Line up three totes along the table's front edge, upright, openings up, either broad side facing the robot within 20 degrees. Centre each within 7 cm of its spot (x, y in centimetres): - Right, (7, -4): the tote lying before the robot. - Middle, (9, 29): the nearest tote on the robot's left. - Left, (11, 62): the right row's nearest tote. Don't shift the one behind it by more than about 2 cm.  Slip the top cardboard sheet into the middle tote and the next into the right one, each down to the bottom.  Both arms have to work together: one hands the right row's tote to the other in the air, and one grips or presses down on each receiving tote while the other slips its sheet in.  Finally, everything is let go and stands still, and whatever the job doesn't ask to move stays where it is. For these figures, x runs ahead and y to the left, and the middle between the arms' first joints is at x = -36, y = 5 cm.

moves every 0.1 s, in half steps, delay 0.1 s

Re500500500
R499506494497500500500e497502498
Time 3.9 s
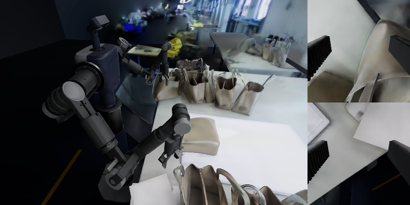C535 R521670361496600505423500437075e474646349 L526667568501600500439501579074e494651592

R497512493493500503500e497502498
R497516498489498505500e497502500
R496520499485496504500e496504502
R492524501482494504500e495506504
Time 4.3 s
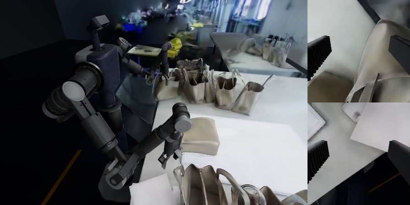C535 R520672361494600499424494435075e473647349 L526667568501600500439501579074e494651592

R490528500479494505500e493506503
R490530497477492505500e493506503
R490532497474490506500e494506505
R488532496472488505500e494506505
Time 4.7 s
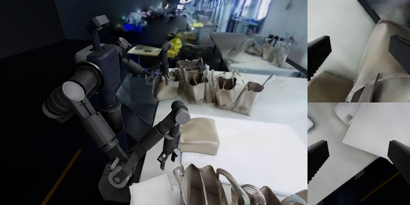C535 R518678361491598482428481433075e472648350 L526667568501600500439501579074e494651592

R488530496469486502500e492508504
R489530495466484503500e492506504
R490528493464482502500e492506504
R491526491464480499500e490506503
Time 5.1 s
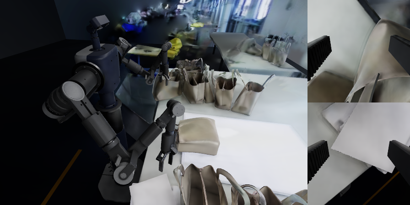C535 R516684361492591459436464432075e471649352 L526667568501600500439501579074e494651592

R493522493463478496500e490508503
R496518492462476495500e492506501
R499516494460474494500e493504500
R501510496460472491500e493504500
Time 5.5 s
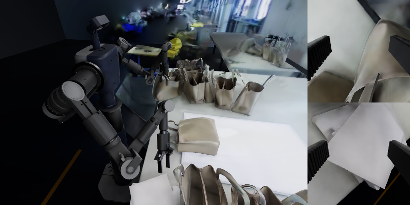C535 R515687359503576435445447435075e470650352 L526667568501600500439501579074e494651592

R503506500462468488500e492504497
R507502505463464486500e493502495
R509498509463462486500e495500497
R511496515464462485500e498500496
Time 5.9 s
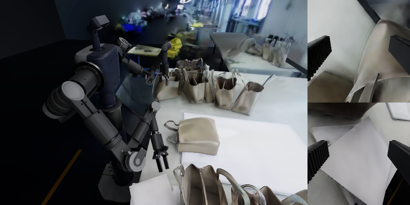C535 R516688360527554420454434440075e468651352 L526667568501600500439501579074e494651592

R511494523466458483500e498498496
R511490530468456482500e499498494
R508490537471454482500e500496493
R504490542473452483500e503494492
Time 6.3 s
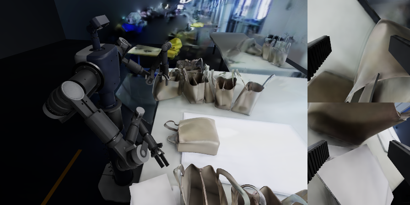C535 R519685365557529423462426444075e468650352 L526667568501600500439501579074e494651592

R500490549474450484500e503494492
R495492555479450485500e505494493
R488494558480450486500e507492493
R483494559483448486500e509490494
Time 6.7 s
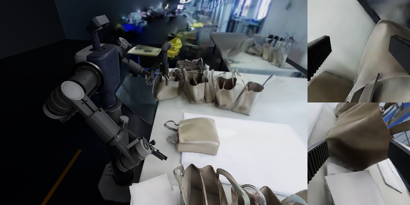C535 R519682376583508445472421445075e469649350 L526667568501600500439501579074e494651592

R474496560485448487500e509490494
R468498558485450490500e509492494
R464502558489452492500e510490497
R457504553489452495500e511490498
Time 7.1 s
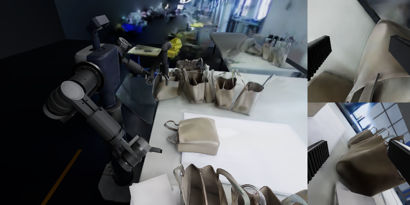C535 R514681389598495479485417446075e472647350 L526667568501600500439501579074e494651592

R453504550491454496500e511490498
R450504546491456496500e511490498
R449506540492458497500e510492500
R450508533494462498500e510490500
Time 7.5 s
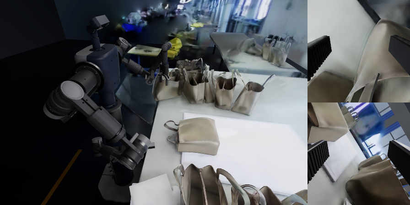C535 R504681400599491513499415448075e474645350 L526667568501600500439501579074e494651592

R449508527494464501500e509492501
R452508522496468502500e510492500
R456506518496472502500e509494501
R459506513496476502500e506494502
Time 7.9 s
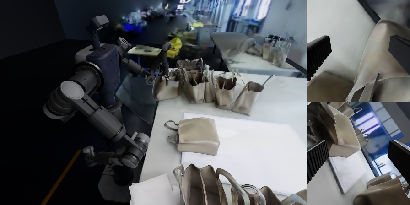C535 R494681406592491537511413452075e476643350 L526667568501600500439501579074e494651592

R466506510497480500500e504496501
R474506506497484500500e503496500
R480506503499488502500e503496500
R487504501499494502500e501498498
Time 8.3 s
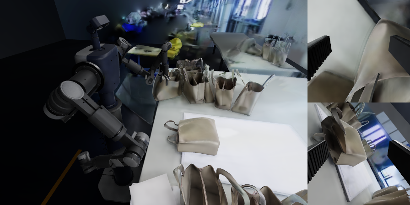C535 R488682409586493550518413455075e478642351 L526667568501600500439501579074e494651592

R494502498e500498497
hold
R498504499
R500504497
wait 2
R499504504e498502496
R502508514500504500500e488508489
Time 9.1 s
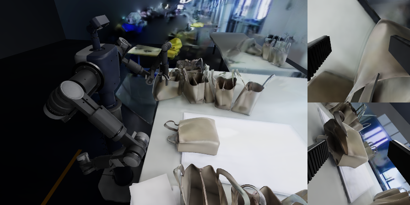C535 R487682409585493552520413456075e477642351 L526667568501600500439501579074e494651592

R508514523502508501500e476516478
R515518530503512500500e465522470
R527518531501516498500e454526465
R539518528500520497500e449528461
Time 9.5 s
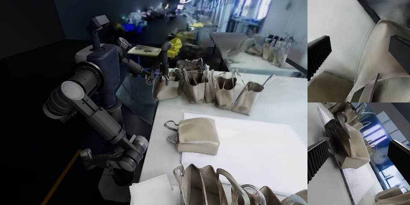C535 R489685416588492547517413454075e473645347 L526667568501600500439501579074e494651592

R552516520498520496500e445526461
R561514511496520495500e445522463
R564512499495520494500e450520467
R559510490493516495500e457514474
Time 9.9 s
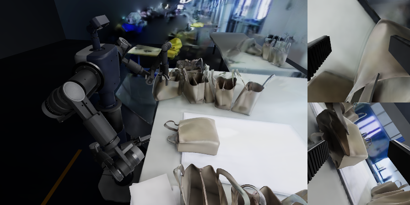C535 R499688422593490536508412454075e462650340 L526667568501600500439501579074e494651592

R548508488492512497500e469508478
R530504489495508497500e479506488
R513502492e491504496
R502502497
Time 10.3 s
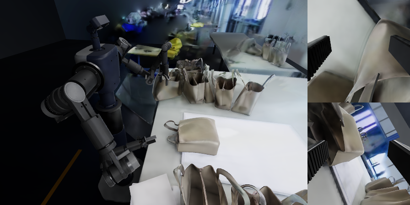C535 R507689420595489530503410457075e457652336 L526667568501600500439501579074e494651592

hold
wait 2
R504500505e497502500
R511502520502502501500e487512505
R519502538e474524513
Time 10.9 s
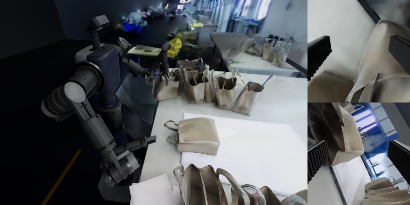C535 R508689421595489529503410457075e455653337 L526667568501600500439501579074e494651592

R530504551502504501500e462534519
R542504554503508500500e451542527
R552506551502510501500e444546531
R557510540499510502500e441544532
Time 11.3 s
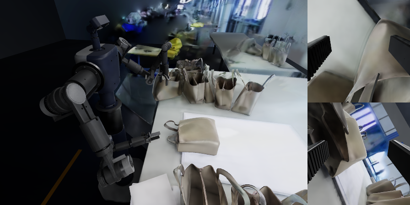C535 R516690431596489526501410457075e448660340 L526667568501600500439501579074e494651592

R563512525496512502500e439540530
R564518511493512503500e441536532
R558520497495512504500e446530528
R550522489495510504500e454524524
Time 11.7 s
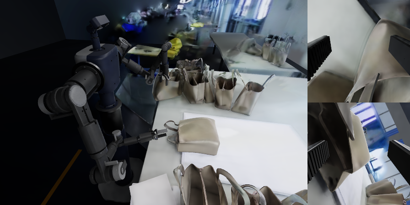C535 R529692437598491520499408460075e436667346 L526667568501600500439501579074e494651592

R536520487495508504500e463518518
R521514488496506502500e477510511
R507508493e489504505
hold
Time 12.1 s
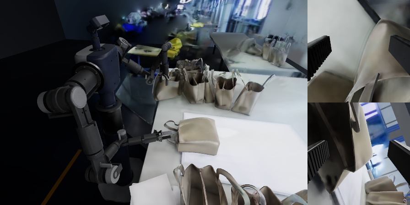C535 R535695435599493516499407463075e430671350 L526667568501600500439501579074e494651592

hold
hold
hold
R505496511500500500463
R507490522500500500463
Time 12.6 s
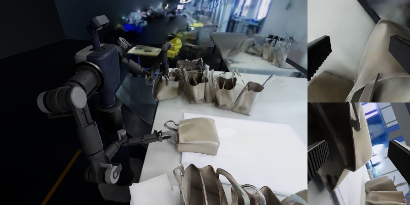C535 R535695435599493515499407463070e430671350 L526667568501600500439501579074e494651592

R509488526500500500472
R510488527502500501492
R509488526502500501506
R508488523
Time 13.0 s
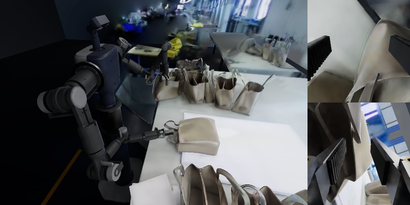C535 R537693440599493515499407463035e431672354 L526667568501600500439501579074e494651592

R508490520
R507490517
R507492517
R505496511
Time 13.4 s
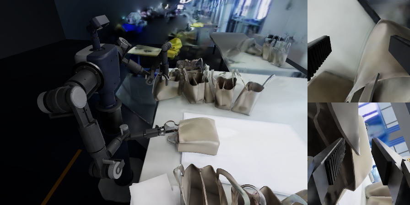C535 R538691444599493515499407463036e432672357 L526667568501600500439501579074e494651592

R501498506500498500464
R499500502500498500464
R500500500500500500475
R500500500500500500489
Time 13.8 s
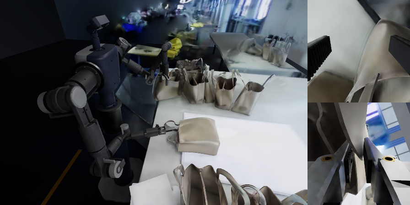C535 R539692445599494516500407463013e432672358 L526667568501600500439501579074e494651592

R500498500500500500489
R500500500500500500489
R503488500
R506476499
R506470499
R506468499
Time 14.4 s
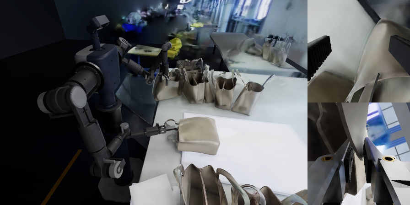C535 R539689446599494516501407462013e433672357 L526667568501600500439501579074e494651592

R506468499
R503480500e519492494
R503492500e514494498
R502496501
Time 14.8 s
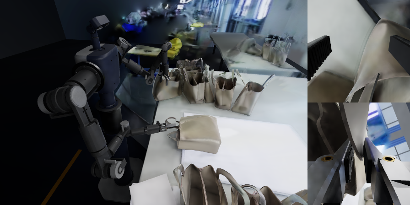C535 R540684446599494516501407462013e435671356 L526667568501600500439501579074e494651592

hold
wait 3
R507494497500502500490e506498502
R524484490503506502490e521494505
R546470484508510503490e543486508
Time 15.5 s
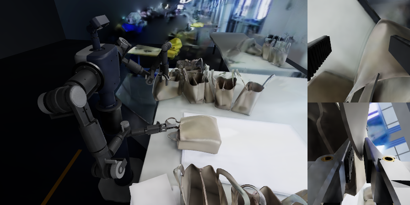C535 R541685445599495515501407463013e437670355 L526667568501600500439501579074e494651592

R564454479509514504490e565478512
R575440480511516505490e583468515
R578430484511514508490e595456518
R575424492512514511490e602446518
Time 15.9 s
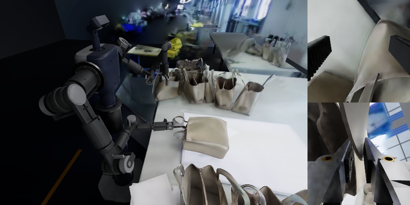C535 R553677440600500504502410457013e450665358 L526667568501600500439501579074e494651592

R567420499511512513490e604436522
R556418511508508513490e601426523
R543420518504504515490e597420522
R529424525501502516490e587416522
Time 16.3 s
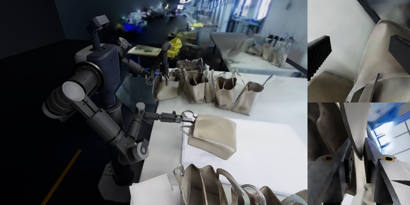C535 R565664439599513496509413451013e470652362 L526667568501600500439501579074e494651592

R516428526500500514490e575418522
R508436527496498512490e562424520
R500446524496496509490e550432516
R496458519497496508490e536448511
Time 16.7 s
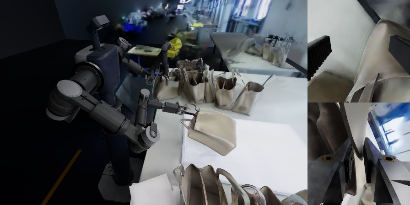C535 R567653444597524495519414452013e484637366 L526667568501600500439501579074e494651592

R497474510497498505490e520468507
R499488504e508488503
R500496503
hold
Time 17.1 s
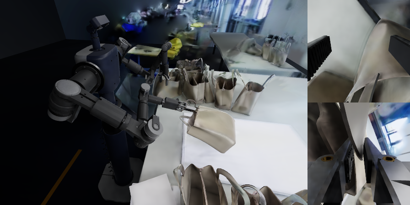C535 R567649445596527496523414454013e488631368 L526667568501600500439501579074e494651592

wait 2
R502498497e501498498
R506496487501504508490e503494500
R509494477503508517490e508486503
R510486473505512523490e513480506
R507480473508512527490e516474509
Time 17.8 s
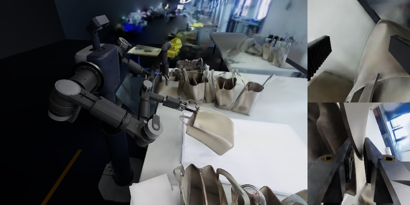C535 R567648443593536493529417452012e489629369 L526667568501600500439501579074e494651592

R501472478510508531490e519468508
R490464486512504535490e519464508
R481452496513498536490e520460509
R472440505515492535490e520458509
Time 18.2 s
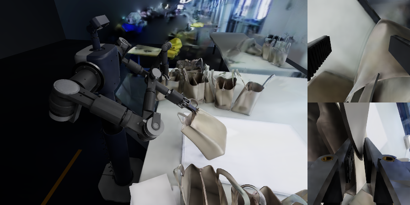C535 R565644439580559492547430447012e493623371 L526667568501600500439501579074e494651592

R465434512515488530490e519460508
R460430518515484528490e517460507
R460430518514482522490e514464508
R464434516513484516490e511470505
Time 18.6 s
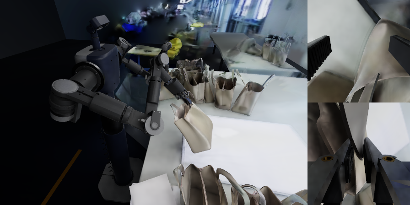C535 R556632442564577506567448448012e496615372 L526667568501600500439501579074e494651592

R470448511511486513490e508478503
R484466506507490505490e504486501
R496486502e501494498
hold
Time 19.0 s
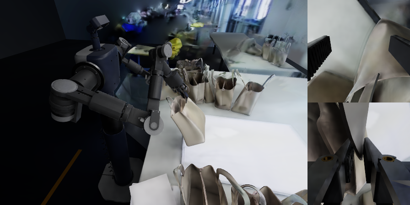C535 R551623444557580516575456451012e498611373 L526667568501600500439501579074e494651592

hold
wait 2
R495518489501500513490e498506496
R480560466505494538490e492524484
R459590447513486561490e484546471
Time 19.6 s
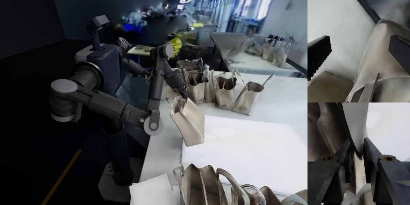C535 R550625443552584518579461452012e497612372 L526667568501600500439501579074e494651592

R442594437522482572490e477556464
R441570446528484564490e477552467
R461540465523490541490e483536476
R483516486510496517490e491516489
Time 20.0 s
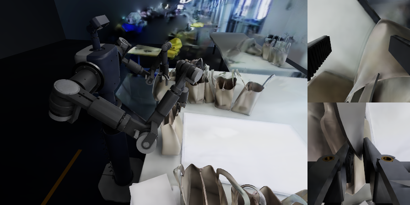C535 R539641432507594534592507462011e494621366 L526667568501600500439501579074e494651592

R498504496
hold
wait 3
R498504499503500500490
R500508497
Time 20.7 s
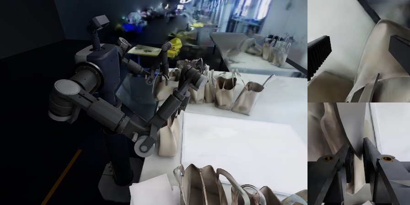C535 R538643430503593537592512463011e493623364 L526667568501600500439501579074e494651592

R498512496
R498510496503500500490
R500508497
R501508496
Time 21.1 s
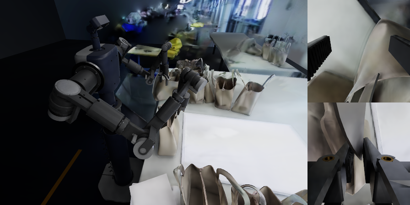C535 R538644430503592539593512464011e492625364 L526667568501600500439501579074e494651592

R500508497501500498490
R500508497
R498506499
R498504499503500500490
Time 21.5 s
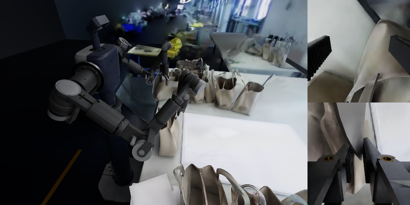C535 R537646430504592540593512464011e491627363 L526667568501600500439501579074e494651592

R500504497
R500506497
R500506497
R500504497
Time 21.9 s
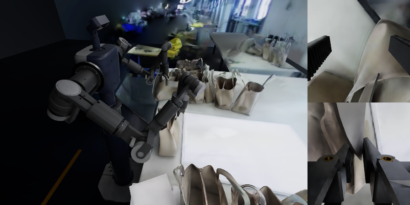C535 R537647430504591541593512464011e490628362 L526667568501600500439501579074e494651592

R500504500
R500506500
R500506500
R500506500
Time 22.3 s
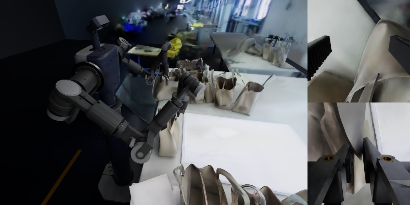C535 R538647430504591541593512464011e490628362 L526667568501600500439501579074e494651592

R498506499
R498504499
hold
hold
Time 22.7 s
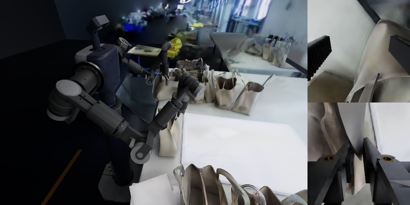C535 R538647430505591542592512464011e490629362 L526667568501600500439501579074e494651592

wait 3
R500500500500500500540
R500500500500500500540
R500500500500500500537
R500500500500500500517
hold
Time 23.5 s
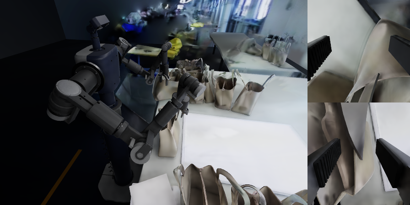C535 R538647430505591542592512464049e490629362 L526667568501600500439501579074e494651592

hold
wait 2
R495498489
R491496481
R491498479
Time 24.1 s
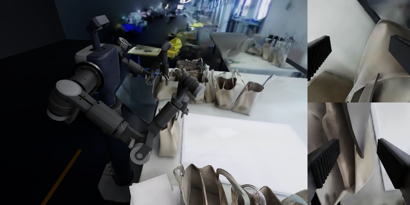C535 R537647429505591541593512464051e489629361 L526667568501600500439501579074e494651592

R491498481
R491498481
R493498483
R495498487
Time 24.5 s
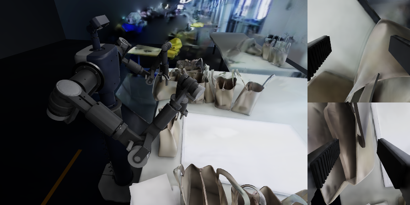C535 R535647425505591541593511464051e488629358 L526667568501600500439501579074e494651592

R493490485
R492480484
R494476484
R494476484
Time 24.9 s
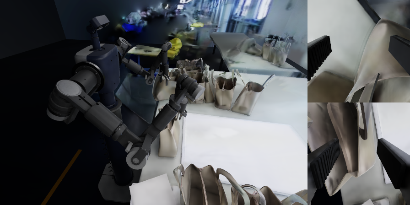C535 R533645422504591541593512464051e488629357 L526667568501600500439501579074e494651592

R495482487
R499492494
hold
hold
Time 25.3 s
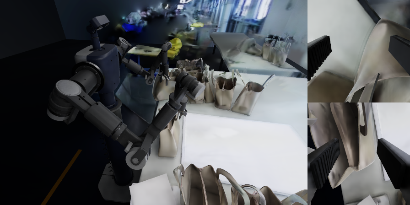C535 R533642420504591541593512464051e489627355 L526667568501600500439501579074e495651592

hold
L501498496500502500500e503496500
L506492482503510500500e513488495
L510482465506522499500e525476489
L510474451511532498500e537462482
L511468439514538498500e546450476
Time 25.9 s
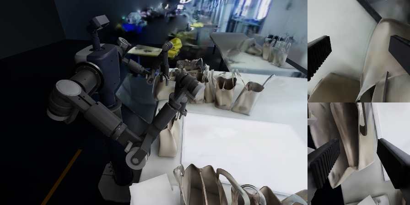C535 R533642420504591541593512464051e489627355 L527665563501600503448498585074e498647590

L509464433517542500500e552438471
L503462433523546502500e556428466
L498462440528546502500e555420463
L494464447529544504500e552412461
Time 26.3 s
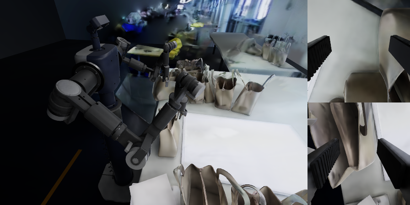C535 R533642420504591541593512464051e489627355 L528658550502599516477485596074e508634584

L490466459533540506500e547408458
L488468472537534507500e543404457
L487468484540528506500e536404457
L488468496540522506500e527408458
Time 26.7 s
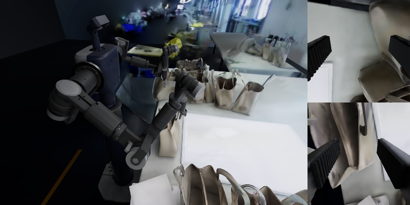C535 R533642420504591541593512464051e489627355 L525652542504592538506462592074e517616576

L491470506537516507500e521414461
L493472510534510504500e514422466
L494472513529504504500e509432470
L496476512523502502500e506444475
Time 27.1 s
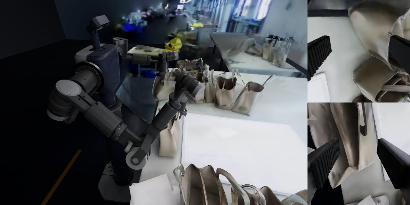C535 R533642420504591541593512464051e489627355 L522647543504580560518441579074e521600569

L499482512517500500500e504458481
L500488507512500501500e501476488
L500494503e500490493
hold
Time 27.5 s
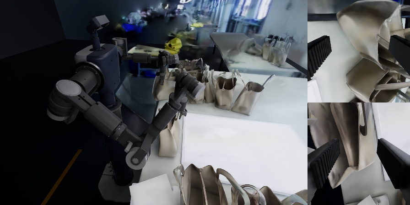C535 R533642420504591541593512464051e489627355 L521644544503573568519433572074e522593565

hold
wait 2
L506496509498496499500e500494510
L520484531497486500500e504478540
L539470562492472504500e502456577
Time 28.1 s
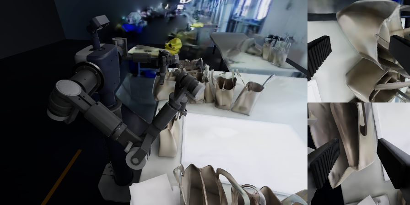C535 R533642420504591541593512464051e489627355 L522643545502574568518433572074e522591568

L554454590485458504500e497438615
L559438613476448503500e483426645
L562426627466442500500e463422663
L558416637457440494500e443426670
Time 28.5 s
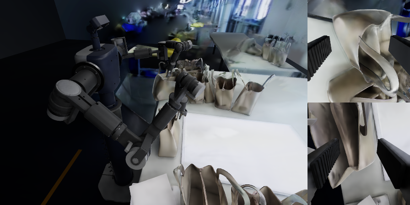C535 R533642420504591541593512464051e489627355 L532634564481582554497445583074e519579590

L551412639452440488500e424434666
L542414635447446485500e410448654
L531420630449452481500e406466637
L521432613455460480500e412480610
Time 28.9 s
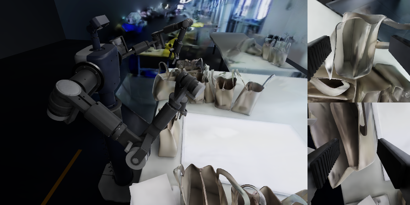C535 R533642420504591541593512464051e489627355 L542617590474596513461478589074e506567621

L514448588466470483500e429492580
L507468556481480489500e455496546
L500486524492492494500e481500521
L498496506
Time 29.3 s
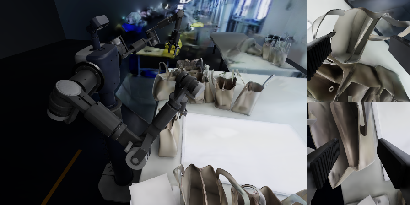C535 R533642420504591541593512464051e489627355 L544608605483598489444500583074e493565636

hold
hold
hold
L508520506504504498500e498504503
L528570520511514491500e491518513
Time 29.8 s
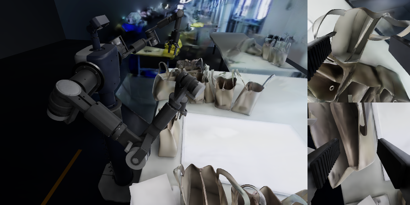C535 R533642420504591541593512464051e489627355 L545608605484598488445501583074e492566637

L539628535518528486500e480534528
L534668542522540486500e472542536
L515678538520544489500e467542536
L494656525513542495500e470538532
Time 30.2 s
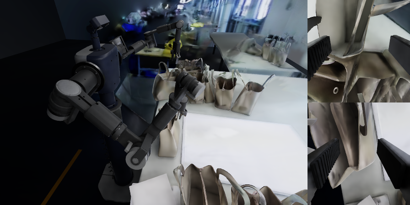C535 R533642420504591541593512464051e489627355 L554634611495600503466496594074e488571642

L487604515508528499500e479526519
L488544506504510501500e493510507
L494510501
hold
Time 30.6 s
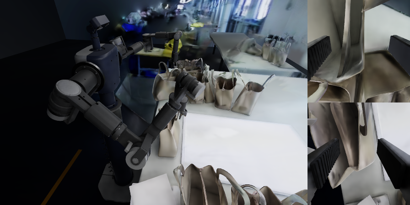C535 R533642420504591541593512464051e489627355 L552653614497600509482490598074e485576646

hold
hold
L500512503500500500460
L500524503500500500460
L498528503499500502470
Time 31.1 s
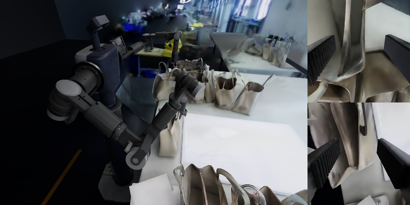C535 R533642420504591541593512464051e489627355 L552653614498600509482491598055e485576646

L498528503499500502489
L499526504500500500505
L498524503
L498518503
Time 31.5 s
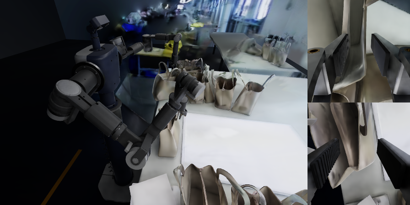C535 R533642420504591541593512464051e489627355 L553659614498600509482491598032e484578646

L498508503500500500468
L499502502500500500468
L500502500500500500479
hold
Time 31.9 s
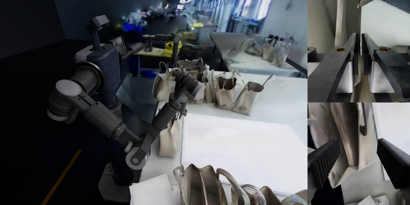C535 R533642420504591541593512464051e489627355 L552660615498600509482491598004e484579647

hold
hold
L494488498
L491478496
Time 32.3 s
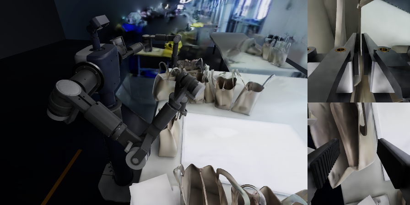C535 R533642420504591541593512464051e489627355 L552660615498600509482491598004e484579647

L491472496
L492470497
L492472497
L493472495
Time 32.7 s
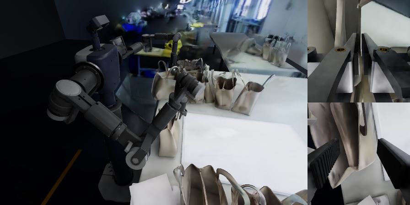C535 R533642420504591541593512464051e489627355 L550656614497600509482490598004e483578647

L497482498
L500492500
hold
hold
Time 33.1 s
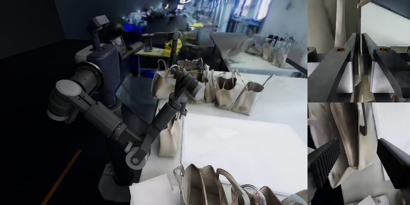C535 R533642420504591541593512464051e489627355 L549653614498600509482490598004e482577647

hold
L498498496500498500497e504500498
L495498489500494500497e504500498
L491498479499488502497e505500496
L485498470499484502497e506502495
L481498464499480502497e506502495
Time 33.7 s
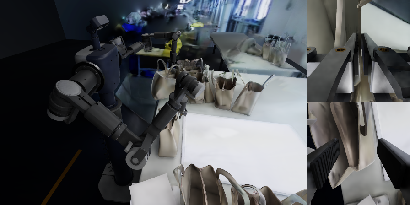C535 R533642420504591541593512464051e489627355 L547652611497600508474491596004e483577647

L476496458499478502497e508504496
L474494454499474502497e509504494
L469496451499472502497e509504494
L466496451500472503497e509504494
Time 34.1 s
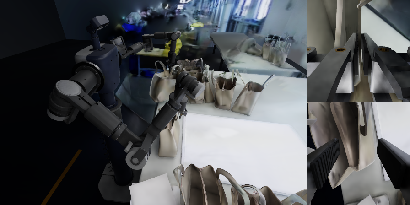C535 R533642420504591541593512464051e489627355 L542651603495600507456492589004e484577646

L464494455500472503497e510506493
L462494456500470503497e509506494
L463496459500472503497e509506494
L465496463502474501497e510506493
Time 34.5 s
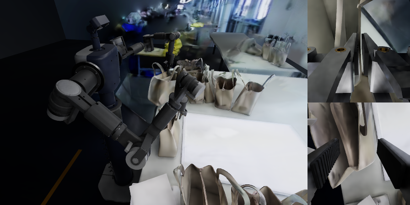C535 R533642420504591541593512464051e489627355 L535650593491599505436490576004e486578645

L469496468503476502497e510506493
L472496473502480504497e510504493
L476496478502484501497e506504495
L482498484502490501497e504504498
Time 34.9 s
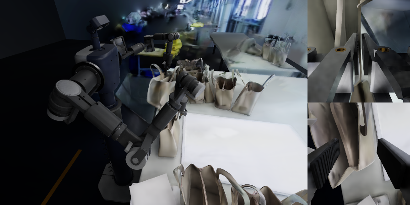C535 R533642420504591541593512464051e489627355 L529649587489599505424488564004e488579643

L489498492502496501497e501502498
L495500497e500500500
hold
hold
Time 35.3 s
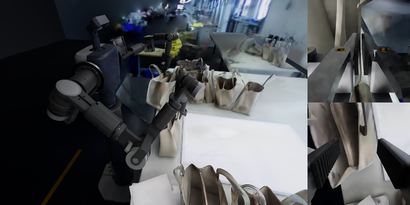C535 R533642420504591541593512464051e489627355 L526649585488599506422487561004e488579643

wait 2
L500500493498498499497e501498498
L504502473498494499497e510490490
L505504447498488499497e522478479
L506504423497484498497e533466467
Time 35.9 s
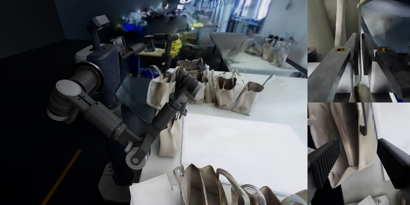C535 R533642420504591541593512464051e489627355 L527649581488599504419488558004e490578641

L503504409497482498497e536456459
L497504400497476500497e540446450
L492506397497472500497e539438442
L489508401500468500497e534434438
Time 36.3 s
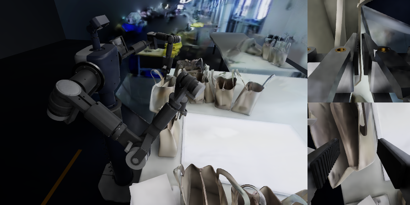C535 R533642420504591541593512464051e489627355 L527651561488599499410490542004e497569633

L485508411503464502497e531432436
L482508421503464502497e525432434
L483510434504464501497e516434440
L487510449504464501497e511440444
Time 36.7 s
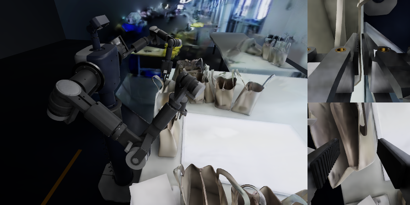C535 R533642420504591541593512464051e489627355 L523653543488599496402488515004e503556621

L489510463504470501497e506450453
L493506475504478501497e504464463
L498502486503486500497e502478477
L501500496e500490490
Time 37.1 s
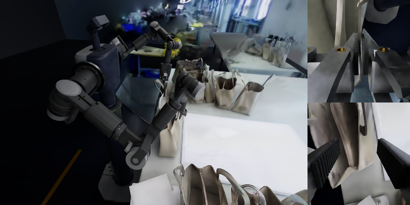C535 R533642420504591541593512464051e489627355 L521655536488599496401487494004e504547612

hold
hold
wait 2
L500506500
L500510500
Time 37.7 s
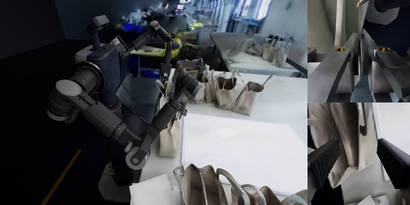C535 R533642420504591541593512464051e489627355 L521655535488599496401488492004e504546611

L500510500
L500508500
L500508500
L500508500
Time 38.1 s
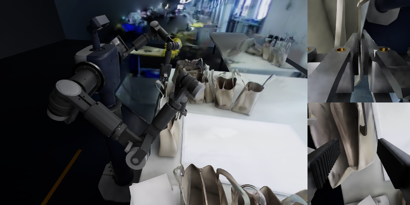C535 R533642420504591541593512464051e489627355 L522656535488599496401488493004e505547611

L500508500500500503497
L500506500
L500506500e500492493
L500506500e499490492
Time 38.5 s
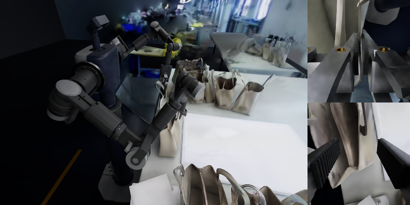C535 R533642420504591541593512464051e489627355 L521658535487599496401487493004e505548611

L500504503
L500506503
L500506500
L500506500
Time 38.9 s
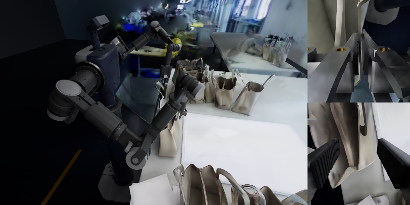C535 R533642420504591541593512464051e489627355 L521659535487599496401487492004e505547610

L500506500
L500504500
L499504502
L500506500
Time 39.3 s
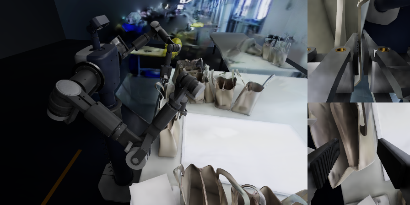C535 R533642420504591541593512464051e489627355 L522660535487599496401487492004e505547610

L500504500
hold
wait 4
L500500500500500500540
L500500500500500500540
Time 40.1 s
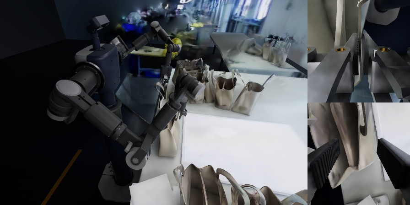C535 R533642420504591541593512464051e489627355 L522660535487599496401487492007e506547610

L500500500500500500540
L500500500500500500523
L500500500500500500509
hold
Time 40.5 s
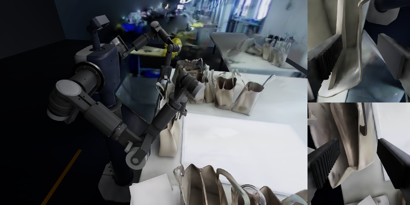C535 R533642420504591541593512464051e489627355 L522660535487599496401487492050e506547610

hold
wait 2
L500488500
L502476501
L504472501
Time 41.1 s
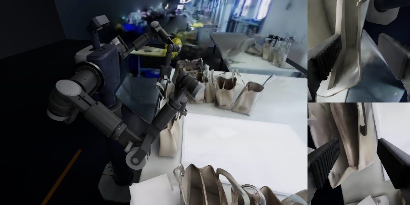C535 R533642420504591541593512464051e489627355 L521659535487599496401486493050e505547610

L507470500
L507470500
L507470500
L504474501
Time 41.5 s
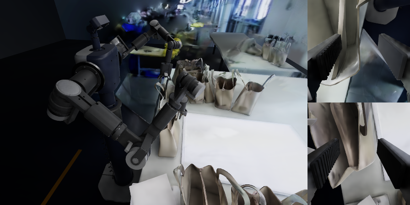C535 R533642420504591541593512464051e489627355 L522654535487599496401486493050e504545610

L503486500
L503496500
hold
hold
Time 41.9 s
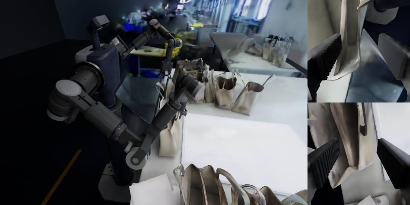C535 R533642420504591541593512464051e489627355 L523651535487599496401487493051e503543610

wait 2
R512498476496508502500e501490491
R543492415482528504500e510460468
R575476335465554507500e514418442
R582446267456578510500e512384420
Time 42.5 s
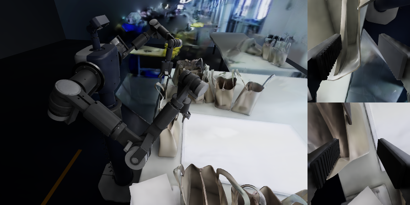C535 R539641408507594532586510450051e490621351 L523651535487599496401487493051e503543610

R562414223454592509500e502364411
R526390212457598509500e486360409
R491382236467594506500e475370418
R468396293478576504500e471398438
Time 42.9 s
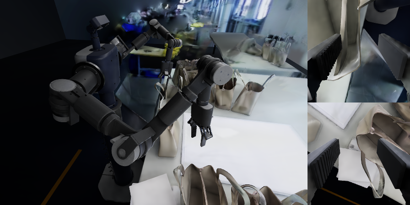C535 R548625353508600495536492407051e490597335 L523651535487599496401487493051e503543610

R469430375489548502500e478436462
R486470451494518501500e490472483
R497492490
hold
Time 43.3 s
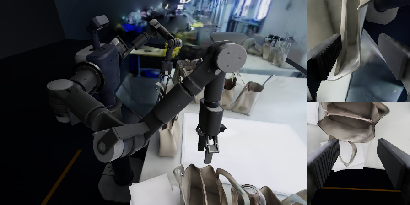C535 R544613329503599484507484401051e486585327 L523651535487599496401487493051e503543610

hold
hold
R504524488e494516491
R512580459503498500500e478550469
R513648426504494501500e454588448
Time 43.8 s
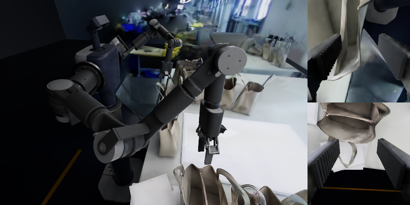C535 R545617328504599485508484402051e484588325 L523651535487599496401487493051e503543610

R499692401503494502500e431608434
R476698395502494504500e417604434
R464668406499496504500e419582445
R467608435e444550465
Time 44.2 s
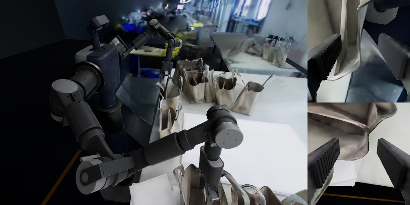C535 R546652311505599487514487402051e473606314 L523651535487599496401487493051e503543610

R481546472e476520485
R493510493
R498500499
R500500500
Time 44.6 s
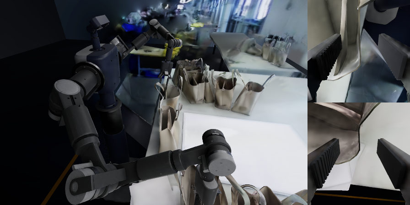C535 R542662305503599487513486402051e466611311 L523651535487599496401487493051e503543610

hold
R501512498500498500486
R502524497500498500486
R501530496500500500490
R499530494
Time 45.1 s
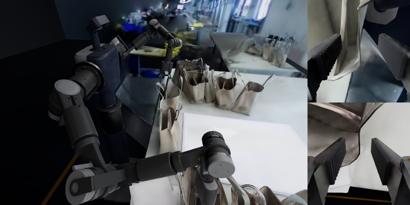C535 R543664305504599487514486402035e466612311 L523651535487599496401487493051e503543610

R499530494
R500530493
R502530494
R500524497
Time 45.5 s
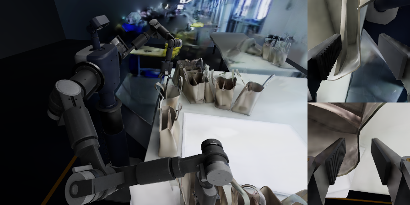C535 R544670303504599487514486402035e465615310 L523651535487599496401487493051e503543610

R498512499500500500464
R498504499500500500464
R500500500500500500476
hold
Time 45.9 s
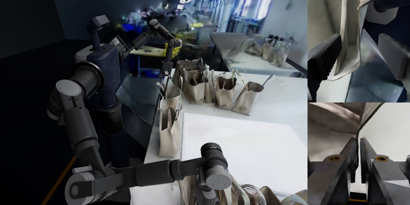C535 R543673303504599487514486402005e464616310 L523651535487599496401487493051e503543610

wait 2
R498488499
R497476500
R500470500
R500468500
R500468500
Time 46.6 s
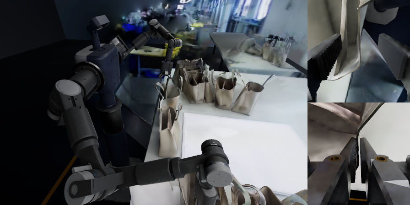C535 R543669303504599487515486402005e465614310 L523651535487599496401487493051e503543610

R501470498
R503472500
R500472500
R500470500
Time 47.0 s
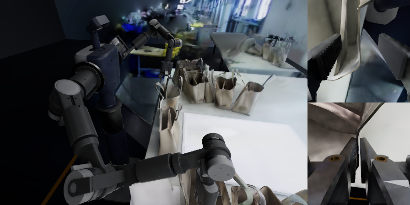C535 R543663303504599487515486402005e466611310 L523651535487599496401487493051e503543610

R500470500
R502468501
R500470500
R500468500
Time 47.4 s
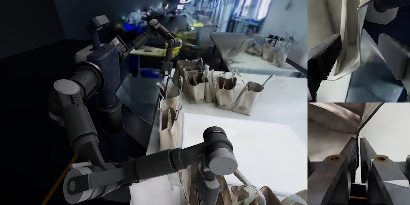C535 R542657303504599487515486402005e467608310 L523651535487599496401487493051e503543610

R500472500
R503484500
R503496500
hold
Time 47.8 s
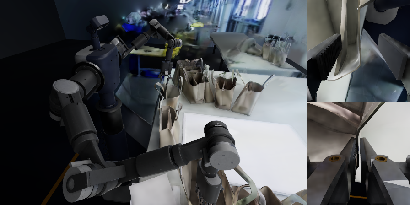C535 R542653303504599487515486402005e467606310 L523651535487599496401487493051e503543610

hold
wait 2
R499488504e504492501
R500462514e507474500
R501424526503498500496e513446499
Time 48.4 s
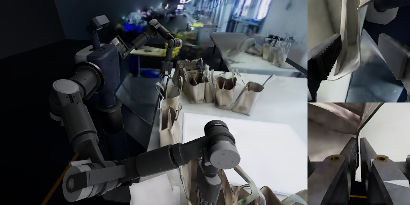C535 R542651303504599486514486402005e468604310 L523651535487599496401487493051e503543610

R498390533503496500496e516422499
R489362536502496497496e511406498
R479346537500496497496e504394498
R466342530e496388499
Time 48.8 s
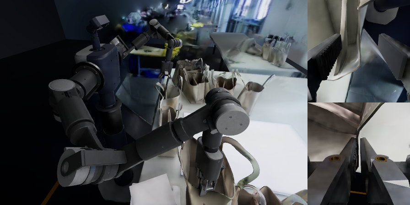C535 R539629310503599488517488402005e470589309 L523651535487599496401487493051e503543610

R454346526497498498496e486390500
R449360520e478400499
R449382513e476414500
R457408509497500498496e477434501
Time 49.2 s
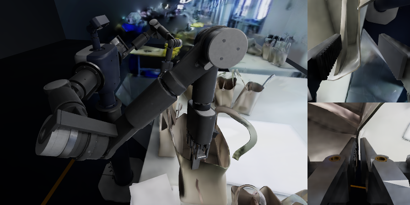C535 R529601315503599487518487402005e467569309 L523651535487599496401487493051e503543610

R472444505e484460501
R492476501e494484501
R500494500
hold
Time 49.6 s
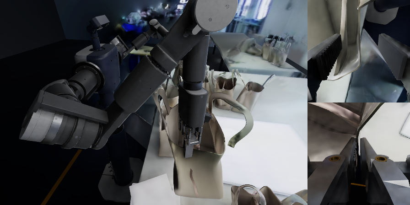C535 R524591316504599486518486403005e465561310 L523651535487599496401487493051e503543610

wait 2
R505496513e505496506
R518484554501500498496e521484525
R534468608505496496496e541470549
R541452657505494496496e556454577
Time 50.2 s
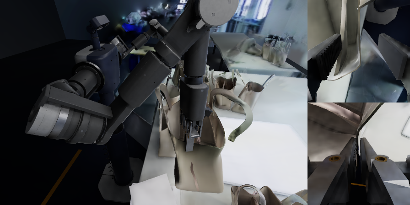C535 R526589324504599487517487402005e468558314 L523651535487599496401487493051e503543610

R534442694505492496496e564440604
R520438720504492498496e560432623
R498440731500494500496e553428640
R476444731497494500496e540428648
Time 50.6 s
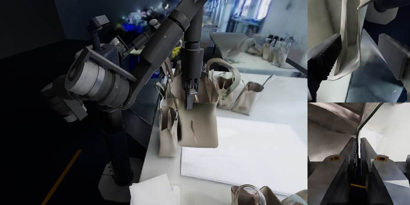C535 R531578363506599491518490402005e479547334 L523651535487599496401487493051e503543610

R459454716494494501496e524434649
R448466691492496501496e511442640
R444478659492498501496e499454622
R451488617492500501496e494468594
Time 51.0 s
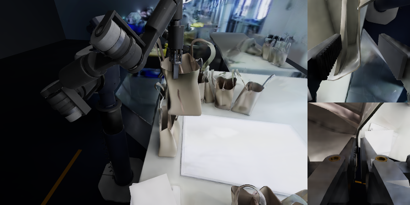C535 R523570405505599488520487403005e484535361 L523651535487599496401487493051e503543610

R470494570e496482558
R488498528e498492523
R497500505
hold
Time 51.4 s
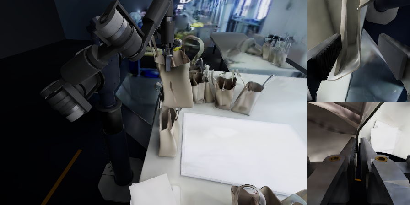C535 R517569418505599485520484403005e484531373 L523651535487599496401487493051e503543610

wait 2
L508480496e497490493
L528424481498502496500e488466482
L551352460495506489500e473436469
L550290437490512486500e458412455
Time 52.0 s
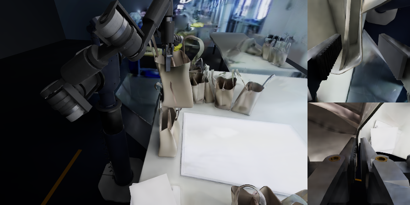C535 R517569418505599485520484403005e484531373 L526640533488599495401487494051e501538608

L523250423484518484500e444402451
L489236419482522484500e433404450
L459254427480526486500e431414451
L446304442484524488500e439432462
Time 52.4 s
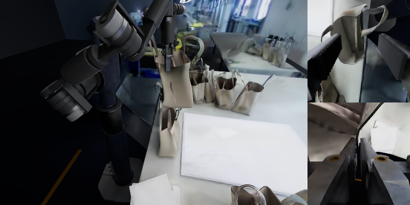C535 R517569418505599485520484403005e484531373 L527591519494599485401496510051e491521599

L459378464490516490500e459458475
L484452484496506495500e484484488
L497490498
hold
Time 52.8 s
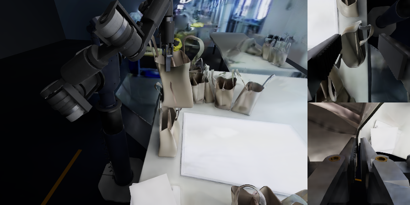C535 R517569418505599485520484403005e484531373 L520568512498598479402502520051e483513594

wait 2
L496484470495506497500e502498487
L486446399483518493500e506492453
L461406323468530490500e509488415
L432386288460536491500e510490397
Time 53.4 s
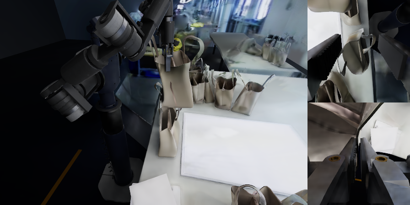C535 R517569418505599485520484403005e484531373 L519560498499595470404508527051e484512589

L418392307462536495500e506496401
L438430373475524497500e504500429
L471474448491510499500e502500470
L491496489
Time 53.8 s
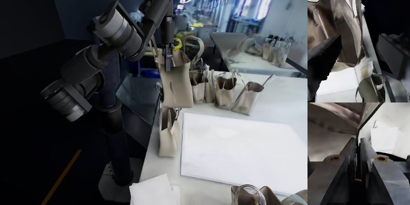C535 R517569418505599485520484403005e484531373 L506542466495587451412519543051e485511573

hold
hold
hold
L499510494500500500492
L497518490499498502492
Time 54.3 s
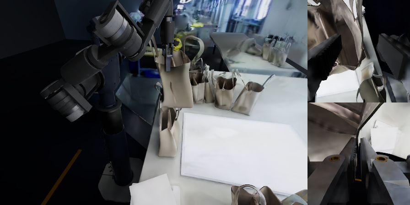C535 R517569418505599485520484403005e484531373 L506542465495587450412519543050e485511572

L495520489499498502494
L496518492
L496516492
L496514492
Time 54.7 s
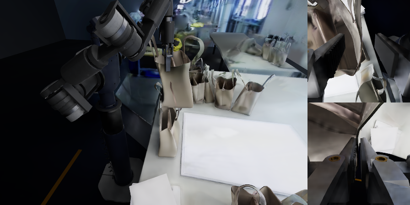C535 R517569418505599485520484403005e484531373 L505546463494586450412519543042e486511573

L496512495
L498510496502500501492
L498510496502498501492
L497510493500498500494
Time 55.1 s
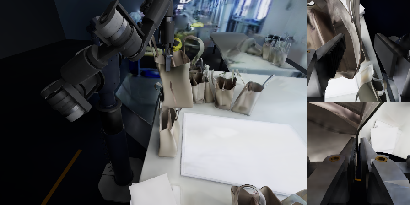C535 R517569418505599485520484403005e484531373 L504548462494586450411519542037e486512573

L498510496
L498508496
L498508496
L498508496
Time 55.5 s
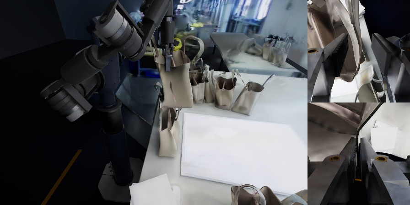C535 R517569418505599485520484403005e484531373 L504550461495586450411519542033e486512573

L500506497
L500506497
L500506497
L498504499
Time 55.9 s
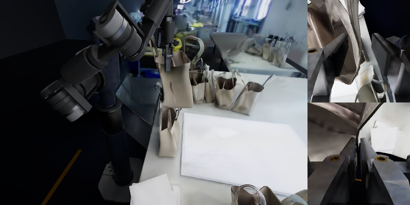C535 R517569418505599485520484403005e484531373 L503551460495586450411519542033e487512573

L498504499
L500504497
L500504497
L500504497
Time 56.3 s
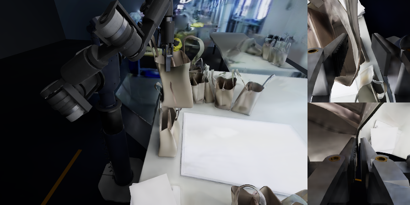C535 R517569418505599485520484403005e484531373 L503552459495586450411519542033e487512573

L498504496
L498504499
L498504499
L500506497
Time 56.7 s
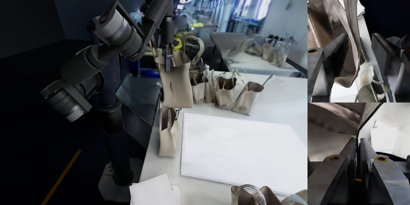C535 R517569418505599485520484403005e484531373 L503553459495586450411519542033e487512573

L500504497
L500502500499498502467
L500500500499498502467
L500500500500500500479
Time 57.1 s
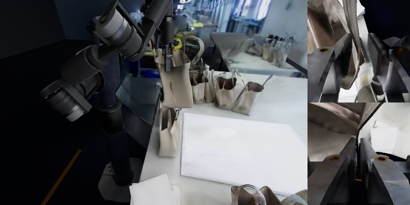C535 R517569418505599485521485403005e484531373 L503554459495586450411518541014e487512573

L500500500500502500494
L500500500500502500494
L500500500500500500494
hold
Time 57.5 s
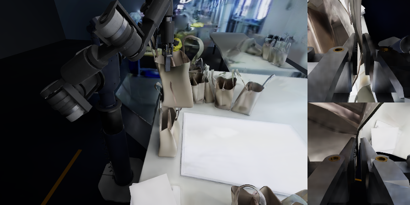C535 R517569418505599485521485403005e484531373 L503554459494586450411518541006e488513573

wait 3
R500500500500500500540
R500500500500500500540
R500500500500500500534
R502500501500500500515
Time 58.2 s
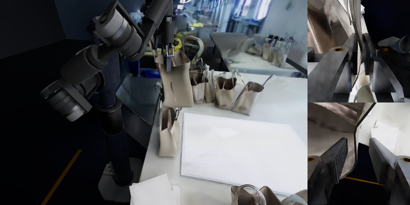C535 R517569418505599485521485403036e484531373 L503554459494587450411518541006e488513573

hold
hold
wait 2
R498488499
R498476499
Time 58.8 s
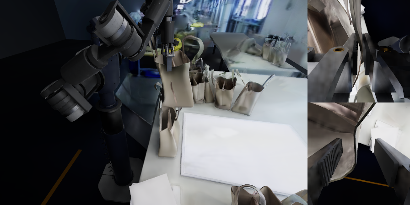C535 R517568418505599486520485403044e483531373 L503554459494587450411518541006e488513573

R497470500
R497470500
R497470500
R497470500
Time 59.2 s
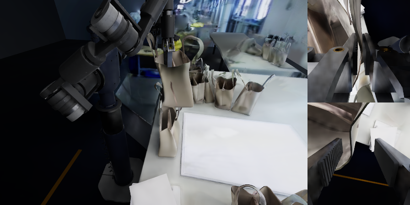C535 R517562417505599486520485403044e481527375 L503554459494587450411518541006e488513573

R497472500
R497480493
R498488486
R499492484
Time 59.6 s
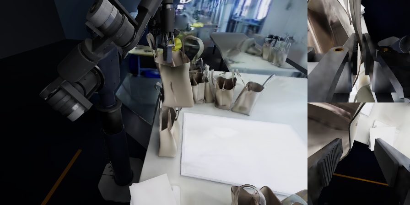C535 R517558417505599486520485403044e478524377 L503554459494587450411518541006e488513573

R499492484e489488485
R499492484e486488485
R499492484
R499494487
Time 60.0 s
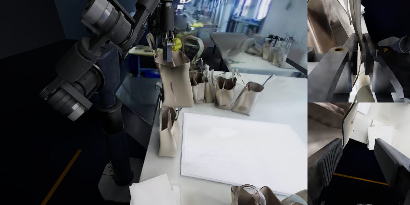C535 R516556414505599485520485403044e476522376 L503554459494587450411518541006e488513573

R498496489
R500496490
R499496492
R499496492
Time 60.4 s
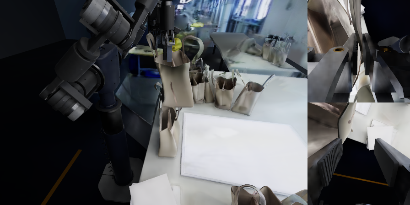C535 R516555412505599486520485403044e476522374 L503554459494587450411518541006e488513573

R500496493
R499498494
R499498494
R499498494e490490493
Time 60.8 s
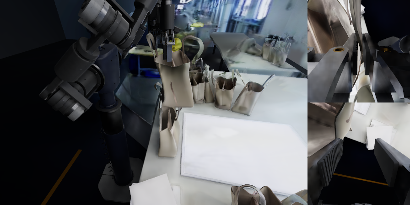C535 R516555411505599486520485403044e475521373 L503554459494587450411518541006e488513573

R501498496e489490495
R500496493
R499498494
R501498496
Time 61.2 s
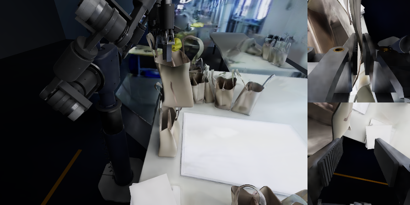C535 R515554410505599485520485403044e474520372 L503554459494587450411518541006e488513573

R501498496
R498498496
R499498494
R501498496
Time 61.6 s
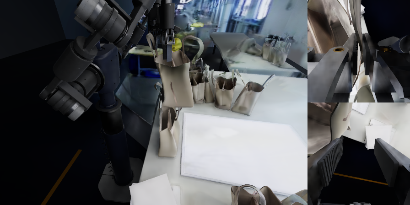C535 R515554409505599486520485403044e474520372 L503554459494587450411518541006e488513573

R501498496
hold
hold
Re492492497
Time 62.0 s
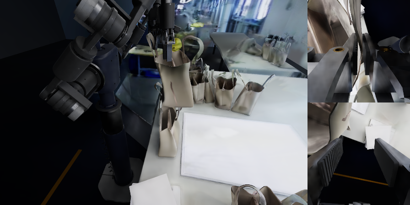C535 R515554408505599486520485403044e474520371 L503554459494587450411518541006e488513573

Re492492497
hold
hold
hold
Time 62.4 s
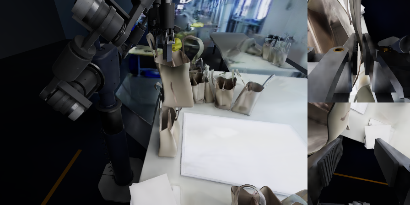C535 R515554408505599485520485403044e473519371 L503554459494587450411518541006e488513573

hold
R503504492e501500496
R512512472496504499500e505506486
R525526444488510499500e510514475
R536542415481516499500e515524464
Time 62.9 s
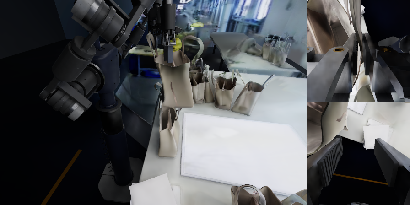C535 R517555404505598483518482403044e473520369 L503554459494587450411518541006e488513573

R542556385474520499500e519532452
R542566361468522500500e522540442
R537574337463524503500e522550435
R531582318458524504500e520558426
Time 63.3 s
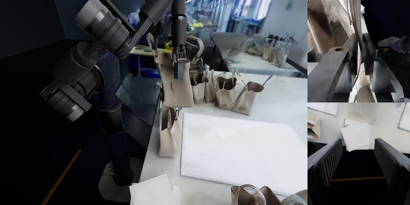C535 R526566379503593463503462407044e477527359 L503554459494587450411518541006e488513573

R518586305454524506500e516566418
R501586295450524509500e511572415
R485582293446522511500e504578412
R470576293442518516500e496582412
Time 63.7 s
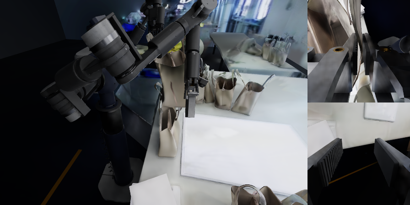C535 R529582338491573433490432427044e480540343 L503554459494587450411518541006e488513573

R456570302441514517500e489584411
R444564316442510520500e479586412
R436556332442504523500e471584416
R429548351443500526500e462580419
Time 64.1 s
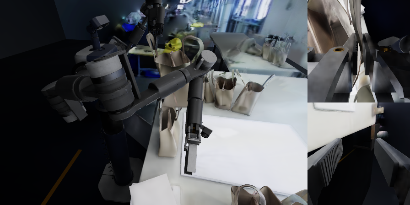C535 R521594298478536409494407464044e478557325 L503554459494587450411518541006e488513573

R427542372446496528500e456576424
R429536393453492528500e449572430
R429534413458490529500e443564435
R432532430460486528500e440556443
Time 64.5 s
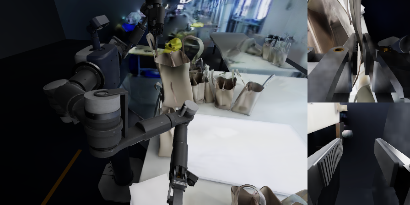C535 R508600274480496402512401502044e469572311 L503554459494587450411518541006e488513573

R435532447466484527500e440550450
R440530460471484526500e441542456
R446528472477484523500e445534463
R449526481482486522500e449526469
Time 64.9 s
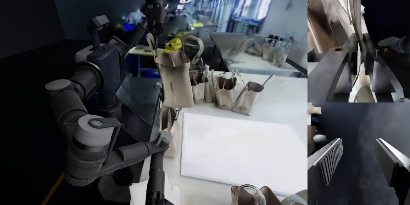C535 R497605264495469405526408528044e457581301 L503554459494587450411518541006e488513573

R458522487486488520500e456518476
R464518492490490515500e464514482
R473514496495492511500e473508486
R485508497497496508500e483504493
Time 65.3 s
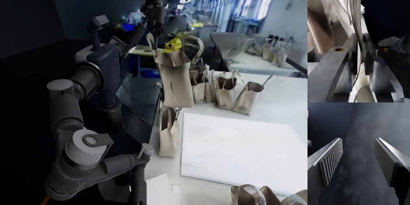C535 R489609262507460408533414540044e450585296 L503554459494587450411518541006e488513573

R494504498e492502497
hold
hold
hold
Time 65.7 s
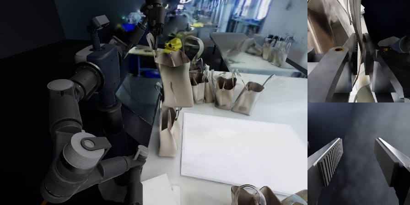C535 R488610262509459409535416541044e448586295 L503554459494587450411518541006e487513574

hold
L511496513501500498495e497498505
L537486548504498491495e490494527
L573470598504494483495e481490558
L598454653508492479495e469486586
L608444707510490475495e458490608
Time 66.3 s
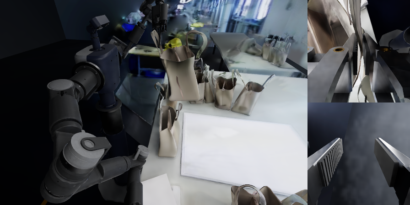C535 R488610262509459409535416541044e448586295 L513551473501589454412523542006e485512581

L603438749512488476495e447496627
L582444789512486484495e438508640
L550458813510486490495e432524648
L512482822507488497495e428542650
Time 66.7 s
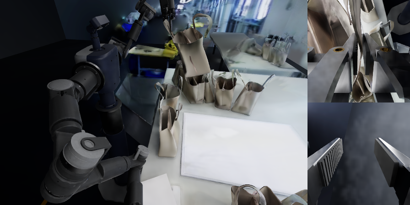C535 R488610262509459409535416541044e448586295 L531541527517592464414531540006e474512606

L472508813501492506495e426558646
L440536788496498512495e430574637
L417560755490502517495e436586624
L405576710483506520495e446594607
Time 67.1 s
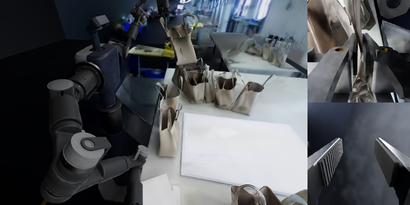C535 R488610262509459409535416541044e448586295 L523546590512594468411524539006e461524633

L404582667479510522495e456596589
L411580626479514519495e467590570
L426570590480512515495e475578553
L445554557482510512495e483560537
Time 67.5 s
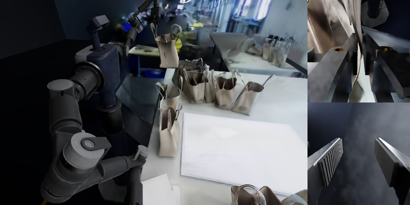C535 R488610262509459409535416541044e448586295 L504562622494590456412515545006e453541650

L468532531488506506495e492538521
L489512512e497516508
hold
hold
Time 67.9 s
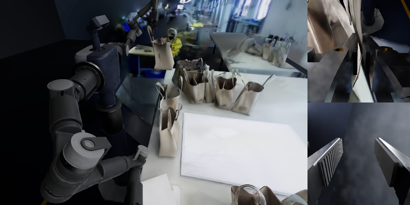C535 R488610262509459409535416541044e448586295 L498568628489586450413515547006e451549655

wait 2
L510522503e504512505
L539584508500498503495e508546516
L565662512501496506495e514588529
L571726507501498508495e512626535
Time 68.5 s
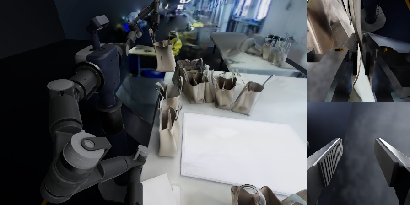C535 R488610262509459409535416541044e448586295 L504579629490587451413516546006e451555657

L560762491500500507495e502650531
L540770472498502503495e488656524
L514746456496504499495e475646514
L495696455496504499495e471620506
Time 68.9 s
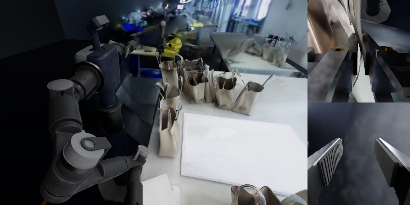C535 R488610262509459409535416541044e448586295 L517631627489587453412513546006e451581662

L496612460495504497495e483576500
L496542482e491530499
L496508495
hold
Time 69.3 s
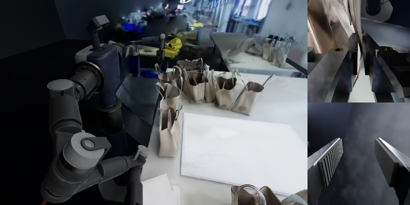C535 R488610262509459409535416541044e448586295 L516652621488586451413515548006e447596663

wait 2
L500504500
L500508500
L500510500
L498510499
L498508499
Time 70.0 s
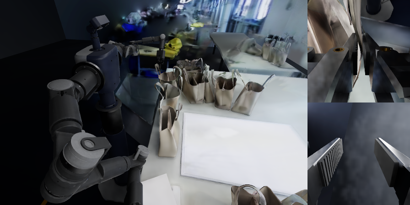C535 R488610262509459409535416541044e448586295 L516653621488586451413515547006e447596663

L500508500
L500506500
L500506500
L500506500
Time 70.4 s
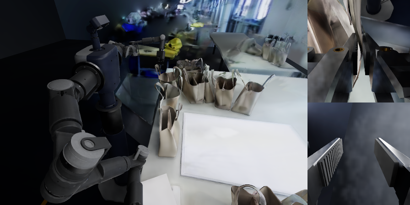C535 R488610262509459409535416541044e448586295 L516654621489586451413515548006e447597663

L500506500
L500506500
L498506499
L498506499
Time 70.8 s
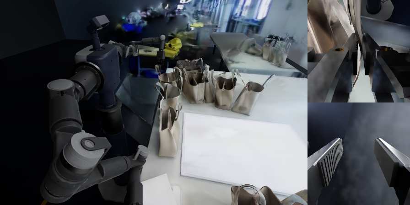C535 R488610262509459409535416541044e448586295 L516655621489586451414516548006e447597663

L500506500
L499506502
L499506502
L500506500
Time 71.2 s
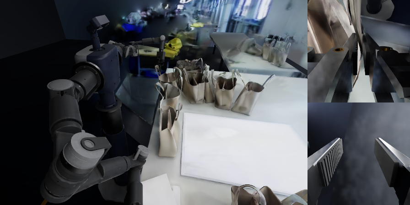C535 R488610262509459409535416541044e448586295 L517656621489586451414516548006e447598663

L498504499
hold
hold
hold
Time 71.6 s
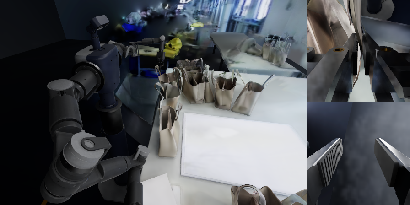C535 R488610262509459409535416541044e448586295 L517656620489586451414517548006e447598663

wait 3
L500500500500500500540
L500500500500500500540
L500500500501500498540
L500500500501500498521
L500500500500502500508
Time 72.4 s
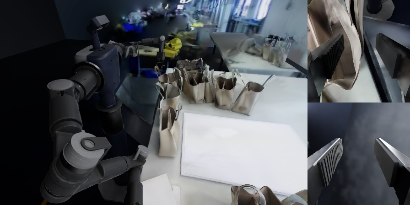C535 R488610262509459409535416541044e448586295 L516657620489587451413516547047e447598663

hold
hold
hold
hold
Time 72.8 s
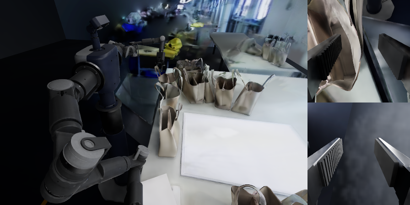C535 R488610262509459409535416541044e448586295 L516657620489586451414516548051e447598663

L503490507
L504480512
L504476515
L504474515
L504474515
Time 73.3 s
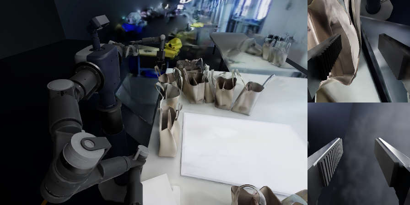C535 R488610262509459409535416541044e448586295 L516654623488586451414515548051e448596663

L505476513
L504476512500500500487
L504474515500500500487
L504474515500500500490
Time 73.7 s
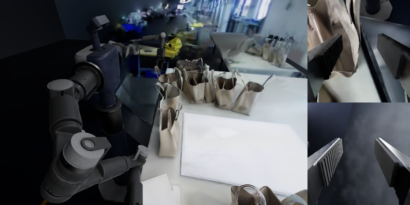C535 R488610262509459409535416541044e448586295 L517649625488586451414515548042e449593663

L504474515
L504474515
L505476513
L504486508
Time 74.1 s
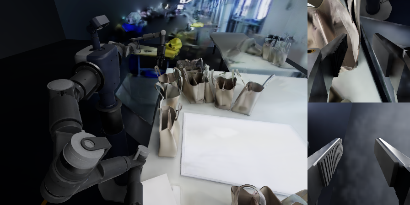C535 R488610262509459409535416541044e448586295 L518643628488586451414516548036e450589663

L500496503
hold
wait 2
R508506506500496500500e503504502
R529524528500488500500e517522510
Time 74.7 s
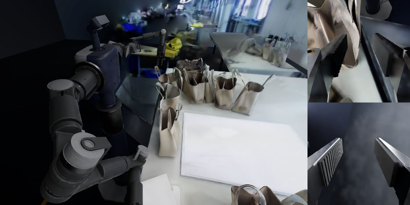C535 R488610262509459409535416541044e448587296 L518642629489586451414516548036e450588663

R554552558502478501500e535546520
R574584589507466505500e550572533
R579616620512458504500e554598545
R571642649518454503500e550626560
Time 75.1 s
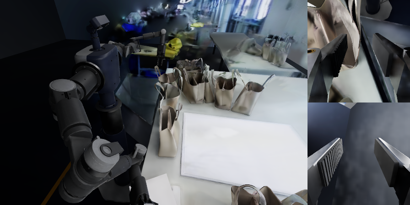C535 R499622275526461412528415545044e454598300 L518642629489586451414516548036e450588663

R551664674525454503500e538648574
R522676690532456503500e517662586
R490678697539462501500e493668596
R458666694543470501500e469666603
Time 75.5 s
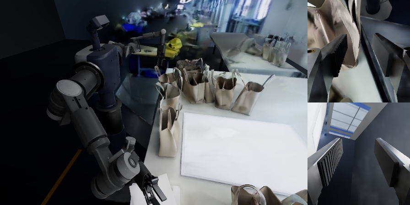C535 R508653310553476419513408536044e460626315 L518642629489586451414516548036e450588663

R435648685546476501500e448652605
R418624667546484501500e433634602
R414598645540492502500e425612596
R421572615533498502500e428586584
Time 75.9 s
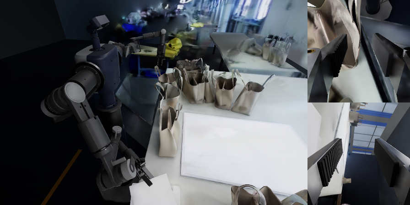C535 R496679346565500424508401507044e451654334 L518642629489586451414516548036e450588663

R435550584526500501500e440560563
R458530549516500502500e462534537
R481512521506500502500e484512516
R495502507
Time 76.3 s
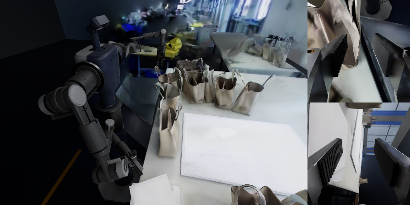C535 R485688360566511425508401492044e441666345 L518642629489586451414516548036e450588663

R500500500
hold
hold
R514506505498492496500e500498493
R543522518494470488500e502490477
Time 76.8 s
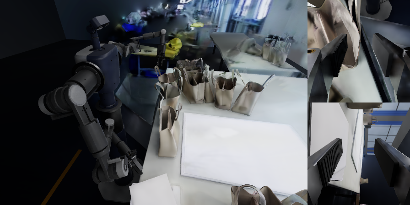C535 R485688361566511426508401491044e440665345 L518642629489586451414516548036e450588663

R566548532490446483500e506480457
R565572536488434486500e505472447
R544580528489440495500e505474452
R520560514493460500500e503480468
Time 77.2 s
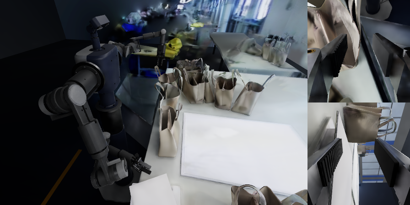C535 R497700369590501456500400496044e441662339 L518642629489586451414516548036e450588663

R507524500494484501500e503490485
R502504497
hold
hold
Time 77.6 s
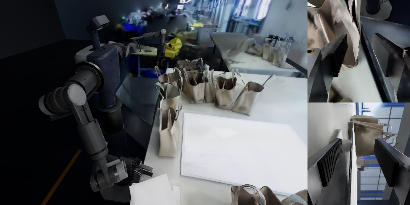C535 R499705370595500468500400499044e442660335 L518642629489586451414516548036e450588663

hold
R512502496500500500490
R523504492500500500490
R527504490500500500492
R527504490
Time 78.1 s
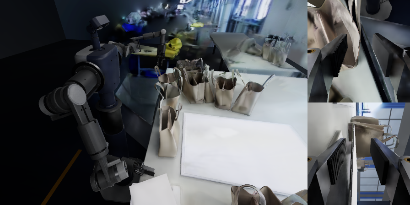C535 R502706370595500468500400499033e443659335 L518642629489586451414516548036e450588663

R527504490
R524504490
R524504490498500499490
R524504490500500500490
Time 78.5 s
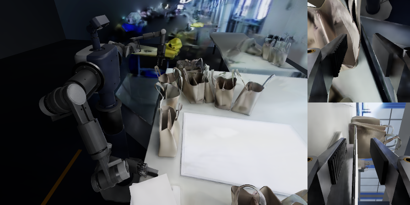C535 R507707368595500469500400500031e444658334 L518642629489586451414516548036e450588663

R523504492501500498493
R521502491
R519504491
R517502493
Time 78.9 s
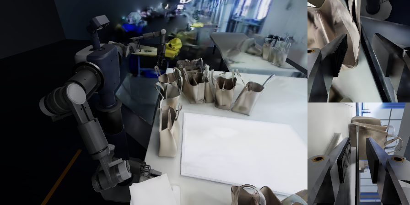C535 R511708367595500469499400499021e446657333 L518642629489586451414516548036e450588663

R515502493
R513502495
R508502496500500500479
R504500498500500500479
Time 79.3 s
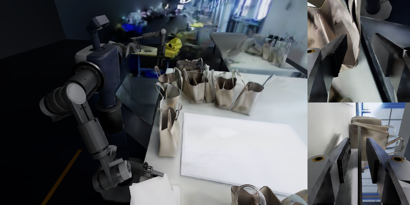C535 R514708366595500469499400499017e447656333 L518642629489586451414516548036e450588663

R501500498500500500488
hold
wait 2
R500488500
R500476500
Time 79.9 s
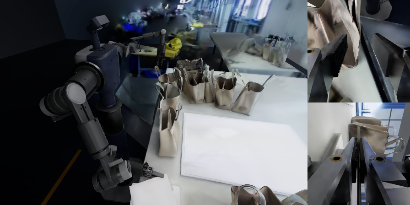C535 R515708365595499469499400500003e447656333 L518642629489586451414516548036e450588663

R500470500
R500470500
R500480500e517488497
R501492498e513494502
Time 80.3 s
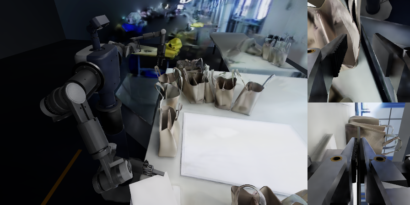C535 R515703365595500468499400499003e448654331 L518642629489586451414516548036e450588663

R503496502
hold
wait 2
R486502500497494500498e483500486
R455504505497478500498e448494453
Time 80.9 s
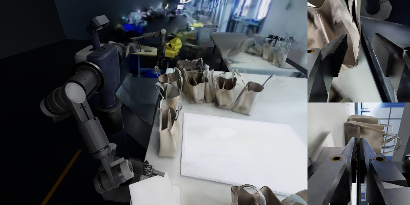C535 R515702365595499469499400499003e448652329 L518642629489586451414516548036e450588663

R424504507499468502498e419486431
R426504501498474503498e430484440
R460506494498490503498e465490470
R489502495
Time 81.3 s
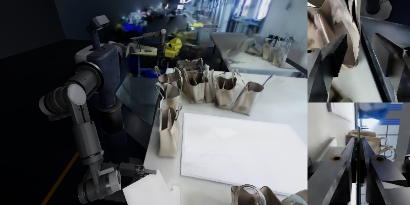C535 R503702367599499486499400500003e438651320 L518642629489586451414516548036e450588663

hold
hold
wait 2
R495504504500498500498e504500501
R481508506502494501498e515500506
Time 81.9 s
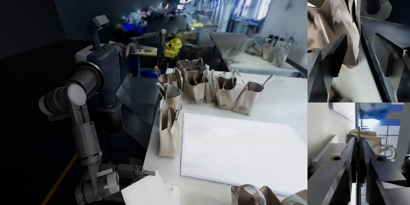C535 R502702366599500487500400500003e437650319 L518642629489586451414516548036e450588663

R466510513502490504498e531498512
R458510514502486504498e545498520
R457504512502482501498e553496525
R465498507498480499498e556494528
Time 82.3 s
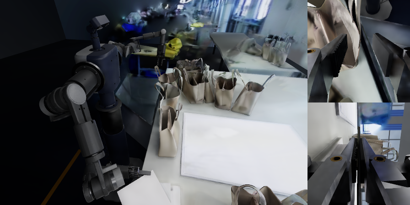C535 R495704367600502494502400498003e443650322 L518642629489586451414516548036e450588663

R476492503498480496498e552494527
R486488500498484496498e544492521
R493490500498490499498e528494515
R499496502e513496506
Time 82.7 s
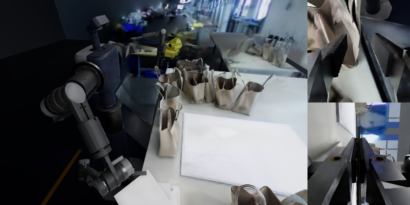C535 R490703367600500505500400499003e452649326 L518642629489586451414516548036e450588663

hold
hold
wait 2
R500504500
R500510500
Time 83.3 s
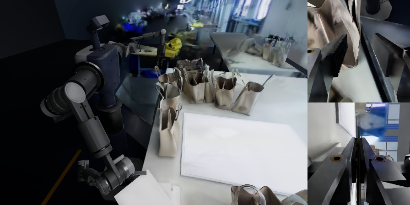C535 R490702367600500507500400500003e453649327 L518642629489586451414516548036e450588663

R500512500
R500510500
R499508502
R499508502
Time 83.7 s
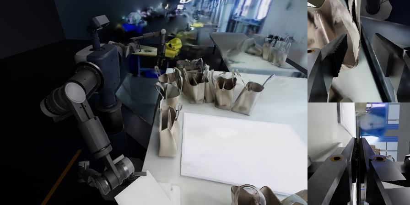C535 R490704367600500507500400500003e453649327 L518642629489586451414516548036e450588663

R500508500
R500506500
R500506500
R500506500
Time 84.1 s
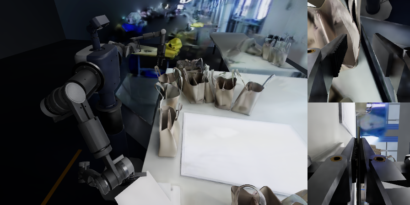C535 R490705367600500507500400500003e452650328 L518642629489586451414516548036e450588663

R499506502
R499506502
R500506500
R500504500
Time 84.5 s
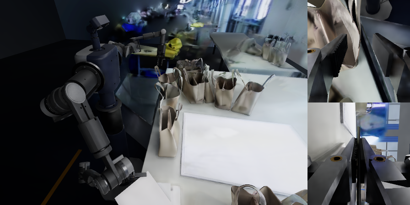C535 R490706367600500507500400500003e452651328 L518642629489586451414516548036e450588663

R500504500
R500504500
R500504500
R500506500
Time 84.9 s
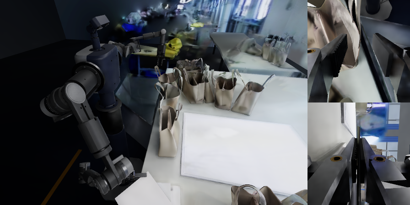C535 R490707367600500507500400500003e451651329 L518642629489586451414516548036e450588663

R500506500
R499504502
R497502500500500500528
R498500499500500500528
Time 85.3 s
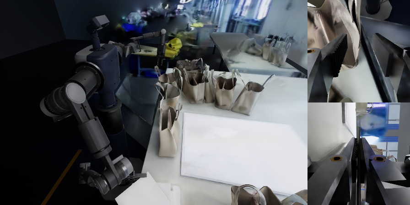C535 R490708367600500507500400500005e451651329 L518642629489586451414516548036e450588663

R500500500500500500523
R500500500500500500506
hold
hold
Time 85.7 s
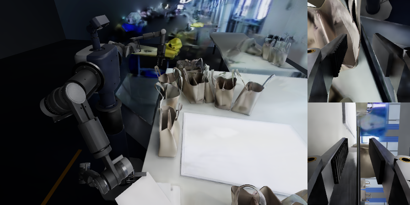C535 R490708367600500507500400500029e451652329 L518642629489586451414516548036e450588663

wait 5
R489500502500500500516
R477500501500500500516
R470500501500500500512
R470500504
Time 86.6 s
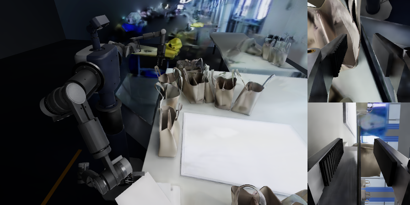C535 R487708367600500506500400500043e450653329 L518642629489586451414516548036e450588663

R473502503
R474502501
R479502502
R480500503500500500508
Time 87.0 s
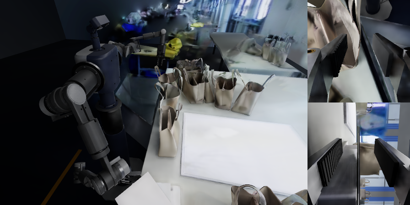C535 R482708367600500506500400500044e447655330 L518642629489586451414516548036e450588663

R482496502500500500508
R484496501500498500506
R487498501
R487498501
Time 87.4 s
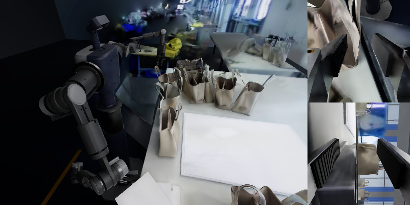C535 R479708368600499507499400500051e445656330 L518642629489586451414516548036e450588663

R487496501
R489498502
R492498501
R492498501
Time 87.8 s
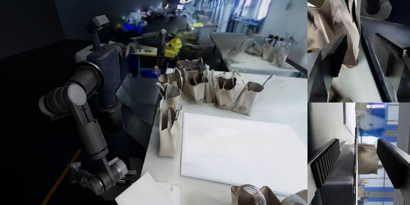C535 R477707368600499507499400500051e444656330 L518642629489586451414516548036e450588663

R493498500
R493498500
R493498500
R494500501
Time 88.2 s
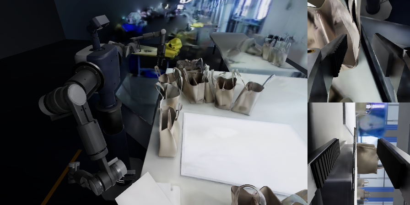C535 R475706368600499507499400500051e444657330 L518642629489586451414516548036e450588663

R494500501
R494498501
R494498501
R494500501
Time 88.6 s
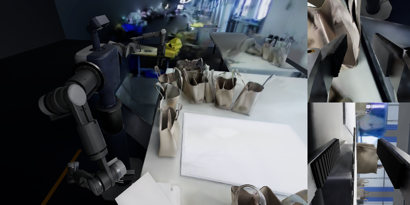C535 R474706368600499507499400500051e443657330 L518642629489586451414516548036e450588663

R494500501
R494498501
R496498502
R496500502
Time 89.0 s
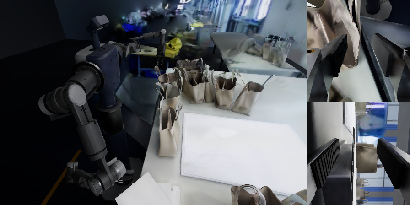C535 R473706368600499507499400500051e443657330 L518642629489586451414516548036e450588663

R494500501
R496500499
hold
hold
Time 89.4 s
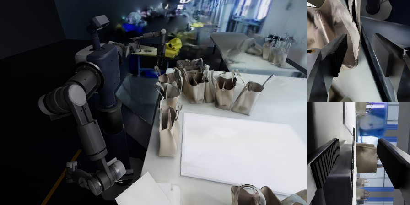C535 R472706368600499507499400500051e441658330 L518642629489586451414516548036e450588663

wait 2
R484502484502508501500e480504493
R442508444505522503500e430512477
R391510398505536503500e376512461
R359504371499540502500e347502453
R363494376494534501500e358488455
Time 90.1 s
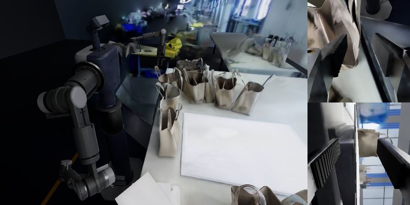C535 R458707355599500490500400496051e427660326 L518642629489586451414516548036e450588663

R402490413493522503500e404484469
R455494460496510502500e459492488
R490498490
hold
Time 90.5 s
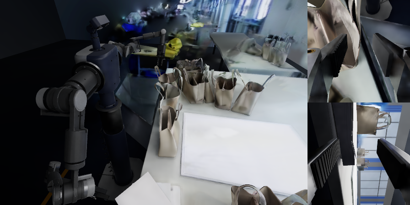C535 R442705341597500476500400499051e410658321 L518642629489586451414516548036e450588663

hold
hold
R510506497498500499485
R522510493498500499485
R526508491500500500489
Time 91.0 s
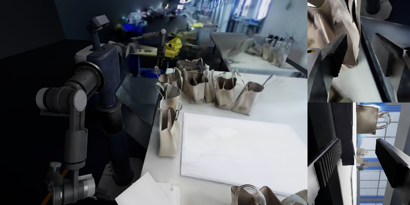C535 R443706340597499476499400500041e410658321 L518642629489586451414516548036e450588663

R529508491
R529508491
R527508492
R526510491
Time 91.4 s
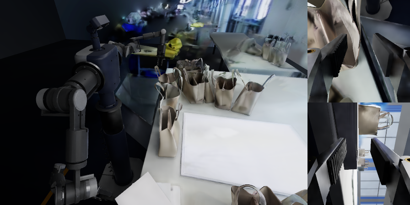C535 R449708339597500476500400499034e413657320 L518642629489586451414516548036e450588663

R520506492
R520508492498498499496
R525512493
R519510494
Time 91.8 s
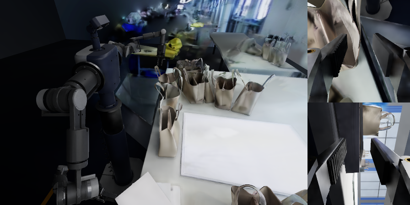C535 R453710338597500477499400499032e415656319 L518642629489586451414516548036e450588663

R510508497
R503508500
R500508500
R500508500
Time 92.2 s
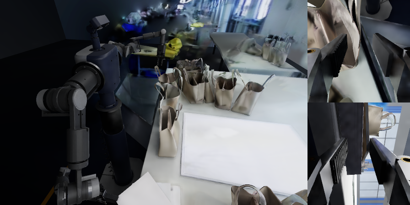C535 R455711336597499477499400500030e415656319 L518642629489586451414516548036e450588663

R490504500
R479502502
R475502504
R475502504
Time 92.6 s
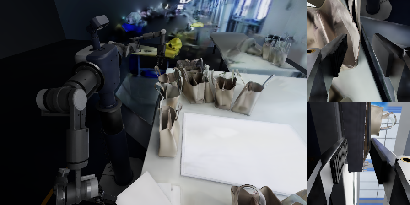C535 R452713336597499477500400501030e414657320 L518642629489586451414516548036e450588663

R476502503
R475500504
R475500504
R475502504
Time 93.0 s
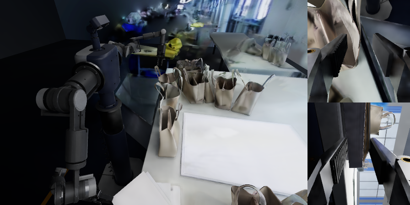C535 R448713337597499477500400501030e411658321 L518642629489586451414516548036e450588663

R476502503
R476500503
R484500501
R497490505500500500530
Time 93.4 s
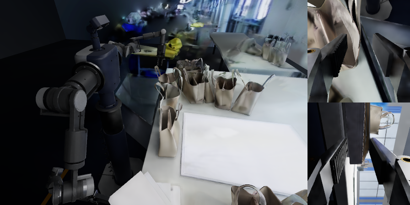C535 R443713337597499477500400501030e408659322 L518642629489586451414516548036e450588663

R503478507500500500530
R504474505502500501522
R505472506502500501505
R505472506
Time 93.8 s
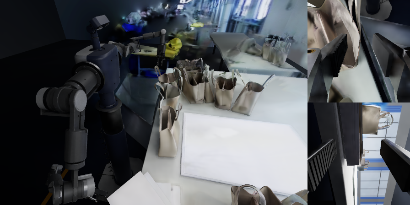C535 R443709339597500477500400499059e409658321 L518642629489586451414516548036e450588663

R504472505
R504474505
R503486502
R503496500
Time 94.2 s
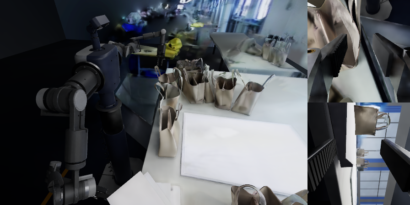C535 R444703341597500477500400499059e411657320 L518642629489586451414516548036e450588663

hold
hold
hold
R503504500500500500464
R504508498498500499464
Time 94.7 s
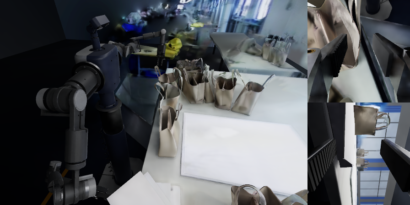C535 R444703340597500477500400499054e412657319 L518642629489586451414516548036e450588663

R504508498498500499474
R504508498500500500493
R504508498500500500505
R502508497
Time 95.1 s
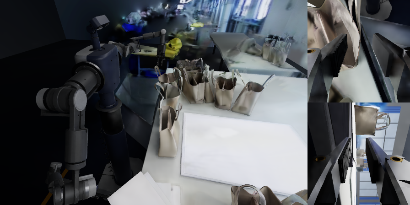C535 R445704340597499477499400500020e412657319 L518642629489586451414516548036e450588663

R501506498
R503506500
R503506500
R501504498
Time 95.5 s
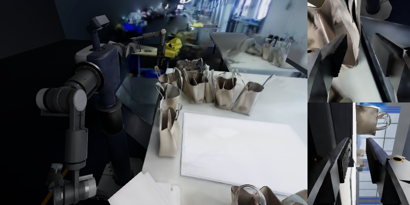C535 R445706339597499477499400501021e412657319 L518642629489586451414516548036e450588663

R501504498
R503504500
R503504500
R503504500
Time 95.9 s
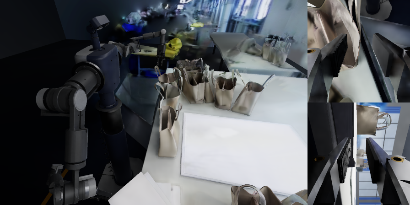C535 R446706339597499477499400501021e412657320 L518642629489586451414516548036e450588663

R501504498
R501504498500498500500
R501504498
R504504498
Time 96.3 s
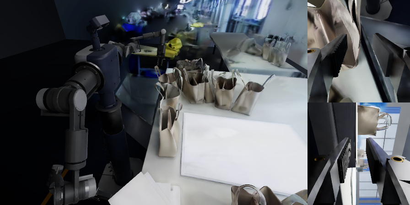C535 R446707338597499478499400501021e412657320 L518642629489586451414516548036e450588663

R503504500
R500502500500500500479
R500502500501500498479
R500500500501500498488
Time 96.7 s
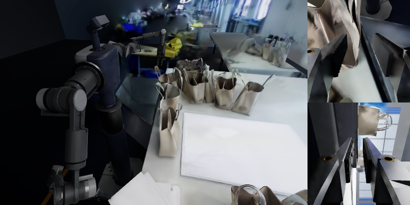C535 R446708338598499478499400501007e412657320 L518642629489586451414516548036e450588663

hold
hold
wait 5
R497488500
R497476500
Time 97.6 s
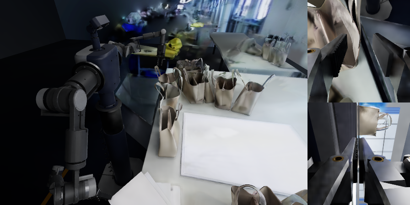C535 R447708338598499478499400500002e412657320 L518642629489586451414516548036e450588663

R496472499
R496472499
R498482499
R497482500
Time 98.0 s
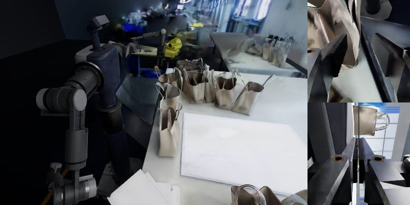C535 R446703339597499478499400499002e412656318 L518642629489586451414516548036e450588663

R497476500
R496472499
R496472499
R497482500e492486484
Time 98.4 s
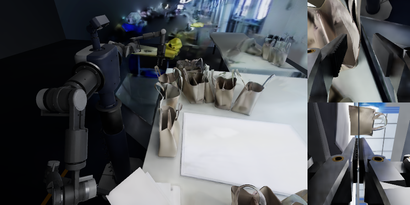C535 R445698339598499478499400499002e413654317 L518642629489586451414516548036e450588663

R500492500e491488489
R498498496
hold
hold
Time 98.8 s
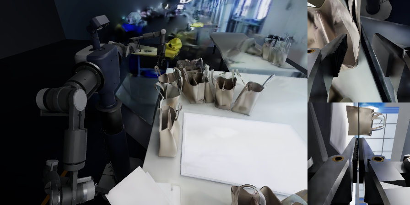C535 R445696339598499478499400499002e413653315 L518642629489586451414516548036e450588663

R506500495499502502499e504498498
R519500479493506500499e513494495
R541496460487514498499e526490494
R559492441481520496499e540486492
R574486427476526495499e551480490
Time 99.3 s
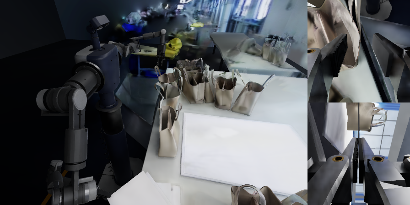C535 R450696333596497471499400506001e416651314 L518642629489586451414516548036e450588663

R582476416475532497499e559474486
R588466408475538497499e565466485
R588456400476540495499e568460484
R582446401479542495499e569454483
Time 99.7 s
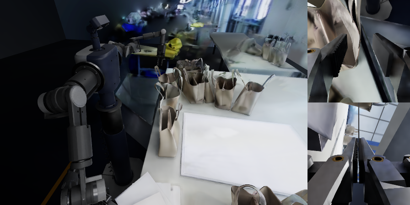C535 R466692315586490450503403525001e428646311 L518642629489586451414516548036e450588663

R575438404482546497499e568448484
R565434411487546498499e563444484
R555430419490544497499e558442484
R544432431494542498499e552440485
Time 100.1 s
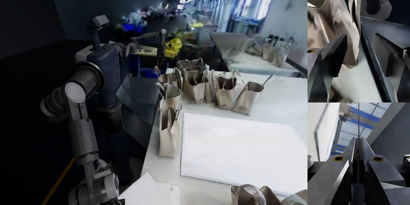C535 R479681296565483426514407534001e441636308 L518642629489586451414516548036e450588663

R536436442498538499499e545442488
R530442455503534500499e538444488
R522448466504528498499e531450490
R516458474504522498499e525460493
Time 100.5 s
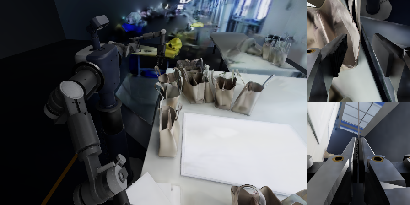C535 R485669284544483412524408530001e449625306 L518642629489586451414516548036e450588663

R512470484503516500499e516470494
R509482491503510500499e510482497
R505492496e504492498
R501496498
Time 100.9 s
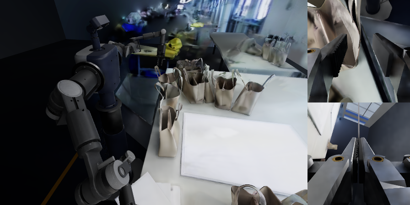C535 R487664281534485407527407525001e452619305 L518642629489586451414516548036e450588663

hold
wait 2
R504500501e502500501
R512502504502504501499e509500504
R523506506504508505499e517498510
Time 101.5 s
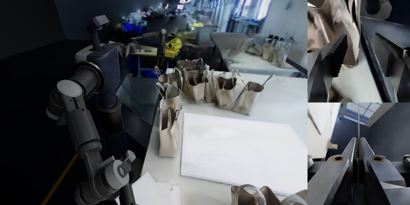C535 R487664281533485407528407525001e453619305 L518642629489586451414516548036e450588663

R537508509507512507499e528494515
R552508517512516511499e537492521
R563508525515518513499e545488527
R573508535520520514499e553484533
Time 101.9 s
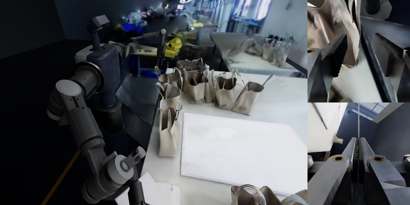C535 R494666283524493403538409516001e458617308 L518642629489586451414516548036e450588663

R583508549527518517499e558478536
R591506565534516517499e562470541
R599500582541512519499e565462546
R607494605548506519499e566454552
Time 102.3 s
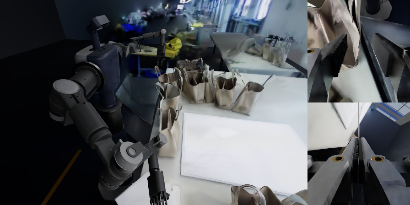C535 R510668293510517402553416491001e470612316 L518642629489586451414516548036e450588663

R612484629553500518499e566448556
R615472653558492519499e565440561
R615458677562482520499e561432563
R610436701564474516499e556426567
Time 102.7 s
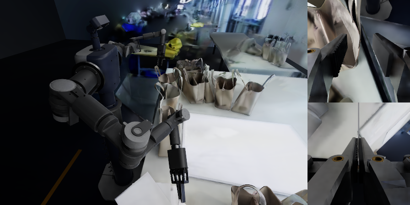C535 R532667321505556417568437462001e483602327 L518642629489586451414516548036e450588663

R601414721565466512499e550422567
R586392735566458510499e542420569
R567370744564454506499e535418569
R545352745561450504499e529416570
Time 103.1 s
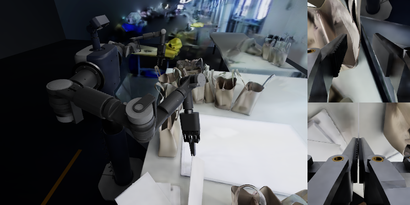C535 R550650368514589456585466460001e492586340 L518642629489586451414516548036e450588663

R522338739556446501499e521418567
R500330725552444495499e512422563
R481328707549446493499e507428556
R465334681543450494499e502434553
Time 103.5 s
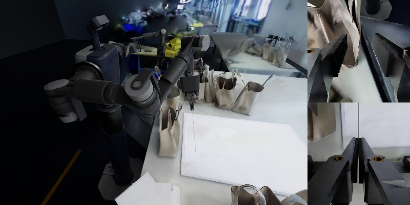C535 R553618416521598502597479486002e496571353 L518642629489586451414516548036e450588663

R453348656536454494499e500440549
R450366629532462493499e497450542
R454390600525470493499e495460531
R463420569518476496499e495470524
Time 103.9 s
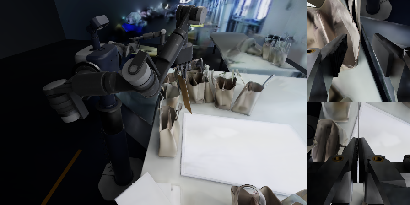C535 R543588446519592534596476511002e496560362 L518642629489586451414516548036e450588663

R477454540510486497499e497484515
R491482513e499494504
R498496503
hold
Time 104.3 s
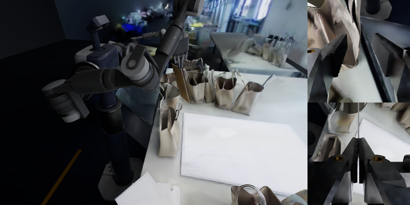C535 R539580454518590541595473518002e496556365 L518642629489586451414516548036e450588663

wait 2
R500508524504500505499e504504512
R500524590516502516499e509512546
R501544660525504530499e513520582
R504560702531508539499e512526611
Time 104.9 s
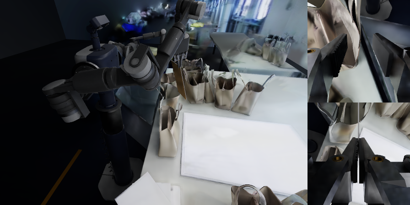C535 R540582467512587549596478515002e496557371 L518642629489586451414516548036e450588663

R507564704529514538499e506530617
R508558668522516531499e500528600
R505540607513512519499e496520564
R500520542504506508499e500510524
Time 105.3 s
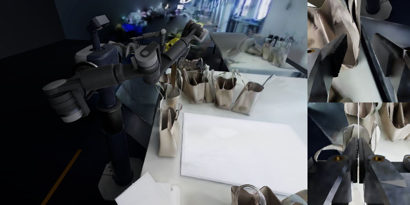C535 R542592504498576564600500504001e497562391 L518642629489586451414516548036e450588663

R497506510
hold
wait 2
L502498497500498500500e497504500
L505492489498494499500e494502501
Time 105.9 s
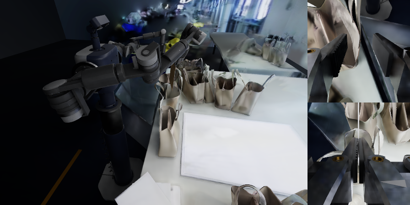C535 R541594507497576565600502502002e497563395 L518642629489586451413516548036e450588663

L511482478496488499500e492500501
L509480467496484502500e490498500
L510472455493480503500e490498500
L509466445489480505500e490496500
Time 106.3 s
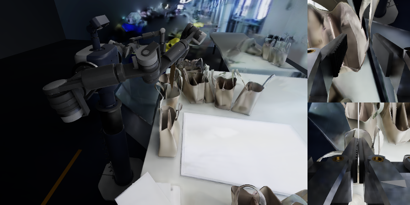C535 R541594507497576565600502502002e497563395 L520637623494585447409517538036e449588663

L507464434487480508500e493496500
L504460425486480510500e496496499
L500456417485480511500e494498498
L493454414484484513500e497498498
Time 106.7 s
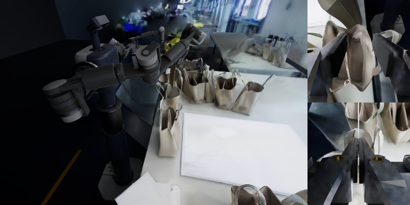C535 R541594507497576565600502502002e497563395 L522628609499578438403515520036e447588663

L485454414482486514500e498500499
L483456420481488516500e498502499
L482458428482492514500e500504497
L481464440486494512500e500506497
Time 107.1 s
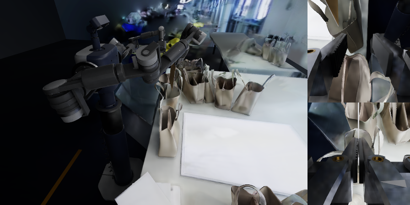C535 R541594507497576565600502502002e497563395 L520618591498569428400506508036e447588663

L485470455489494509500e500506497
L491480474492496504500e500506497
L497492490e501502496
hold
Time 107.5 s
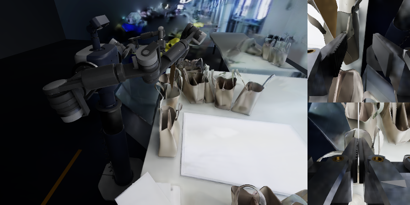C535 R541594507497576565600502502002e497563395 L518614583497564423400500504036e447589663

hold
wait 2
L501504498e503496500
L503512495503498502500e503494500
L506524487509496504500e506490499
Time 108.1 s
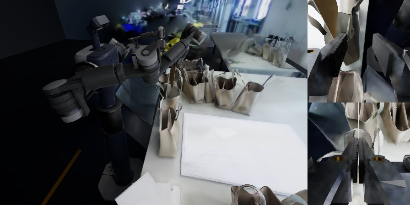C535 R541594507497576565600502502002e497563395 L518614583497564423400500504036e447588663

L509532480512496504500e508488499
L510538473511496505500e511490498
L508544464509496504500e512492496
L506544457508496503500e516498494
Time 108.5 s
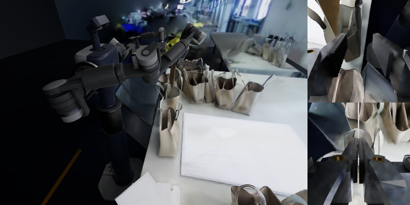C535 R541594507497576565600502502002e497563395 L521620578499569428400498500036e448586663

L500546451507498505500e519504494
L497544449507500505500e523510492
L491548450504500508500e525516493
L488544452500502507500e519518494
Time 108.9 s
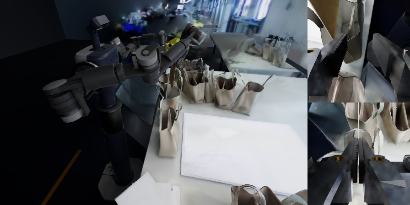C535 R541594507497576565600502502002e497563395 L522628569499572431400496497036e451586662

L489532463e512514496
L492518477e507508497
L494508491e503504500
L497502498
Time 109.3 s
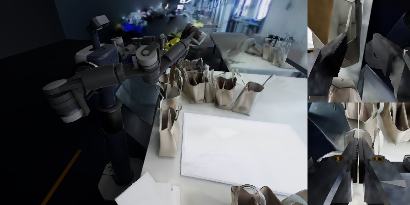C535 R541594507497576565600502502002e497563395 L520633563497572431400494498036e454588661

hold
hold
hold
L502510494502498501500e508502499
L507536476508498503500e529510491
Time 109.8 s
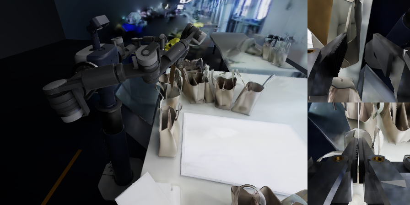C535 R541594507497576565600502502002e497563395 L520633562497572431400493497036e455589661

L512562452511500505500e553522481
L509578428508502506500e566540473
L503578416504500505500e562556471
L495564421498500506500e547560472
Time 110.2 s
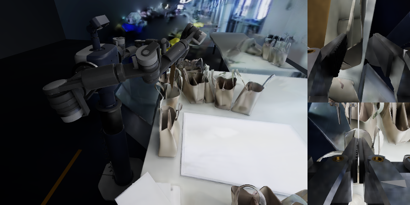C535 R541594507497576565600502502002e497563395 L524645552497577436401492494036e464594657

L491542444497502505500e528544481
L493518475e511520491
L497504493
hold
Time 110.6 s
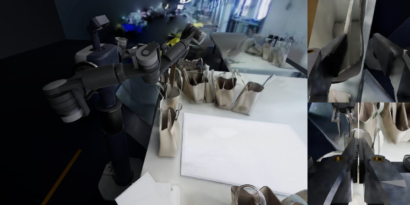C535 R541594507497576565600502502002e497563395 L523652543495576435401489495036e469601654

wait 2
L501506496
L499512492
L497514490
L497512490
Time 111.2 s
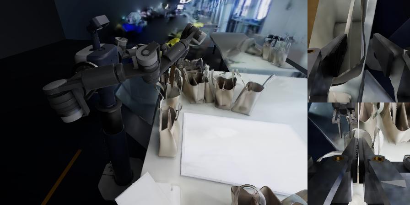C535 R541594507497576565600502502002e497563395 L523653542496576435401490495036e470602654

L499510492
L499510492
L497510493
L497508493e501516496
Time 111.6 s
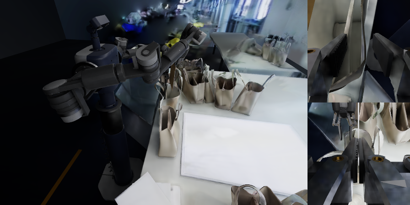C535 R541594507497576565600502502002e497563395 L523655541496576435401490495036e471602653

L499506494e501518496
L499506492
L499506494
L500506497
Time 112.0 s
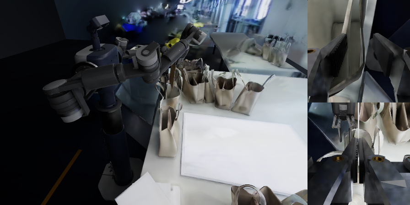C535 R541594507497576565600502502002e497563395 L522657539495576435401489495036e471605652

L500504497
L500504497
L500504497
L498504496
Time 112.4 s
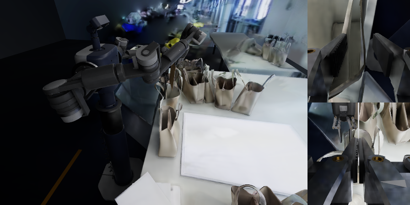C535 R541594507497576565600502502002e497563395 L523658539495576435401489495036e471605652

L498504496e500516497
L500504497e498518496
L499504494
L500504497
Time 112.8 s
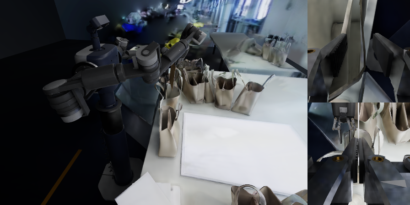C535 R541594507497576565600502502002e497563395 L522659538495576435401489495036e472607651

L500504497
L498504496
L498504496
L500502497500500500464
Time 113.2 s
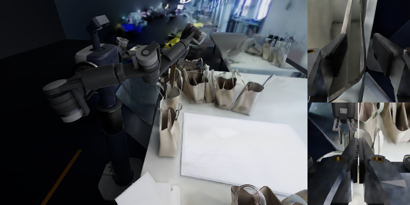C535 R541594507497576565600502502002e497563395 L522660538495576435401489495036e472608651

L500502500500500500464
L500500500500500500476
L500500500500500500496
hold
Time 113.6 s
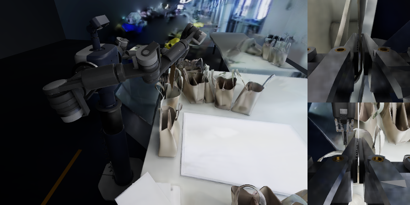C535 R541594507497576565600502502002e497563395 L522660537495576435401489494004e472608651

hold
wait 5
R501512496
R500522493501502498499
R501528488
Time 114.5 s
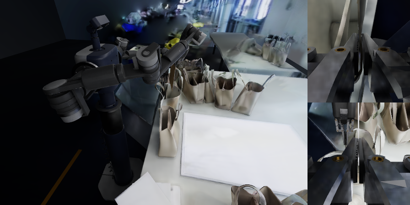C535 R541595508497575566600502502002e497564394 L522660537495576435401489495004e472608651

R502530487498502499499
R503530490
R501528491500502497499
R500528490
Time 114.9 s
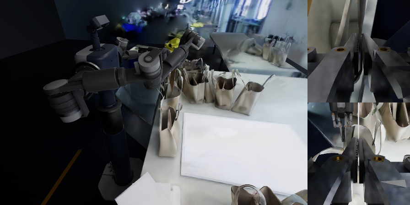C535 R541601506499575566600501501002e499568389 L522660537495576435401489495004e472608651

R500520490
R501522496
R500526500
R500530500
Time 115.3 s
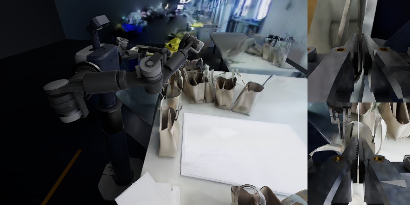C535 R541605505500575566600500500002e500571386 L522660537495576435401489495004e472608651

R500530500
R499530502
R500530500
R500532500
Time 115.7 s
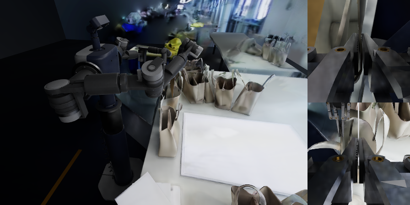C535 R541611505500575566600500500002e500575385 L522660537495576435401489495004e472608651

R500530500
R500528500
R500528500
R499530502
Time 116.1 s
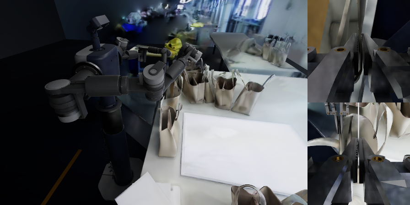C535 R541617505500575566600500500002e501579384 L522660537495576435401489495004e472608651

R497532500
R498530499
R500530500
R499530502
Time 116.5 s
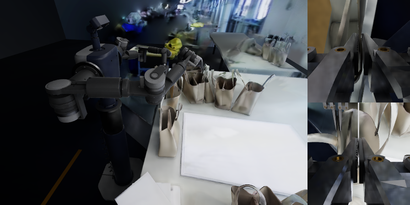C535 R541623505500575566600500500002e501582383 L522660537495576435401489495004e472608651

R499528502
R500528500
R500530500
R500532500
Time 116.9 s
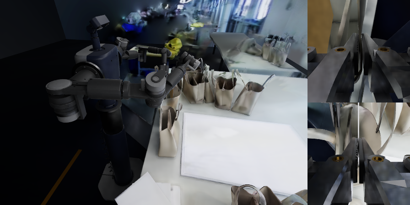C535 R541629506500575566600501500002e501586382 L522660537495576435401489495004e472608651

R499530502
R497530500
R498530499
R500530500
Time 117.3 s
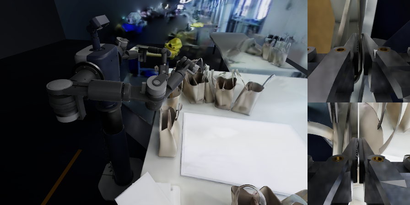C535 R541635506500575566600501500002e501589382 L522660537495576435401489495004e472608651

R499528502
R499530502
R499530502
R499530502e499508494
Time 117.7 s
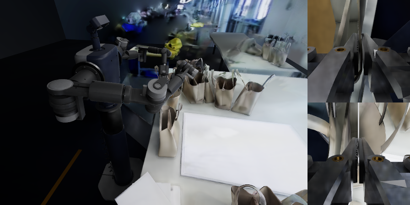C535 R541640506500575566600500500002e501592382 L522660537495576435401489495004e472608651

R499530502
R500530497
R498528499
R499526502
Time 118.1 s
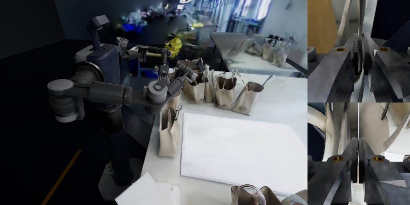C535 R541646506500575566600500500002e500595381 L522660537495576435401489495004e472608651

R499524502
R500520500
R500518500
R500516500
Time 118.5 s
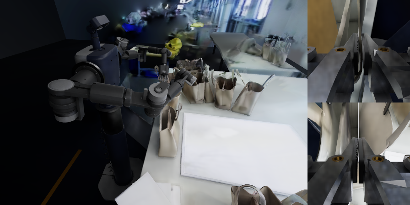C535 R541650506500575566600500500002e500597381 L522660537495576435401489495004e472608651

R500516500
R500514500
R497512500
R499510502
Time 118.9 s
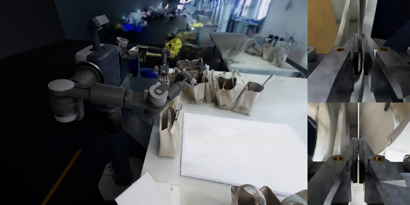C535 R541653506500575566600501500002e500599381 L522660537495576435401489495004e472608651

R500510500
R500510500
R500510500
R500508500
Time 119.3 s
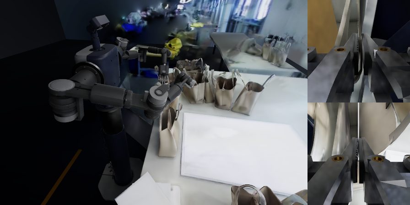C535 R541655506500575566600501500002e500600381 L522660537495576435401489495004e472608651

R500508500
R500508500
R500506500
R501504498
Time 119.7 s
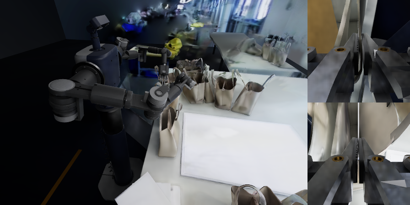C535 R541656507500575566600501500001e500601381 L522660537495576435401489495004e472608651

R501506498
R500506500
R500506500
R498506499
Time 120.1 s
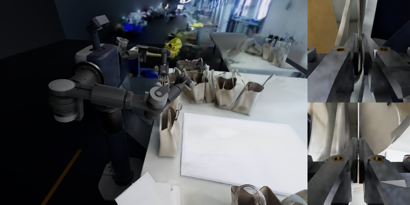C535 R541657507500575566600501500001e500601381 L522660537495576435401489495004e472608651

R500506500
R500506500
R500506500
R500506500
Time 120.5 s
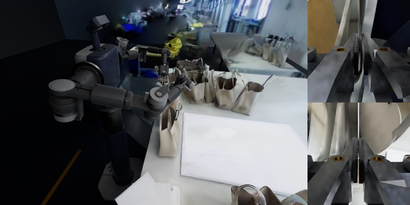C535 R541658507500575566600501500001e499602381 L522660537495576435401489495004e472608651

hold
hold
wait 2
R500500500500502500514
R500500500500502500514
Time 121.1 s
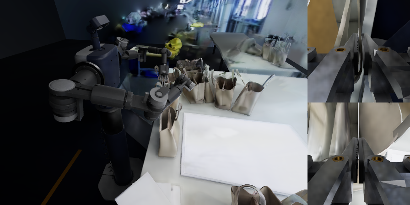C535 R541659507500575566600500500002e499602381 L522660537495576435401489495004e472608651

R501500498500500500513
R500500500
hold
hold
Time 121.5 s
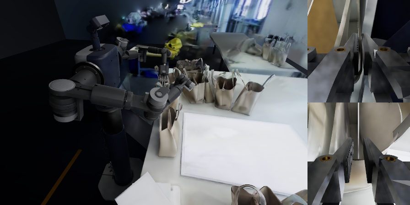C535 R541659507500575566600500499014e499602381 L522660537495576435401489495004e472608651

hold
L500500500500500500534
L500500500500500500534
L500500500500500500528
L500500500500500500509
hold
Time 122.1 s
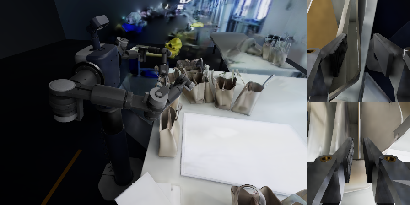C535 R541659507500575566600500499014e499602381 L522660537495576435401489495036e472608651

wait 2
R501490498 L500490507
R500480497 L501482516
R500476497 L503478520
R501476498 L503478520
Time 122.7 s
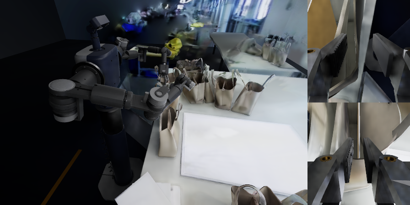C535 R541658506501576565600500499014e500601381 L522658539494576435401489495036e471607652

R501476498 L503478520
R501476498 L503478520
R501476496 L503476520
R501478496500500500540 L502486511
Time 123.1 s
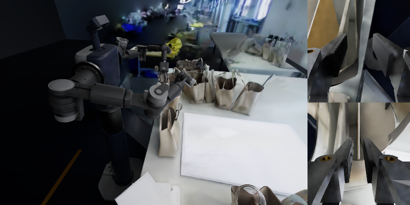C535 R541653506501576565600500499014e500599380 L522654543494576435401489495036e470606653

R502482494500500500540 L502496504e498512499
R501486496500500500531 Le500514497
R501488496500500500512
R501488496
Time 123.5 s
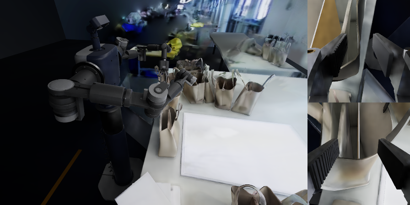C535 R541650505500576565600500499054e500597379 L523652544495576435401490495036e469606653

R501490496
R501490496
R501492496
R502492497
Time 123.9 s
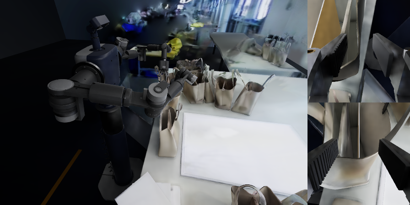C535 R541648504500576565600500499055e500596379 L523652544495576435401490495036e469606653

R501492498
R500494497
R500494497 Le500514497
R501494498 Le500516497
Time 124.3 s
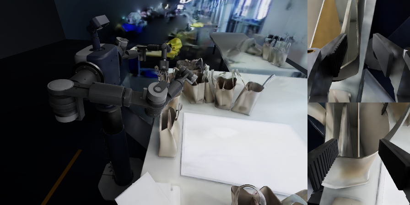C535 R541647503500576565600500499055e500595378 L523652544495576435401490495036e469606653

R500494500
R501496498
R500496497
R500494497
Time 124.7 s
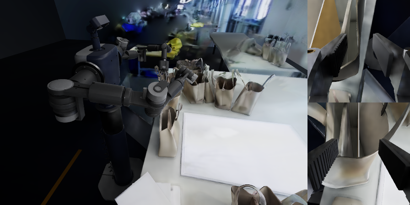C535 R541646503500576565600500499055e501594378 L523652544495576435401489495036e469608653

R501494498
R500494500
R500494497
R500496497
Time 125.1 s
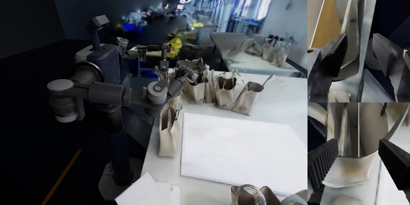C535 R541645503500576565600500499055e501594378 L523652544495576435401490495036e469608652

R501498498
Le500512497
Le500512497
hold
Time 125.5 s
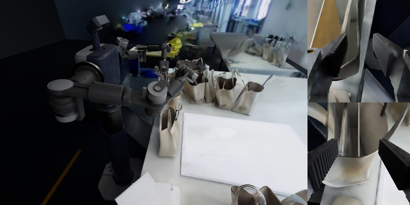C535 R541645502500576565600500499055e501594377 L523652544495576435401489495036e469609652

hold
hold
R511500474493502495500e501492488
R545500405476508485500e499476463
R590490321459516475500e497456434
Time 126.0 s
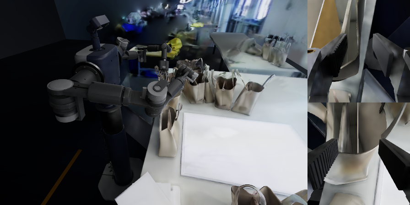C535 R543645497503579562600498498055e500592375 L523652544495576435401489495036e470609652

R620464259450526467500e491442415
R624436235448536463500e486438409
R603422262456536469500e483446424
R564434344473526479500e488464452
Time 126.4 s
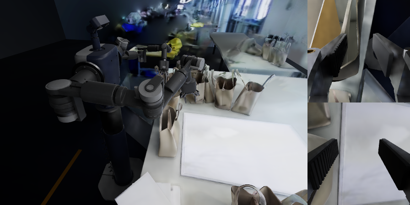C535 R565638449531591526595472484055e499582361 L523652544495576435401489495036e470610652

R526468435491512491500e493484478
R505492486
hold
hold
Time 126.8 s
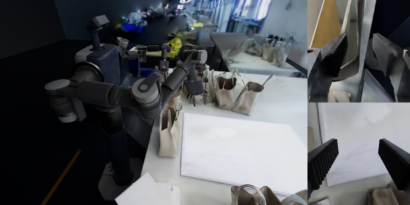C535 R572631434539591516591464477055e497579354 L523652544495576435401489495036e470610652

hold
R500508490497500500500e500502497
R501528464490504500500e499510492
R502554428481508499500e496520482
R499578391471512499500e492532473
R493594358463518501500e490540466
R485602335457520499500e486546461
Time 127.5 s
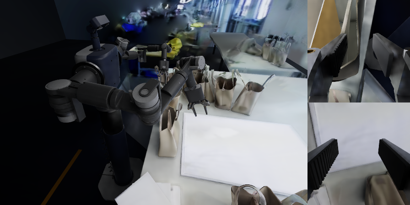C535 R572643417541591498589460478055e496583351 L523652544495576435401489495036e470610652

R475600318451520497500e481552454
R461592306447520495500e477556449
R451578303447520495500e471560445
R440562305447518492500e466560444
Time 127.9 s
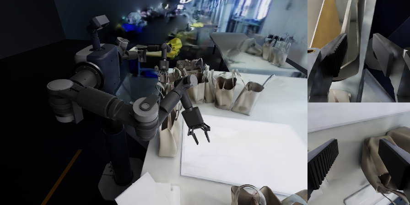C535 R567661379542581460583448481055e493593342 L523652544495576435401489495036e470610652

R430548318446516489500e461558445
R424532334448514487500e458556446
R421516356453510486500e455552449
R418504378459506485500e453546449
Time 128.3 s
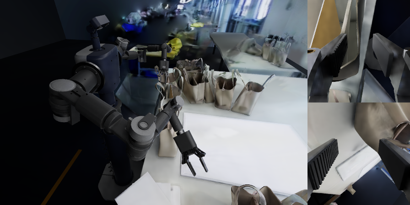C535 R554668342542555428575434494055e485605332 L523652544495576435401489495036e470610652

R418498398462504485500e454542455
R421494417467502484500e456538462
R427490436473500486500e458530465
R436488452479500488500e464524472
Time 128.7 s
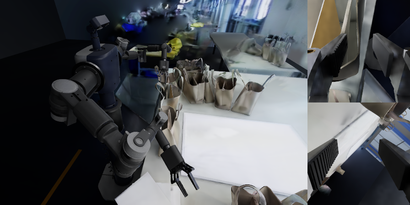C535 R539665322545528415566425511055e476613323 L523652544495576435401489495036e470610652

R447492465485500490500e470520476
R459494475489498492500e477514484
R475498487492498497500e487508491
R491500496e495504497
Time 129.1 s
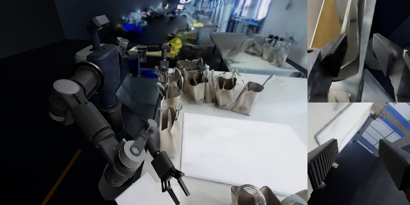C535 R529663315547515413560422519055e471616318 L523652544495576435401489495036e470610652

hold
hold
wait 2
R497504498e498504499
R491508489498500496500e491508496
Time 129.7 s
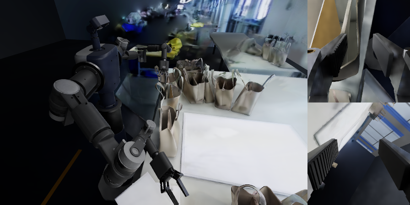C535 R528663315548515413560422520055e470617318 L523652544495576435401489495036e470610652

R482514480494498491500e483516490
R472524470493496490500e473524486
R461532465491494489500e464528482
R453534462488492486500e455532480
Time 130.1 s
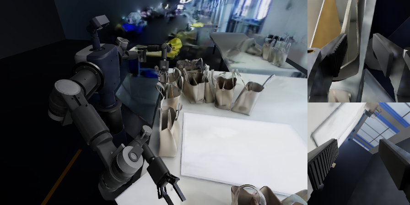C535 R525666310550508414553419524055e466620315 L523652544495576435401489495036e470610652

R445538463486486485500e447536477
R434542468488482486500e438534473
R427542475489476487500e432532471
R421544483491470489500e428526471
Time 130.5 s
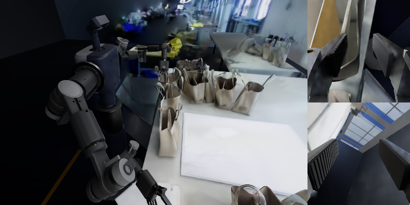C535 R514672304560493420538415536055e455627311 L523652544495576435401489495036e470610652

R416544494494464491500e423522470
R408544508499460494500e420516471
R400544520506456499500e422510472
R394544532510452503500e424502473
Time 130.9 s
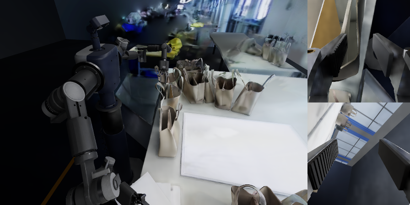C535 R498680305579486440518412545055e440631305 L523652544495576435401489495036e470610652

R387540542515450506500e427498475
R381536550520452509500e431492476
R376530557524454515500e436488479
R374524560527456517500e443484479
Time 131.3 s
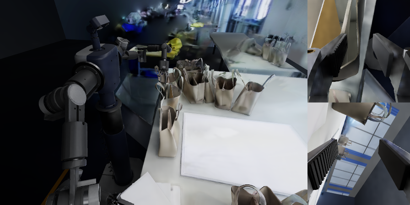C535 R476687315595493471505407536055e425630300 L523652544495576435401489495036e470610652

R375518559531460519500e449482481
R382510556529464521500e457480484
R390502552528470520500e463480486
R403496544525476520500e471482489
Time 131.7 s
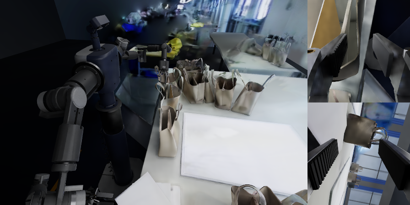C535 R452689328600508499508402516055e416627296 L523652544495576435401489495036e470610652

R420494534522482518500e480484491
R441492524516486512500e485488494
R465496515510492507500e491492496
R485500504e497496498
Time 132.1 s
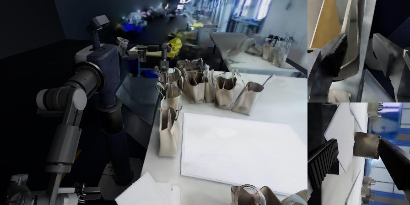C535 R438688335598517514517401503055e411625295 L523652544495576435401489495036e470610652

hold
hold
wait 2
R514508505499506494500e499518509
R543530516499522484500e495570538
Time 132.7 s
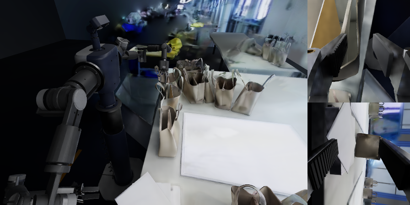C535 R437688335597518514518402502055e410627296 L523652544495576435401489495036e470610652

R565554529500546473500e489626578
R561570546501564471500e478660617
R535572554502572480500e472654640
R505562555504568491500e474622634
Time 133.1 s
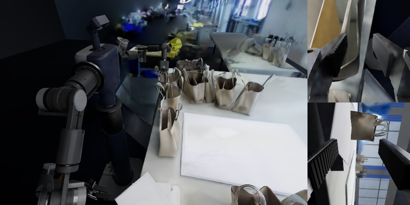C535 R447699339598501478502400503055e408647310 L523652544495576435401489495036e470610652

R493542544506546499500e482576595
R495518524504518501500e493530541
R498504506
hold
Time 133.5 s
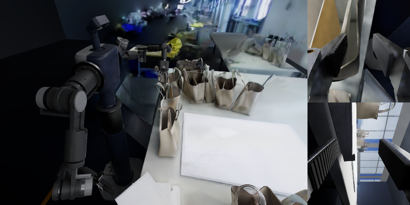C535 R448706346588500453500400499055e405663328 L523652544495576435401489495036e470610652

hold
hold
hold
R511502495500500500485
R521504488500500500485
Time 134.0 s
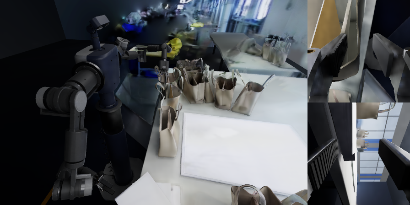C535 R447706346588500453500400500053e405662327 L523652544495576435401489495036e470610652

R525504486500500500489
R526506487
R528506485
R521502488
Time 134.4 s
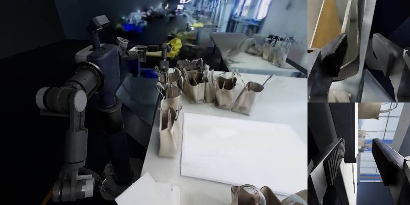C535 R452707344588501453501400500038e407661326 L523652544495576435401489495036e470610652

R518502488498500499484
R523506489498500499484
R526506487501502498489
R525504486
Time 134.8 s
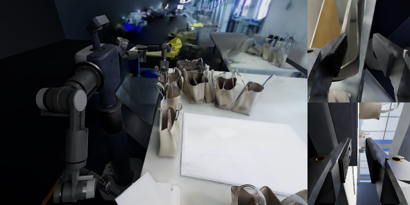C535 R456708342588500453500400500020e409660324 L523652544495576435401489495036e470610652

R524504487
R521504488
R512500494498500499479
R504498498498500499479
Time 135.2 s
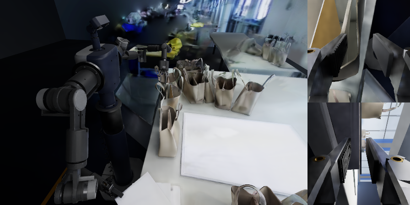C535 R460709339588500453500400500016e411659323 L523652544495576435401489495036e470610652

R500500500500500500489
hold
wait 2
R499488502
R496476502
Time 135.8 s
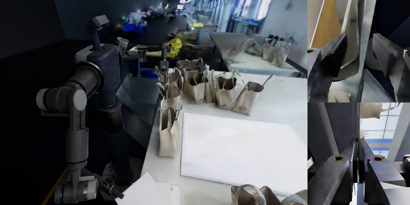C535 R461709339588500452499400500001e412659323 L523652544495576435401489495036e470610652

R496474502
R494472501
R495472504
R495472504
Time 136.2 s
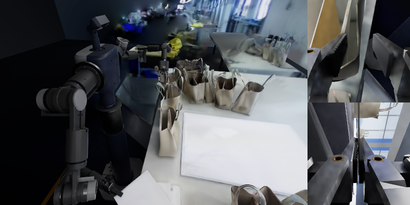C535 R460704340588500452500400500001e412658321 L523652544495576435401489495036e470610652

R496474502e518494496
R497486500e516498499
R502496501
hold
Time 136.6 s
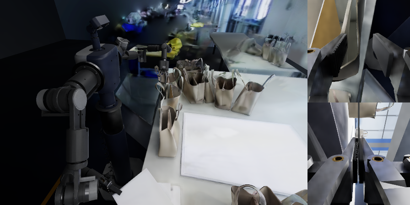C535 R459699339588499452499400500001e414656320 L523652544495576435401489495036e470610652

hold
L512482476494504498500e519498491
L536442428482514494500e563488466
L555408392477522491500e597474446
L548418409483520490500e586470448
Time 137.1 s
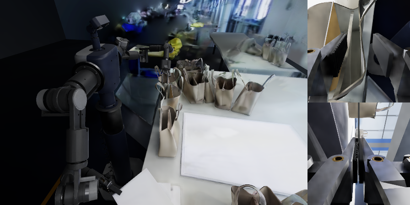C535 R459699339588499452499400500001e414656320 L527645535492571430400491502036e476609649

L524458456492510494500e543484474
L507490490
hold
hold
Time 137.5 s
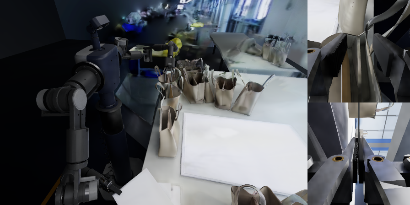C535 R459699339588499452499400500001e414656320 L532637526490567426401495509036e486605642

hold
L503496485e510498493
L507490446493508503500e538492471
L512480393488516506500e573482439
L519478352488518506500e599468406
L520474320490520503500e611450378
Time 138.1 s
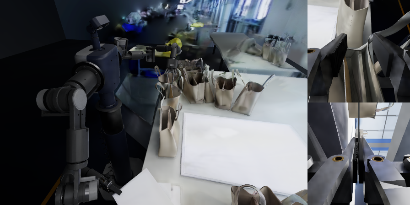C535 R459699339588499452499400500001e414656320 L534634511483562423402492516036e495602634

L520480306494520501500e609432354
L522488303499518494500e597414339
L524498314505514489500e575406335
L526504335509508484500e552406341
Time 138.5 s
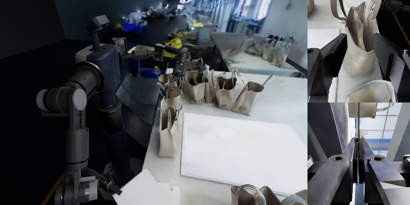C535 R459699339588499452499400500001e414656320 L540631473474558423404494528036e515589606

L528508363511504481500e528414360
L523508401510504483500e513432389
L514502442506502487500e504458432
L506502477505500493500e500482473
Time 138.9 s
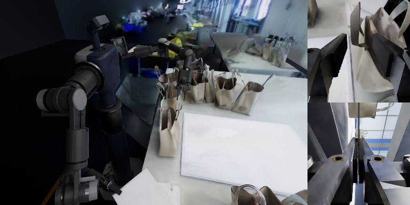C535 R459699339588499452499400500001e414656320 L545632448479565427405503531036e521575581

L499500494
hold
hold
hold
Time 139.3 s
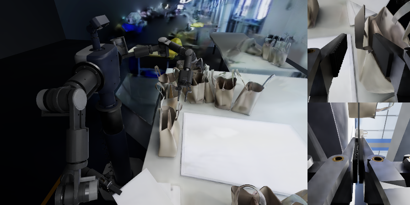C535 R459699339588499452499400500001e414656320 L546632446480567428405505530036e522573578

L499504494499500502513
L497508490499500502513
L497512490500500500509
L495512489
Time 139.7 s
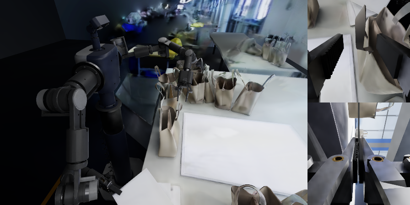C535 R459699339588499452499400500001e414656320 L546632445480566428405505530047e522573577

L497510490
L496508492
L497508493
L497506493
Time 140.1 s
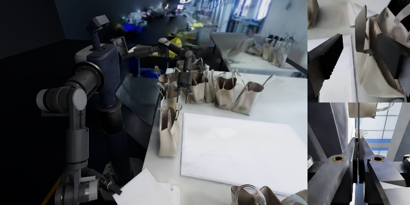C535 R459699339588499452499400500001e414656320 L545634443480566428405505530047e522574576

L497506493
L496506495
L496506495
L498506496
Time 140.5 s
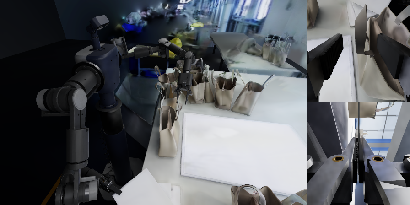C535 R459699339588499452499400500001e414656320 L545635442480566428405505530047e522574575

L498504496
L498504496
L498504496
L498504496
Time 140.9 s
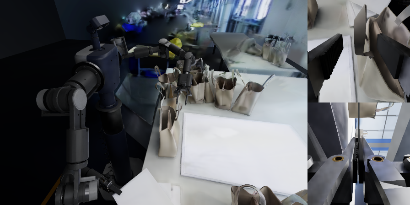C535 R459699339588499452499400500001e414656320 L545636441480566428405505530047e522575574

L500504497
L500504497
L498504496
L498506496
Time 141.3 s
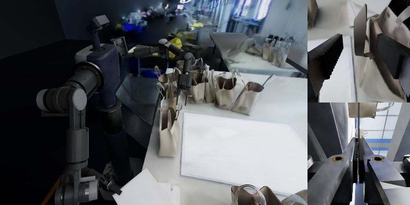C535 R459699339588499452499400500001e414656320 L544636441480566428405504530047e522575574

L498506496
L498504496
hold
L498502499500500500460
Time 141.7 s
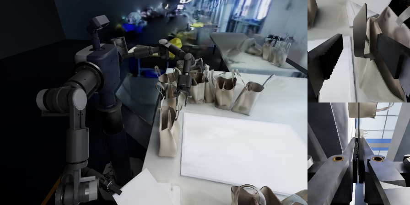C535 R459699339588499452499400500001e414656320 L544637440480566428405504530047e522576573

L500502500500500500460
L500500500500500500464
L500500500500500500484
L500500500500500500486
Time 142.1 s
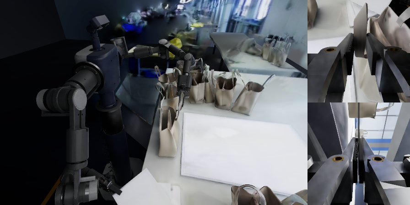C535 R459699339588499452499400500001e414656320 L544637440480566428405505530015e522576573

L500500500500500500486
L500500500500500500486
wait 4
R505498493497502500499e504498498
R521492471490510500499e512492494
R541480438482520497499e522486486
R558466408476532495499e534478480
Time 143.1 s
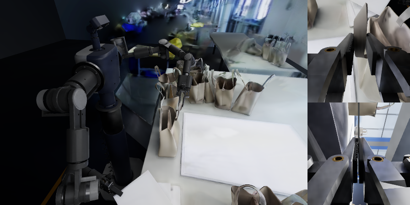C535 R462699336586498448500400505001e416656319 L544637440480566428405505530015e522576573

R568450384471542496499e545470475
R573432366471552496499e551460470
R571412354473560496499e555452468
R562396350479566495499e557444464
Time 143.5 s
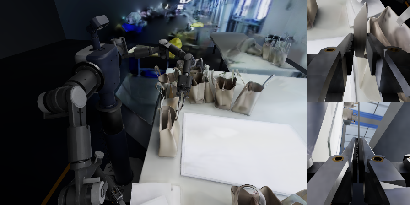C535 R475688311564485425506403525001e425649314 L544637440480566428405505530015e522576573

R551384355487570494499e557436464
R538378363497572493499e555430463
R528374378509570491499e553422464
R518374395520566489499e545418464
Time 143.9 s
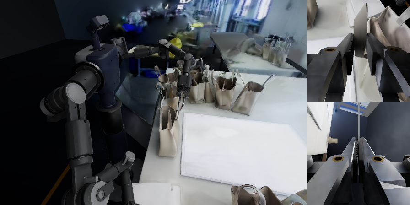C535 R483667282519480404520405524001e436636307 L544637440480566428405505530015e522576573

R511378415529560486499e539414466
R509382433536550484499e530414468
R510388451540538482499e521414471
R510394465541528480499e514418473
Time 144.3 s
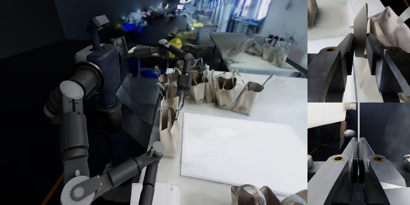C535 R485644266479503402519402493001e443619301 L544637440480566428405505530015e522576573

R509400477542520478499e507422476
R509408484538512478499e499430480
R507416490531504480499e496440482
R505432496526500484499e493452485
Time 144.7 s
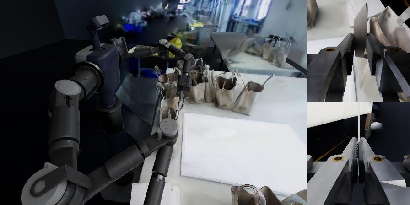C535 R487626262470534411505407463001e445605296 L544637440480566428405505530015e522576573

R504448498519500487499e494466491
R501468498509500491499e496480495
R501486498e497492498
hold
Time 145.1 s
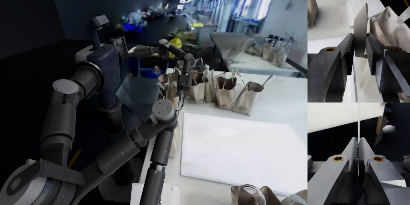C535 R488617262473546415498412453001e444598294 L544637440480566428405505530015e522576573

hold
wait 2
R502502501503498500499e500500500
R510508510507496500499e504500501
R521512519513494499499e512498504
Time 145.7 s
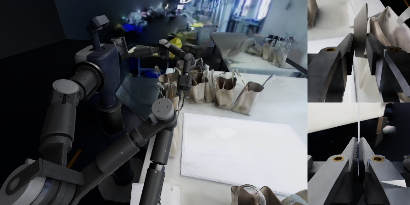C535 R488617262473547416499413451001e444598294 L544637440480566428405505530015e522576573

R535518530520488499499e519498508
R546522542526484499499e523498509
R554524555530482499499e530496514
R565522568536478498499e536496515
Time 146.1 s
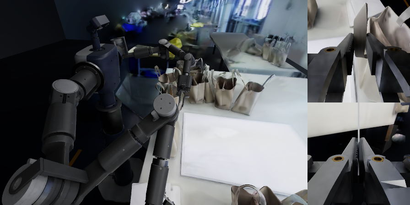C535 R494621269480560422504421439001e447598296 L544637440480566428405505530015e522576573

R571518583541474497499e537494517
R574512599542470496499e538492519
R577504613543464494499e541490522
R575494626546460494499e543488523
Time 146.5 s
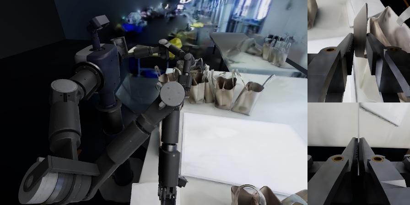C535 R509625287495580441518442420001e455596299 L544637440480566428405505530015e522576573

R571480639549458493499e543486526
R564464648547456492499e546482528
R555450654547454489499e545480530
R544436659547450489499e542480530
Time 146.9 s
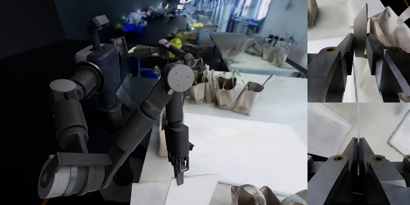C535 R522621316512596473543471414001e464593304 L544637440480566428405505530015e522576573

R530422658545450488499e541478532
R515410655544450487499e540476531
R499402646542450486499e535476530
R486398634539450486499e534476529
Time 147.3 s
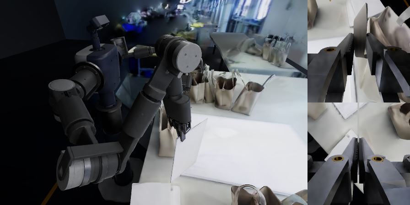C535 R527605349523597512571493430001e472588310 L544637440480566428405505530015e522576573

R476398620536452487499e531476529
R466400606534456487499e528478527
R458406590531460488499e524480525
R458416573525464489499e521482522
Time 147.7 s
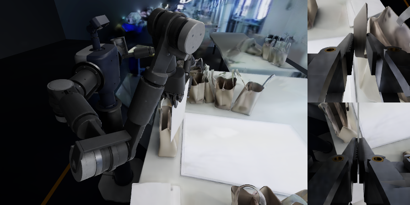C535 R521585373521587544590501456001e478584316 L544637440480566428405505530015e522576573

R461428558521468491499e518484520
R464440543519474491499e513486516
R472456529513482492499e509492511
R484476516508490496499e505494506
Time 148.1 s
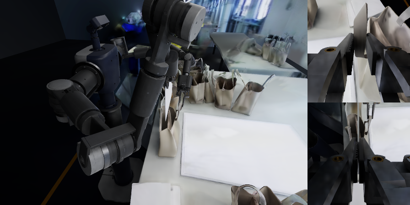C535 R513571384515578560597500476001e481581320 L544637440480566428405505530015e522576573

R494490508e502496501
R499496502
hold
hold
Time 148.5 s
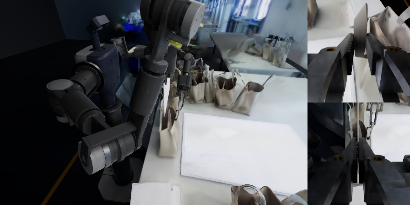C535 R512569386514576563598499479001e482580321 L544637440480566428405505530015e522576573

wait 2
R507516517496498502499e511504515
R525554562485496507499e539516552
R535594613477492511499e563530594
R529614643473488510499e570538619
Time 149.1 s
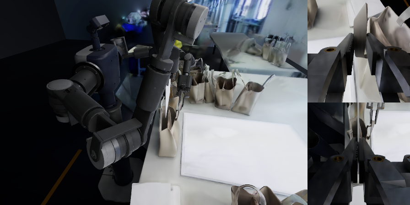C535 R515575394512581558598500480001e486582327 L544637440480566428405505530015e522576573

R514604635473486508499e557536617
R503568596482488504499e536522584
R498528545494494501499e515512538
R497506510
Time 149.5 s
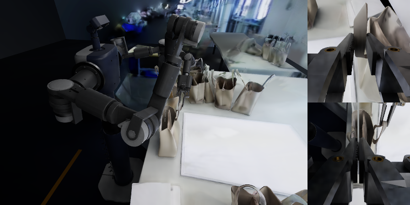C535 R518593416504589545599502488001e496588346 L544637440480566428405505530015e522576573

hold
hold
hold
R500512500
R500524500497500500499
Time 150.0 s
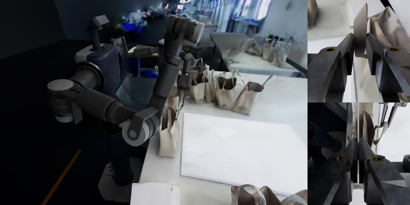C535 R518594417504589545599502488001e496589347 L544637440480566428405505530015e522576573

R500530500
R502530501
R500530500497500500499
R500530500
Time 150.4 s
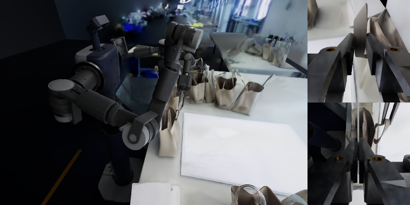C535 R518599417504590544599502488001e496592346 L544637440480566428405505530015e522576573

R500530500497500500499
R500522500
R500520500
R500526500
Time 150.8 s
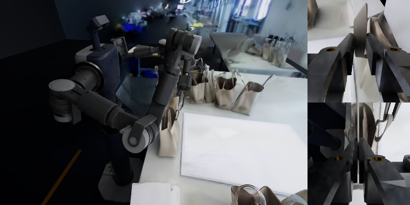C535 R519604417504590543599502487001e495596346 L544637440480566428405505530015e522576573

R500530500
R499530502
R499530502
R498532499
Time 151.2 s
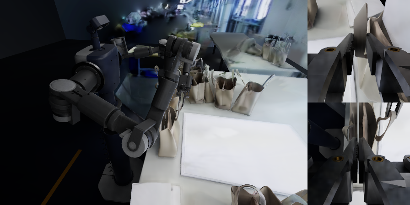C535 R519610417504590543599502487001e494600344 L544637440480566428405505530015e522576573

R498530499
R500522500
R499522502
R499526502e490512486
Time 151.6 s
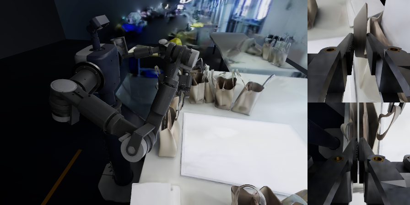C535 R519615418504590543599502487001e492605343 L544637440480566428405505530015e522576573

R500530500e488514482
R500530497
R498530499
R497530500
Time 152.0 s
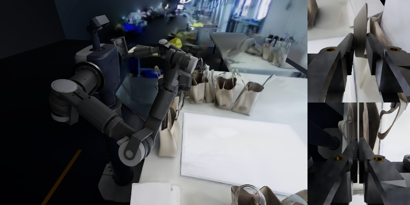C535 R519620418504590543599502487001e491608341 L544637440480566428405505530015e522576573

R499530502
R500522500
R498522499
R499528502
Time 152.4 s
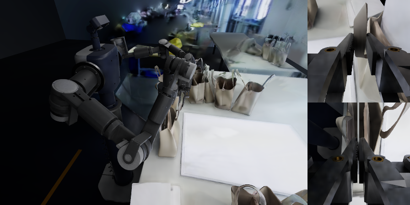C535 R519625418504590543599502487001e489612340 L544637440480566428405505530015e522576573

R499530502
R497530500e487510484
R498530499e487508481
R500532497
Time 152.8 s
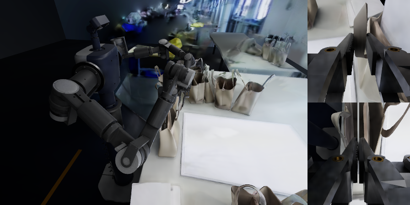C535 R519631419504590543599502487001e487615338 L544637440480566428405505530015e522576573

R500530500
R499522502
R497522500
R498526499
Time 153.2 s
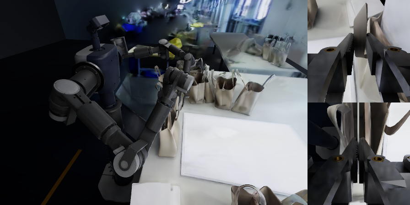C535 R518636419504590543599502487001e485618336 L544637440480566428405505530015e522576573

R498530499
R499530502e487506484
R499530502e487504484
R500530497
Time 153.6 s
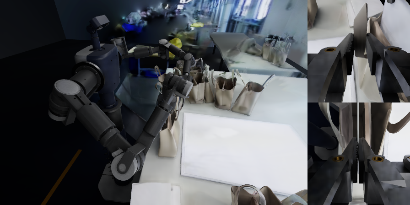C535 R519642419504590543599502487001e482621334 L544637440480566428405505530015e522576573

R497530500
R497522500
R498522499
R500526500
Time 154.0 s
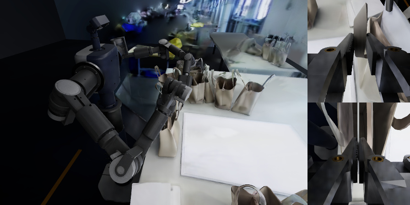C535 R518647419504590543599502487001e480623333 L544637440480566428405505530015e522576573

R499530502e488504486
R497530500e487502484
R498526496
R498524499
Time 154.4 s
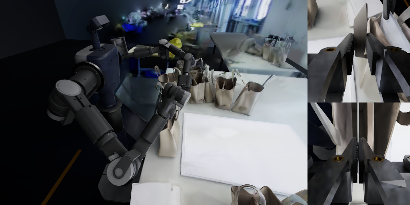C535 R519653420504590543599502487001e478624331 L544637440480566428405505530015e522576573

R499522502
R497520500
R497516500e494496488
R500512500e496490488
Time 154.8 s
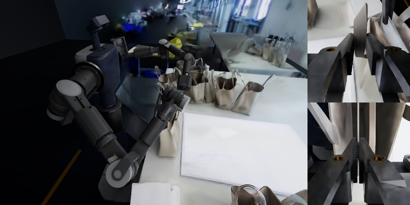C535 R518657420504590543599502487001e476626330 L544637440480566428405505530015e522576573

R500512497
R500510500
R500510500
R498512499
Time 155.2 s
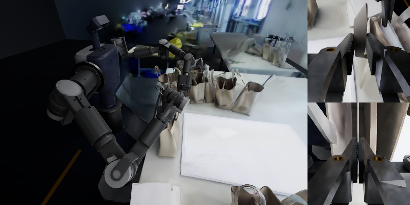C535 R518659420504590543599502487001e475626328 L544637440480566428405505530015e522576573

R498510499
R499510502e498490489
R500508500e498486489
R501506496
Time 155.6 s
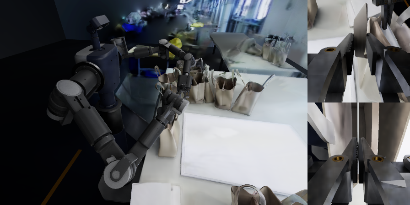C535 R518662420504590543599502487001e474626328 L544637440480566428405505530015e522576573

R500506500
R500506500
R500506500
R500504500e500488490
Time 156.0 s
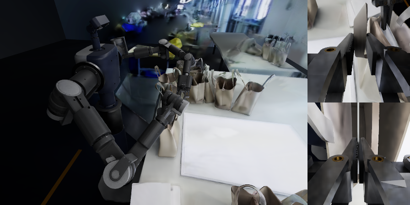C535 R518662420504590543599502488001e474625327 L544637440480566428405505530015e522576573

R498504499e498484489
R500504497
R501504498
R500504500
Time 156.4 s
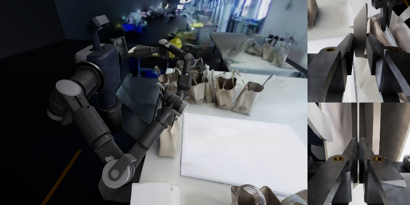C535 R518664420504590543599502488001e474624325 L544637440480566428405505530015e522576573

R500504500
R500506500
R500506500e500486490
R499506502e498484489
R500502497
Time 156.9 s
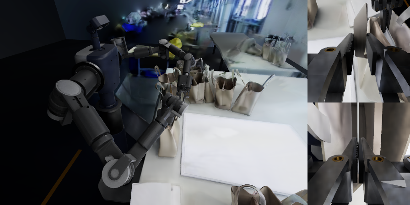C535 R518665420504590543599502488001e473623324 L544637440480566428405505530015e522576573

hold
hold
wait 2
R500500500500500500514
R500500500500500500510
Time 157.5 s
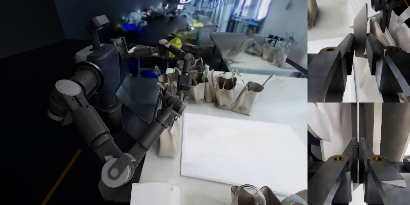C535 R518665420504590543599502488002e473622324 L544637440480566428405505530015e522576573

R500500500500500500508
hold
hold
hold
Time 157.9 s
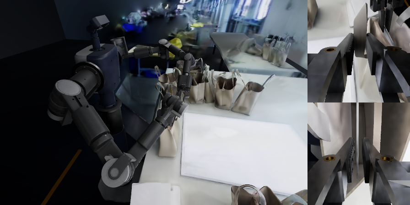C535 R518665420504590543599502488010e473622324 L544637440480566428405505530015e522576573

L500500500500500500531
L500500500500500500531
L500500500500500500527
L500500500500500500509
hold
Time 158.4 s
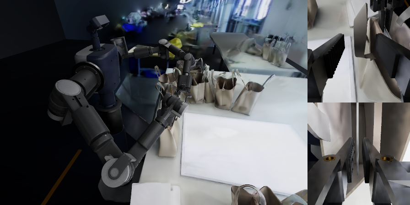C535 R518665420504590543599502488010e473622324 L544637440480566428405505530043e522576573

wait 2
R500488497 L501492508
R501476496 L504486515
R502470497 L504482518
R502470497 L508482520
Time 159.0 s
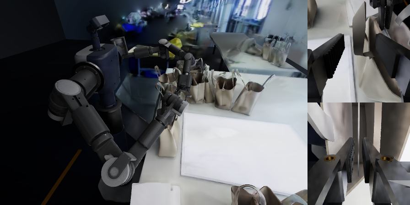C535 R518663420503590543599502488010e474621324 L544637442480566428405504530043e522575574

R501470496 L508482520
R501470496e507468490 L507480517
R501478498e506470492 L505484513
R503480490498500499505 L503482510500498500511
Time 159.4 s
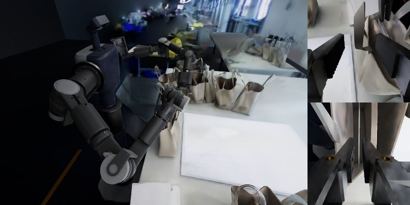C535 R518657419504590543599502488010e475617323 L546634445480567428405504530043e522573577

R500478486498500499505 L503478507500498500511
R502476484 L504476508500500500509
R502474484 L503476510
R500474483 L501474508
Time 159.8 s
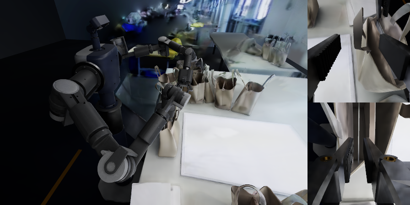C535 R518653417504591542599502488014e475613321 L545630447480567428405504530053e521571579

R500474483e496472482 L503474507
R501482488e494472484 L504480505
R502482484500500500540 L502480504498500499514
R500478483500500500540 L502476504498500499514
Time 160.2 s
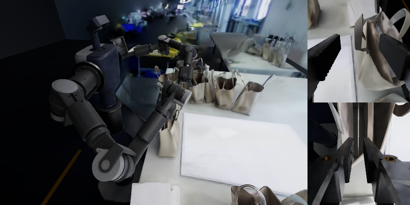C535 R517648414504590542599502488019e475608318 L546625448480567428405504530055e521569579

R501476481500500500535 L501472506500500500511
R499476480500500500516 L499472504
R499478480500502500506 L502472504
R501478481 L502474504
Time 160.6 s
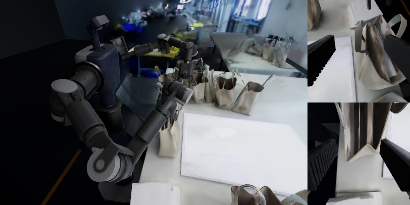C535 R517644410503591542599502488058e474605316 L546620449480567428405504530066e520566580

R500482486e492476484 L502478504
R500490493e494480488 L502490501
R501498496
hold
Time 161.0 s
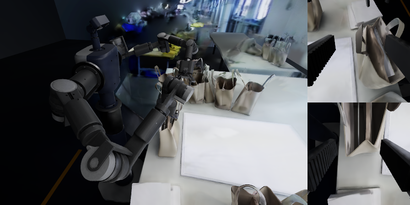C535 R517640408504591542599502487058e473602314 L546617450480567428405504530066e520564580

hold
hold
hold
hold
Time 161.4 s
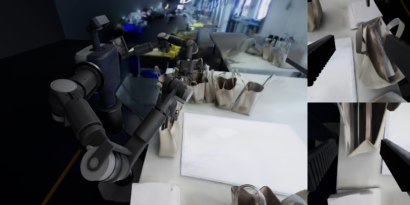C535 R517640408504591542599502487058e473602314 L546617450480567428405504530066e520564580

hold
hold
hold
hold
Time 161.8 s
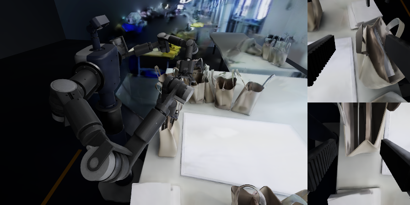C535 R517640408504591542599502487058e473602314 L546617450480567428405504530066e520564580

hold
hold
hold
hold
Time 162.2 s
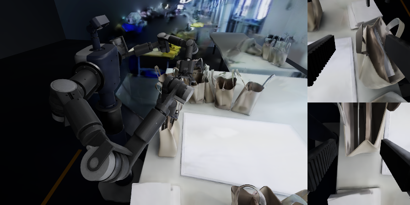C535 R517640408504591542599502487058e473602314 L546617450480567428405504530066e520564580

done
